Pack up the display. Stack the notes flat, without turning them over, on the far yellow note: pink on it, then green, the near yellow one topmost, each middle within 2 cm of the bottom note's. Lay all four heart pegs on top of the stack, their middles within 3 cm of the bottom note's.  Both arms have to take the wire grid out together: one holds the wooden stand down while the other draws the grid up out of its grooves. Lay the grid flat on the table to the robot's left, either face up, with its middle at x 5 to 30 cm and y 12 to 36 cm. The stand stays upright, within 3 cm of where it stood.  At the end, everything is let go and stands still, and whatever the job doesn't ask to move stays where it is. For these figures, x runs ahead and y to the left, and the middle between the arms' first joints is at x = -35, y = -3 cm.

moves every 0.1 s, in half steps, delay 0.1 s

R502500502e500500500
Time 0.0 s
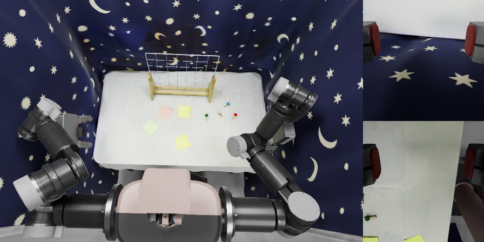C570 R602762321501600499496499400104e571705301 L388757329501595531497531405104e433638266

R502498502e500498500
R505494508500500498500e502494502
R509492517500502496500e502492502
R512490523500502496500e504486504
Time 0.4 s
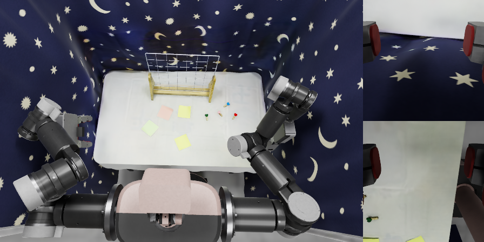C570 R604761324503600499496499400106e571703301 L388757329501595531497531405105e433638266

R514486529500502494500e504482504
R518482533502502494500e506478504
R517480537502500494500e506476504
R517478543503502492500e508472505
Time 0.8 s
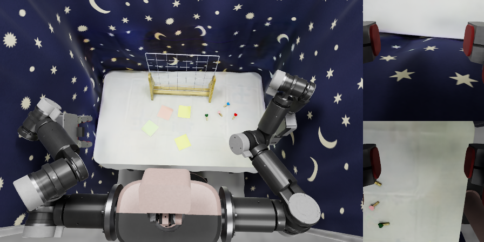C570 R608757331508600501495501400106e572699302 L388757329501595531497531405105e433638266

R516476549505502492500e508470505
R514476553504502494500e510466505
R510476555504502494500e510462503
R508474557504500494500e510460503
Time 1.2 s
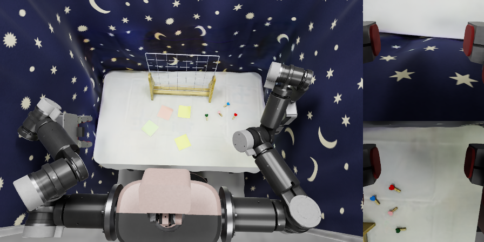C570 R612751345515599505494506400106e574691303 L388757329501595531497531405105e433638266

R502476556506502496500e510458501
R496476556506502496500e510458499
R490478555506502498500e510454497
R484480555508502501500e510452495
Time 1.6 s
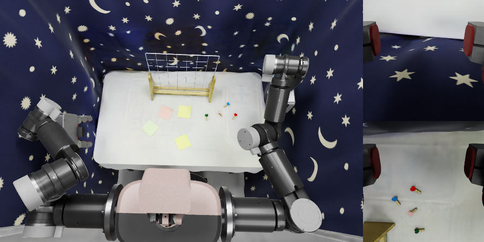C570 R612747357518598510493511401106e576683303 L388757329501595531497531405105e433638266

R474482550508502503500e511452493
R469484546506502502500e515450491
R463486541506502504500e515448489
R457488533506502506500e513448487
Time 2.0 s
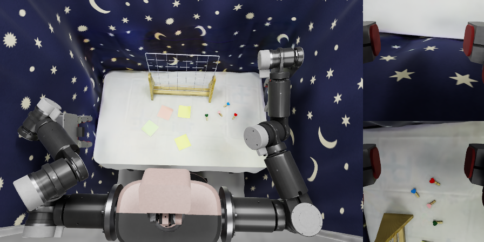C570 R605743370516597516491518402106e579671301 L388757329501595531497531405105e433638266

R450490526505504508500e513450483
R445494518505504510500e511452481
R439496510503504512500e511454481
R434498501503504512500e514452479
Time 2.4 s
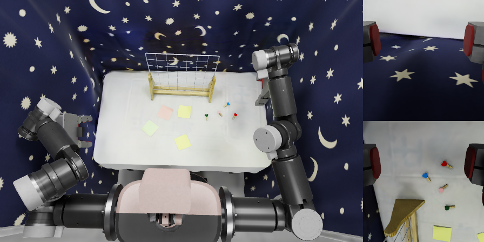C570 R593741375509597521487522403106e581660297 L388757329501595531497531405105e433638266

R434502493501506512500e514450475
R437504481499508512500e510458475
R436504475499508514500e514458471
R430506467499506516500e516454467
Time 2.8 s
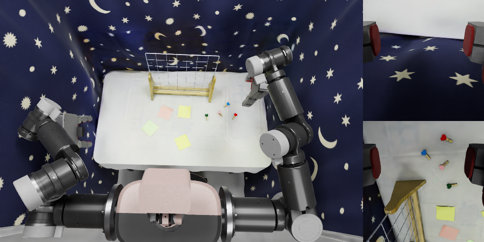C570 R578743373500598521479521404106e584650291 L388757329501595531497531405105e433638266

R437506459499508514500e515456465
R437510453497508514500e513462465
R442510446495508514500e510468469
R448510444495510512500e510468467
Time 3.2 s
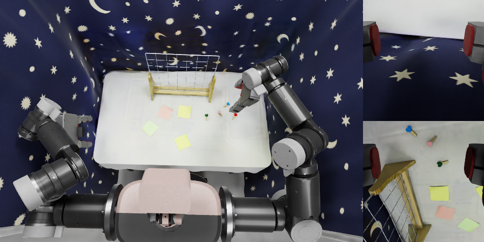C570 R566744365492598520472517406106e586642285 L388757329501595531497531405105e433638266

R452510442495510512500e508472469
R454510441493510512500e508474469
R460512441493510510500e508478471
R466512441493510508500e508478469
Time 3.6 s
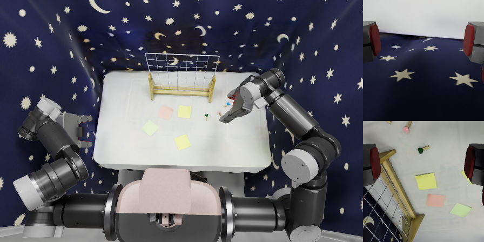C570 R554748351484597517462510408106e588636277 L388757329501595531497531405106e433638266

R472512440493510508500e506480470
R476510448495510508500e506482470
R482510451496508506500e506486476
R485510455494508504500e505488480
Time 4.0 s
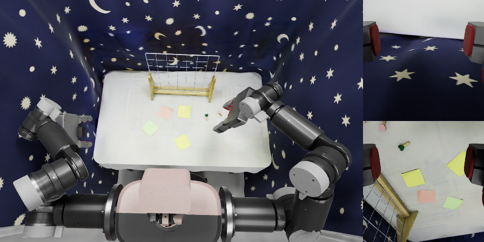C570 R549750339480597515455504411106e590632271 L388757329501595531497531405106e433638266

R487508461494508504500e503492484
R490508467496506504500e503492484
R494506473e505494486
R495504482498502502500e503496490
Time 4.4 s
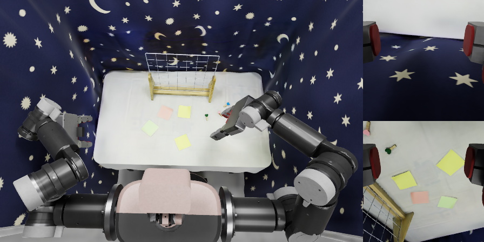C570 R546752332478597513450500413106e591630267 L388757329501595531497531405106e433638266

R497502490e500498494
R498500496e500500498
hold
hold
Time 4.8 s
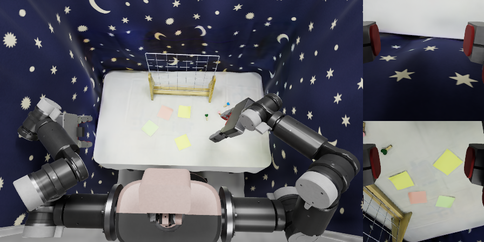C570 R546752331477597513450499413106e591630266 L388757329501595531497531405106e433638266

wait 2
L504502500e500500502
L518510501498496494500e500502506
L536520503497492488500e497504514
L554528502495486482500e497506516
L572534501494482477500e497508520
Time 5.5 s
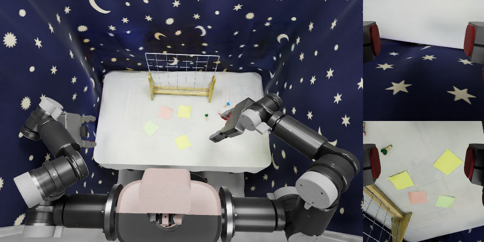C570 R546752331477597513450499413106e591630266 L396761329507595530506530405106e433639269

L586542500492480473500e496512526
L600544497490476467500e496514532
L615544492487470463500e493518536
L625544491481466459500e493520538
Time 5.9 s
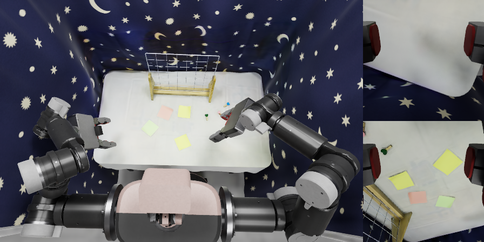C570 R546752331477597513450499413106e591630266 L415769330523594527527521406106e432641273

L635540488477464456500e491524543
L641534486473460454500e493528540
L646526485469456452500e491532541
L645518487466452449500e491534541
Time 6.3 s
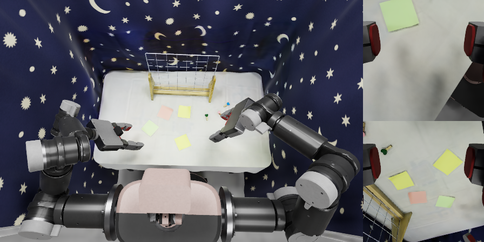C570 R546752331477597513450499413106e591630266 L449778327550584521560484421106e430648283

L645508489462450449500e491538541
L639500494456446449500e491542539
L630490499452444446500e489546541
L616484508450444446500e489550539
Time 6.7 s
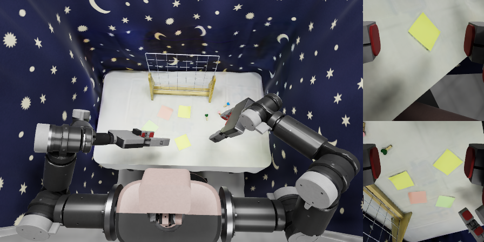C570 R546752331477597513450499413106e591630266 L480777326573565523568437463106e428656292

L601482519446442448500e489552537
L584482530444442448500e488554533
L565482537444442448500e488558531
L543490545443440450500e488558527
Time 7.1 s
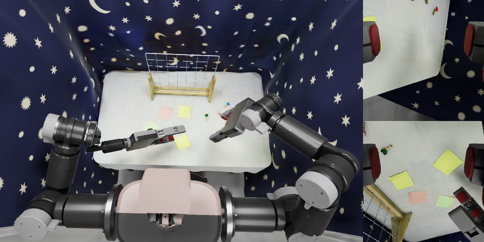C570 R546752331477597513450499413106e591630266 L499772333582545535538411523106e426668299

L524498552443442452500e486558523
L504508556445442452500e486558521
L488518555447442454500e487560517
L470532550449444458500e487556513
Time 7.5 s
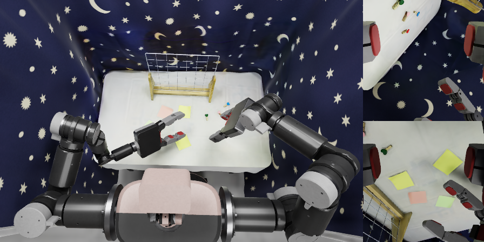C570 R546752331477597513450499413106e591630266 L501773346576534556485426566106e423681304

L458538547453444460500e487554509
L449546538457446463500e489554507
L440552530460450465500e490552503
L434556521464452469500e490548501
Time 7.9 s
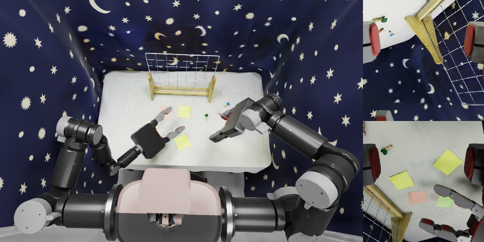C570 R546752331477597513450499413106e591630266 L492781355561535571443457570106e421691306

L435556513470456474500e490544501
L437554507474460478500e490540499
L442552500477464482500e492532497
L450542496481470485500e494528498
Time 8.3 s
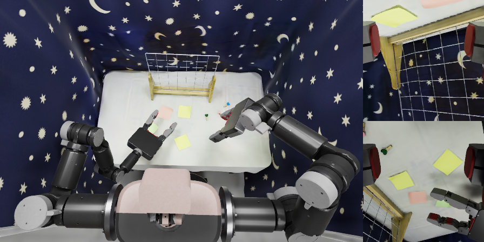C570 R546752331477597513450499413106e591630266 L478793358543542580416485553106e419699306

L458534493485478489500e494520498
L470524498491484491500e496516498
L484514497496490496500e498512498
L494504498e500506498
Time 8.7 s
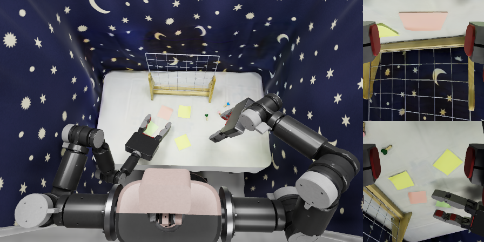C570 R546752331477597513450499413106e591630266 L470799357534546582408497540106e417703305

hold
hold
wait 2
L500504506e500504500
L499512520504498498500e502516496
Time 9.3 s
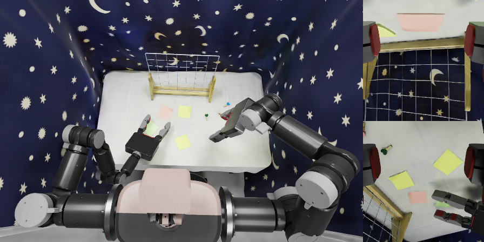C570 R546752331477597513450499413106e591630266 L469799358533546582408497539106e418706304

L499518536512498497500e511534489
L503522546516500497500e515544481
L509520547516500495500e516548477
L519514543517502493500e516550473
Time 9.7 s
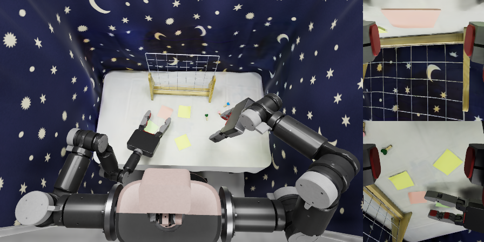C570 R546752331477597513450499413106e591630266 L470803368533535587407496537106e420713301

L525506536519504493500e516550471
L530498526517504493500e514544471
L529496516513506493500e510532477
L520498507506504494500e505520486
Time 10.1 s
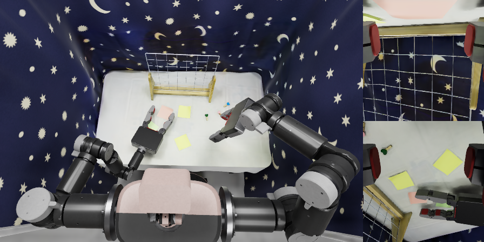C570 R546752331477597513450499413106e591630266 L475803374537524590408496539106e423721297

L506500500e502506496
hold
hold
hold
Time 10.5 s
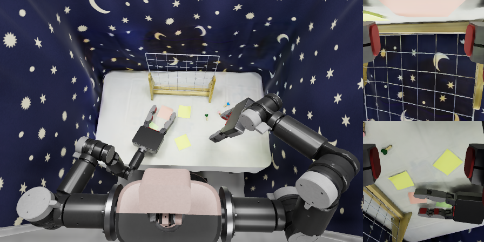C570 R546752331477597513450499413106e591630266 L477803374539522590408497540106e423723295

hold
L500502500500500500492
L500504500500500500492
L500504500
L500506500
hold
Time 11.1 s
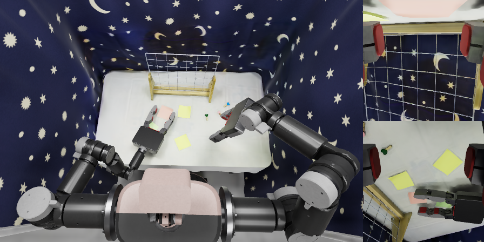C570 R546752331477597513450499413106e591630266 L477803374539522590408497540098e423724295

L500504500
hold
L500504500e488508501
L500504500e488508501
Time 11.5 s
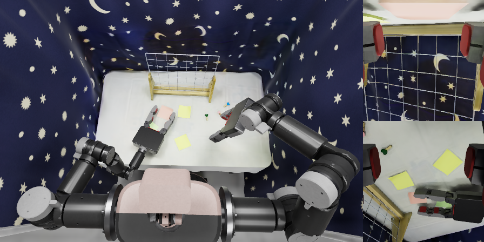C570 R546752331477597513450499413106e591630266 L477804374539522590409497540098e423724295

L498504500
L500504500
L500504500
L500504500
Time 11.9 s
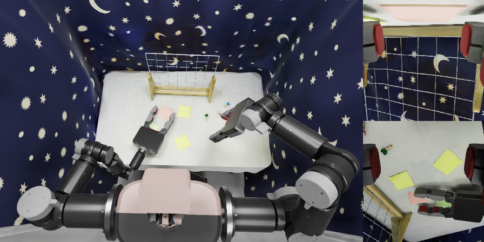C570 R546752331477597513450499413106e591630266 L477805374539522590408497540098e422725294

hold
L500504500
L500504500
L500504500
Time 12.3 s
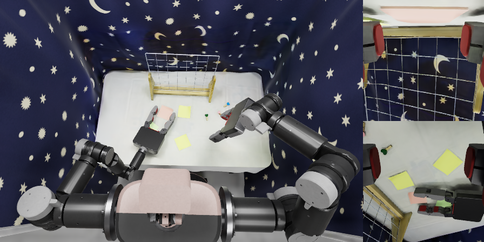C570 R546752331477597513450499413106e591630266 L477805374539522590408498540098e422726294

L500504500
hold
L500504500
L498504500
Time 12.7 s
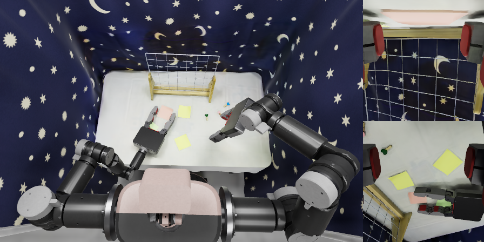C570 R546752331477597513450499413106e591630266 L477806374539522590409497540098e422727294

L498504500
L500504500
L500504500
hold
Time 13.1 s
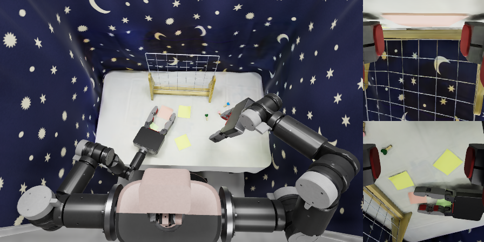C570 R546752331477597513450499413106e591630266 L477806374539522590409497540098e422727293

L500500500
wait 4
L500502500
hold
hold
hold
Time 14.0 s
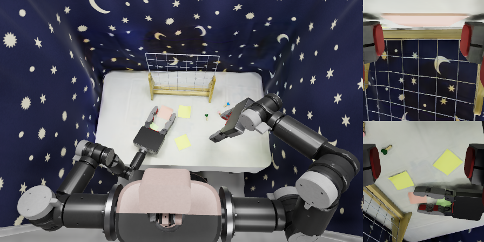C570 R546752331477597513450499413106e591630266 L477806374539521590409497541098e422727293

hold
hold
L500502500502500502500
hold
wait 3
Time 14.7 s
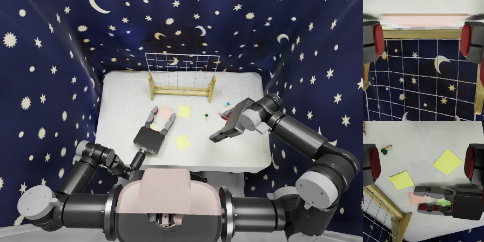C570 R546752331477597513450499413106e591630266 L477806374539521590409496540098e422728293

hold
L500502500
L500502500498500500495
L500502500498500500495
L500500500500500500494
L500500500500500500493
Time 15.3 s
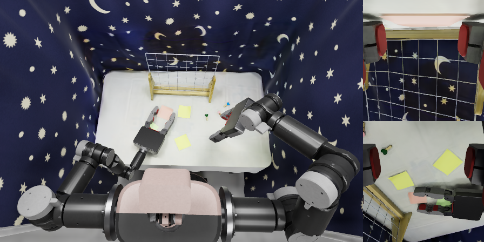C570 R546752331477597513450499413106e591630266 L477806374539521590409496540082e422728293

L500502500500500500496
hold
hold
hold
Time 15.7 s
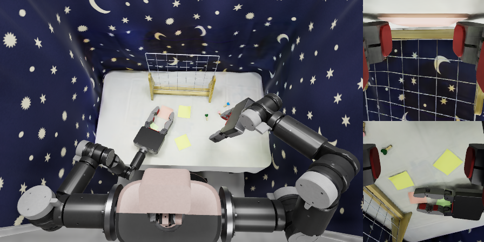C570 R546752331477597513450499413106e591630266 L477806375539521590409496540078e422728293

hold
L500500500
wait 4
L502496500
L502494500
L500490500e489494509
L500486502e489492511
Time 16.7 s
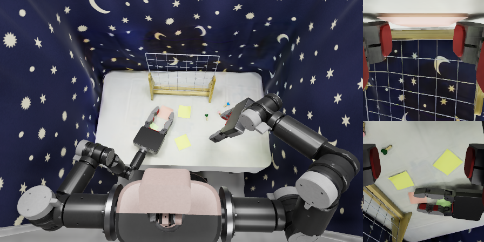C570 R546752331477597513450499413106e591630266 L477806374539522590409497540078e422727294

L498486502
L500486500
L500492500
L500494502
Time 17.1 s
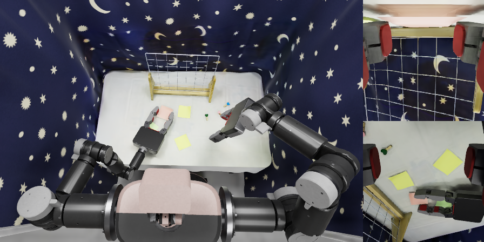C570 R546752331477597513450499413106e591630266 L477805374539522590408497540078e421725295

L500496502
hold
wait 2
L500492500
L500486500
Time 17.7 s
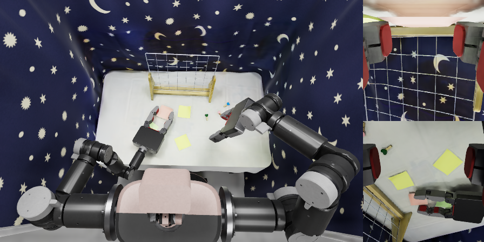C570 R546752331477597513450499413106e591630266 L477803374539522590408497540078e421724296

L510488501
L518492501500502500500
L524494502498504500500
L526496504498504502500
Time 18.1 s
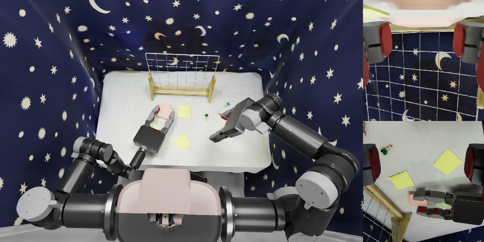C570 R546752331477597513450499413106e591630266 L480801375539523589409497541078e422722296

L528496504500504500500
L524496502
L524498504500504500500
L526500504498504502500
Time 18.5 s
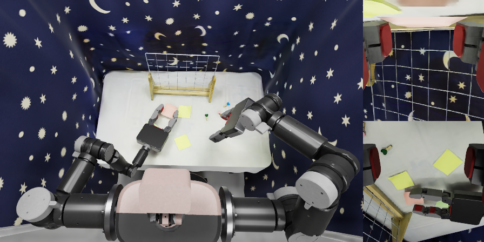C570 R546752331477597513450499413106e591630266 L485801375542523588410497543078e423721296

L526498502498504502500
L528498502
L528500504500504500500e496504500
L524498502e492502501
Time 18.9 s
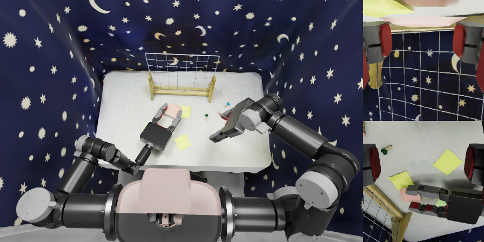C570 R546752331477597513450499413106e591630266 L492800376545524586412496547078e425720296

L520502503498502500500
L526504504
L528502504500504500500
L528504502498504502500
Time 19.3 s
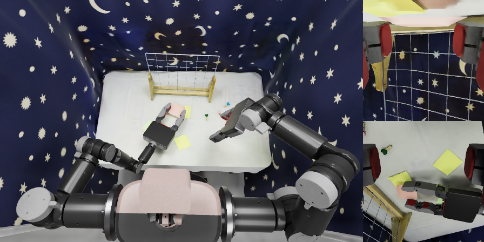C570 R546752331477597513450499413106e591630266 L496801377546525585413497548078e425720296

L526504502498504502500
L520502501e492510499
L518504503e490514497
L520512503498502500500
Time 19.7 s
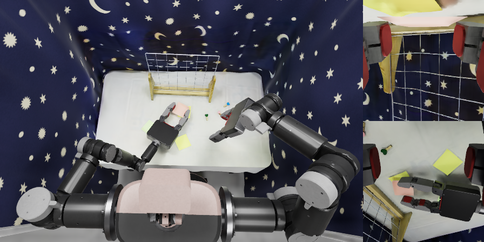C570 R546752331477597513450499413106e591630266 L501802378548526584414496550078e425721295

L524514502498504500500
L516506501
L508508501500502500500
L508512501
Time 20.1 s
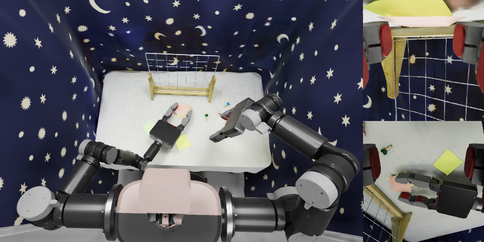C570 R546752331477597513450499413106e591630266 L505804378549527583415497552078e426723293

L504510500
L502506498e488510501
L500502500500502500515e486508503
L498502500500500500515
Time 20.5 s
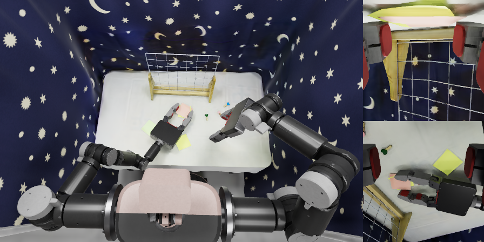C570 R546752331477597513450499413106e591630266 L506806377550527582415496553088e425725292

L500502498500500500516
L500498502500500500512
L500490502
L502482500
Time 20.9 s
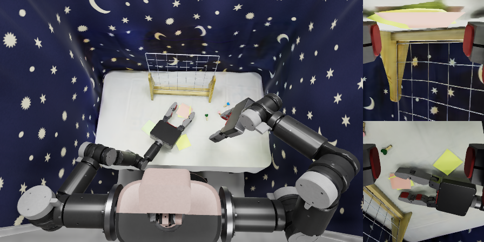C570 R546752331477597513450499413106e591630266 L506806377550528582415497553104e424724293

L496472494
L491466487e480476525
L485464479e476476524
L482464473
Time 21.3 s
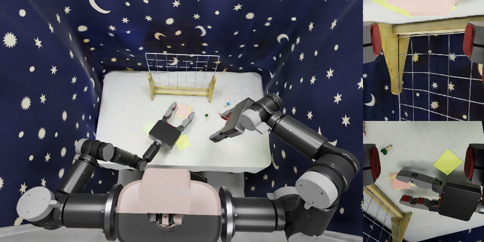C570 R546752331477597513450499413106e591630266 L504800375550527582415496553104e422721297

L489480483
L498496498
hold
hold
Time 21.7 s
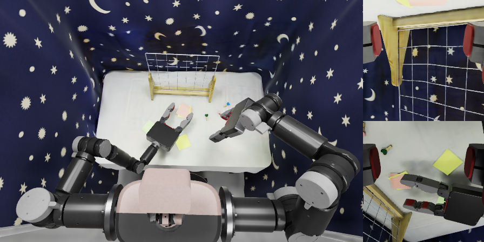C570 R546752331477597513450499413106e591630266 L503796372550527582415497553104e420717299

L504494498500502500500e500496502
L518480495502508496500e502486506
L535464492504514494500e505478508
L547452485506520494500e509466511
L558440476507526492500e513454511
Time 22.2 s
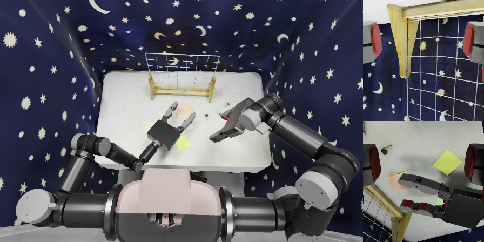C570 R546752331477597513450499413106e591630266 L510788370559523578421498561104e421712301

L559438466504530494500e515444511
L553442458504532496500e515436511
L542450453502536500500e518430507
L526464448498536506500e518422503
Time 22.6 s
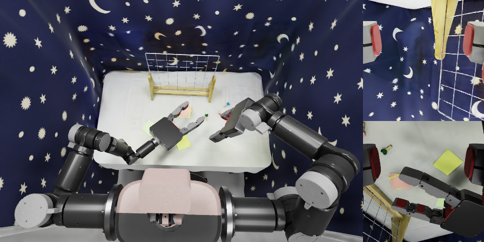C570 R546752331477597513450499413106e591630266 L522777360578519560439500579104e425699302

L503474452497532512500e518418497
L481488457495530518500e521418489
L456500467490524521500e519418483
L433502479490518525500e518418477
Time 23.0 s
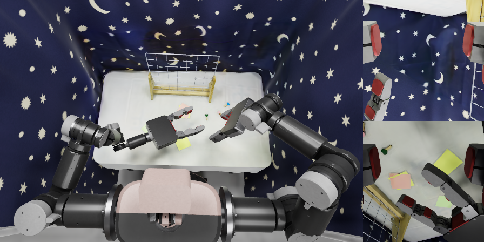C570 R546752331477597513450499413106e591630266 L518774349586532539458501591104e429682301

L412504492490510529500e518420471
L393502506488502531500e516424467
L383496516488496531500e515432463
L376486523490488529500e515438461
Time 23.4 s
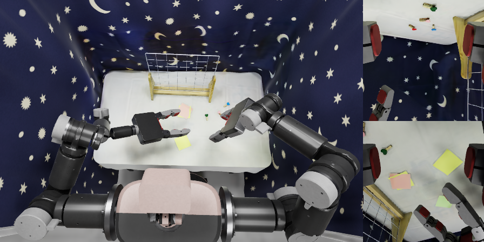C570 R546752331477597513450499413106e591630266 L496776349577555532461502592104e432666294

L376480525492484525500e513446461
L382474525492482522500e511456463
L392470522495480520500e509460465
L406468519497482516500e508466467
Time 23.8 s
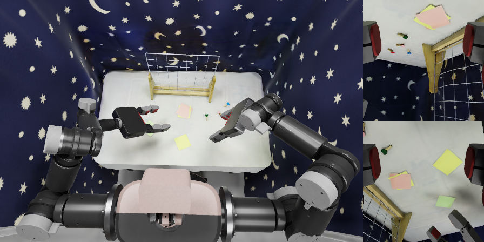C570 R546752331477597513450499413106e591630266 L470771353561570537448500586104e434656287

L425472515497484512500e506476474
L443480512497486508500e505484480
L469488506500492504500e503492490
L488496503e500496496
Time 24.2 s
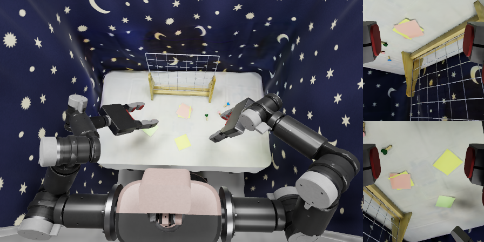C570 R546752331477597513450499413106e591630266 L458767355553574541440498580104e436651282

hold
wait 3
R496502500e498500500
R486508503502500502500e498502506
R471516508502498506500e495506514
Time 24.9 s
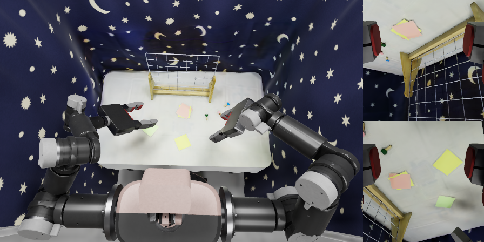C570 R545752331477596513450500413106e591630267 L457767355552574542440498580104e436651281

R457526509501494510500e492512524
R445534512501492512500e490516529
R433536515503494514500e487520535
R423542512503494516500e487524537
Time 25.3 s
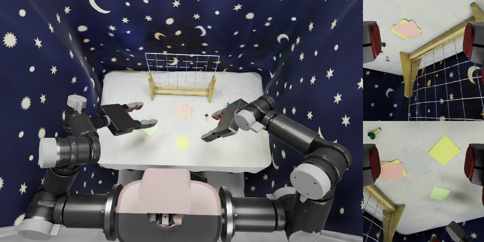C570 R532759335467593514454497411106e588633273 L457767355552574542440498580104e436651281

R415546512505492518500e485530543
R411548512505494518500e483534545
R407548507505494520500e483540547
R403548507506494523500e481544547
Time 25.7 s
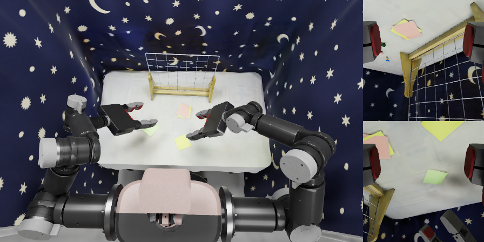C570 R515767338455588516459495409106e586639281 L457767355552574542440498580104e436651281

R406548503504498522500e479550545
R408546499504500522500e479554545
R414544500507502521500e479556541
R420542498509504521500e479560537
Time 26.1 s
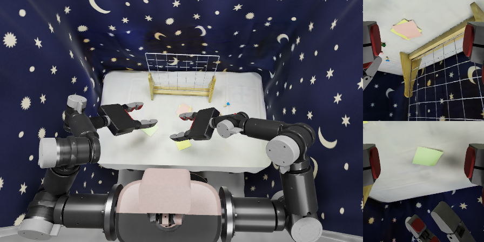C570 R492778341438576521461493408106e581652291 L457767355552574542440498580104e436651281

R426540495509506521500e479564535
R436538495507508519500e480564531
R446536494505510516500e480566527
R456534493507512515500e478564520
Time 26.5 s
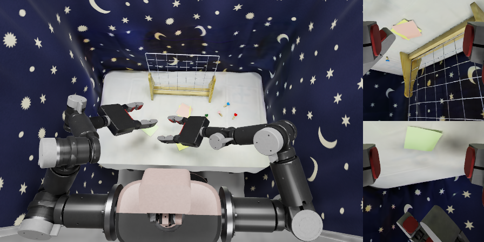C570 R479785340430566528457493410106e577664297 L457767355552574542440498580104e436651281

R465532491507514513500e479562517
R475532488505514508500e481560511
R483528491506514506500e481556507
R491526491504514506500e484554505
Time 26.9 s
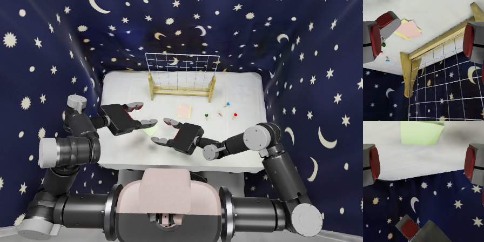C570 R472791340429557541447495415106e572678301 L457767355552574542440498580104e436651281

R497526488504512504500e486550503
R501522488504512502500e486544499
R505520488504510502500e486538497
R507516488502510500500e488532497
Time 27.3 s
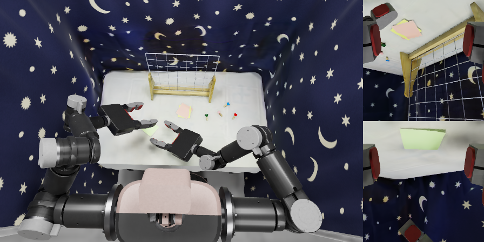C570 R471795339431553549440497420106e569687301 L457767355552574542440498580104e436651281

R507514488502508498500e492526497
R504510494e494520498
R502506496500502500500e496510498
Re498506500
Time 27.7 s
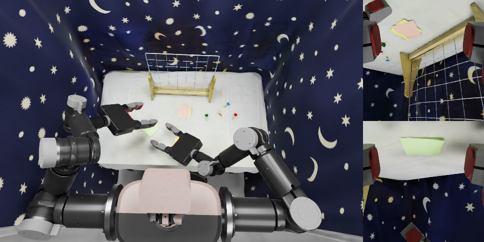C570 R473798337434553553436498423106e568692301 L457767355552574542440498580104e436651281

hold
hold
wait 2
R494498504500500502500e500508500
R475496514501502508500e500524498
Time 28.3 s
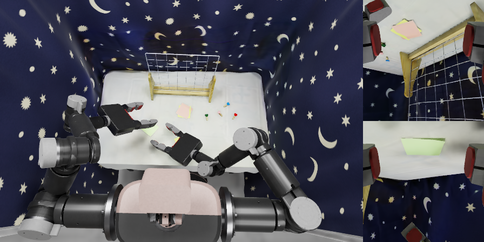C570 R472798337434553553436498423106e568694300 L457767355552574542440498580104e436651281

R458492527505502514500e498544496
R447492534507502521500e499560492
R447494538508504523500e497572486
R455502539511504519500e499580480
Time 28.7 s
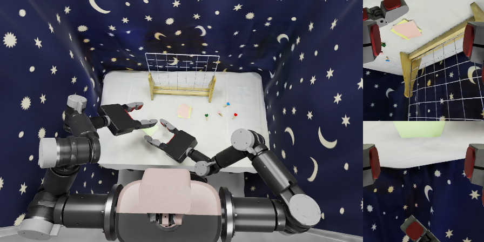C570 R461795345428539557435493424106e568705298 L457767355552574542440498580104e436651281

R465510534513502517500e500582474
R476520526511500513500e498580466
R487530515511500509500e501574462
R497532508512500505500e499568460
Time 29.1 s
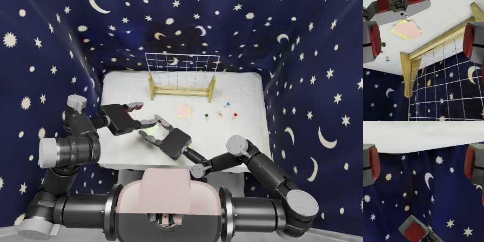C570 R455798351425525561436493423106e567721292 L457767355552574542440498580104e436651281

R500536496508498501500e499554464
R502530494506500500500e498540470
R502518494e497524480
R500508494e500508494
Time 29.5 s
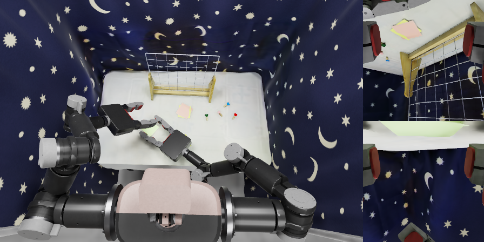C570 R455804350424522561436497423106e567730286 L457767355552574542440498580104e436651281

hold
hold
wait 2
R500504500500498500492
R500506500500498500492
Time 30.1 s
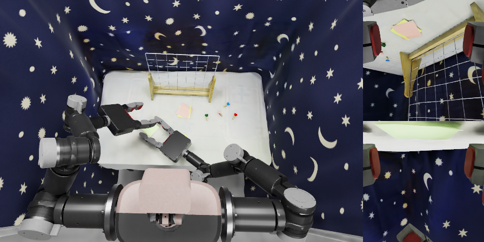C570 R455804350424522561437497422097e567731286 L457767355552574542440498580104e436651281

R500504500
R500504500
Re513512493
R500502500e515514491
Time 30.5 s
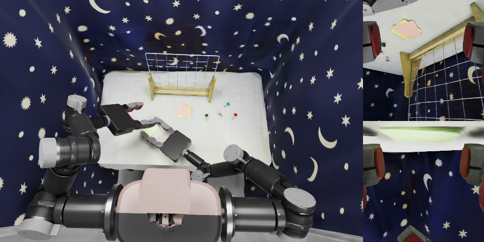C570 R455804350424522561437497422097e567732285 L457767355552574542440498580104e436651281

R504506502
R502506500
hold
R500502500
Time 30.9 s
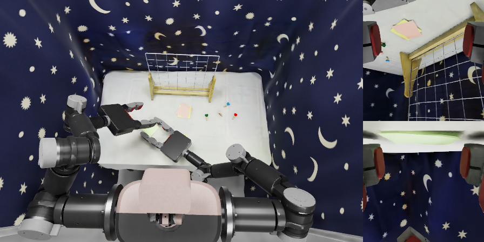C570 R455805350424522561437497422097e569734284 L457767355552574542440498580104e436651281

R500504500
Re509514489
R500504500e511514489
R504506502
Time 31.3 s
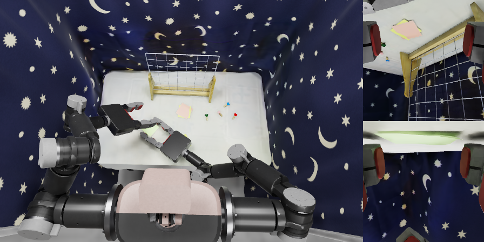C570 R455806350424522561437497422097e570735283 L457767355552574542440498580104e436651281

R500504500
R500504500
hold
R500504500
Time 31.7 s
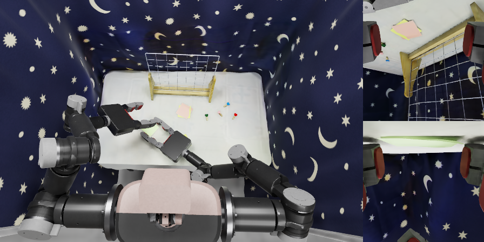C570 R455806350424522561437497422097e570736282 L457767355552574542440498580104e436651281

R500504500e507512488
R500504500e509514489
R504506502
R500504500
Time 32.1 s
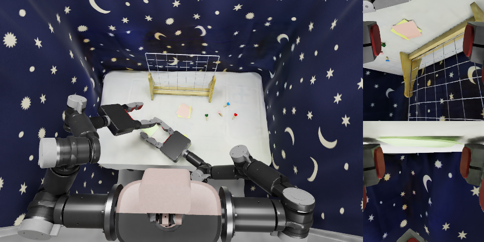C570 R455806350423521561437497422097e570738280 L457767355552574542440498580104e436651281

R500504498
R500506498
R500500500
R500500500
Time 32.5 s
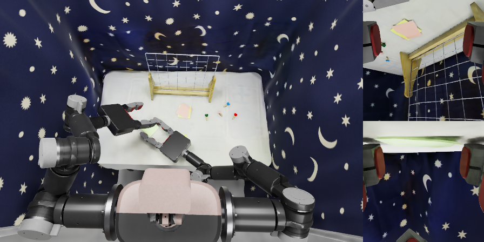C570 R454806350424521561437497422098e570738280 L457767355552574542440498580104e436651281

hold
R500500498
R502500498
hold
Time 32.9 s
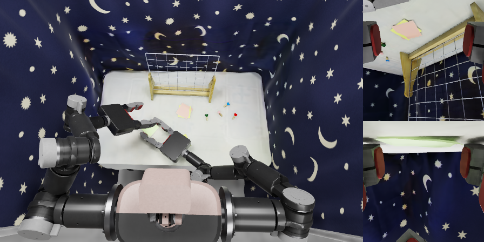C570 R455806350424521561437497422098e570738280 L457767355552574542440498580104e436651281

hold
R500502500
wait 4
R500502500500500500494
R500502500500500500494
R500502500500500500494
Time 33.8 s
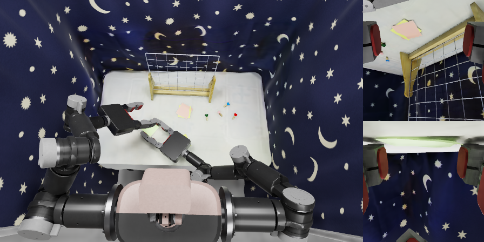C570 R455806350424521561437497422090e570738280 L457767355552574542440498580104e436651281

R500502500500500500494
hold
hold
R500502500500500500494
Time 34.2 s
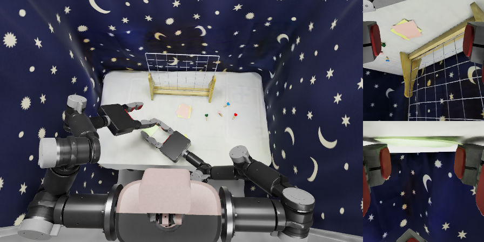C570 R455806350424521561437497422083e570738280 L457767355552574542440498580104e436651281

R500502500500500500494e509508493
Re511510493
hold
hold
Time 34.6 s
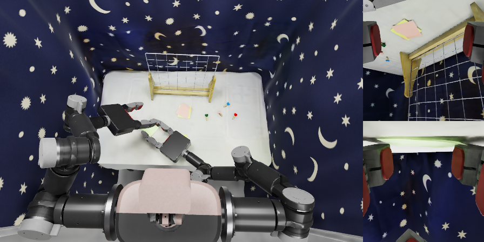C570 R454807350424521561437497422074e571739279 L457767355552574542440498580104e436651281

R500500500
hold
hold
R500496502
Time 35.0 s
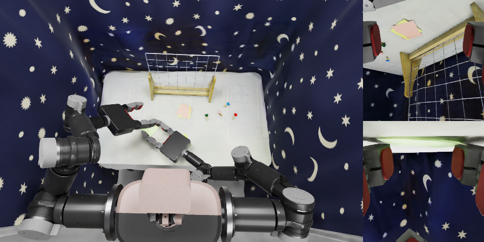C570 R454807350424521561437497422074e571739279 L457767355552574542440498580104e436651281

R500494500
R500490500
R500486502
R500486502
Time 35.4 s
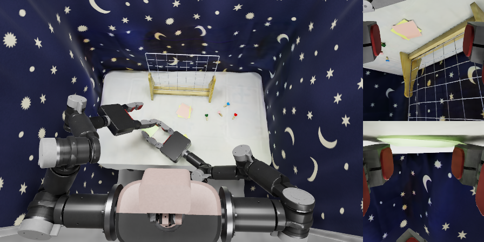C570 R455806350424522561437497422074e573738280 L457767355552574542440498580104e436651281

R500486502e518504501
R500488502e516506497
R502492506
R500494504
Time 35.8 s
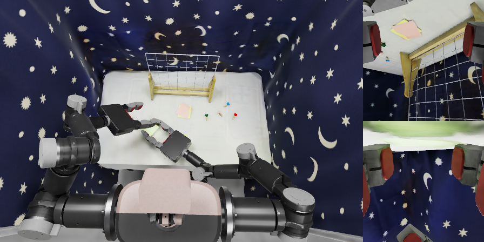C570 R455804350424522561437497422074e575738281 L457767355552574542440498580104e436651281

R500496502
R500496504
R500496504
R500498502
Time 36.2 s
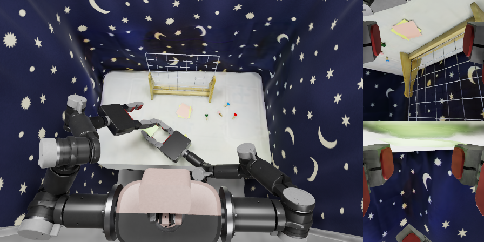C570 R455804350424522561437497422074e575738281 L457767355552574542440498580104e436651281

hold
hold
hold
hold
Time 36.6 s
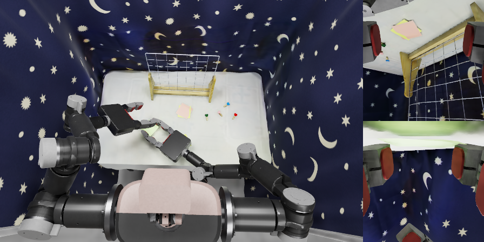C570 R455803350424521561437497422074e576738281 L457767355552574542440498580104e436651281

hold
R508494505
R515490509500502500500
R521492514500504500500
R523494514498504500500
R523494514498504498500
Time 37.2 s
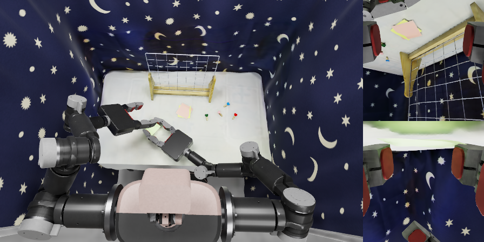C570 R459802352425523562436496423074e579737283 L457767355552574542440498580104e436651281

R523494514
R523494514500504500500
R525496514
R523498512500504500500
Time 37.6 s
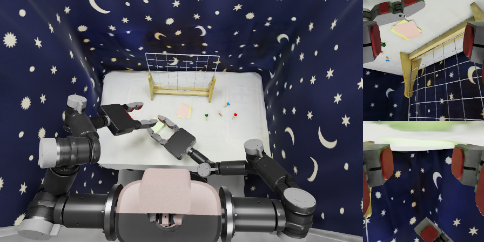C570 R464801355427523564434497425074e583736285 L457767355552574542440498580104e436651281

R525498514
R523498514500504500500
R525498514
R525498512500504498500
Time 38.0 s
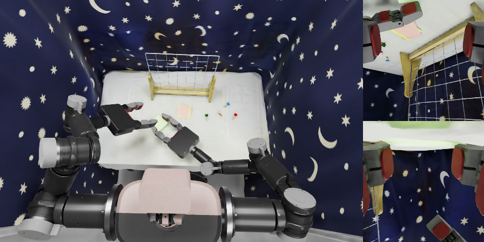C570 R469801358429523566432496427074e586735286 L457767355552574542440498580104e436651281

R525500514500506498500
R523498514
R525498514500504500500
R525500516
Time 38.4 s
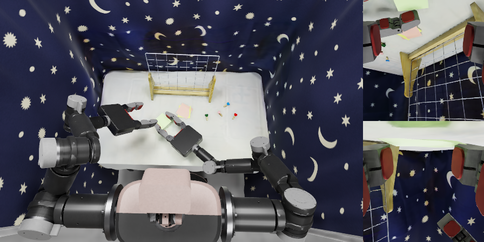C570 R474800361431524569429497430074e589734288 L457767355552574542440498580104e436651281

R523500514498504500500
R525500514
R523498512500504500500
R525500514
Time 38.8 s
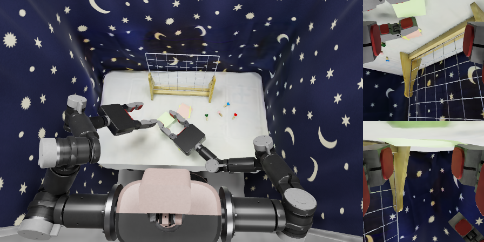C570 R480801363433524570427496432074e592733288 L457767355552574542440498580104e436651281

R523502514500504498500
R525500514
R523498512500504500500
R525500514
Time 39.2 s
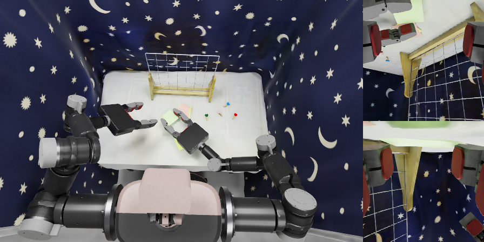C570 R484801366435525572425497434074e594733289 L457767355552574542440498580104e436651281

R525502514498504500500
R525502514
R523502514500504500500
R523502514
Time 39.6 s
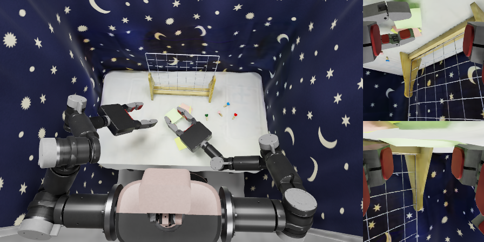C570 R489801369437525574423496436074e597732289 L457767355552574542440498580104e436651281

R523502512500504498500
R525502514
R523502514500504500500
R525504514
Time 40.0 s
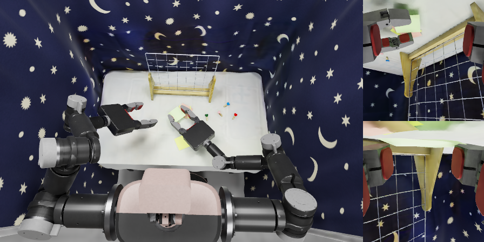C570 R494801371439526575422497438074e599731289 L457767355552574542440498580104e436651281

R523504512498504500500
R525504514
R521502512500504500500
R521506512
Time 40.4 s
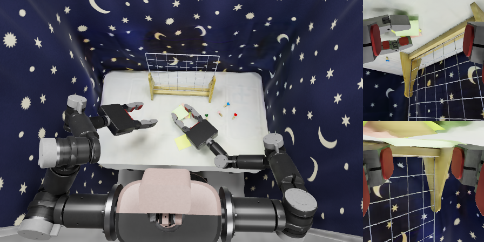C570 R499802374442526577420496440074e601731289 L457767355552574542440498580104e436651281

R521508514500504500500
R525510514
R518508507500502500500
R514508507500504498500
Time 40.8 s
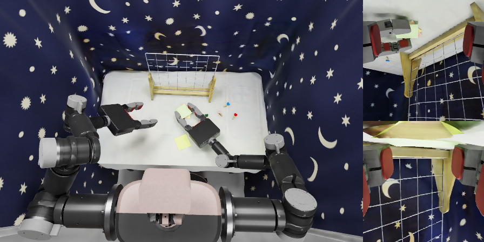C570 R505804377444526578418497443074e601731289 L457767355552574542440498580104e436651281

R510510507
R506508502
R502506500
R500502500500500500521
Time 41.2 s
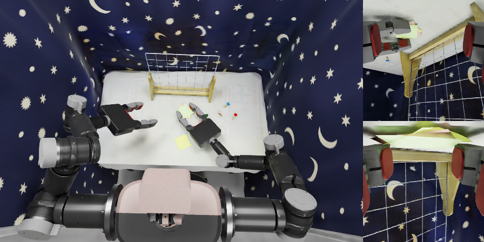C570 R506805378445527579418497443074e601732288 L457767355552574542440498580104e436651281

R500500500500500500521
R500500500498500500517
R500498500500500500512
R500490502
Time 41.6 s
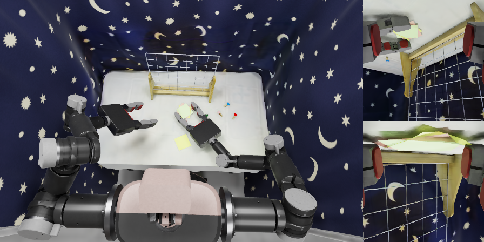C570 R506805378445527579418497443106e602731289 L457767355552574542440498580104e436651281

R500484500
R504472494
R511466487
R516464479
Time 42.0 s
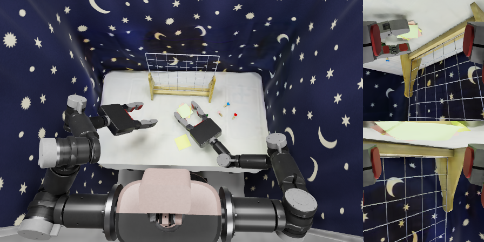C570 R507800376445527579418497444104e605729290 L457767355552574542440498580104e436651281

R520462473
R513480485
R504496498
Re496492506
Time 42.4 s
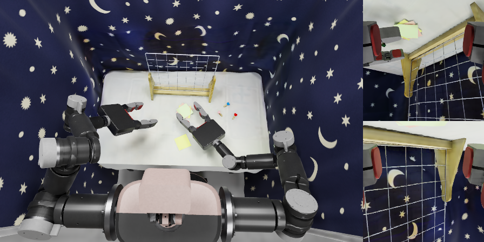C570 R509796373445527579418497444103e609725291 L457767355552574542440498580104e436651281

hold
hold
hold
hold
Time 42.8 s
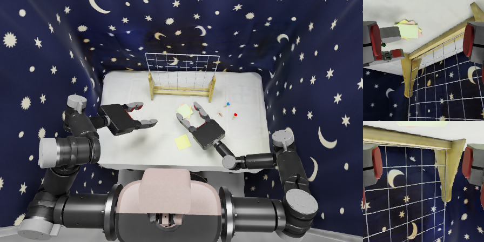C570 R509796373445527579418497443104e608725292 L457767355552574542440498580104e436651281

hold
hold
hold
hold
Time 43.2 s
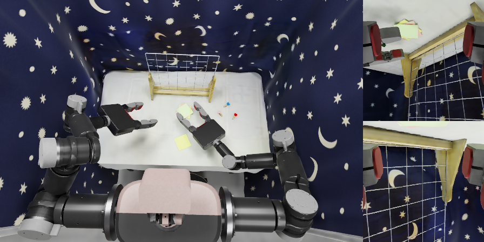C570 R509796373445527579418497444105e608725292 L457767355552574542440498580104e436651281

hold
hold
R496500496e498500500
R489498485498502502500e492504499
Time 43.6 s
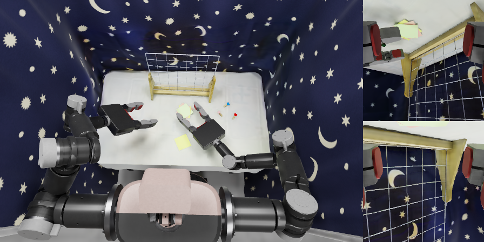C570 R509796373445527579417497444106e608725292 L457767355552574542440498580104e436651281

R480498470496504506500e484508499
R473498454496506506500e474514498
R470500442496506506500e466516498
R469502430492506505500e462518497
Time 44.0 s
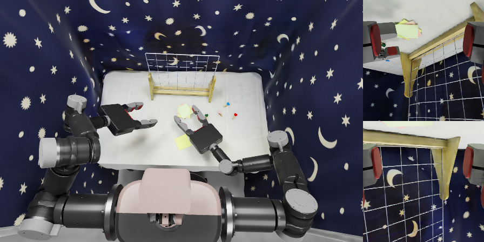C570 R505795364448527581415493448105e603727291 L457767355552574542440498580104e436651281

R474506418490508503500e458520495
R480508410488508501500e453522491
R485510403488508499500e451520488
R493508399488508497500e447520486
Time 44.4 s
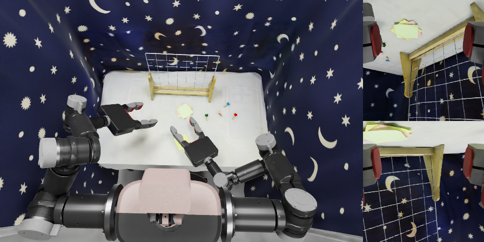C570 R502796348453532582412488454105e595731290 L457767355552574542440498580104e436651281

R501510398486506493500e449516486
R511508401487504491500e451512486
R517506405487502489500e453512485
R520502413489502489500e455510483
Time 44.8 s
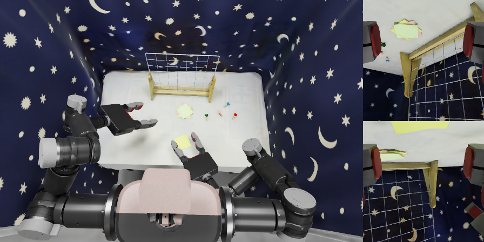C570 R505798327460543581409489460105e583735287 L457767355552574542440498580104e436651281

R525498426493502489500e457508483
R523496437495498490500e463506485
R518496451495498490500e473504488
R514496467497500492500e479502490
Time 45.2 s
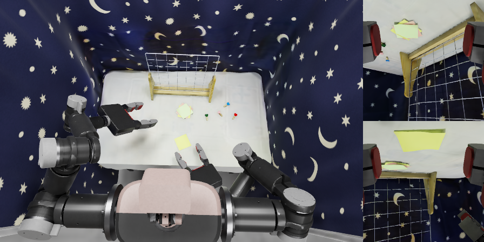C570 R511798311465551578408496461104e575736284 L457767355552574542440498580104e436651281

R507498480e488502495
R501498492e496500498
hold
hold
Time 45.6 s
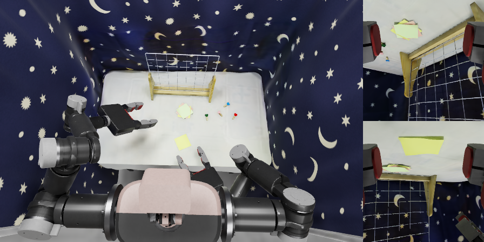C570 R512798309466552578408497461104e573737282 L457767355552574542440498580104e436651281

hold
hold
hold
hold
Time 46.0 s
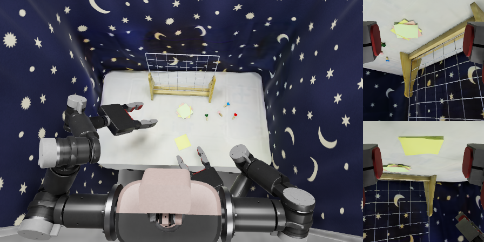C570 R512798309466552578408497461104e573737282 L457767355552574542440498580104e436651281

hold
hold
R500504502e502500500
R497510514504502502500e502504496
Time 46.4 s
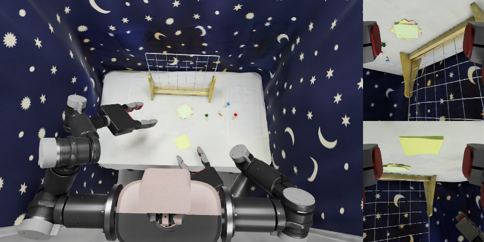C570 R512798309466552578408497461105e573737282 L457767355552574542440498580104e436651281

R492514527510506505500e503510490
R489520537512508507500e503516484
R489522543515506509500e505518484
R489522547520504507500e505520480
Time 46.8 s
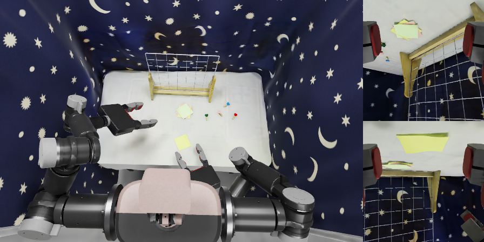C570 R509801317467543584406495465106e573740279 L457767355552574542440498580104e436651281

R487520547520500507500e506520478
R485516543520496507500e505518480
R485512537520496503500e503516480
R486508527516494503500e501516480
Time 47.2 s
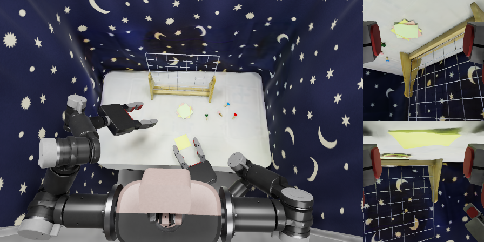C570 R506805326464528589407496463105e574743276 L457767355552574542440498580104e436651281

R489506517512494503500e503510486
R491504507508496501500e499508490
R498502502e500502496
hold
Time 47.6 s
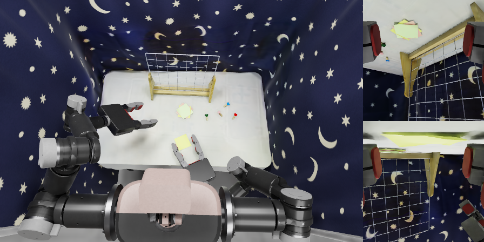C570 R504806329460522589408498460104e575745273 L457767355552574542440498580104e436651281

hold
hold
hold
hold
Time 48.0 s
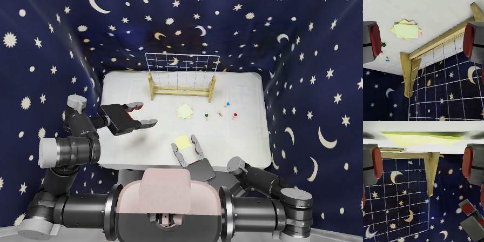C570 R504805329460522589408498460105e575745273 L457767355552574542440498580104e436651281

hold
hold
hold
hold
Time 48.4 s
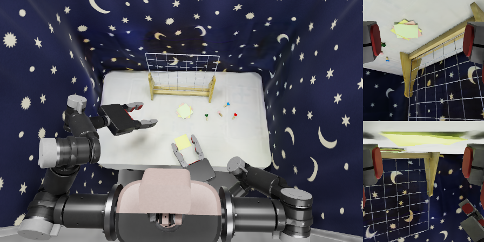C570 R504805329460522589408498460104e575745273 L457767355552574542440498580104e436651281

hold
hold
hold
hold
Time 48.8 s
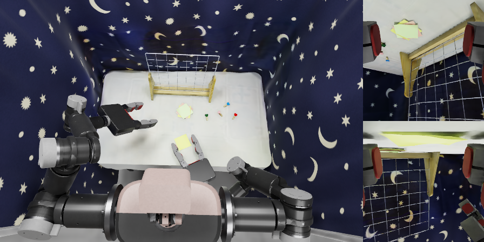C570 R504805329460522589408498460106e575745273 L457767355552574542440498580104e436651281

hold
hold
hold
hold
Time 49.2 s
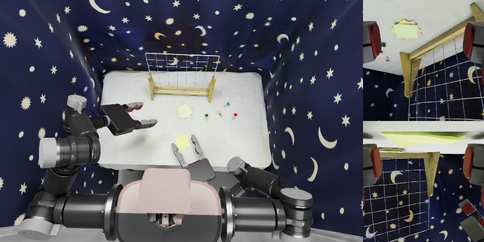C570 R504805329460522589408498460105e575745273 L457767355552574542440498580104e436651281

hold
hold
hold
hold
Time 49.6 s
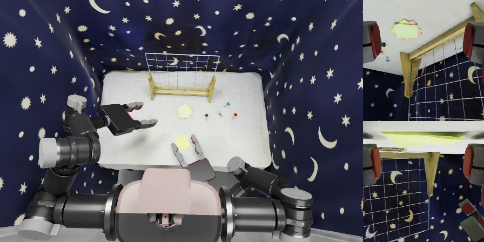C570 R504805329460522589408498460104e575745273 L457767355552574542440498580104e436651281

hold
hold
hold
hold
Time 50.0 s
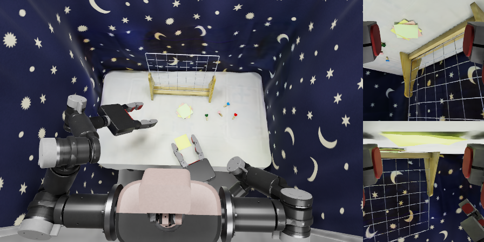C570 R504805329460522589408498460104e575745273 L457767355552574542440498580104e436651281

hold
hold
R500502500500500500494
R500504500
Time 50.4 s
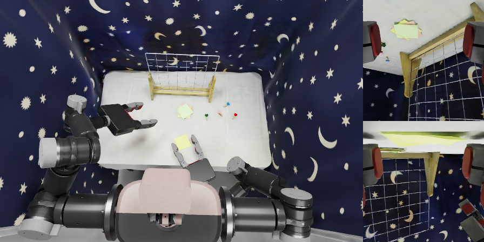C570 R504806329460522589408498460096e575745273 L457767355552574542440498580104e436651281

R500504500
R500504500
R500504500e517508491
Re519510491
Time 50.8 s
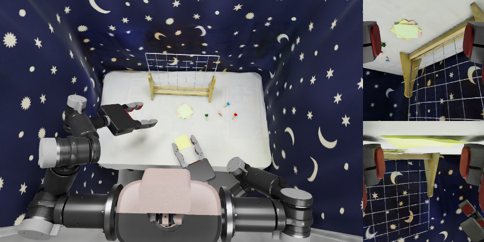C570 R504806329460522589409497460097e575746272 L457767355552574542440498580104e436651281

R504506500
R500506500
R500504500
hold
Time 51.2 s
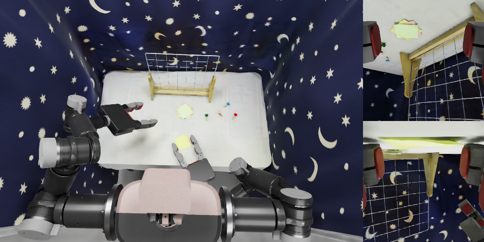C570 R504806329460521589409497460098e577747271 L457767355552574542440498580104e436651281

R500504500
R500500500
R500500500
hold
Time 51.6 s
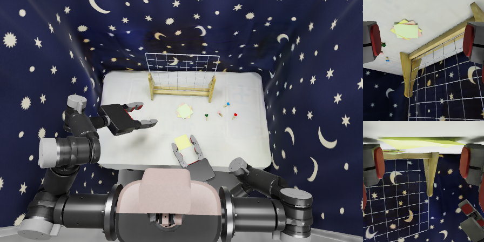C570 R504806329460521589409497460098e577747271 L457767355552574542440498580104e436651281

R502500500
R502498498
hold
hold
R500502500
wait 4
R500502500
hold
hold
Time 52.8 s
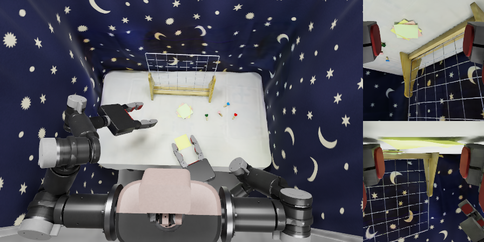C570 R504806329460521589409497460098e577747271 L457767355552574542440498580104e436651281

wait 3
R498502500500500500494
R498500500500500500494
R500500500500500500495
R500500500500500500493
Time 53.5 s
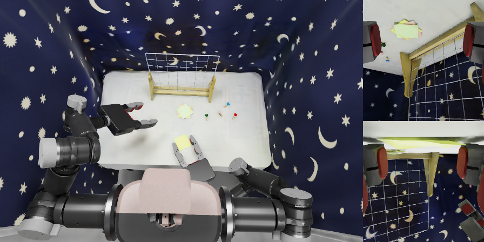C570 R504807329460521589409497460081e577747271 L457767355552574542440498580104e436651281

R500500500500500500496
R500502502e513506493
Re515506493
hold
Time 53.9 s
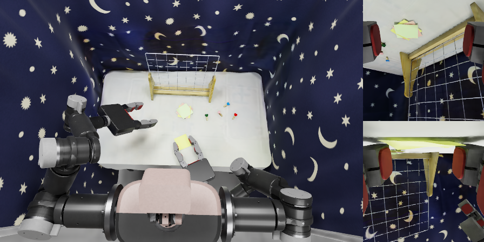C570 R504807329460521589409497460076e578748270 L457767355552574542440498580104e436651281

hold
R498500500
R498498500
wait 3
R500496502e514504495
R498492502e516504497
R500490502
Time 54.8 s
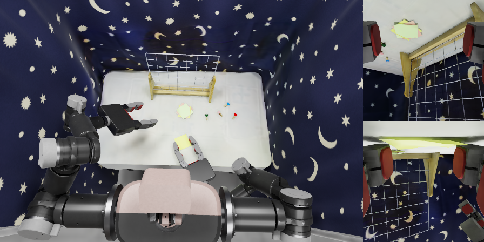C570 R504806329460522589408497460076e579748270 L457767355552574542440498580104e436651281

R500486502
R500486502
R500486502
R498490502
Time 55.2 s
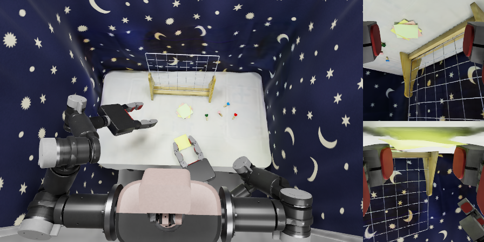C570 R503804328460522589409497459076e580747271 L457767355552574542440498580104e436651281

R498492502
R498494502
hold
hold
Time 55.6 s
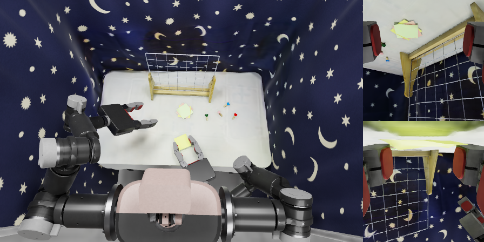C570 R503803328460522589409497459076e580747272 L457767355552574542440498580104e436651281

hold
R499492508
R501488514
R502488522
R502490526
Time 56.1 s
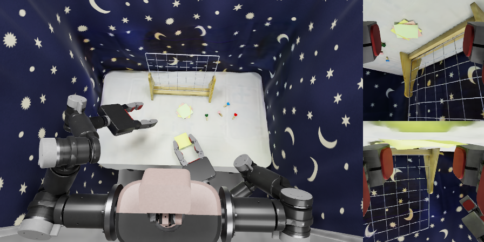C570 R504801331460522589408497460076e581746274 L457767355552574542440498580104e436651281

R502490528
R502492526498498500500
R502492526
R502494528
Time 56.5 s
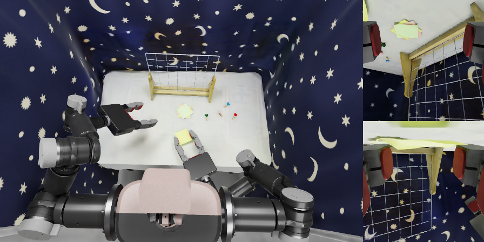C570 R504800336460523589409497459076e583743278 L457767355552574542440498580104e436651281

R502494528
R502494528
R502494530
R502496526
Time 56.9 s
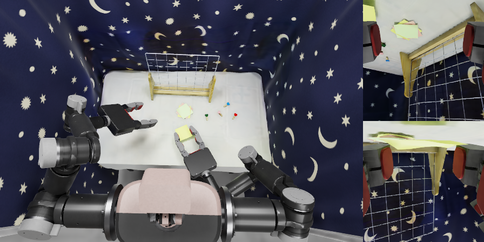C570 R505799343459523588409498459076e584740282 L457767355552574542440498580104e436651281

R502496524498500500500
R502496526
R502496530
R502498530
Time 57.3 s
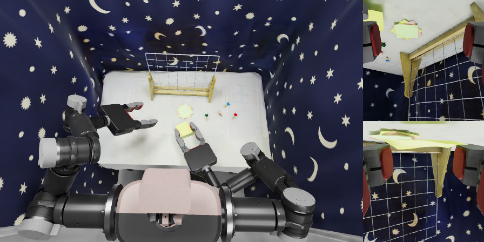C570 R505799348459524588409497458076e585737285 L457767355552574542440498580104e436651281

R504496530
R502496524
R502498524500500498500
R502500528
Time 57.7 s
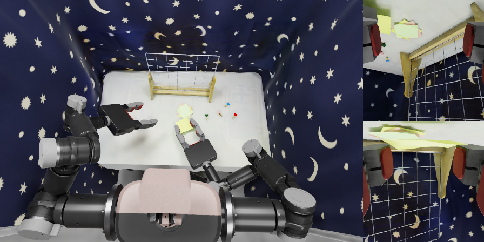C570 R506799353459524588409497459076e586735287 L457767355552574542440498580104e436651281

R502498530
R502498528498498500500
R502500528
R504498528
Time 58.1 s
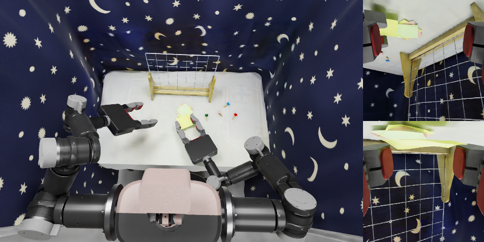C570 R506799359459526587409498458076e587732290 L457767355552574542440498580104e436651281

R502500524
R502502526
R502502528
R502502528
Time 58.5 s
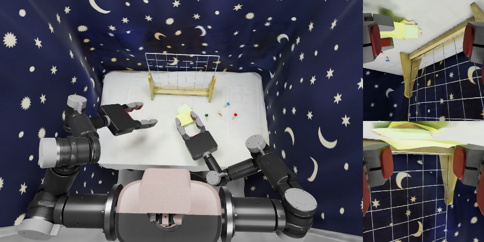C570 R506800365459526587409498458076e588730291 L457767355552574542440498580104e436651281

R502502528
R502500524
R502502522
R502508524498500500500
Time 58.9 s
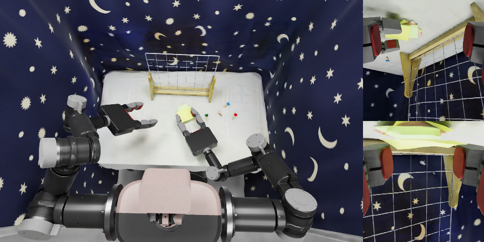C570 R507801370459526587409498458076e588729292 L457767355552574542440498580104e436651281

R502508526
R503504520
R501506512
R499508510
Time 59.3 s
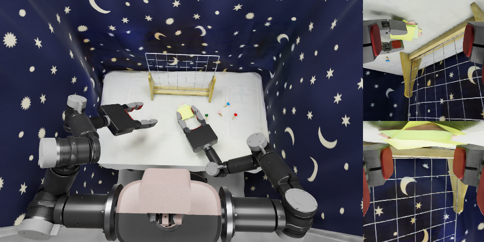C570 R508803374459527587409498458076e588729292 L457767355552574542440498580104e436651281

R500506506
R500504502
R500502502500498500519
R498500500500498500519
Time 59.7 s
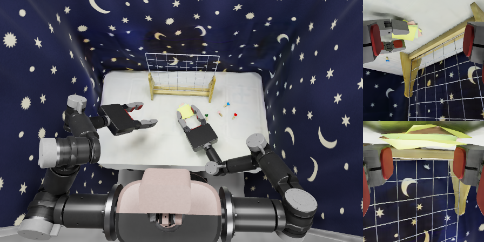C570 R508804375459527587409498458089e588729292 L457767355552574542440498580104e436651281

R500500500500500500516
R500498502500500500512
R500490502
R500482500
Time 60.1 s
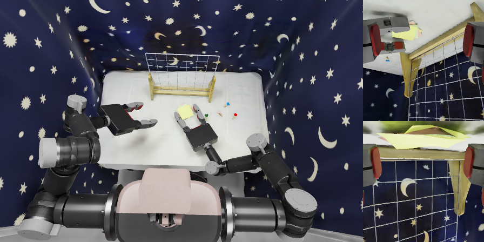C570 R508804375458527587410498457105e588729292 L457767355552574542440498580104e436651281

R503472492
R507466486
R510464479
R514464471
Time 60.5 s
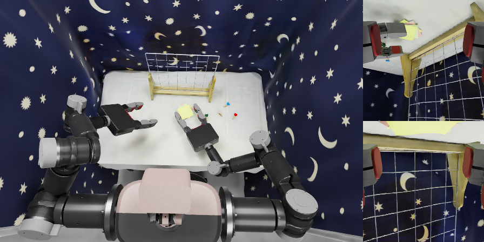C570 R509797372458527587410497457103e591725295 L457767355552574542440498580104e436651281

R507480482
R502496496
hold
hold
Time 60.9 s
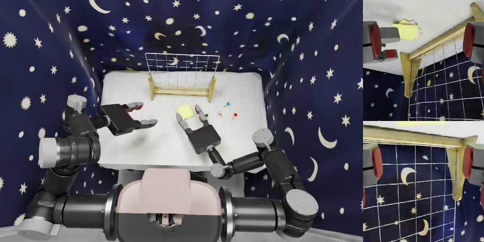C570 R510794370458527587410497457103e592723296 L457767355552574542440498580104e436651281

hold
hold
hold
hold
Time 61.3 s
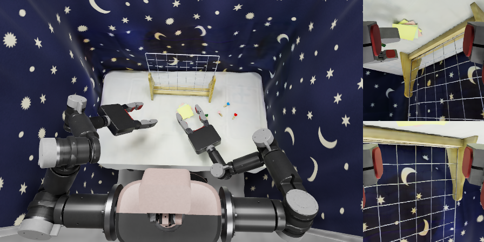C570 R510794370458527587410497457104e592723296 L457767355552574542440498580104e436651281

hold
hold
hold
hold
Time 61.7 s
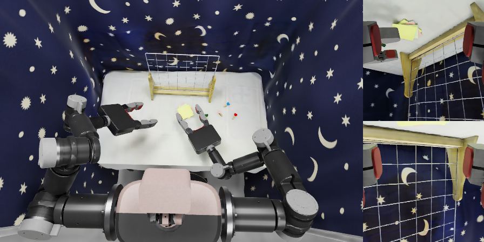C570 R510794370458527587410497457105e592723296 L457767355552574542440498580104e436651281

hold
hold
hold
hold
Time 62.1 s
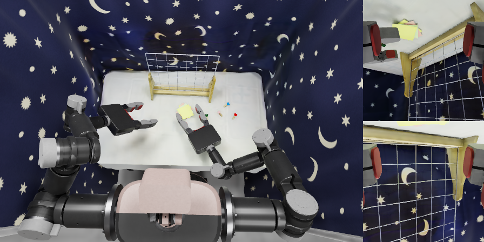C570 R510794370458527587410497457104e592723296 L457767355552574542440498580104e436651281

hold
hold
hold
hold
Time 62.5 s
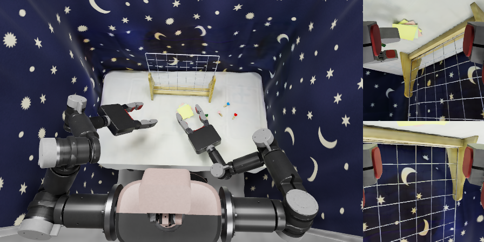C570 R510794370458527587410497457103e592723296 L457767355552574542440498580104e436651281

hold
hold
hold
hold
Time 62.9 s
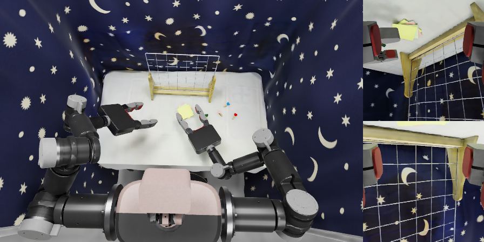C570 R510794370458527587410497457104e592723296 L457767355552574542440498580104e436651281

hold
hold
hold
hold
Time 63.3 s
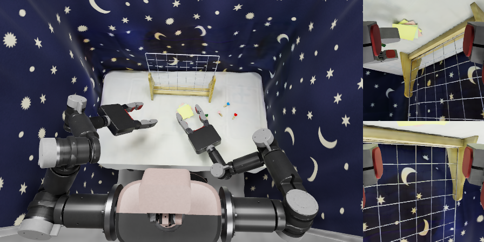C570 R510794370458527587410497457105e592723296 L457767355552574542440498580104e436651281

hold
hold
hold
hold
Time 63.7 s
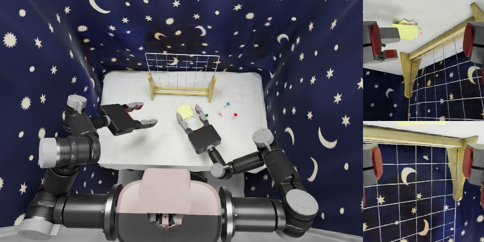C570 R510794370458527587410497457105e592723296 L457767355552574542440498580104e436651281

hold
hold
hold
hold
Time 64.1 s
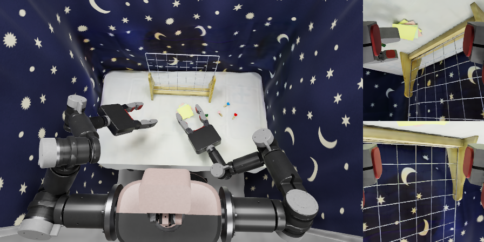C570 R510794370458527587410497457105e592723296 L457767355552574542440498580104e436651281

hold
hold
hold
hold
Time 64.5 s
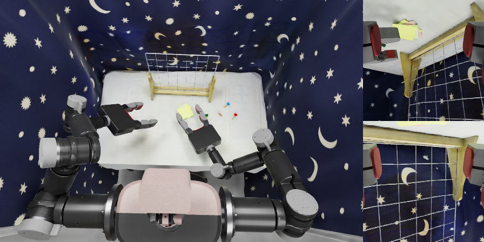C570 R510794370458527587410497457105e592723296 L457767355552574542440498580104e436651281

hold
hold
hold
hold
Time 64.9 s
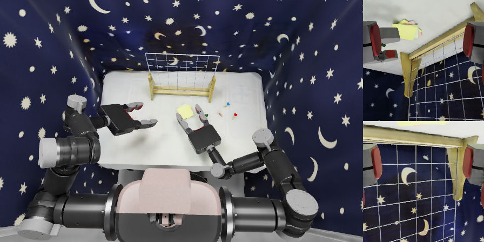C570 R510794370458527587410497457104e592723296 L457767355552574542440498580104e436651281

hold
hold
hold
hold
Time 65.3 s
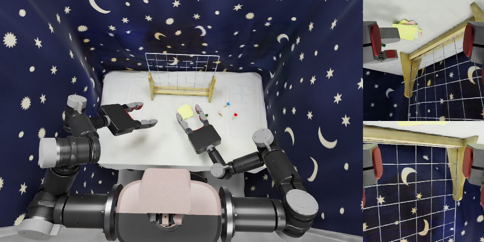C570 R510794370458527587410497457104e592723296 L457767355552574542440498580104e436651281

hold
hold
hold
hold
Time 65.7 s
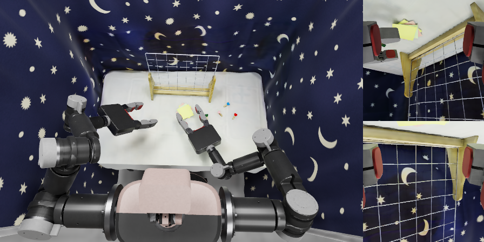C570 R510794370458527587410497457104e592723296 L457767355552574542440498580104e436651281

hold
hold
hold
hold
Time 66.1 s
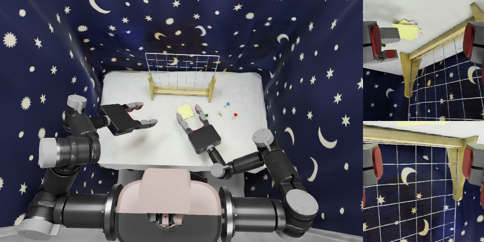C570 R510794370458527587410497457104e592723296 L457767355552574542440498580104e436651281

hold
hold
hold
hold
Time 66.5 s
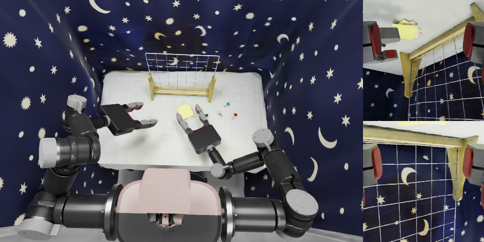C570 R510794370458527587410497457105e592723296 L457767355552574542440498580104e436651281

hold
hold
R500500496498502502500e496498502
R505504488492506503500e488492505
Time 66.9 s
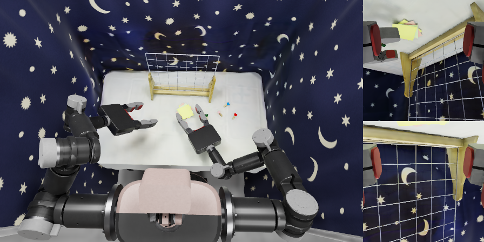C570 R511794370459527587409497458104e591722296 L457767355552574542440498580104e436651281

R512510477485510507500e479482511
R521516465483514507500e469476512
R533520454480516503500e463472513
R546520449480516501500e461464513
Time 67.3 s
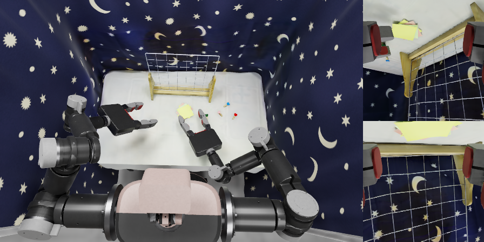C570 R515797364466536587406489467104e587719298 L457767355552574542440498580104e436651281

R562516450484518497500e457462511
R574508451487518491500e457462509
R577498459491514487500e463462507
R574490471495512486500e468468504
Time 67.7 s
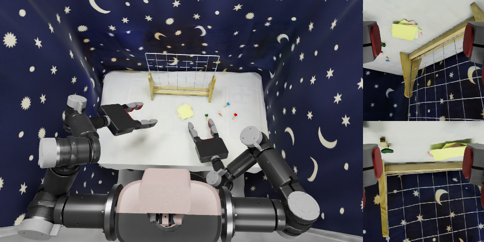C570 R530801353480547586402490482103e579712300 L457767355552574542440498580104e436651281

R562488480499510488500e476476502
R535488490500504494500e486486501
R508494497e496492502
hold
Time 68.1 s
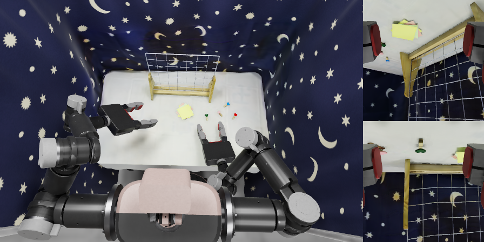C570 R541798349488550586401497488105e574707301 L457767355552574542440498580104e436651281

hold
hold
hold
hold
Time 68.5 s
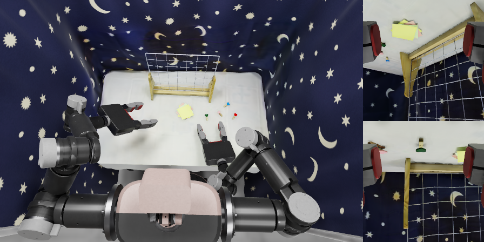C570 R541798349488550586401497488105e574707301 L457767355552574542440498580104e436651281

hold
hold
hold
hold
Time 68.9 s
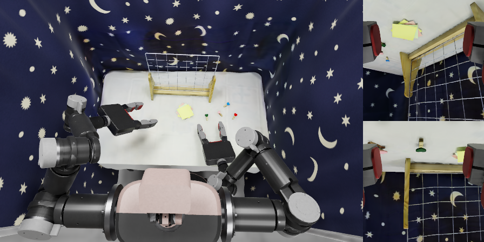C570 R541798349488550586401497488103e574707301 L457767355552574542440498580104e436651281

hold
hold
hold
hold
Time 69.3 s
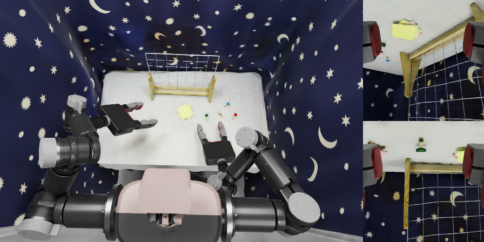C570 R541798349488550586401497488103e574707301 L457767355552574542440498580104e436651281

hold
hold
R500502502500500500460
R500502504500500500460
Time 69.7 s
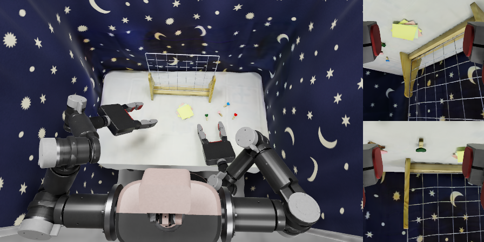C570 R541798349488550586401497488071e575707301 L457767355552574542440498580104e436651281

R500500502500500500467
R502502504500500500473e522514502
R500502504e526516502
R502502502500502500505
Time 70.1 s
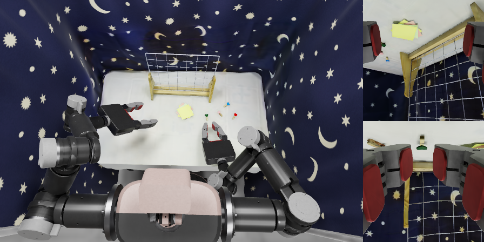C570 R542798351488549586401497488031e576707301 L457767355552574542440498580104e436651281

R502504502
R500504502
hold
Re514508501
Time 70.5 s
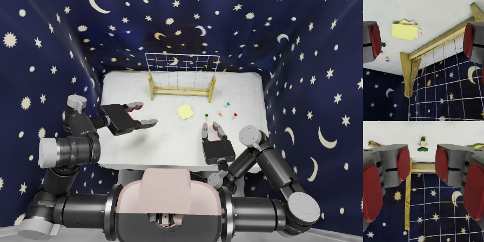C570 R542799351489549586401497489036e578709301 L457767355552574542440498580104e436651281

Re514508501
hold
hold
hold
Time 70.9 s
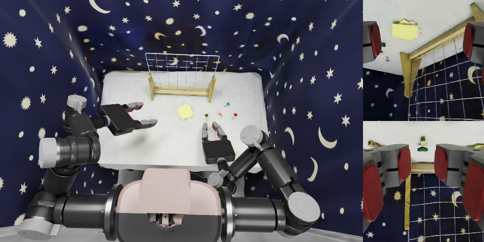C570 R542799351489549586401497489034e579709301 L457767355552574542440498580104e436651281

hold
R499504508e502506498
R498514528506502500500e498518494
R498522550514504503500e495536488
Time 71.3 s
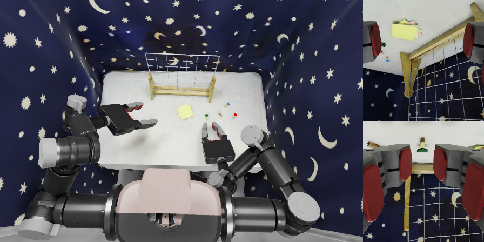C570 R542800354489548587401497489032e579712300 L457767355552574542440498580104e436651281

R498526558518502503500e493546483
R496520558520498501500e493544481
R494514550516498499500e495538484
R496508528510498499500e499524488
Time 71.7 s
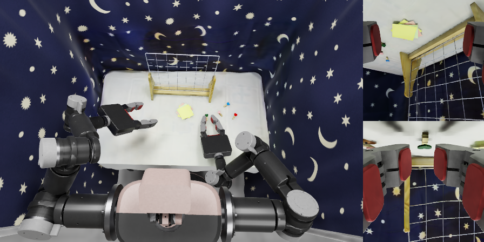C570 R541804365488537592401497489033e578718297 L457767355552574542440498580104e436651281

R499504510e500510496
hold
hold
hold
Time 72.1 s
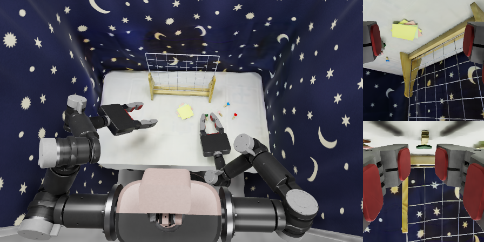C570 R540805367488534593401498488036e577721296 L457767355552574542440498580104e436651281

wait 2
R500500500
R500504500
hold
R500502500
R502504500e516510497
Re518510497
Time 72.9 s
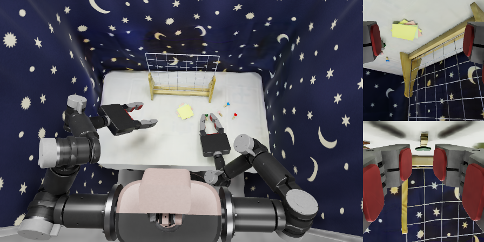C570 R540805368488533594401498488031e578722296 L457767355552574542440498580104e436651281

R504504498
hold
R500502500
R500502500
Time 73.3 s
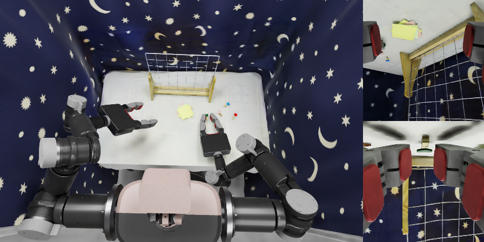C570 R540806367488534593401497488032e580723295 L457767355552574542440498580104e436651281

R500504500
hold
R500502500e512508497
R500504500e514508497
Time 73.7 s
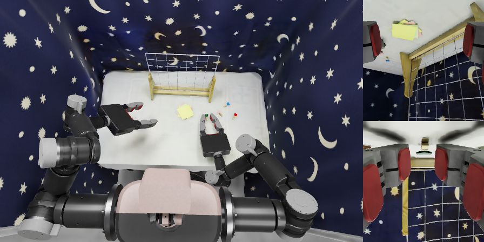C570 R540806367488533593401498488035e580724295 L457767355552574542440498580104e436651281

R504504500
R500500500
hold
hold
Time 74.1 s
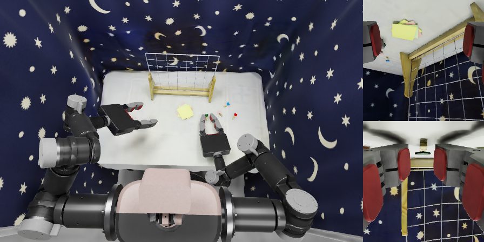C570 R540807367487533593401497488034e581725295 L457767355552574542440498580104e436651281

hold
R500502500500500500495
R500504500500500500495
R500502500500500500494
R500500500500500500495
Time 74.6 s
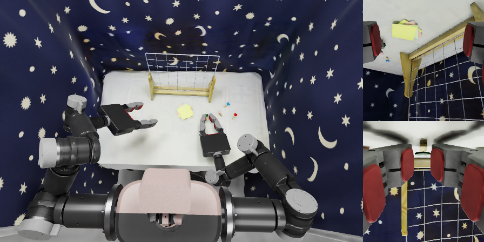C570 R540807367487533593401497488018e581725294 L457767355552574542440498580104e436651281

R500500500500500500496
R500500500500500500495
hold
R498500500500500500495
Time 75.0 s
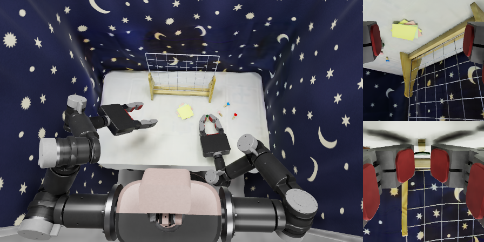C570 R540807367487533593401497488016e581725294 L457767355552574542440498580104e436651281

R498500500
R500500502e510504499
R500496500e512502499
R502494498
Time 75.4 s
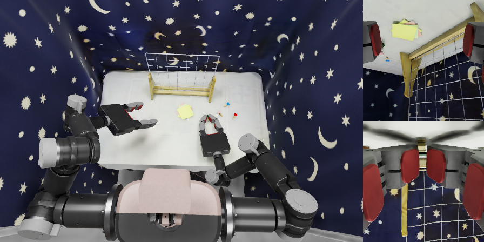C570 R540807368488533593401498488011e582725294 L457767355552574542440498580104e436651281

R500484498
R500474500
R490468503
R483466507
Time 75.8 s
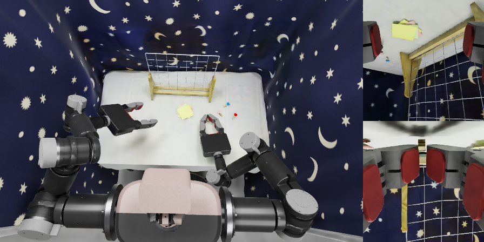C570 R540803367488534593401498488011e582722296 L457767355552574542440498580104e436651281

R471466510
R459466513
R473480508
R494494504
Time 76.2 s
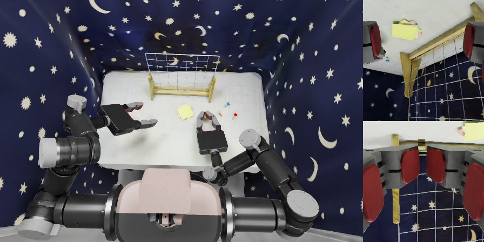C570 R534796369488534593401497488011e580718298 L457767355552574542440498580104e436651281

hold
hold
hold
hold
hold
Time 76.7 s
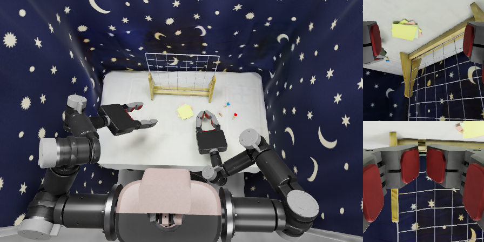C570 R534796369488534593401498488011e579718298 L457767355552574542440498580104e436651281

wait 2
R484504503500496500500e496498500
R451516514500482502500e484490503
R416526530502470502500e471478506
R399524541502464500500e460474503
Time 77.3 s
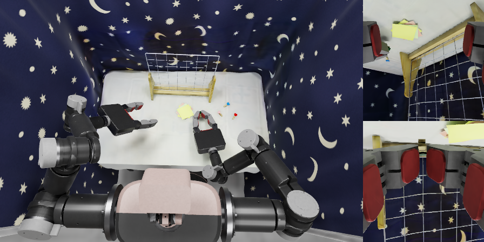C570 R523800372476534591403497475011e576716298 L457767355552574542440498580104e436651281

R397516541500464500500e460470503
R417504538502470498500e466474502
R448498524502482498500e476482500
R481496511500494498500e490492499
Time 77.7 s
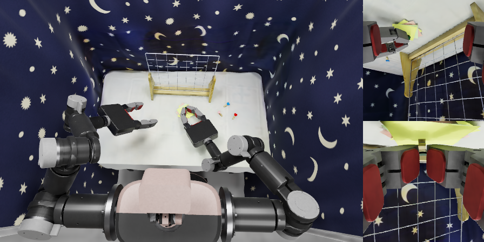C570 R506803380457533584411497455011e570711299 L457767355552574542440498580104e436651281

R496498502
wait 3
R500502500
R500504500
hold
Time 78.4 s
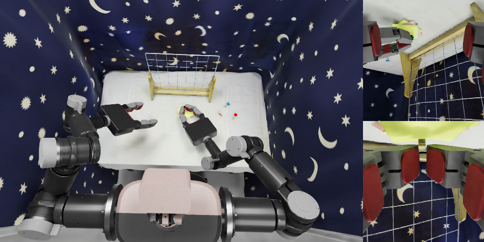C570 R506803380457534584411497455011e570711299 L457767355552574542440498580104e436651281

Re528514502
R500504500e532518502
R506506502
hold
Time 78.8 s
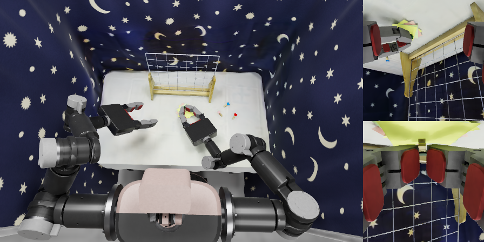C570 R506804380457534583411497455011e573712299 L457767355552574542440498580104e436651281

R498502500
Re524516500
R498502500e528518500
R504502504
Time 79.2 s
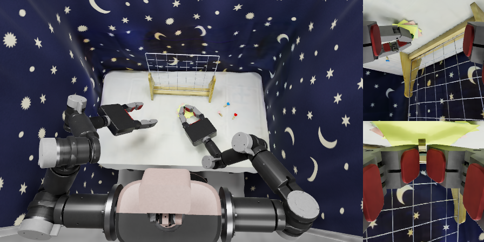C570 R505804380457534584411497455011e574713299 L457767355552574542440498580104e436651281

hold
R498498502
R498500502
R500500500
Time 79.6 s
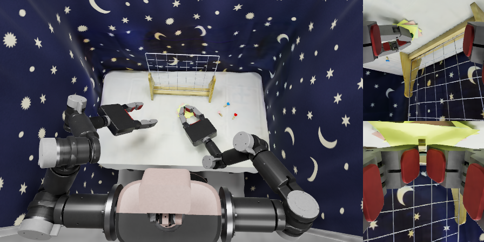C570 R505804380457534583411497455011e576715299 L457767355552574542440498580104e436651281

hold
hold
hold
R498498502500500500508
R498494502500500500508
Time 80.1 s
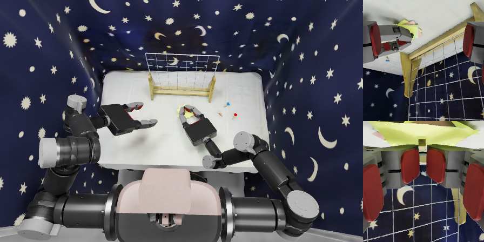C570 R506804380457534584411497455014e576715299 L457767355552574542440498580104e436651281

R500494500500500500507
R500498500500500500508
R500500500e516508499
Re520510499
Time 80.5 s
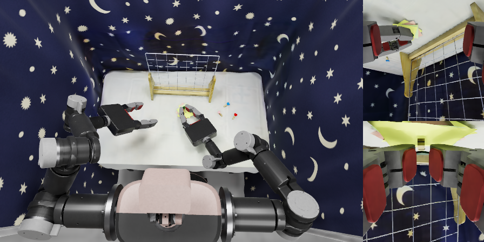C570 R505803380457534584411498455021e577714299 L457767355552574542440498580104e436651281

R504494500
R502488498
R500480496
R502474494
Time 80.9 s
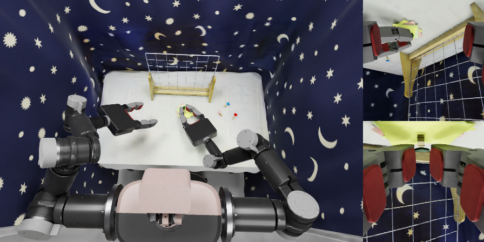C570 R506802379457535583411497455023e579713300 L457767355552574542440498580104e436651281

R505472492500500500515
R505470488500500500515
R507470480e524486508
R510470475e526488506
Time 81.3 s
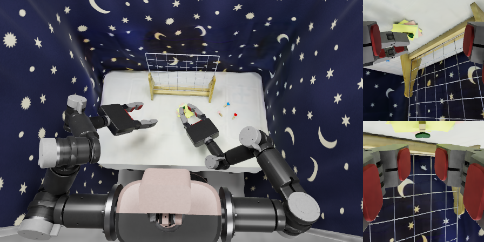C570 R507797376457535583411497455035e580709301 L457767355552574542440498580104e436651281

R507480486
R496492498
R496496502
R496496502
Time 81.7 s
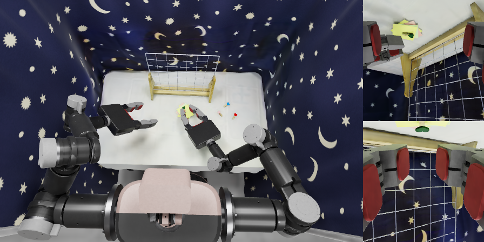C570 R509794374457535583411497455038e582707302 L457767355552574542440498580104e436651281

R496496502
R496496502
hold
hold
hold
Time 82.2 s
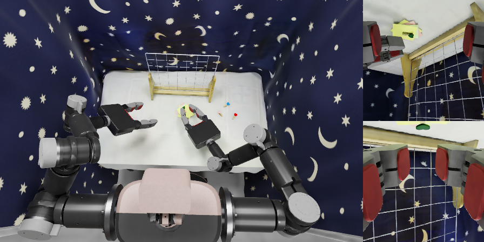C570 R509794374457535583411497455037e583707302 L457767355552574542440498580104e436651281

hold
hold
hold
R520506495498502500500e506500500
R573518485494512502500e522500502
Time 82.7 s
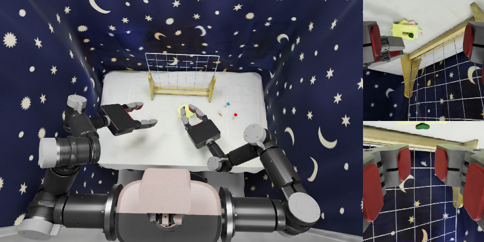C570 R510794373457535583411497455035e584707302 L457767355552574542440498580104e436651281

R637530468488524501500e538502503
R688532452486532499500e550498504
R717526438484536497500e556498502
R722514428486538493500e560494498
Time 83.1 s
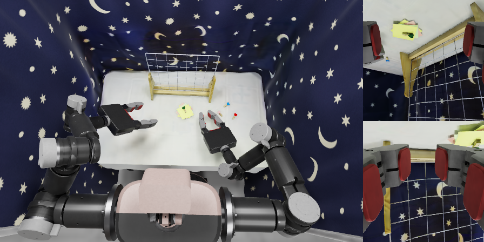C570 R542799366474542587404494474035e592707303 L457767355552574542440498580104e436651281

R706500427488534493500e554498496
R663492436490526493500e544492497
R597490459494516494500e526496498
R533496484e510498499
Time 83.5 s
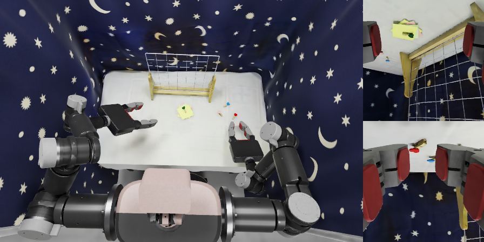C570 R584799351498550587400499498038e602706302 L457767355552574542440498580104e436651281

R506498500
hold
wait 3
R500500504e498502500
R499502516504502498500e490506499
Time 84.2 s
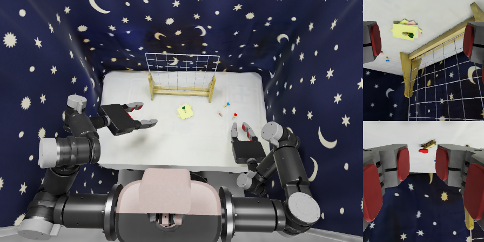C570 R584799351498550587400498499037e602706302 L457767355552574542440498580104e436651281

R496502532508506497500e478516498
R493502542510510497500e468520500
R490502549512514497500e458522497
R488502551512518497500e452526495
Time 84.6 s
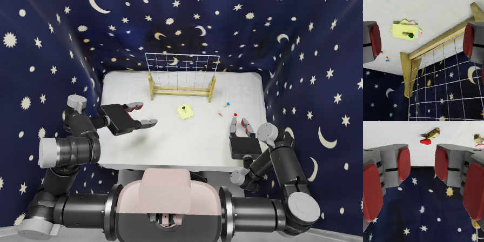C570 R583798359505544590400500505035e597709302 L457767355552574542440498580104e436651281

R487502545512520497500e448526492
R489502537510522499500e445526490
R492504529508524501500e445522488
R495506520508526501500e447524484
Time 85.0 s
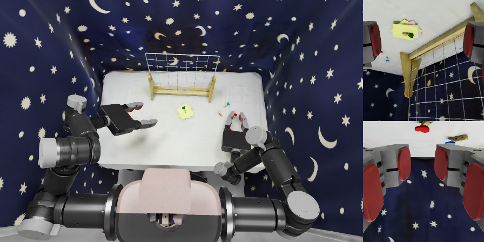C570 R582799369523535591403501524035e585715300 L457767355552574542440498580104e436651281

R495508508506524502500e451522482
R496510500502522504500e457514485
R498508496500520504500e465510487
R500506494500516502500e473508488
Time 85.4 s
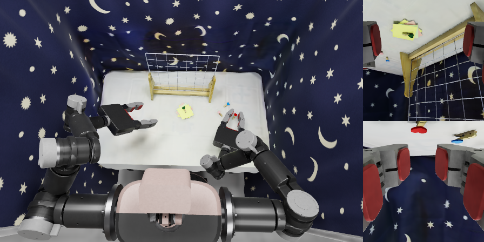C570 R581800370538533587409498541037e576718297 L457767355552574542440498580104e436651281

R498504494500508502500e482506493
R498502498e494502498
hold
hold
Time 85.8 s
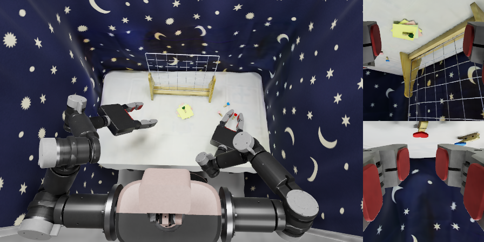C570 R581801369540534585410498544038e574719296 L457767355552574542440498580104e436651281

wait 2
R500502500
R500504500
R500504500
R500506498
R500504498e510516495
R500504500e514516495
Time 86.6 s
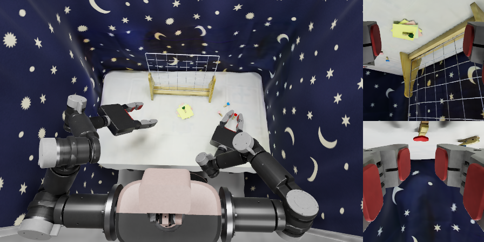C570 R581802369540534585410497544036e574720295 L457767355552574542440498580104e436651281

R502506498
R500506498
R500506500
hold
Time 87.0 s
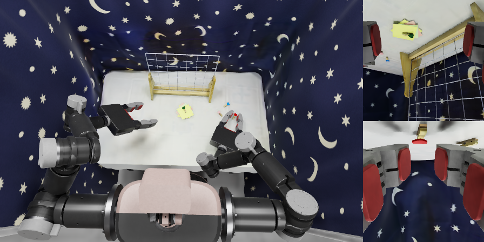C570 R581803369540534585410497544035e576722295 L457767355552574542440498580104e436651281

R500504500
R500504500e508514495
R500504500e511516493
R504508498
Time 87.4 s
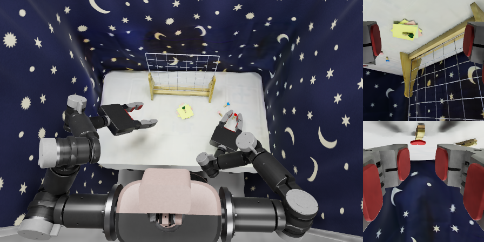C570 R581804369540534585410497544037e576723294 L457767355552574542440498580104e436651281

R502504498
R500504498
R500504500
hold
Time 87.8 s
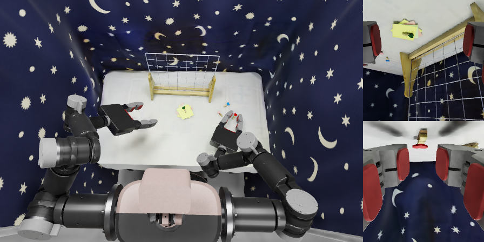C570 R581805369540534585410497544038e577724294 L457767355552574542440498580104e436651281

R500504500
R500504500
Re508512495
R500502500e509512493
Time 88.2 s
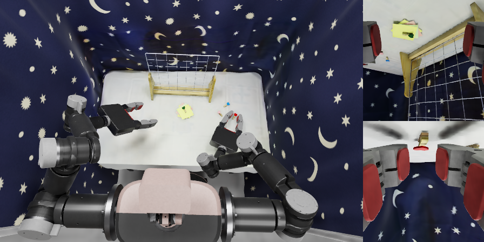C570 R581805369540534585410497544037e577725293 L457767355552574542440498580104e436651281

R502506498
R500504500
R500504500
hold
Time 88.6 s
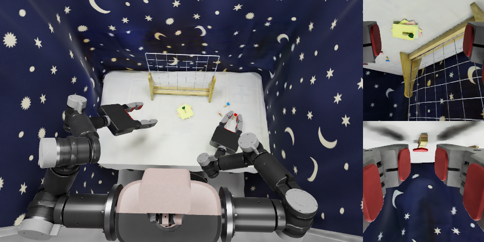C570 R581806369540534585410497544035e578726293 L457767355552574542440498580104e436651281

R500502500
R500504500
R498504500
R500504500
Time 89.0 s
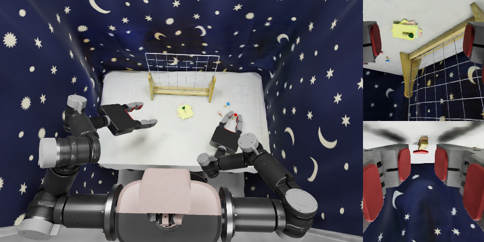C570 R581806369540534585410497544035e578726292 L457767355552574542440498580104e436651281

R500504500e507512492
R500504500e507512492
R504504498
R502504498
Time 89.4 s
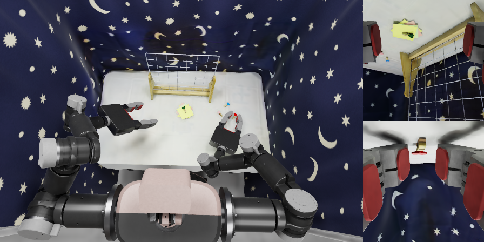C570 R581807369540534585410497544038e579728292 L457767355552574542440498580104e436651281

R500504500
R500504500
R500500500
R500500500
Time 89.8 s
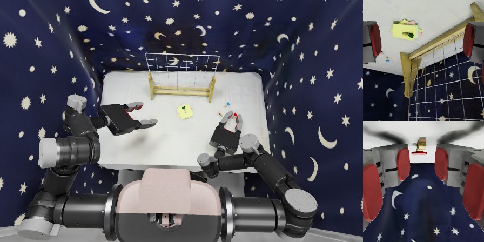C570 R581807369540533585410497544037e579728291 L457767355552574542440498580104e436651281

R500500500
R500498498
hold
hold
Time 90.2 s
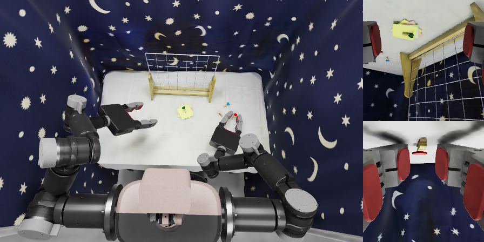C570 R581807369540534585410497544037e579728292 L457767355552574542440498580104e436651281

R500502500500500500494
R500504500500500500494
R500502500500500500493
R500500500500500500494
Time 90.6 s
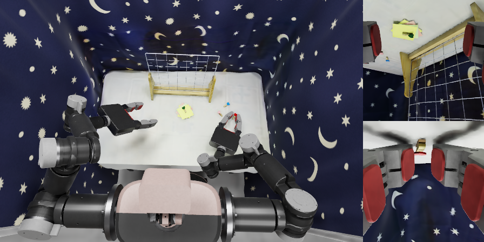C570 R581807369540534585410497544019e579728291 L457767355552574542440498580104e436651281

R500502500500500500496
hold
hold
hold
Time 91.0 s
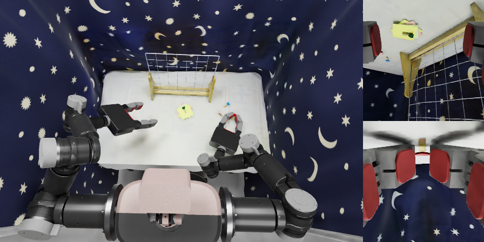C570 R581807369540534585410497544012e579728291 L457767355552574542440498580104e436651281

hold
hold
R500496500
R500492498
R500482500
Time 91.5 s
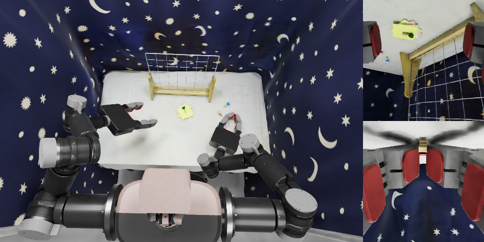C570 R581807369540534585410497544014e579728292 L457767355552574542440498580104e436651281

R500474500
R492470503e507488509
R484468503e502488506
R474468504
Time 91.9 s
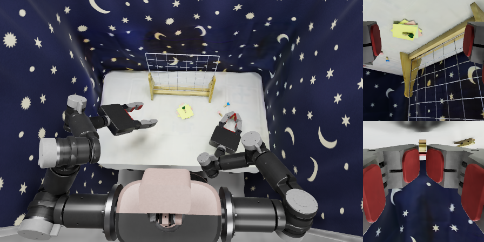C570 R579801369540534585410497544014e579725294 L457767355552574542440498580104e436651281

R461468507
R476482504
R494496500
hold
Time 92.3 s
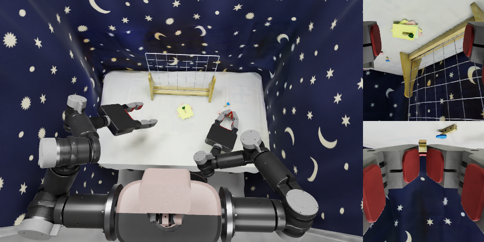C570 R574797369540534585410496544014e577723294 L457767355552574542440498580104e436651281

hold
hold
R481498511502494500500e498496502
R429496537504476504500e494488506
R368496557506454506500e487476511
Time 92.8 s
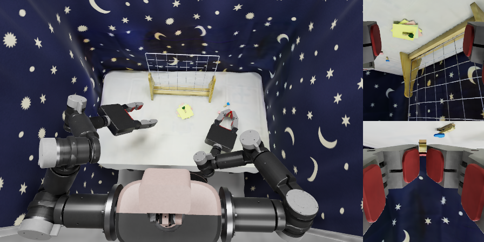C570 R570797371536534587408496539014e576722295 L457767355552574542440498580104e436651281

R325494557508440505500e479470513
R303498540504432500500e475466512
R308506514500432496500e475460512
R342512495498440494500e475464508
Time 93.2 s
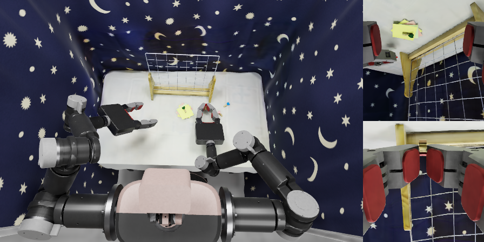C570 R527798381486532594401494487014e572715297 L457767355552574542440498580104e436651281

R385512486499454492500e479470507
R437508487498472494500e486482503
R476504494500490498500e494492502
hold
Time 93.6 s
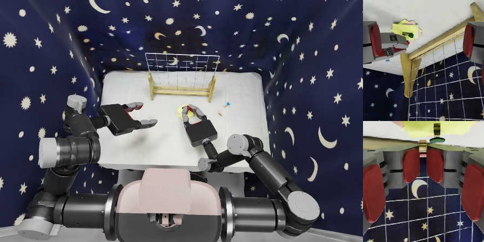C570 R511800379466534588406497465014e569710298 L457767355552574542440498580104e436651281

hold
hold
hold
R502504500
R500512500
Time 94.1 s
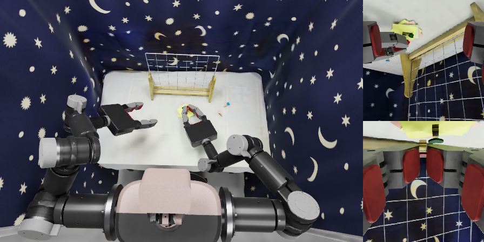C570 R510800379466534588406497465014e569710298 L457767355552574542440498580104e436651281

R500512500
R500506500e528518502
R500502500500500500505e534516502
R506502500498502500505
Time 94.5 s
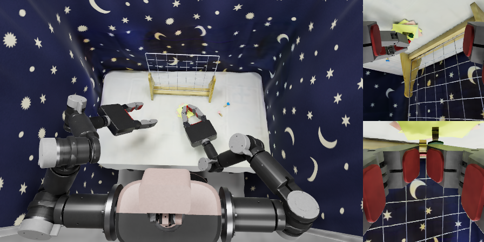C570 R510801380466533588406497465017e571713298 L457767355552574542440498580104e436651281

R502502498500500500507
R500500500500500500507
Re520510501
R500498500e526512500
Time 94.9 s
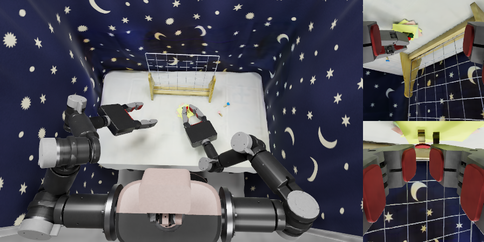C570 R510801379466534588406498465022e573713298 L457767355552574542440498580104e436651281

R506494498
R502486498
R498478498
R498474496
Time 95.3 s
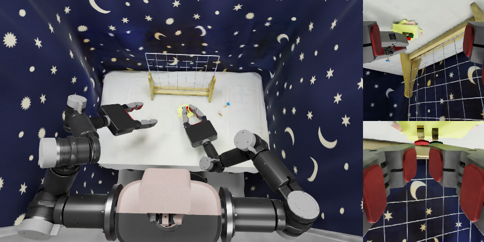C570 R511800378466534588406497465022e575713299 L457767355552574542440498580104e436651281

R501470490502498500515e527492508
R503468486502498500515e529494508
R507468480
R506466476
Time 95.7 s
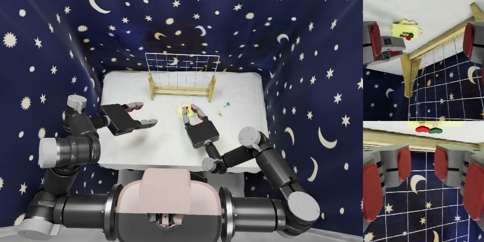C570 R512794374466534588407498464035e578710301 L457767355552574542440498580104e436651281

R499480486
R494490498
R494492502
R494492502
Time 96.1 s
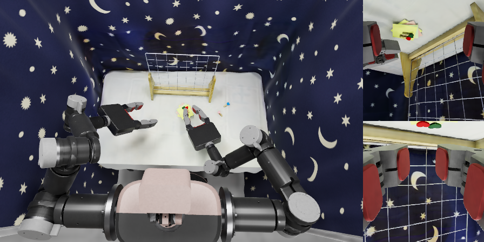C570 R513792372466534587407498464038e579708301 L457767355552574542440498580104e436651281

R494492502
R494494502
R496496502
R498496502
hold
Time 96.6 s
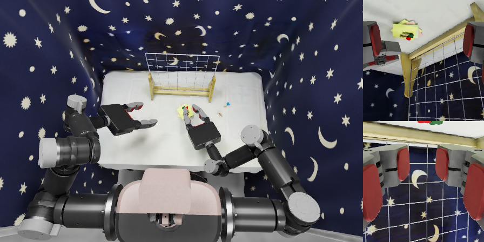C570 R513791373466534588406498465038e579708301 L457767355552574542440498580104e436651281

hold
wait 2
R515508491496504502500e496496500
R558530468486516503500e492490501
R610546444478528502500e488482503
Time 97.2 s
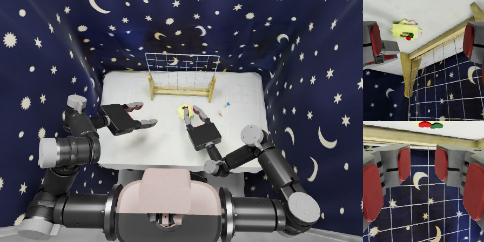C570 R517793371469536588405495468035e579707301 L457767355552574542440498580104e436651281

R653542431478534498500e484474505
R673522434484534493500e482472505
R656498449491528489500e486476503
R598490471497516492500e492482501
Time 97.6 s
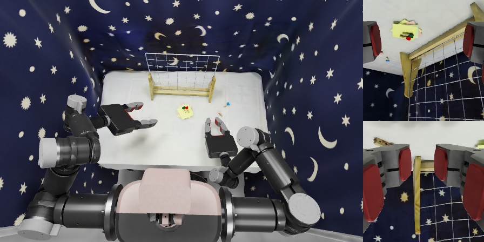C570 R555800356495550587400496496033e576703302 L457767355552574542440498580104e436651281

R537494491500506496500e496494500
R506498498
hold
hold
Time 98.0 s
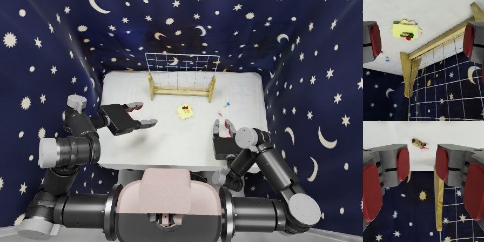C570 R559799355498549587400498499038e575702302 L457767355552574542440498580104e436651281

hold
R500500504e504498502
R499500518504498504500e512502503
R499496536508494507500e524506504
R501496548510492507500e534508506
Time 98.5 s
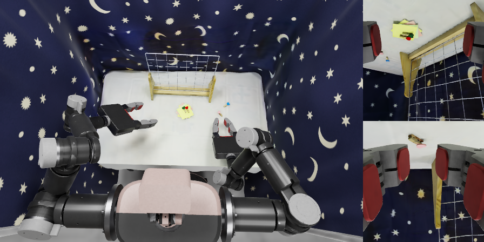C570 R558798359494547588400495496037e578702303 L457767355552574542440498580104e436651281

R502494556513490509500e540512505
R504494556514486507500e548514503
R504494552512480505500e552512504
R507496543512478503500e554512502
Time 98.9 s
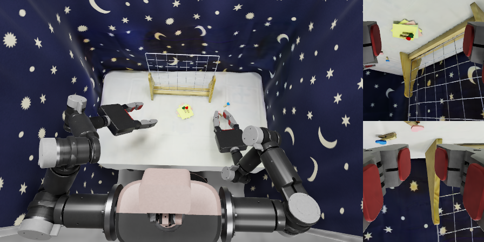C570 R558796371481537591402490484035e587705303 L457767355552574542440498580104e436651281

R510502531512476499500e554516498
R509510515508474497500e552514496
R508514503504474494500e548508496
R509518493502476494500e542506495
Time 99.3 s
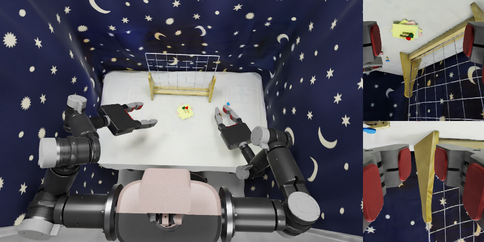C570 R558797375466532588406493466034e597707303 L457767355552574542440498580104e436651281

R509520487500480494500e536506495
R509518485498486494500e526502496
R505510490500492496500e514500497
R502504496e506502498
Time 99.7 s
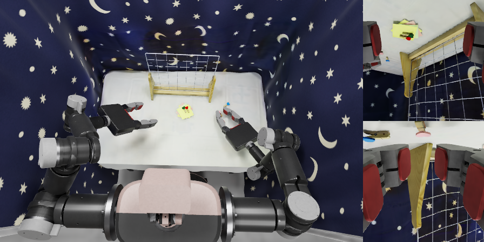C570 R559801373455533583412497453036e604708302 L457767355552574542440498580104e436651281

hold
hold
hold
hold
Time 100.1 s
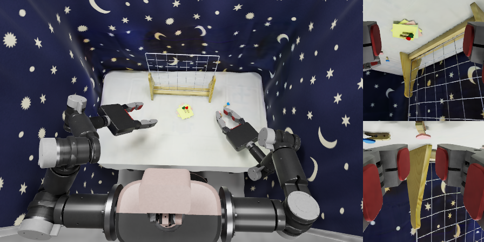C570 R560801372455533583412497453037e604708302 L457767355552574542440498580104e436651281

R500502500
R500504500
R500506500
R500506500
hold
R500502500
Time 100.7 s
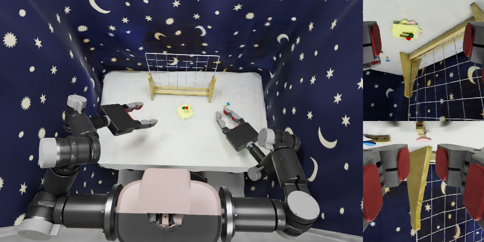C570 R560802372455533583412497453037e604709302 L457767355552574542440498580104e436651281

R500504500
R498506500
R500506500
hold
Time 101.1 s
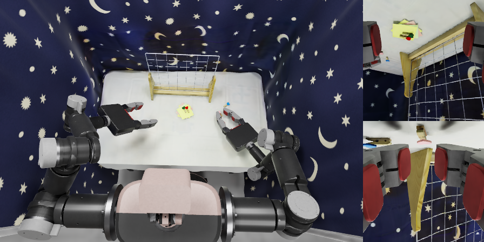C570 R560803373455533583412498453034e604710301 L457767355552574542440498580104e436651281

R500504500
R500504500
R500506500
R500506500
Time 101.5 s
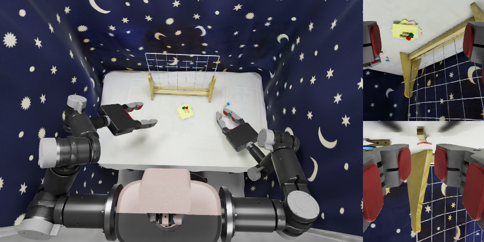C570 R560804373455533583412498453035e604711301 L457767355552574542440498580104e436651281

hold
R500504500
R500506500
hold
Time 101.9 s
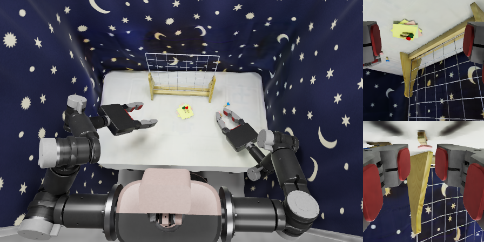C570 R560805373455534583412498453036e604711301 L457767355552574542440498580104e436651281

R500502500
R500504500
R500504498
R500502498
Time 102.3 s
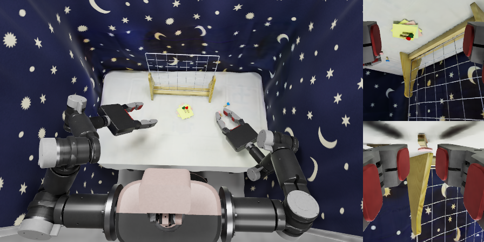C570 R560805373455534583412498453038e604712301 L457767355552574542440498580104e436651281

R500504500
R500504500
R500502500
R500504500
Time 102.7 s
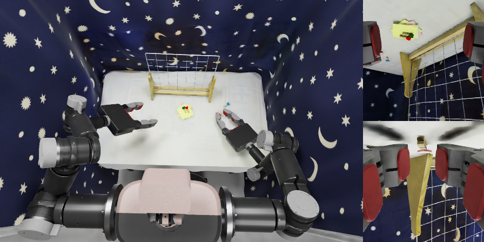C570 R560806372455534583412498453036e604713301 L457767355552574542440498580104e436651281

R500504500
R500504500
hold
R500504500
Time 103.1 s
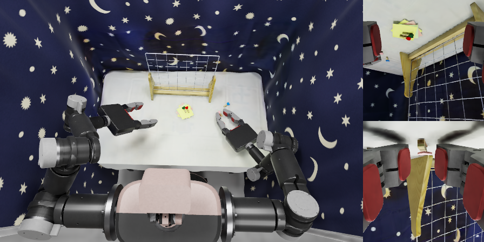C570 R560807372455534583412498453035e604713300 L457767355552574542440498580104e436651281

R500504500
R500504500
R500500500
hold
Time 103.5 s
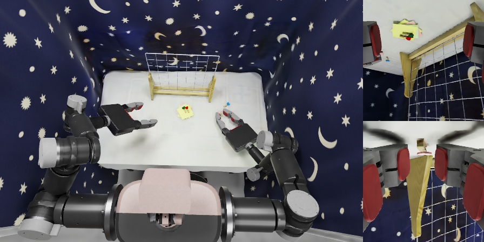C570 R560807373455533583412497453036e604713300 L457767355552574542440498580104e436651281

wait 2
R500502500500500500494
R500502500500500500494
R500502500500500500493
R500502500500500500494
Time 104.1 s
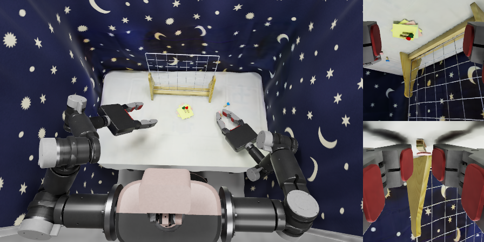C570 R560807373455533583412497453025e604714300 L457767355552574542440498580104e436651281

R500500500500500500496
hold
R500500502500500500496
hold
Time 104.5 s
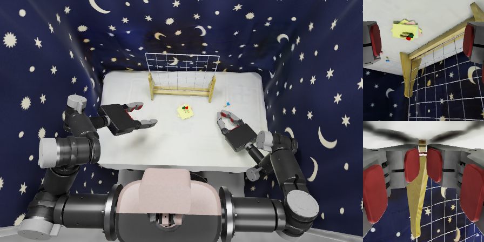C570 R559807373455533583412497453010e604714300 L457767355552574542440498580104e436651281

R500500500500500500509
hold
R500496500
R500492500500500500505
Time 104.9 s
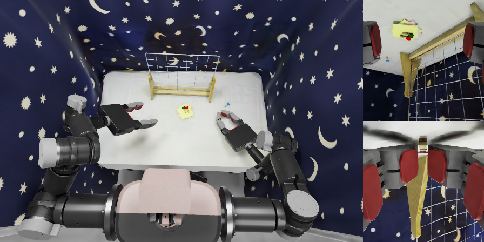C570 R559807373455533583412497453010e604713300 L457767355552574542440498580104e436651281

R500482500
R500474500
R492470501
R484468503
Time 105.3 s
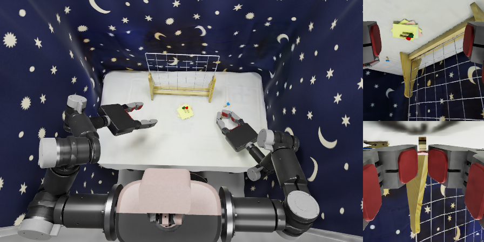C570 R559803372455534583412497453012e604709302 L457767355552574542440498580104e436651281

R472466504
R462466505
R476480504
R492494501
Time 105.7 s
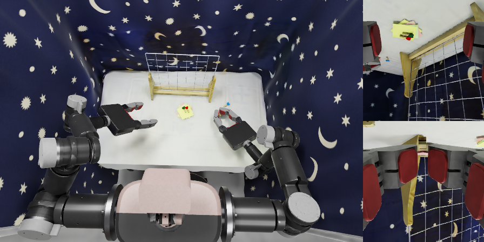C570 R554797373455534583412497453012e601704303 L457767355552574542440498580104e436651281

hold
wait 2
R483498509502500500500e492506499
R440496526508502499500e466520500
R389490540514506499500e436536495
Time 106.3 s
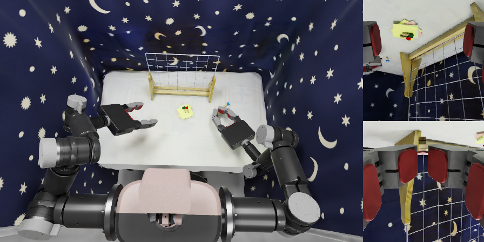C570 R548796376456531584411500454012e596706303 L457767355552574542440498580104e436651281

R355490538514510503500e413546488
R344498521506516504500e399546477
R350510497496520504500e398540469
R367520476488518503500e406530463
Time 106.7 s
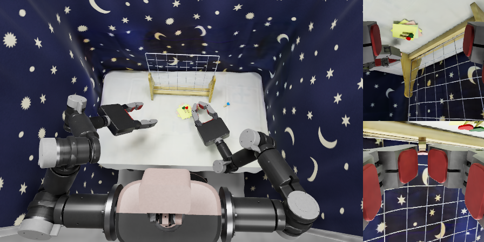C570 R521795381464526590407502463012e581713300 L457767355552574542440498580104e436651281

R396524466484514503500e424518466
R438516471488510503500e454510477
R475506486496504504500e483504491
R496502498
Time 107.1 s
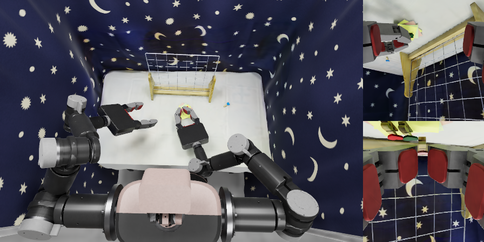C570 R502799376472534590404497471012e567717294 L457767355552574542440498580104e436651281

hold
hold
hold
R498506500
R498512500
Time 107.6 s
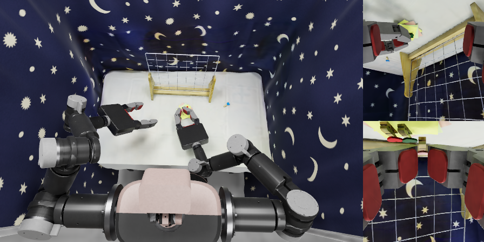C570 R502800376473533590404497472012e567718294 L457767355552574542440498580104e436651281

R500510500
R500506500e522518498
R500502500500500500508e526520498
R506504500498500500508
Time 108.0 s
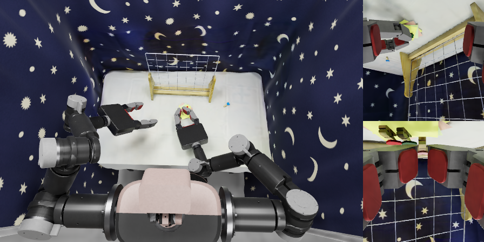C570 R502801376472533590404497472018e568721293 L457767355552574542440498580104e436651281

R504502500500500498507
R502498500500500500507
Re516512497
Re518518495
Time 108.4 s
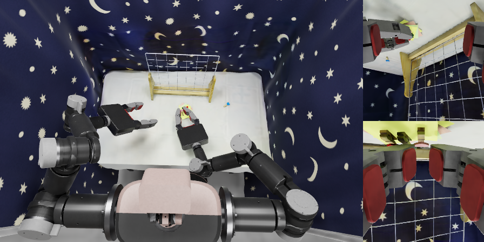C570 R502801376472534590404497471022e570721293 L457767355552574542440498580104e436651281

R504496498
R500486498
R500478496
R500472494
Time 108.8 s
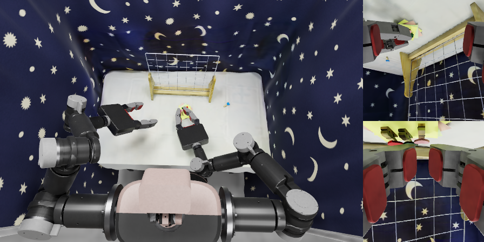C570 R502800375472534590404497471022e572722294 L457767355552574542440498580104e436651281

R501470492502500500515e524502506
R501468488502500500515e526504504
R505468480
R506466474500500500505
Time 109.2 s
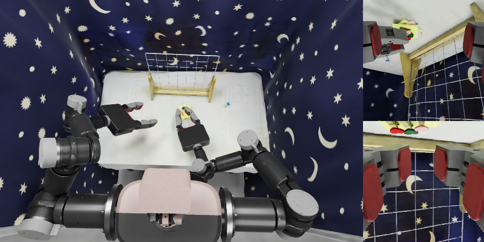C570 R503794371472534590404498471036e575720295 L457767355552574542440498580104e436651281

R503478488
R496490500
R498492504
R498492504
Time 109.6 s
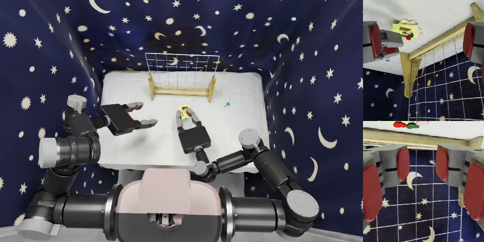C570 R504792369472534590404498471038e575719296 L457767355552574542440498580104e436651281

R496490504
R496492502
R500496502
hold
hold
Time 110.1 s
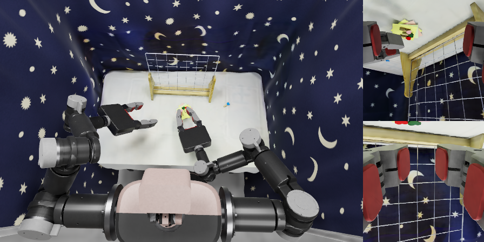C570 R505791370473534590404498472036e576719296 L457767355552574542440498580104e436651281

hold
hold
hold
R506502498498500502500e504496504
R531514494496500504500e513482513
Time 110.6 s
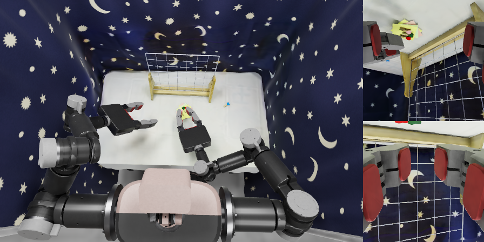C570 R505791370473534590404497472035e577718297 L457767355552574542440498580104e436651281

R567526495492502503500e520466522
R609534496486506501500e530450526
R650534499484512497500e534438529
R686528504486520495500e534434525
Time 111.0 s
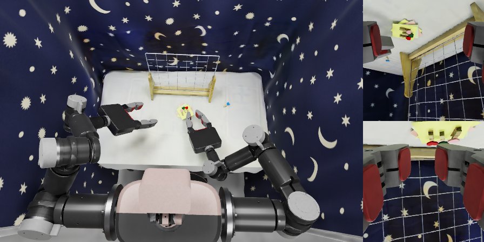C570 R527799368476543587403493477036e582708301 L457767355552574542440498580104e436651281

R706514507488524493500e533434518
R700496507493524491500e529436514
R668484504497522492500e522450508
R604486504498516494500e514468505
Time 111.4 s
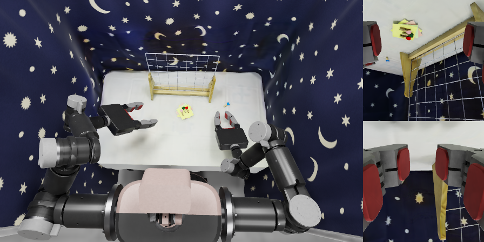C570 R570800369495550587400497496037e588697305 L457767355552574542440498580104e436651281

R538492503500506498500e506488500
R506498500
hold
hold
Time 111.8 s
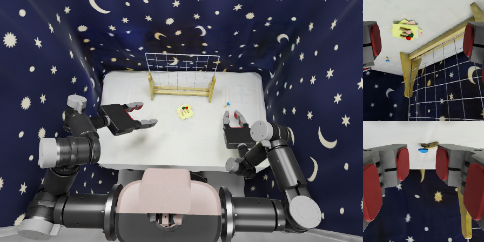C570 R574799369498550587400498499038e589694305 L457767355552574542440498580104e436651281

hold
R500500502500500500522
R500502504500500500522
R500502502500500500506
R498500502
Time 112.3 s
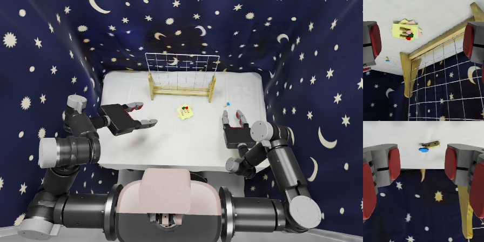C570 R574799369498549587400498499060e589694305 L457767355552574542440498580104e436651281

R500500504
R500502504
R498502504
R498502504
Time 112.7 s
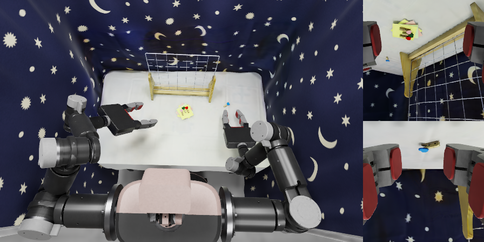C570 R574799370498549587400497499057e589694305 L457767355552574542440498580104e436651281

hold
hold
hold
hold
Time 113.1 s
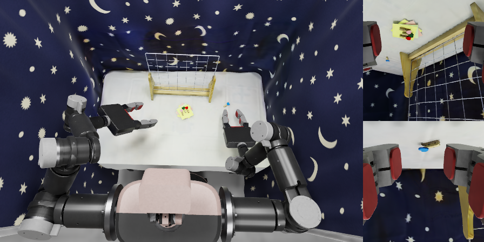C570 R574799370498549587400497499059e589694305 L457767355552574542440498580104e436651281

hold
hold
R500500506e502500500
R498500522504498504500e510506501
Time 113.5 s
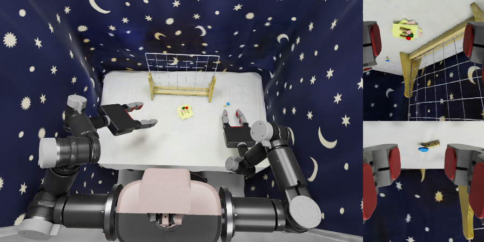C570 R574800371498550587400497499059e590695305 L457767355552574542440498580104e436651281

R497498542510494507500e518518499
R498500554514490507500e524528498
R498500558516486507500e528534496
R498506552514480505500e532536494
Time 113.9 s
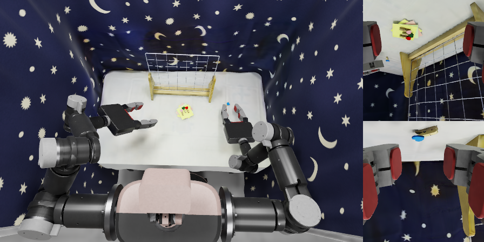C570 R572799382488540591401492490057e595699304 L457767355552574542440498580104e436651281

R497508544512478501500e535534492
R498514530510476497500e533536490
R497518518508474495500e531532490
R498524504505476492500e527528490
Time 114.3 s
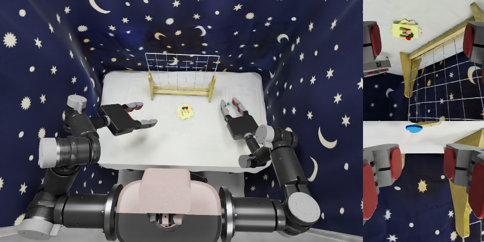C570 R571801389473534590404493473058e600705303 L457767355552574542440498580104e436651281

R498522498502482494500e519520491
R500516496500490496500e510512495
R500506498e504504498
hold
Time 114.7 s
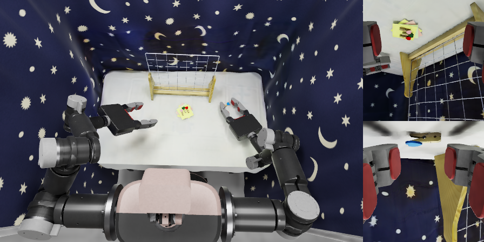C570 R570805389464534587407497463060e604709302 L457767355552574542440498580104e436651281

hold
hold
hold
hold
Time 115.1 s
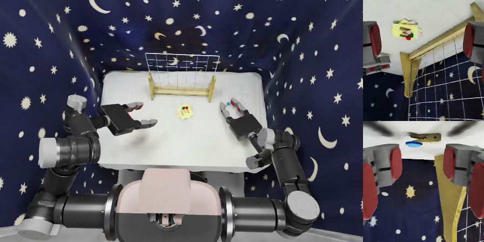C570 R570805389464534587407498462057e604709302 L457767355552574542440498580104e436651281

R500504500
R500508500
R500508500
R500506500
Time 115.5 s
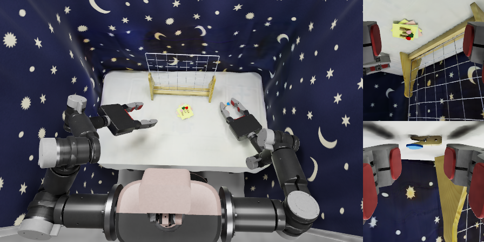C570 R570806389464534587407498462059e604710301 L457767355552574542440498580104e436651281

R500504500500500500494
R500502500500500500494
R500500500500500500495
R500500500500500500493
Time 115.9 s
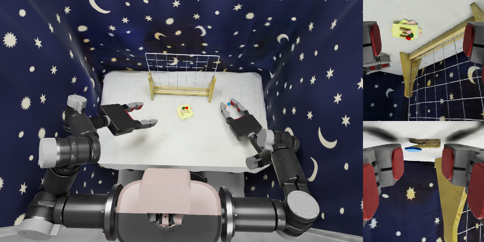C570 R570806389464534587407498462045e604711301 L457767355552574542440498580104e436651281

R500500500500500500495
R500500500500500500494
R500500500500500500510
hold
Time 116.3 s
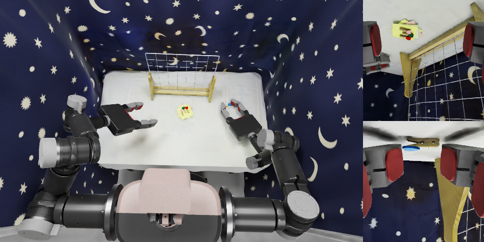C570 R570806389464534587407498462039e604711301 L457767355552574542440498580104e436651281

R500496500
R502492500
R500482500
R500474500
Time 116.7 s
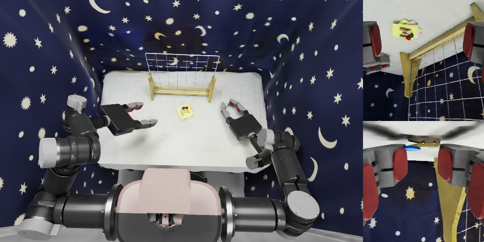C570 R570805388464534587407497462038e604709302 L457767355552574542440498580104e436651281

R492470499
R484468497
R472466496
R462466495
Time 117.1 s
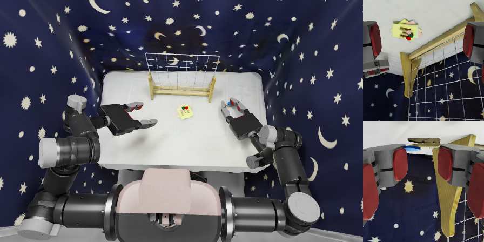C570 R567798388464535587407498462038e603703303 L457767355552574542440498580104e436651281

R474480498
R492494499
hold
hold
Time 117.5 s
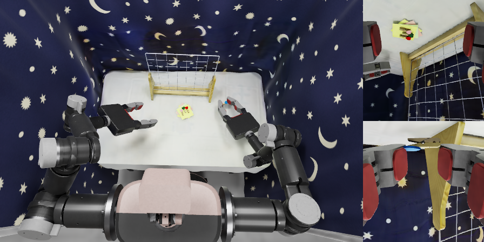C570 R564796387464534587407497462038e599701304 L457767355552574542440498580104e436651281

R468504498500496500500e486504501
R383514485500484500500e450514504
R296520463500474500500e410522501
R252518438500468500500e390522494
R269508427500470502500e399516487
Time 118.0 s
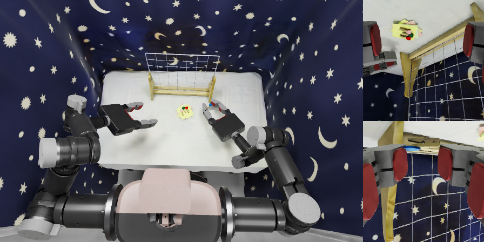C570 R527799380450534580415499447038e587703304 L457767355552574542440498580104e436651281

R348502443500480502500e435510487
R440500476500492502500e474504494
R490500495
hold
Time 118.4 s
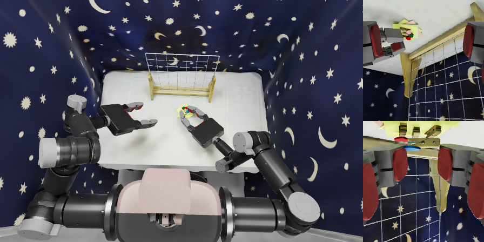C570 R507799373443534575420498440038e576705302 L457767355552574542440498580104e436651281

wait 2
R500506500
R500512500
R500510500
R500506500
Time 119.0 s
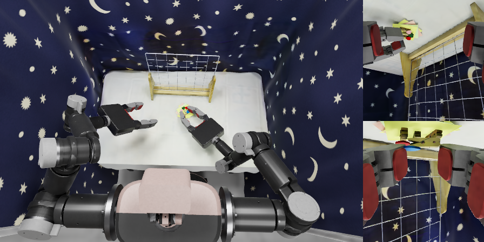C570 R507801373443534575420498440038e577707302 L457767355552574542440498580104e436651281

R500502500500500500508e524506502
R500502500500500500508e528506502
R506500502500502500508
R502500498500502500508
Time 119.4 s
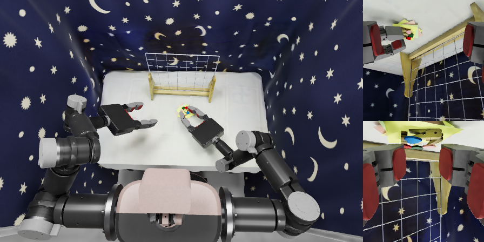C570 R508802373443534575420498440051e580708302 L457767355552574542440498580104e436651281

hold
hold
R502492500e520496503
R502486498e522490506
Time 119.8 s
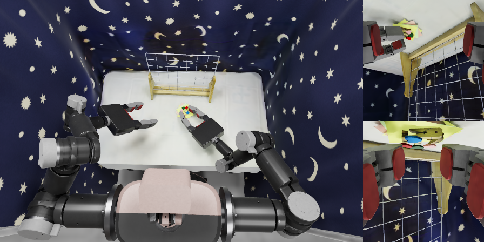C570 R507801373443534575420497440048e580707302 L457767355552574542440498580104e436651281

R504480498
R504476496
R507472492
R509472489
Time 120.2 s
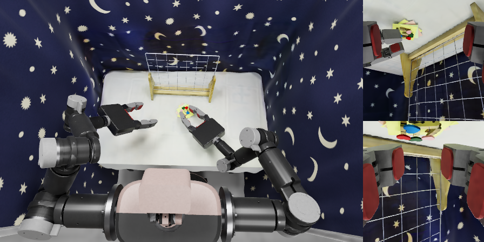C570 R508797372443534575420497440051e582704303 L457767355552574542440498580104e436651281

R513472483
R518470477
R509484485
R500496496
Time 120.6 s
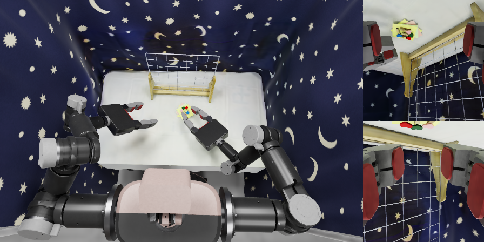C570 R511792368443534575420497440051e584699304 L457767355552574542440498580104e436651281

hold
hold
hold
hold
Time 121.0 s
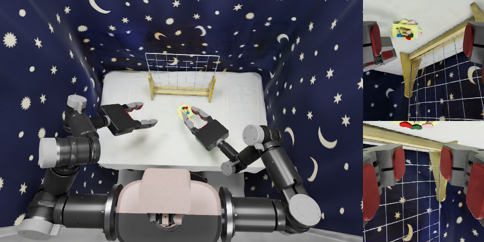C570 R511791367443534575420497440049e584699304 L457767355552574542440498580104e436651281

hold
hold
R506498506500504500500e498498500
R520490528502514502500e488500499
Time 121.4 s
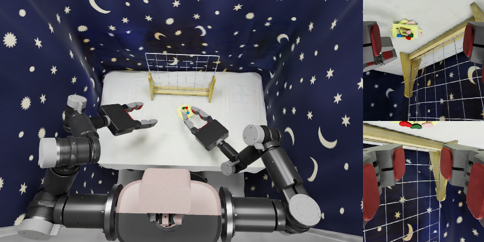C570 R512791368444534576419497442049e583699304 L457767355552574542440498580104e436651281

R539482547504528504500e474504496
R557480550504540504500e464508493
R571484541502548504500e459508491
R583492522498550502500e457508489
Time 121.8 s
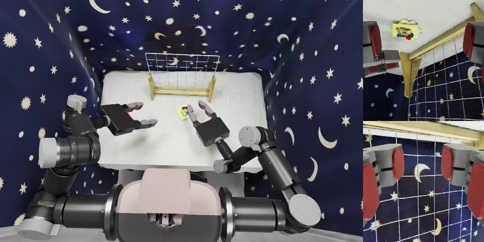C570 R523787378464531588407497463051e578700303 L457767355552574542440498580104e436651281

R586500502496546500500e459506487
R577506486496540498500e463508487
R560508476496532498500e471506488
R536506481496520500500e482502493
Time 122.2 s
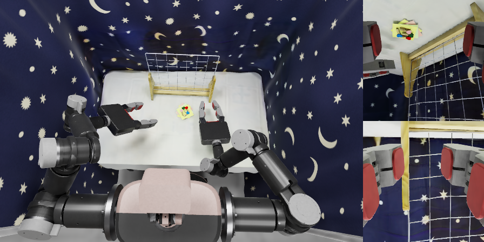C570 R542787377498533594400497499050e570701301 L457767355552574542440498580104e436651281

R511502493498506500500e494498498
hold
hold
hold
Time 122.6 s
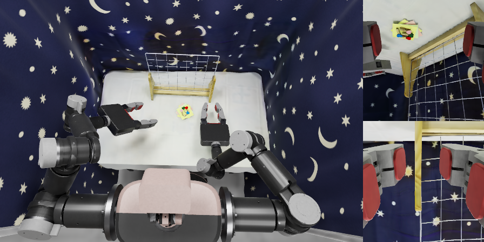C570 R544788376500534594400497502048e568702300 L457767355552574542440498580104e436651281

hold
hold
hold
hold
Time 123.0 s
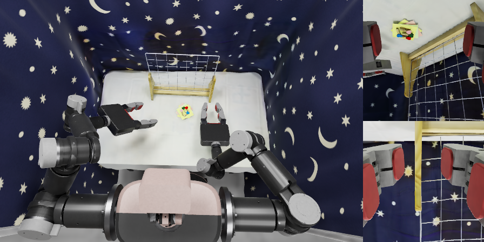C570 R544788376500534594400497502052e568701300 L457767355552574542440498580104e436651281

hold
R501504510e500498500
R505514538498500498500e502492502
R509520569496502496500e504484504
R511512593496502498500e504480504
R509500599e504476506
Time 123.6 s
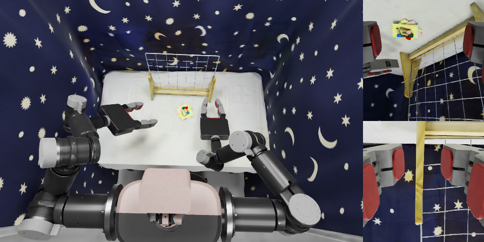C570 R545792389501537593400499502050e568700300 L457767355552574542440498580104e436651281

R506488587500500502500e504482504
R502490556e504486502
R500494522e500494502
hold
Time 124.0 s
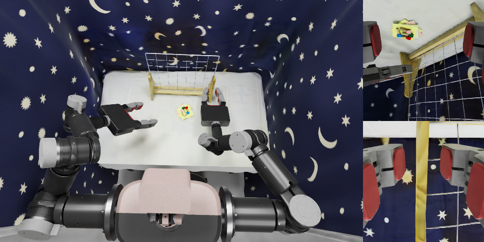C570 R546790403502536593400498503048e569697301 L457767355552574542440498580104e436651281

hold
hold
hold
hold
hold
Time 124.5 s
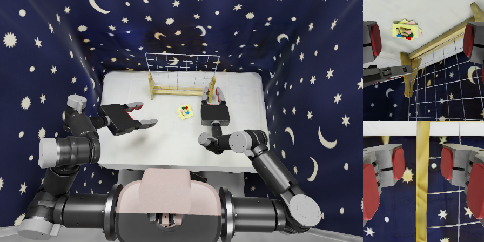C570 R546790402502537593400498503051e569697301 L457767355552574542440498580104e436651281

L506498500e498500502
L518498503502504496500e500502504
L536498507504508494500e499508510
L549500510507508492500e501510508
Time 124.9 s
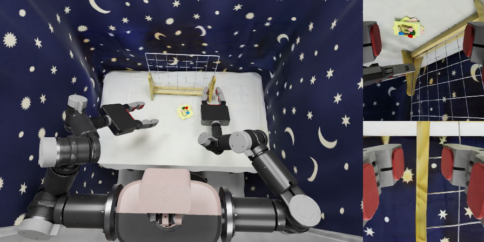C570 R546790402502537593400498503052e568697301 L460767356554573542441498581104e436651282

L567494513511510489500e501512510
L579492514513512487500e501516510
L591488515515512485500e501518512
L599484513517512483500e501520512
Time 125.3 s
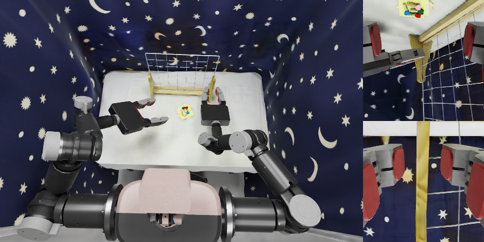C570 R546790402502537593400498503050e568697301 L475765360564564543448494585104e436654284

L607476514517512481500e501524514
L607470514518508479500e501526514
L605462516520506477500e501528516
L601456517520502475500e501532518
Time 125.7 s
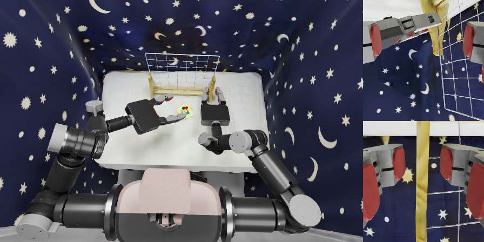C570 R546790402502537593400498503049e568697301 L502757364577544547454488588104e436660288

L593452521520498475500e501532516
L582450524518492475500e501534516
L566448531516488475500e499534516
L549450538514484477500e499536514
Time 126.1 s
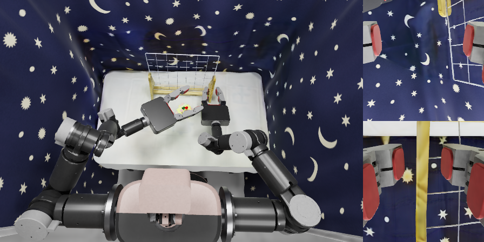C570 R546790402502537593400498503051e568697301 L520745370580521556446484583104e436667291

L533456541512478479500e499536512
L515466545509474481500e499536512
L499478548505472484500e499536510
L482490549499470486500e499532508
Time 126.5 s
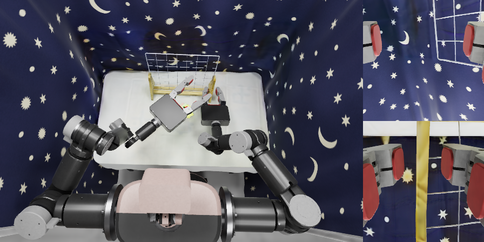C570 R546790402502537593400498503051e568697301 L524737379572506570432485571104e436674294

L469504546497468490500e497530508
L459518543494468494500e498530506
L453532539490468495500e498528506
L448540532488470497500e498526504
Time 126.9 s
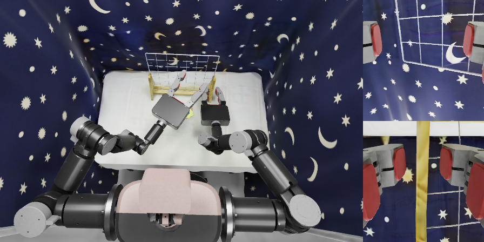C570 R546790402502537593400498503048e568697301 L514739391550504587414492550104e436681295

L446548524486472499500e498522504
L449552518486476501500e498522504
L453552511486480501500e498518504
L458546505486482503500e498516502
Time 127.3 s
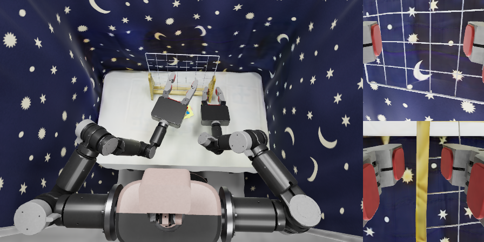C570 R546790402502537593400498503052e568697301 L503750396532513594406496533104e435686296

L468540500488486501500e498514502
L478530500492490499500e500512500
L486520499496494502500e502508500
L496506500e500502500
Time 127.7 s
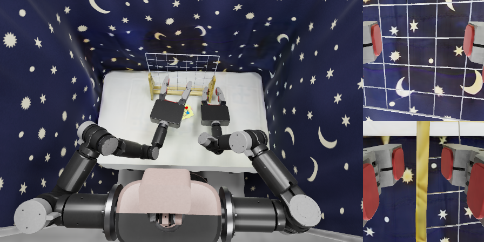C570 R546790402502537593400498503051e568697301 L498756396525520595403497526104e435688296

hold
hold
hold
hold
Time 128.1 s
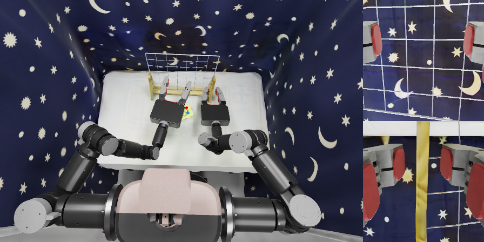C570 R546790402502537593400498503049e568697301 L497756396524520595403497525104e435689296

hold
R500500500500500502483 L502502504500500500472
R502500500500500502483 L503504508500500500472
R502500500500500500491 L505504510e481522513
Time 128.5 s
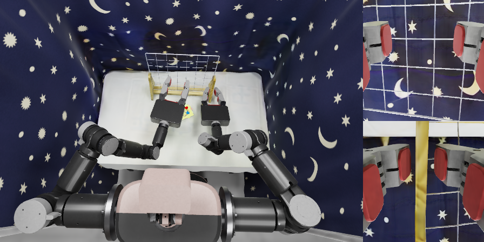C570 R546790402501537593400498502031e569697301 L498756397524520595403497525075e434690297

R500500502500500500494e524510506 L505504510e475526516
Re530512506 L501508508
R504502500 L500504504
R500500502500500500495 L502500506
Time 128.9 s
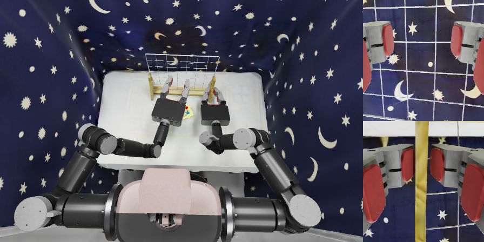C570 R546790403501537593400498502023e572698302 L499757398524520595403497525076e432693298

R500498506500500500495 L503502508e481518511
R500500506500498498505e526512504 L502502506e479522513
R500500504e528514504 L500506504
R504500502 L502502504
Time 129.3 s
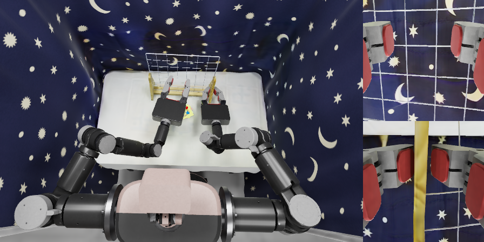C570 R546790403501537593400498501018e573699302 L499758400524520595403497525076e430696299

R502498504 L502500504
R500498506 L502502504e485514507
R502498506 L502502504e483516509
R500500504e520514501 L500504504
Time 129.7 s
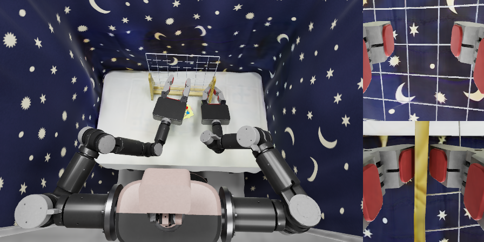C570 R546790404500537593400498501017e575700302 L500758401524520595403497525076e429698299

R500500504e522516502 L500502504
R504500506500502502496 L500502504
R502498506 L502502502
R502500506500500498508 L502500502e488512505
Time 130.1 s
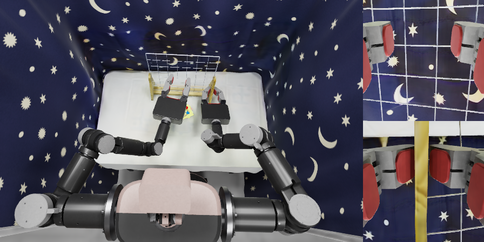C570 R546791404501537593400498502013e577701302 L500758402524520595403497525076e428700300

R502498506 L502500502e483514507
R502498506
R502500506e516518499 L500502502
R502500504e518520499
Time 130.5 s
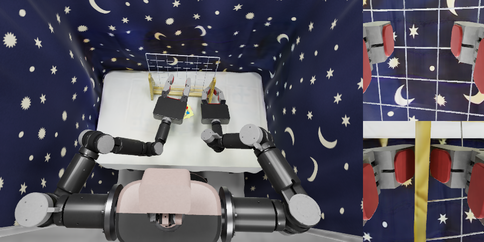C570 R546791405501537593400497502013e577702302 L500759402524520595403497525076e427702300

R504500504
R504498504
R502496504 Le490504505
R502496504 Le490504505
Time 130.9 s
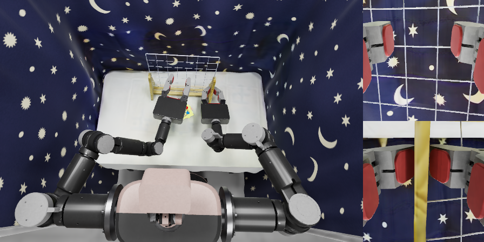C570 R546792405501537593400497502013e578703302 L500759402524520595403496525076e427702300

R502496504
R502496502
R502496502
R502496504
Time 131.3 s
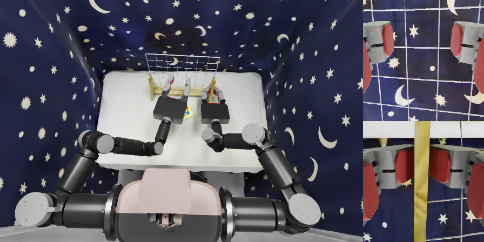C570 R546792405501537593400497502013e578703302 L500759402524520595403496525076e427703300

R502496502
hold
hold
hold
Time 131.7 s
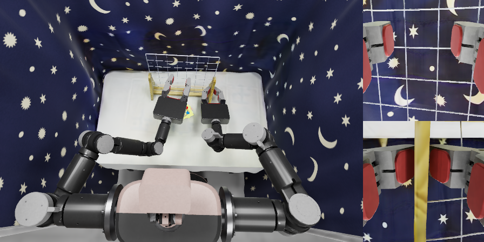C570 R546792405501537593400497502013e579704302 L500759402524520595403497525076e427703300

hold
L502504506500502500500
L503506514
L505506520
L506506523
L508504523
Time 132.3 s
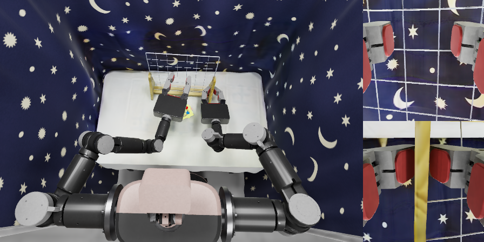C570 R546792405501537593400497502013e579704302 L501760406525520595403497526076e427705299

L505502514e494514500
L503502512e492514499
L505506514
L503504516
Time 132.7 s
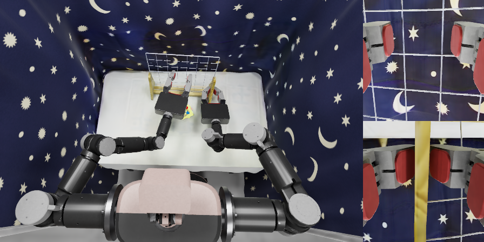C570 R546792405501537593400497502013e579704302 L502760409525520595403497526076e427707298

L505504514
L503502514
L501500508
L502502506
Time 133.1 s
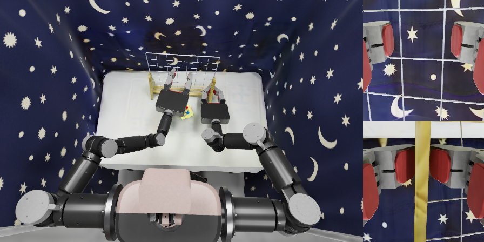C570 R546792405501537593400497502013e579704302 L503761412525520595403497526076e429709297

L503502510e496512498
L503502510e496514498
L501504508
L502502506
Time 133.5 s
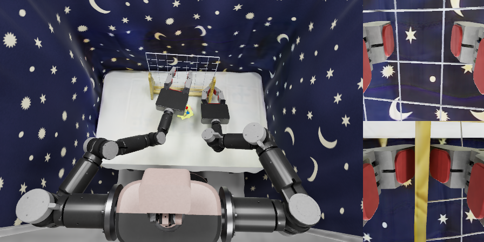C570 R546792405501537593400497502013e579704302 L503761415525520595403497526076e429712296

L502500506
L502502506
L502502504
L502502504500502500491
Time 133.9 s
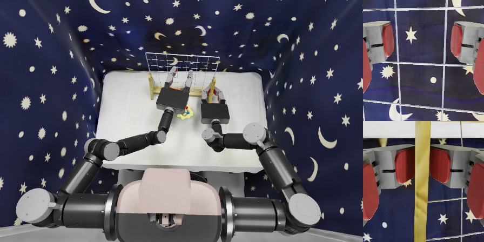C570 R546792405501537593400497502013e579704302 L503762416525520595403497526076e430713295

L502500504500502500491e494506500
L500500504
L500502504
L502500504
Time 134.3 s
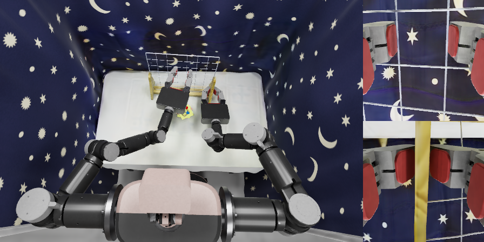C570 R546792405501537593400497502013e579704302 L504762417525520595404497527066e430714295

L502500502500500500486
L500502502500500500487
L500502504500500500491
L502500504500500500491
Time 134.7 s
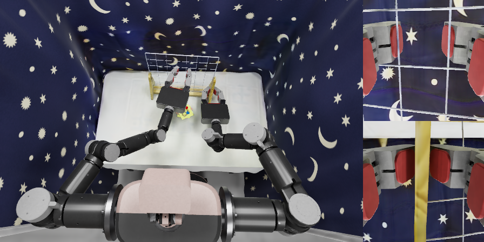C570 R546792405501537593400497502013e579704302 L504762417526520595404497527040e430714294

hold
L502500502500500500495
L502502504500500500494
L502502504
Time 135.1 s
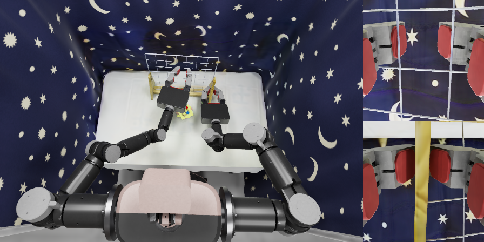C570 R546792405501537593400497502013e579704302 L504762418526520595404497527038e431715293

hold
hold
L500500502
hold
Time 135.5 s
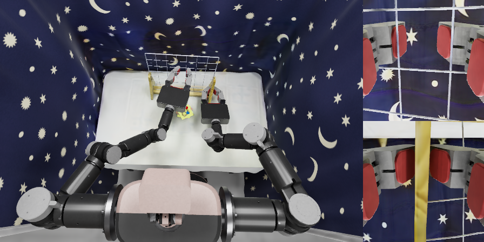C570 R546792405501537593400497502013e579704302 L504762419525520595404497527038e431716292

Le500510494
Le500510494
hold
hold
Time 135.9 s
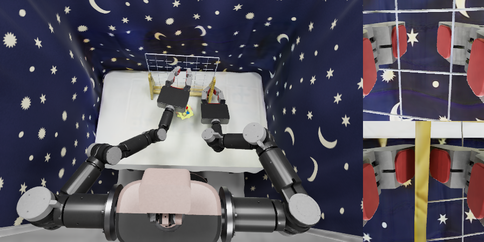C570 R546792405501537593400497502013e579704302 L505763418526520595404497527038e431717292

hold
hold
hold
hold
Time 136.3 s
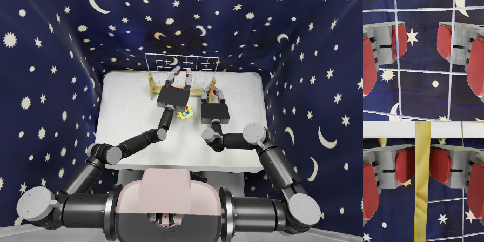C570 R546792405501537593400497502013e579704302 L504762418526520595404497527038e431717292

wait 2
R500502500 L500496500
L500492500
L500486502
R500502502 L500476504
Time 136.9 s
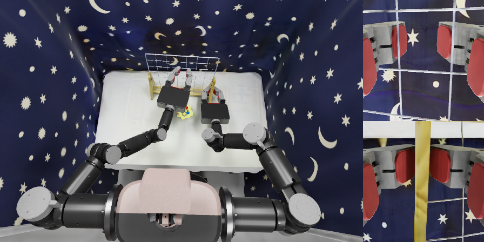C570 R546792405501537593400497502013e579704302 L505762418526521594404497527038e430715293

L500472502
L500472502
L500470504
R502502500e508510499 L500474504
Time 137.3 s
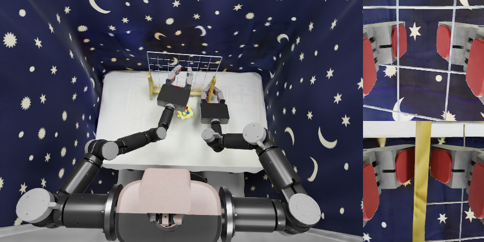C570 R545791406501537593400497502013e579704302 L505758418526522594404495528038e429712296

Re510512499 L500474504
R502504498 L498470504
R502504498 L498468504
L498468504
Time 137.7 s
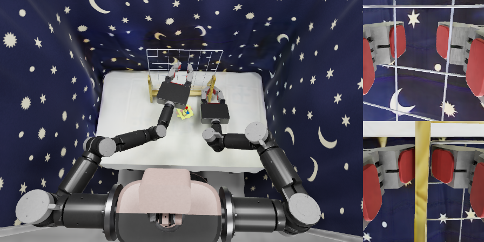C570 R546792405501537593400497502013e580705302 L505752419526521594404497527038e427708298

L500470502
R498502500 L500478502
R500502500 L500480502
L500474502
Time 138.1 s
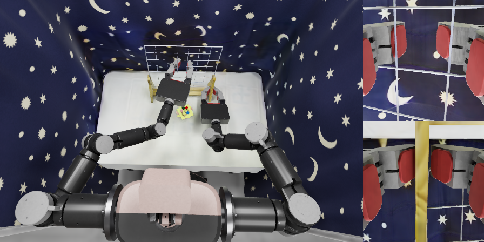C570 R546792405501537593400498502013e580705302 L505746419526521594404497527038e426703300

L500470502
L500470502
L500472502
L500472502
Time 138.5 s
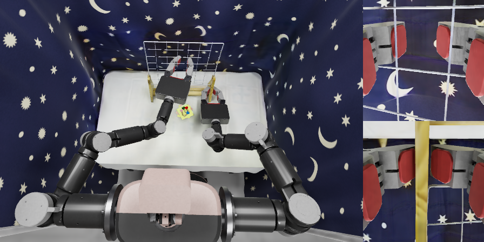C570 R546792405501537593400498502013e580705302 L505740420526521594404497527038e425700301

L500476500
R500500500e506510498 L500474500
R498500500e506510498 L500472500
R502502500 L500470502
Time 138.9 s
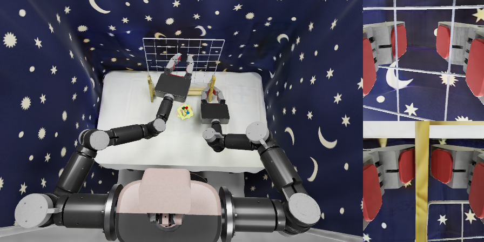C570 R546792405501537593400498502013e581706302 L505734420526521594404497527038e424696302

L500470502
L500472500
L500472500
L500470502
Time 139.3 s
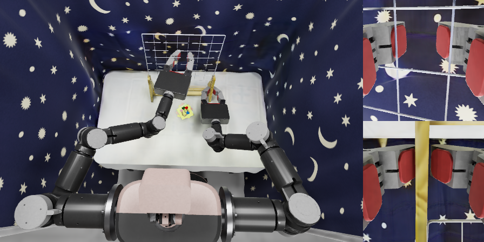C570 R546792405501537593400498502013e581706302 L505729420526521594404497527038e423693302

L500482502
R498500500 L500484500
R500502500 L500476500
L500470500
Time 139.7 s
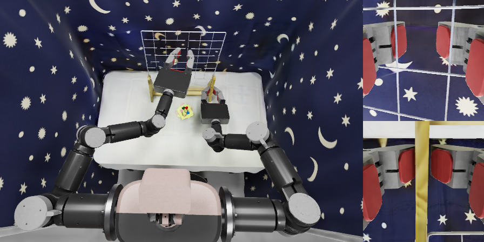C570 R546792405501537593400498502013e581706302 L505725420526521594404497527038e423690303

L500470500
L500472500
L500472502
L500478500
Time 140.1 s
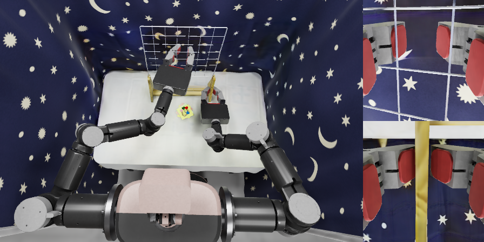C570 R546792405501537593400498502013e581706302 L505719420526521594404496527038e422687303

R498500500500500500512 L500478498500500500491
R498498500500500500512 L500476498500500500491
L500472500
R500498500 L500470500
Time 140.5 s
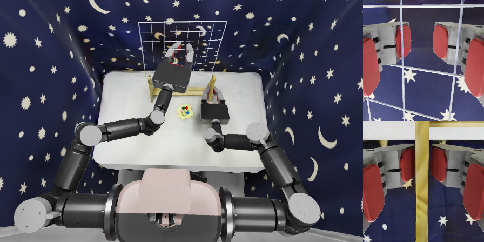C570 R546793405501537593400497502021e581706302 L504713420525521594404496527028e422683302

L500476498
R498496498500500500516 L500478496500500500492
R498496496500500500516 L500474496500500500492
R500496498 L500472496
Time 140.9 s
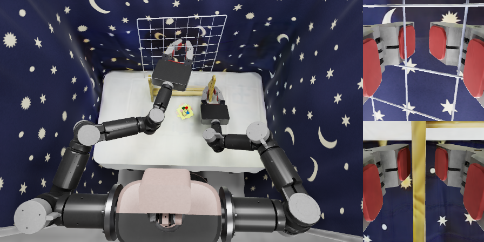C570 R545793405501538593400497502036e581706302 L504708419525521594404496527018e422680302

R500496498502500500518 L500474494500500500493
R502494498502500500517 L501474492500500500494
L500482496
R498496498500500500509 L500486496
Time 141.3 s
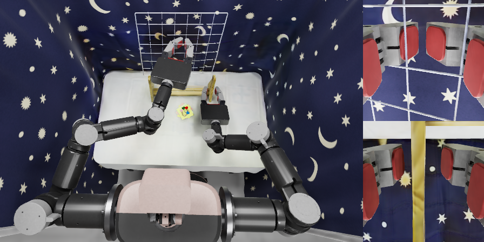C570 R545792404500537593400497502052e582706302 L504703418525521594404496527011e421677302

R500492498500500500508 L498486494
R501492492 L500486494500500500490
R501490486 L500488494500500500490
R499490482 L500492496
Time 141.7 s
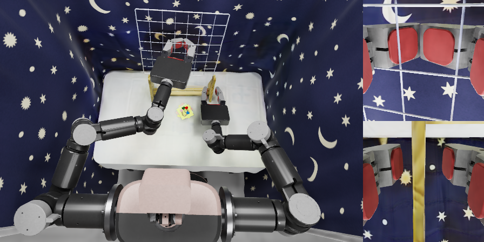C570 R545791403501537593400497502054e582705302 L504700417525521594404496526000e421676301

R499490480
R499492480 L500498498
R499492482
R499494484 L500498500
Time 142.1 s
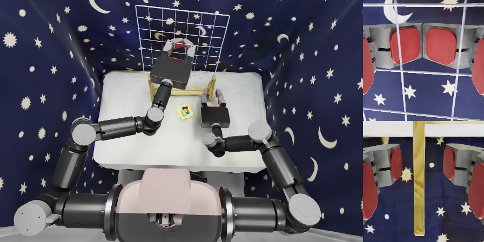C570 R545789398500537593400497502057e582703303 L504700416525521594404496527000e421675301

R499496490
R501496490
R501494488 L500498498
R499494490
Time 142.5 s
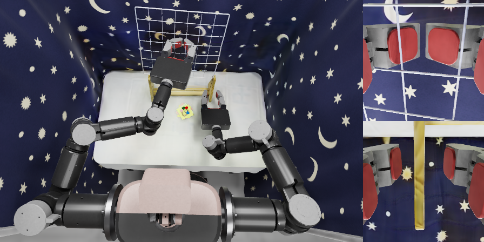C570 R545788395500537593400497502057e582703303 L504700416525521594404496527000e421675301

R499496490
R501496490
R501496492
R500496494
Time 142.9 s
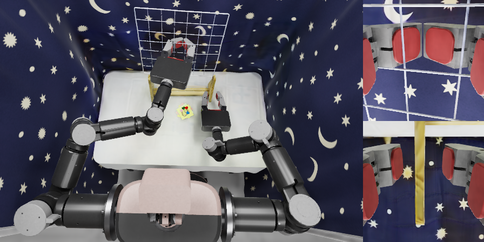C570 R545787394501537593400497502054e582702303 L504700416525521594404496527000e421675301

R500496494
R500498494
R500498494
R500498496
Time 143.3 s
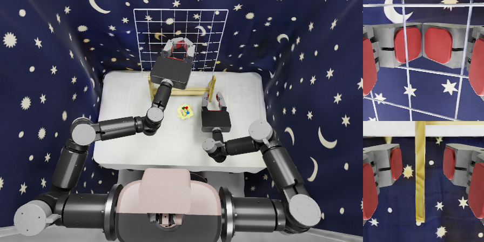C570 R545787392501537593400497502058e582702303 L504700416525521594404496527000e421675301

R500498496
R500498496
R500498496
R500496496
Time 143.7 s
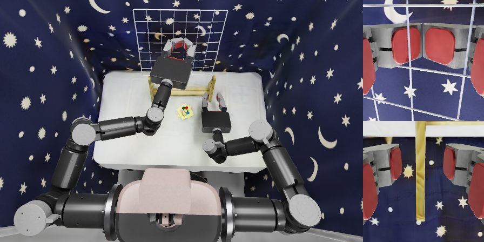C570 R545786391501537593400497502057e582701303 L504700416525521594404496527000e421675301

R500496496
R498498496
R500498496
R500498496
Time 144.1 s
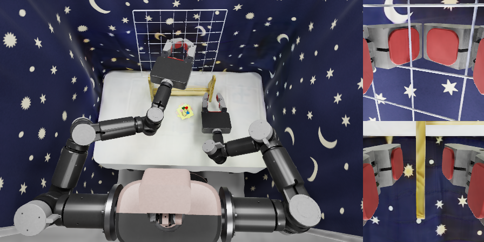C570 R545786390501537593400497502054e582701303 L504700416525521594404496527000e421675301

R500498496
R500498496
hold
hold
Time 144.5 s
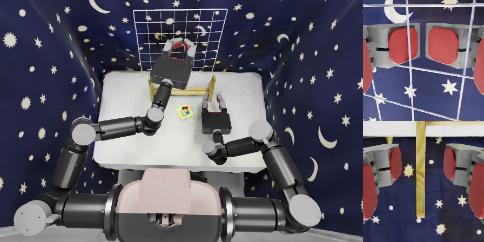C570 R545786390501537593400497502058e582701303 L504700416525521594404496527000e421675301

hold
hold
hold
L508494497502502500500e498494500
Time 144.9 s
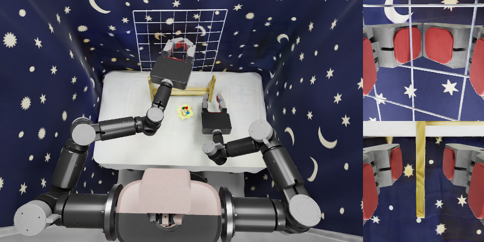C570 R545786390501537593400497502055e582701303 L504700416525521594404496527000e421673301

L527480490504510500500e496476496
L543468481506516502500e493454489
L546468473506520504500e491438481
L534478472503522508500e488424473
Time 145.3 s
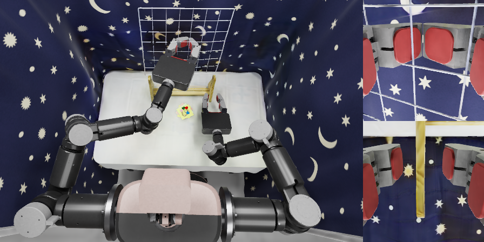C570 R545786390501537593400497502055e582701303 L514694411536519591408495538000e419665298

L501496480497516512500e487416463
L463510489491508511500e487416453
L426518499485500509500e484418447
L395518506483490507500e484426443
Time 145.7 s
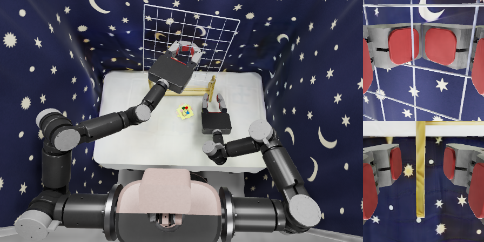C570 R545786390501537593400497502057e582701303 L509698407542529586412491546000e416649289

L383512506482484501500e486436443
L390506500482484497500e486448447
L410500499486486495500e487462459
L444496500492490497500e492480475
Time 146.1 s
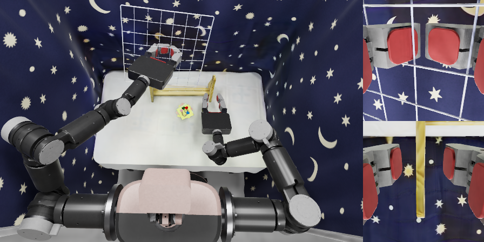C570 R545786390501537593400497502056e582701303 L486701407534540585407499537000e414638280

L478496500e499492490
hold
hold
hold
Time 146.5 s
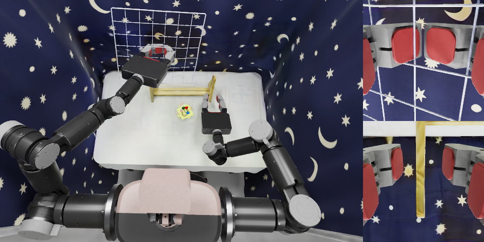C570 R545786390501537593400497502054e582701303 L483701407532541585406500535000e413636277

hold
hold
L500508498498502500500e498500502
L503532490492504501500e502502502
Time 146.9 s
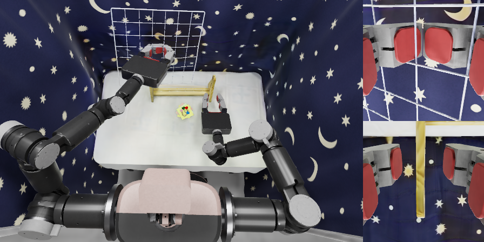C570 R545786390501537593400497502057e582701303 L483701407532542585407500536000e414636277

L499562480485504507500e510504501
L492588469477504508500e514504501
L483610455471504508500e516506501
L466624443467502512500e516506501
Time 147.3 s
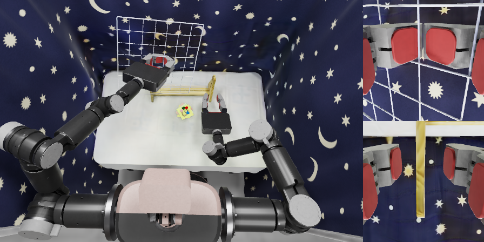C570 R545786390501537593400497502057e582701303 L483717402533554577408501539000e415636278

L449634428461498513500e522506500
L426630420459496517500e522508500
L410622409457490517500e520508501
L397610400457486519500e520508501
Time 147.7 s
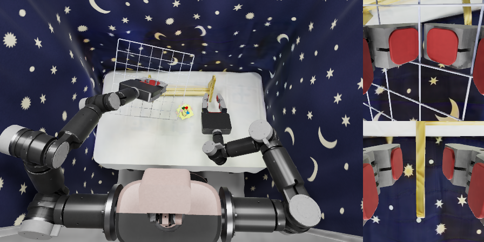C570 R545786390501537593400497502055e582701303 L470746384525579557407503536000e419638278

L391592398459484519500e520508501
L393572400463482517500e518508501
L405552405467482516500e516508501
L420534418473482512500e512506501
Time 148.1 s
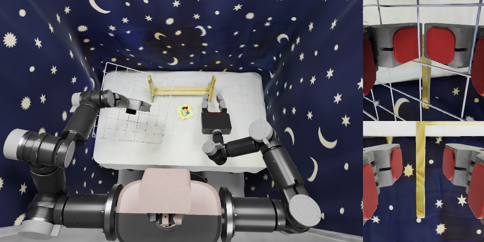C570 R545786390501537593400497502056e582701303 L445766359505596528402499522000e424640278

L440522440481486509500e508504501
L466510467490492505500e506504502
L487502489e502502502
hold
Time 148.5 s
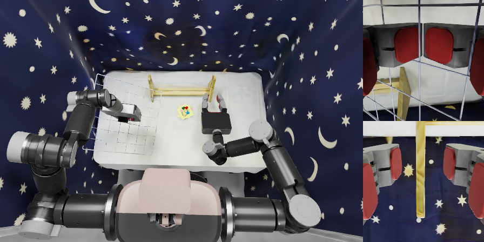C570 R545786390501537593400497502057e582701303 L437769350500598520401497516000e425640278

hold
hold
hold
L502508500498500500500e501506508
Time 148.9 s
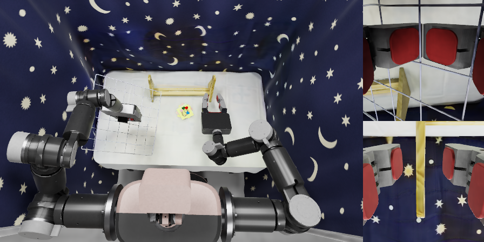C570 R545786390501537593400497502055e582701303 L436769350499598519401496515000e425641278

L504530504494502500500e498520528
L506556506490502499500e490536551
L506580504488502499500e485552565
L504598500486502499500e483566573
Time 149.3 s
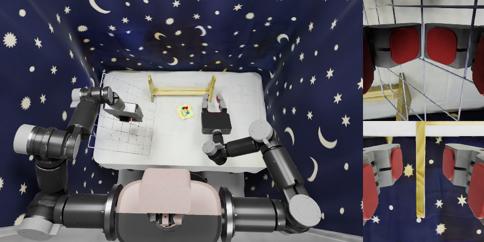C570 R545786390501537593400497502056e582701303 L437780352500599514401498517000e423648287

L502608494484500501500e481580573
L499610488484498501500e481584563
L493602483486498499500e484580549
L493582483490498499500e488562533
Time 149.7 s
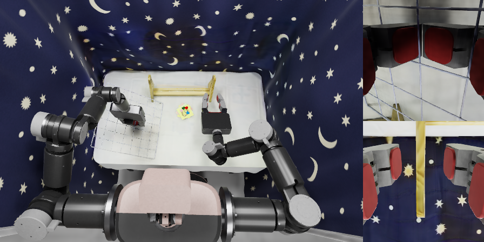C570 R545786390501537593400497502057e582701303 L437803350500600503401500516000e420663300

L495550488e491540519
L498518494e495514508
hold
hold
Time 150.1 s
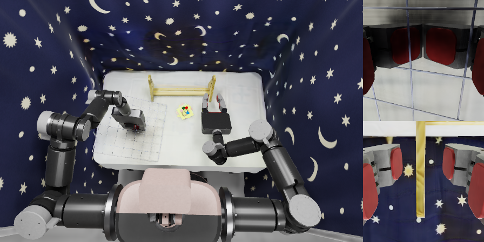C570 R545786390501537593400497502055e582701303 L436809349499600501401499516000e418669303

hold
hold
hold
L500502500498500500514
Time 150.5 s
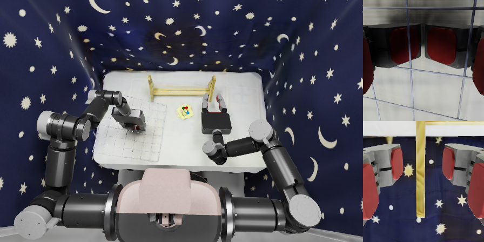C570 R545786390501537593400497502055e582701303 L436809349499600501401499516000e418669303

L500504500498500500510
L500506502
hold
L500500500500500500514
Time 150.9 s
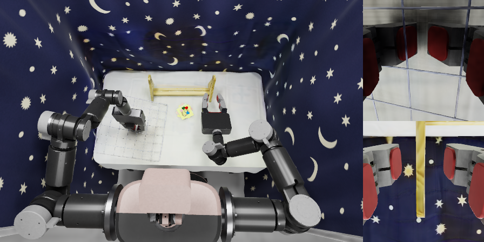C570 R545786390501537593400497502058e582701303 L436809349500600500401500516010e418670303

L500498500500500500515
L500498498500500500517
L500500500500500500514
L500500500500500500512
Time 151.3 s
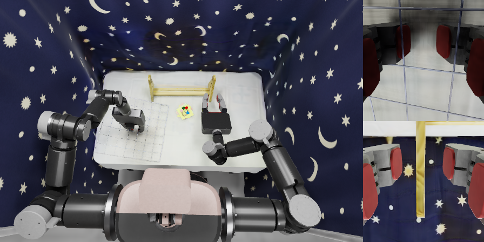C570 R545786390501537593400497502055e582701303 L436809349500600500401499516038e418670303

L500500500500500500507
L500498500500500500506
hold
L500500500500500500505
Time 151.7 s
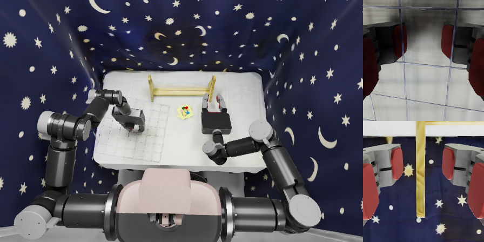C570 R545786390501537593400497502055e582701303 L436809349499600501401499516047e418670303

hold
L500498500500500500505
hold
L500500500500500500506
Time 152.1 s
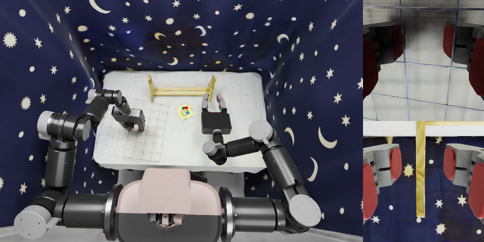C570 R545786390501537593400497502058e582701303 L435809349499600501401499516053e418670303

L500500500500500500505
L500498500500500500509
L500498500500500500508
L500500500500500500521
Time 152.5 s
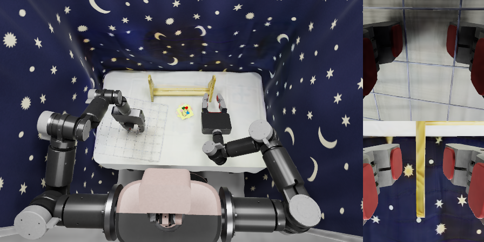C570 R545786390501537593400497502056e582701303 L435809350499600501401499516061e418669303

L500500500500500500519
L500498500500500500525
L502498500500500500521
L502498500500500500511
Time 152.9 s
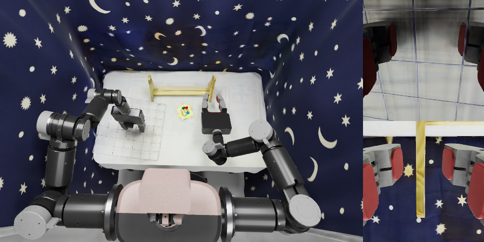C570 R545786390501537593400497502054e582701303 L435808350499600501401499516089e418669303

hold
hold
hold
hold
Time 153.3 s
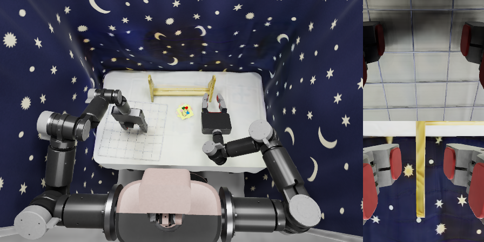C570 R545786390501537593400497502058e582701303 L435808350499600501401499516100e418669303

hold
L500492500
L500484500
L500466500
L500454500
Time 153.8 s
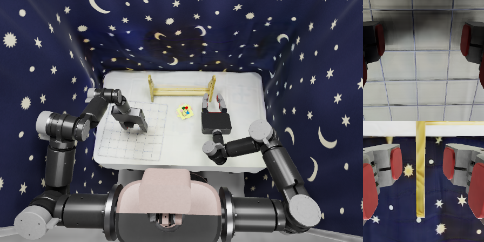C570 R545786390501537593400497502055e582701303 L436805349499600500401499516100e418667302

L500442504
L500432502
L500440502
L502450504
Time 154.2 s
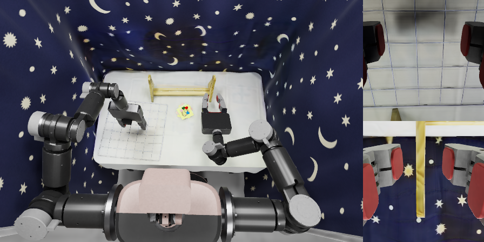C570 R545786390501537593400497502055e582701303 L436791349499600501401499516100e418660299

L500474502
L500494502
hold
hold
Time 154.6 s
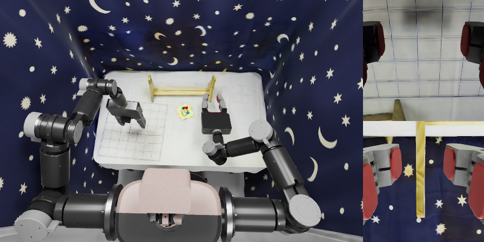C570 R545786390501537593400497502057e582701303 L436788350499600501401499516100e418658298

hold
hold
hold
hold
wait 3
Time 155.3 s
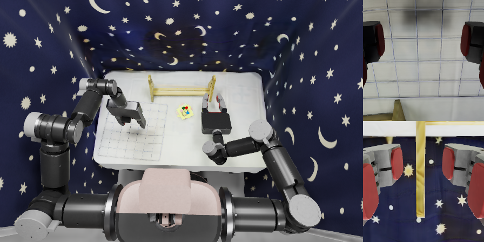C570 R545786390501537593400497502054e582701303 L436788349499600501401499516100e418658298

hold
hold
hold
hold
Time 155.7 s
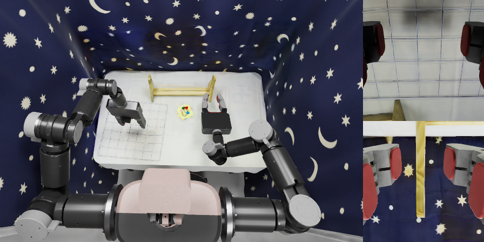C570 R545786390501537593400497502058e582701303 L436788349499600501401499516100e418658298

done
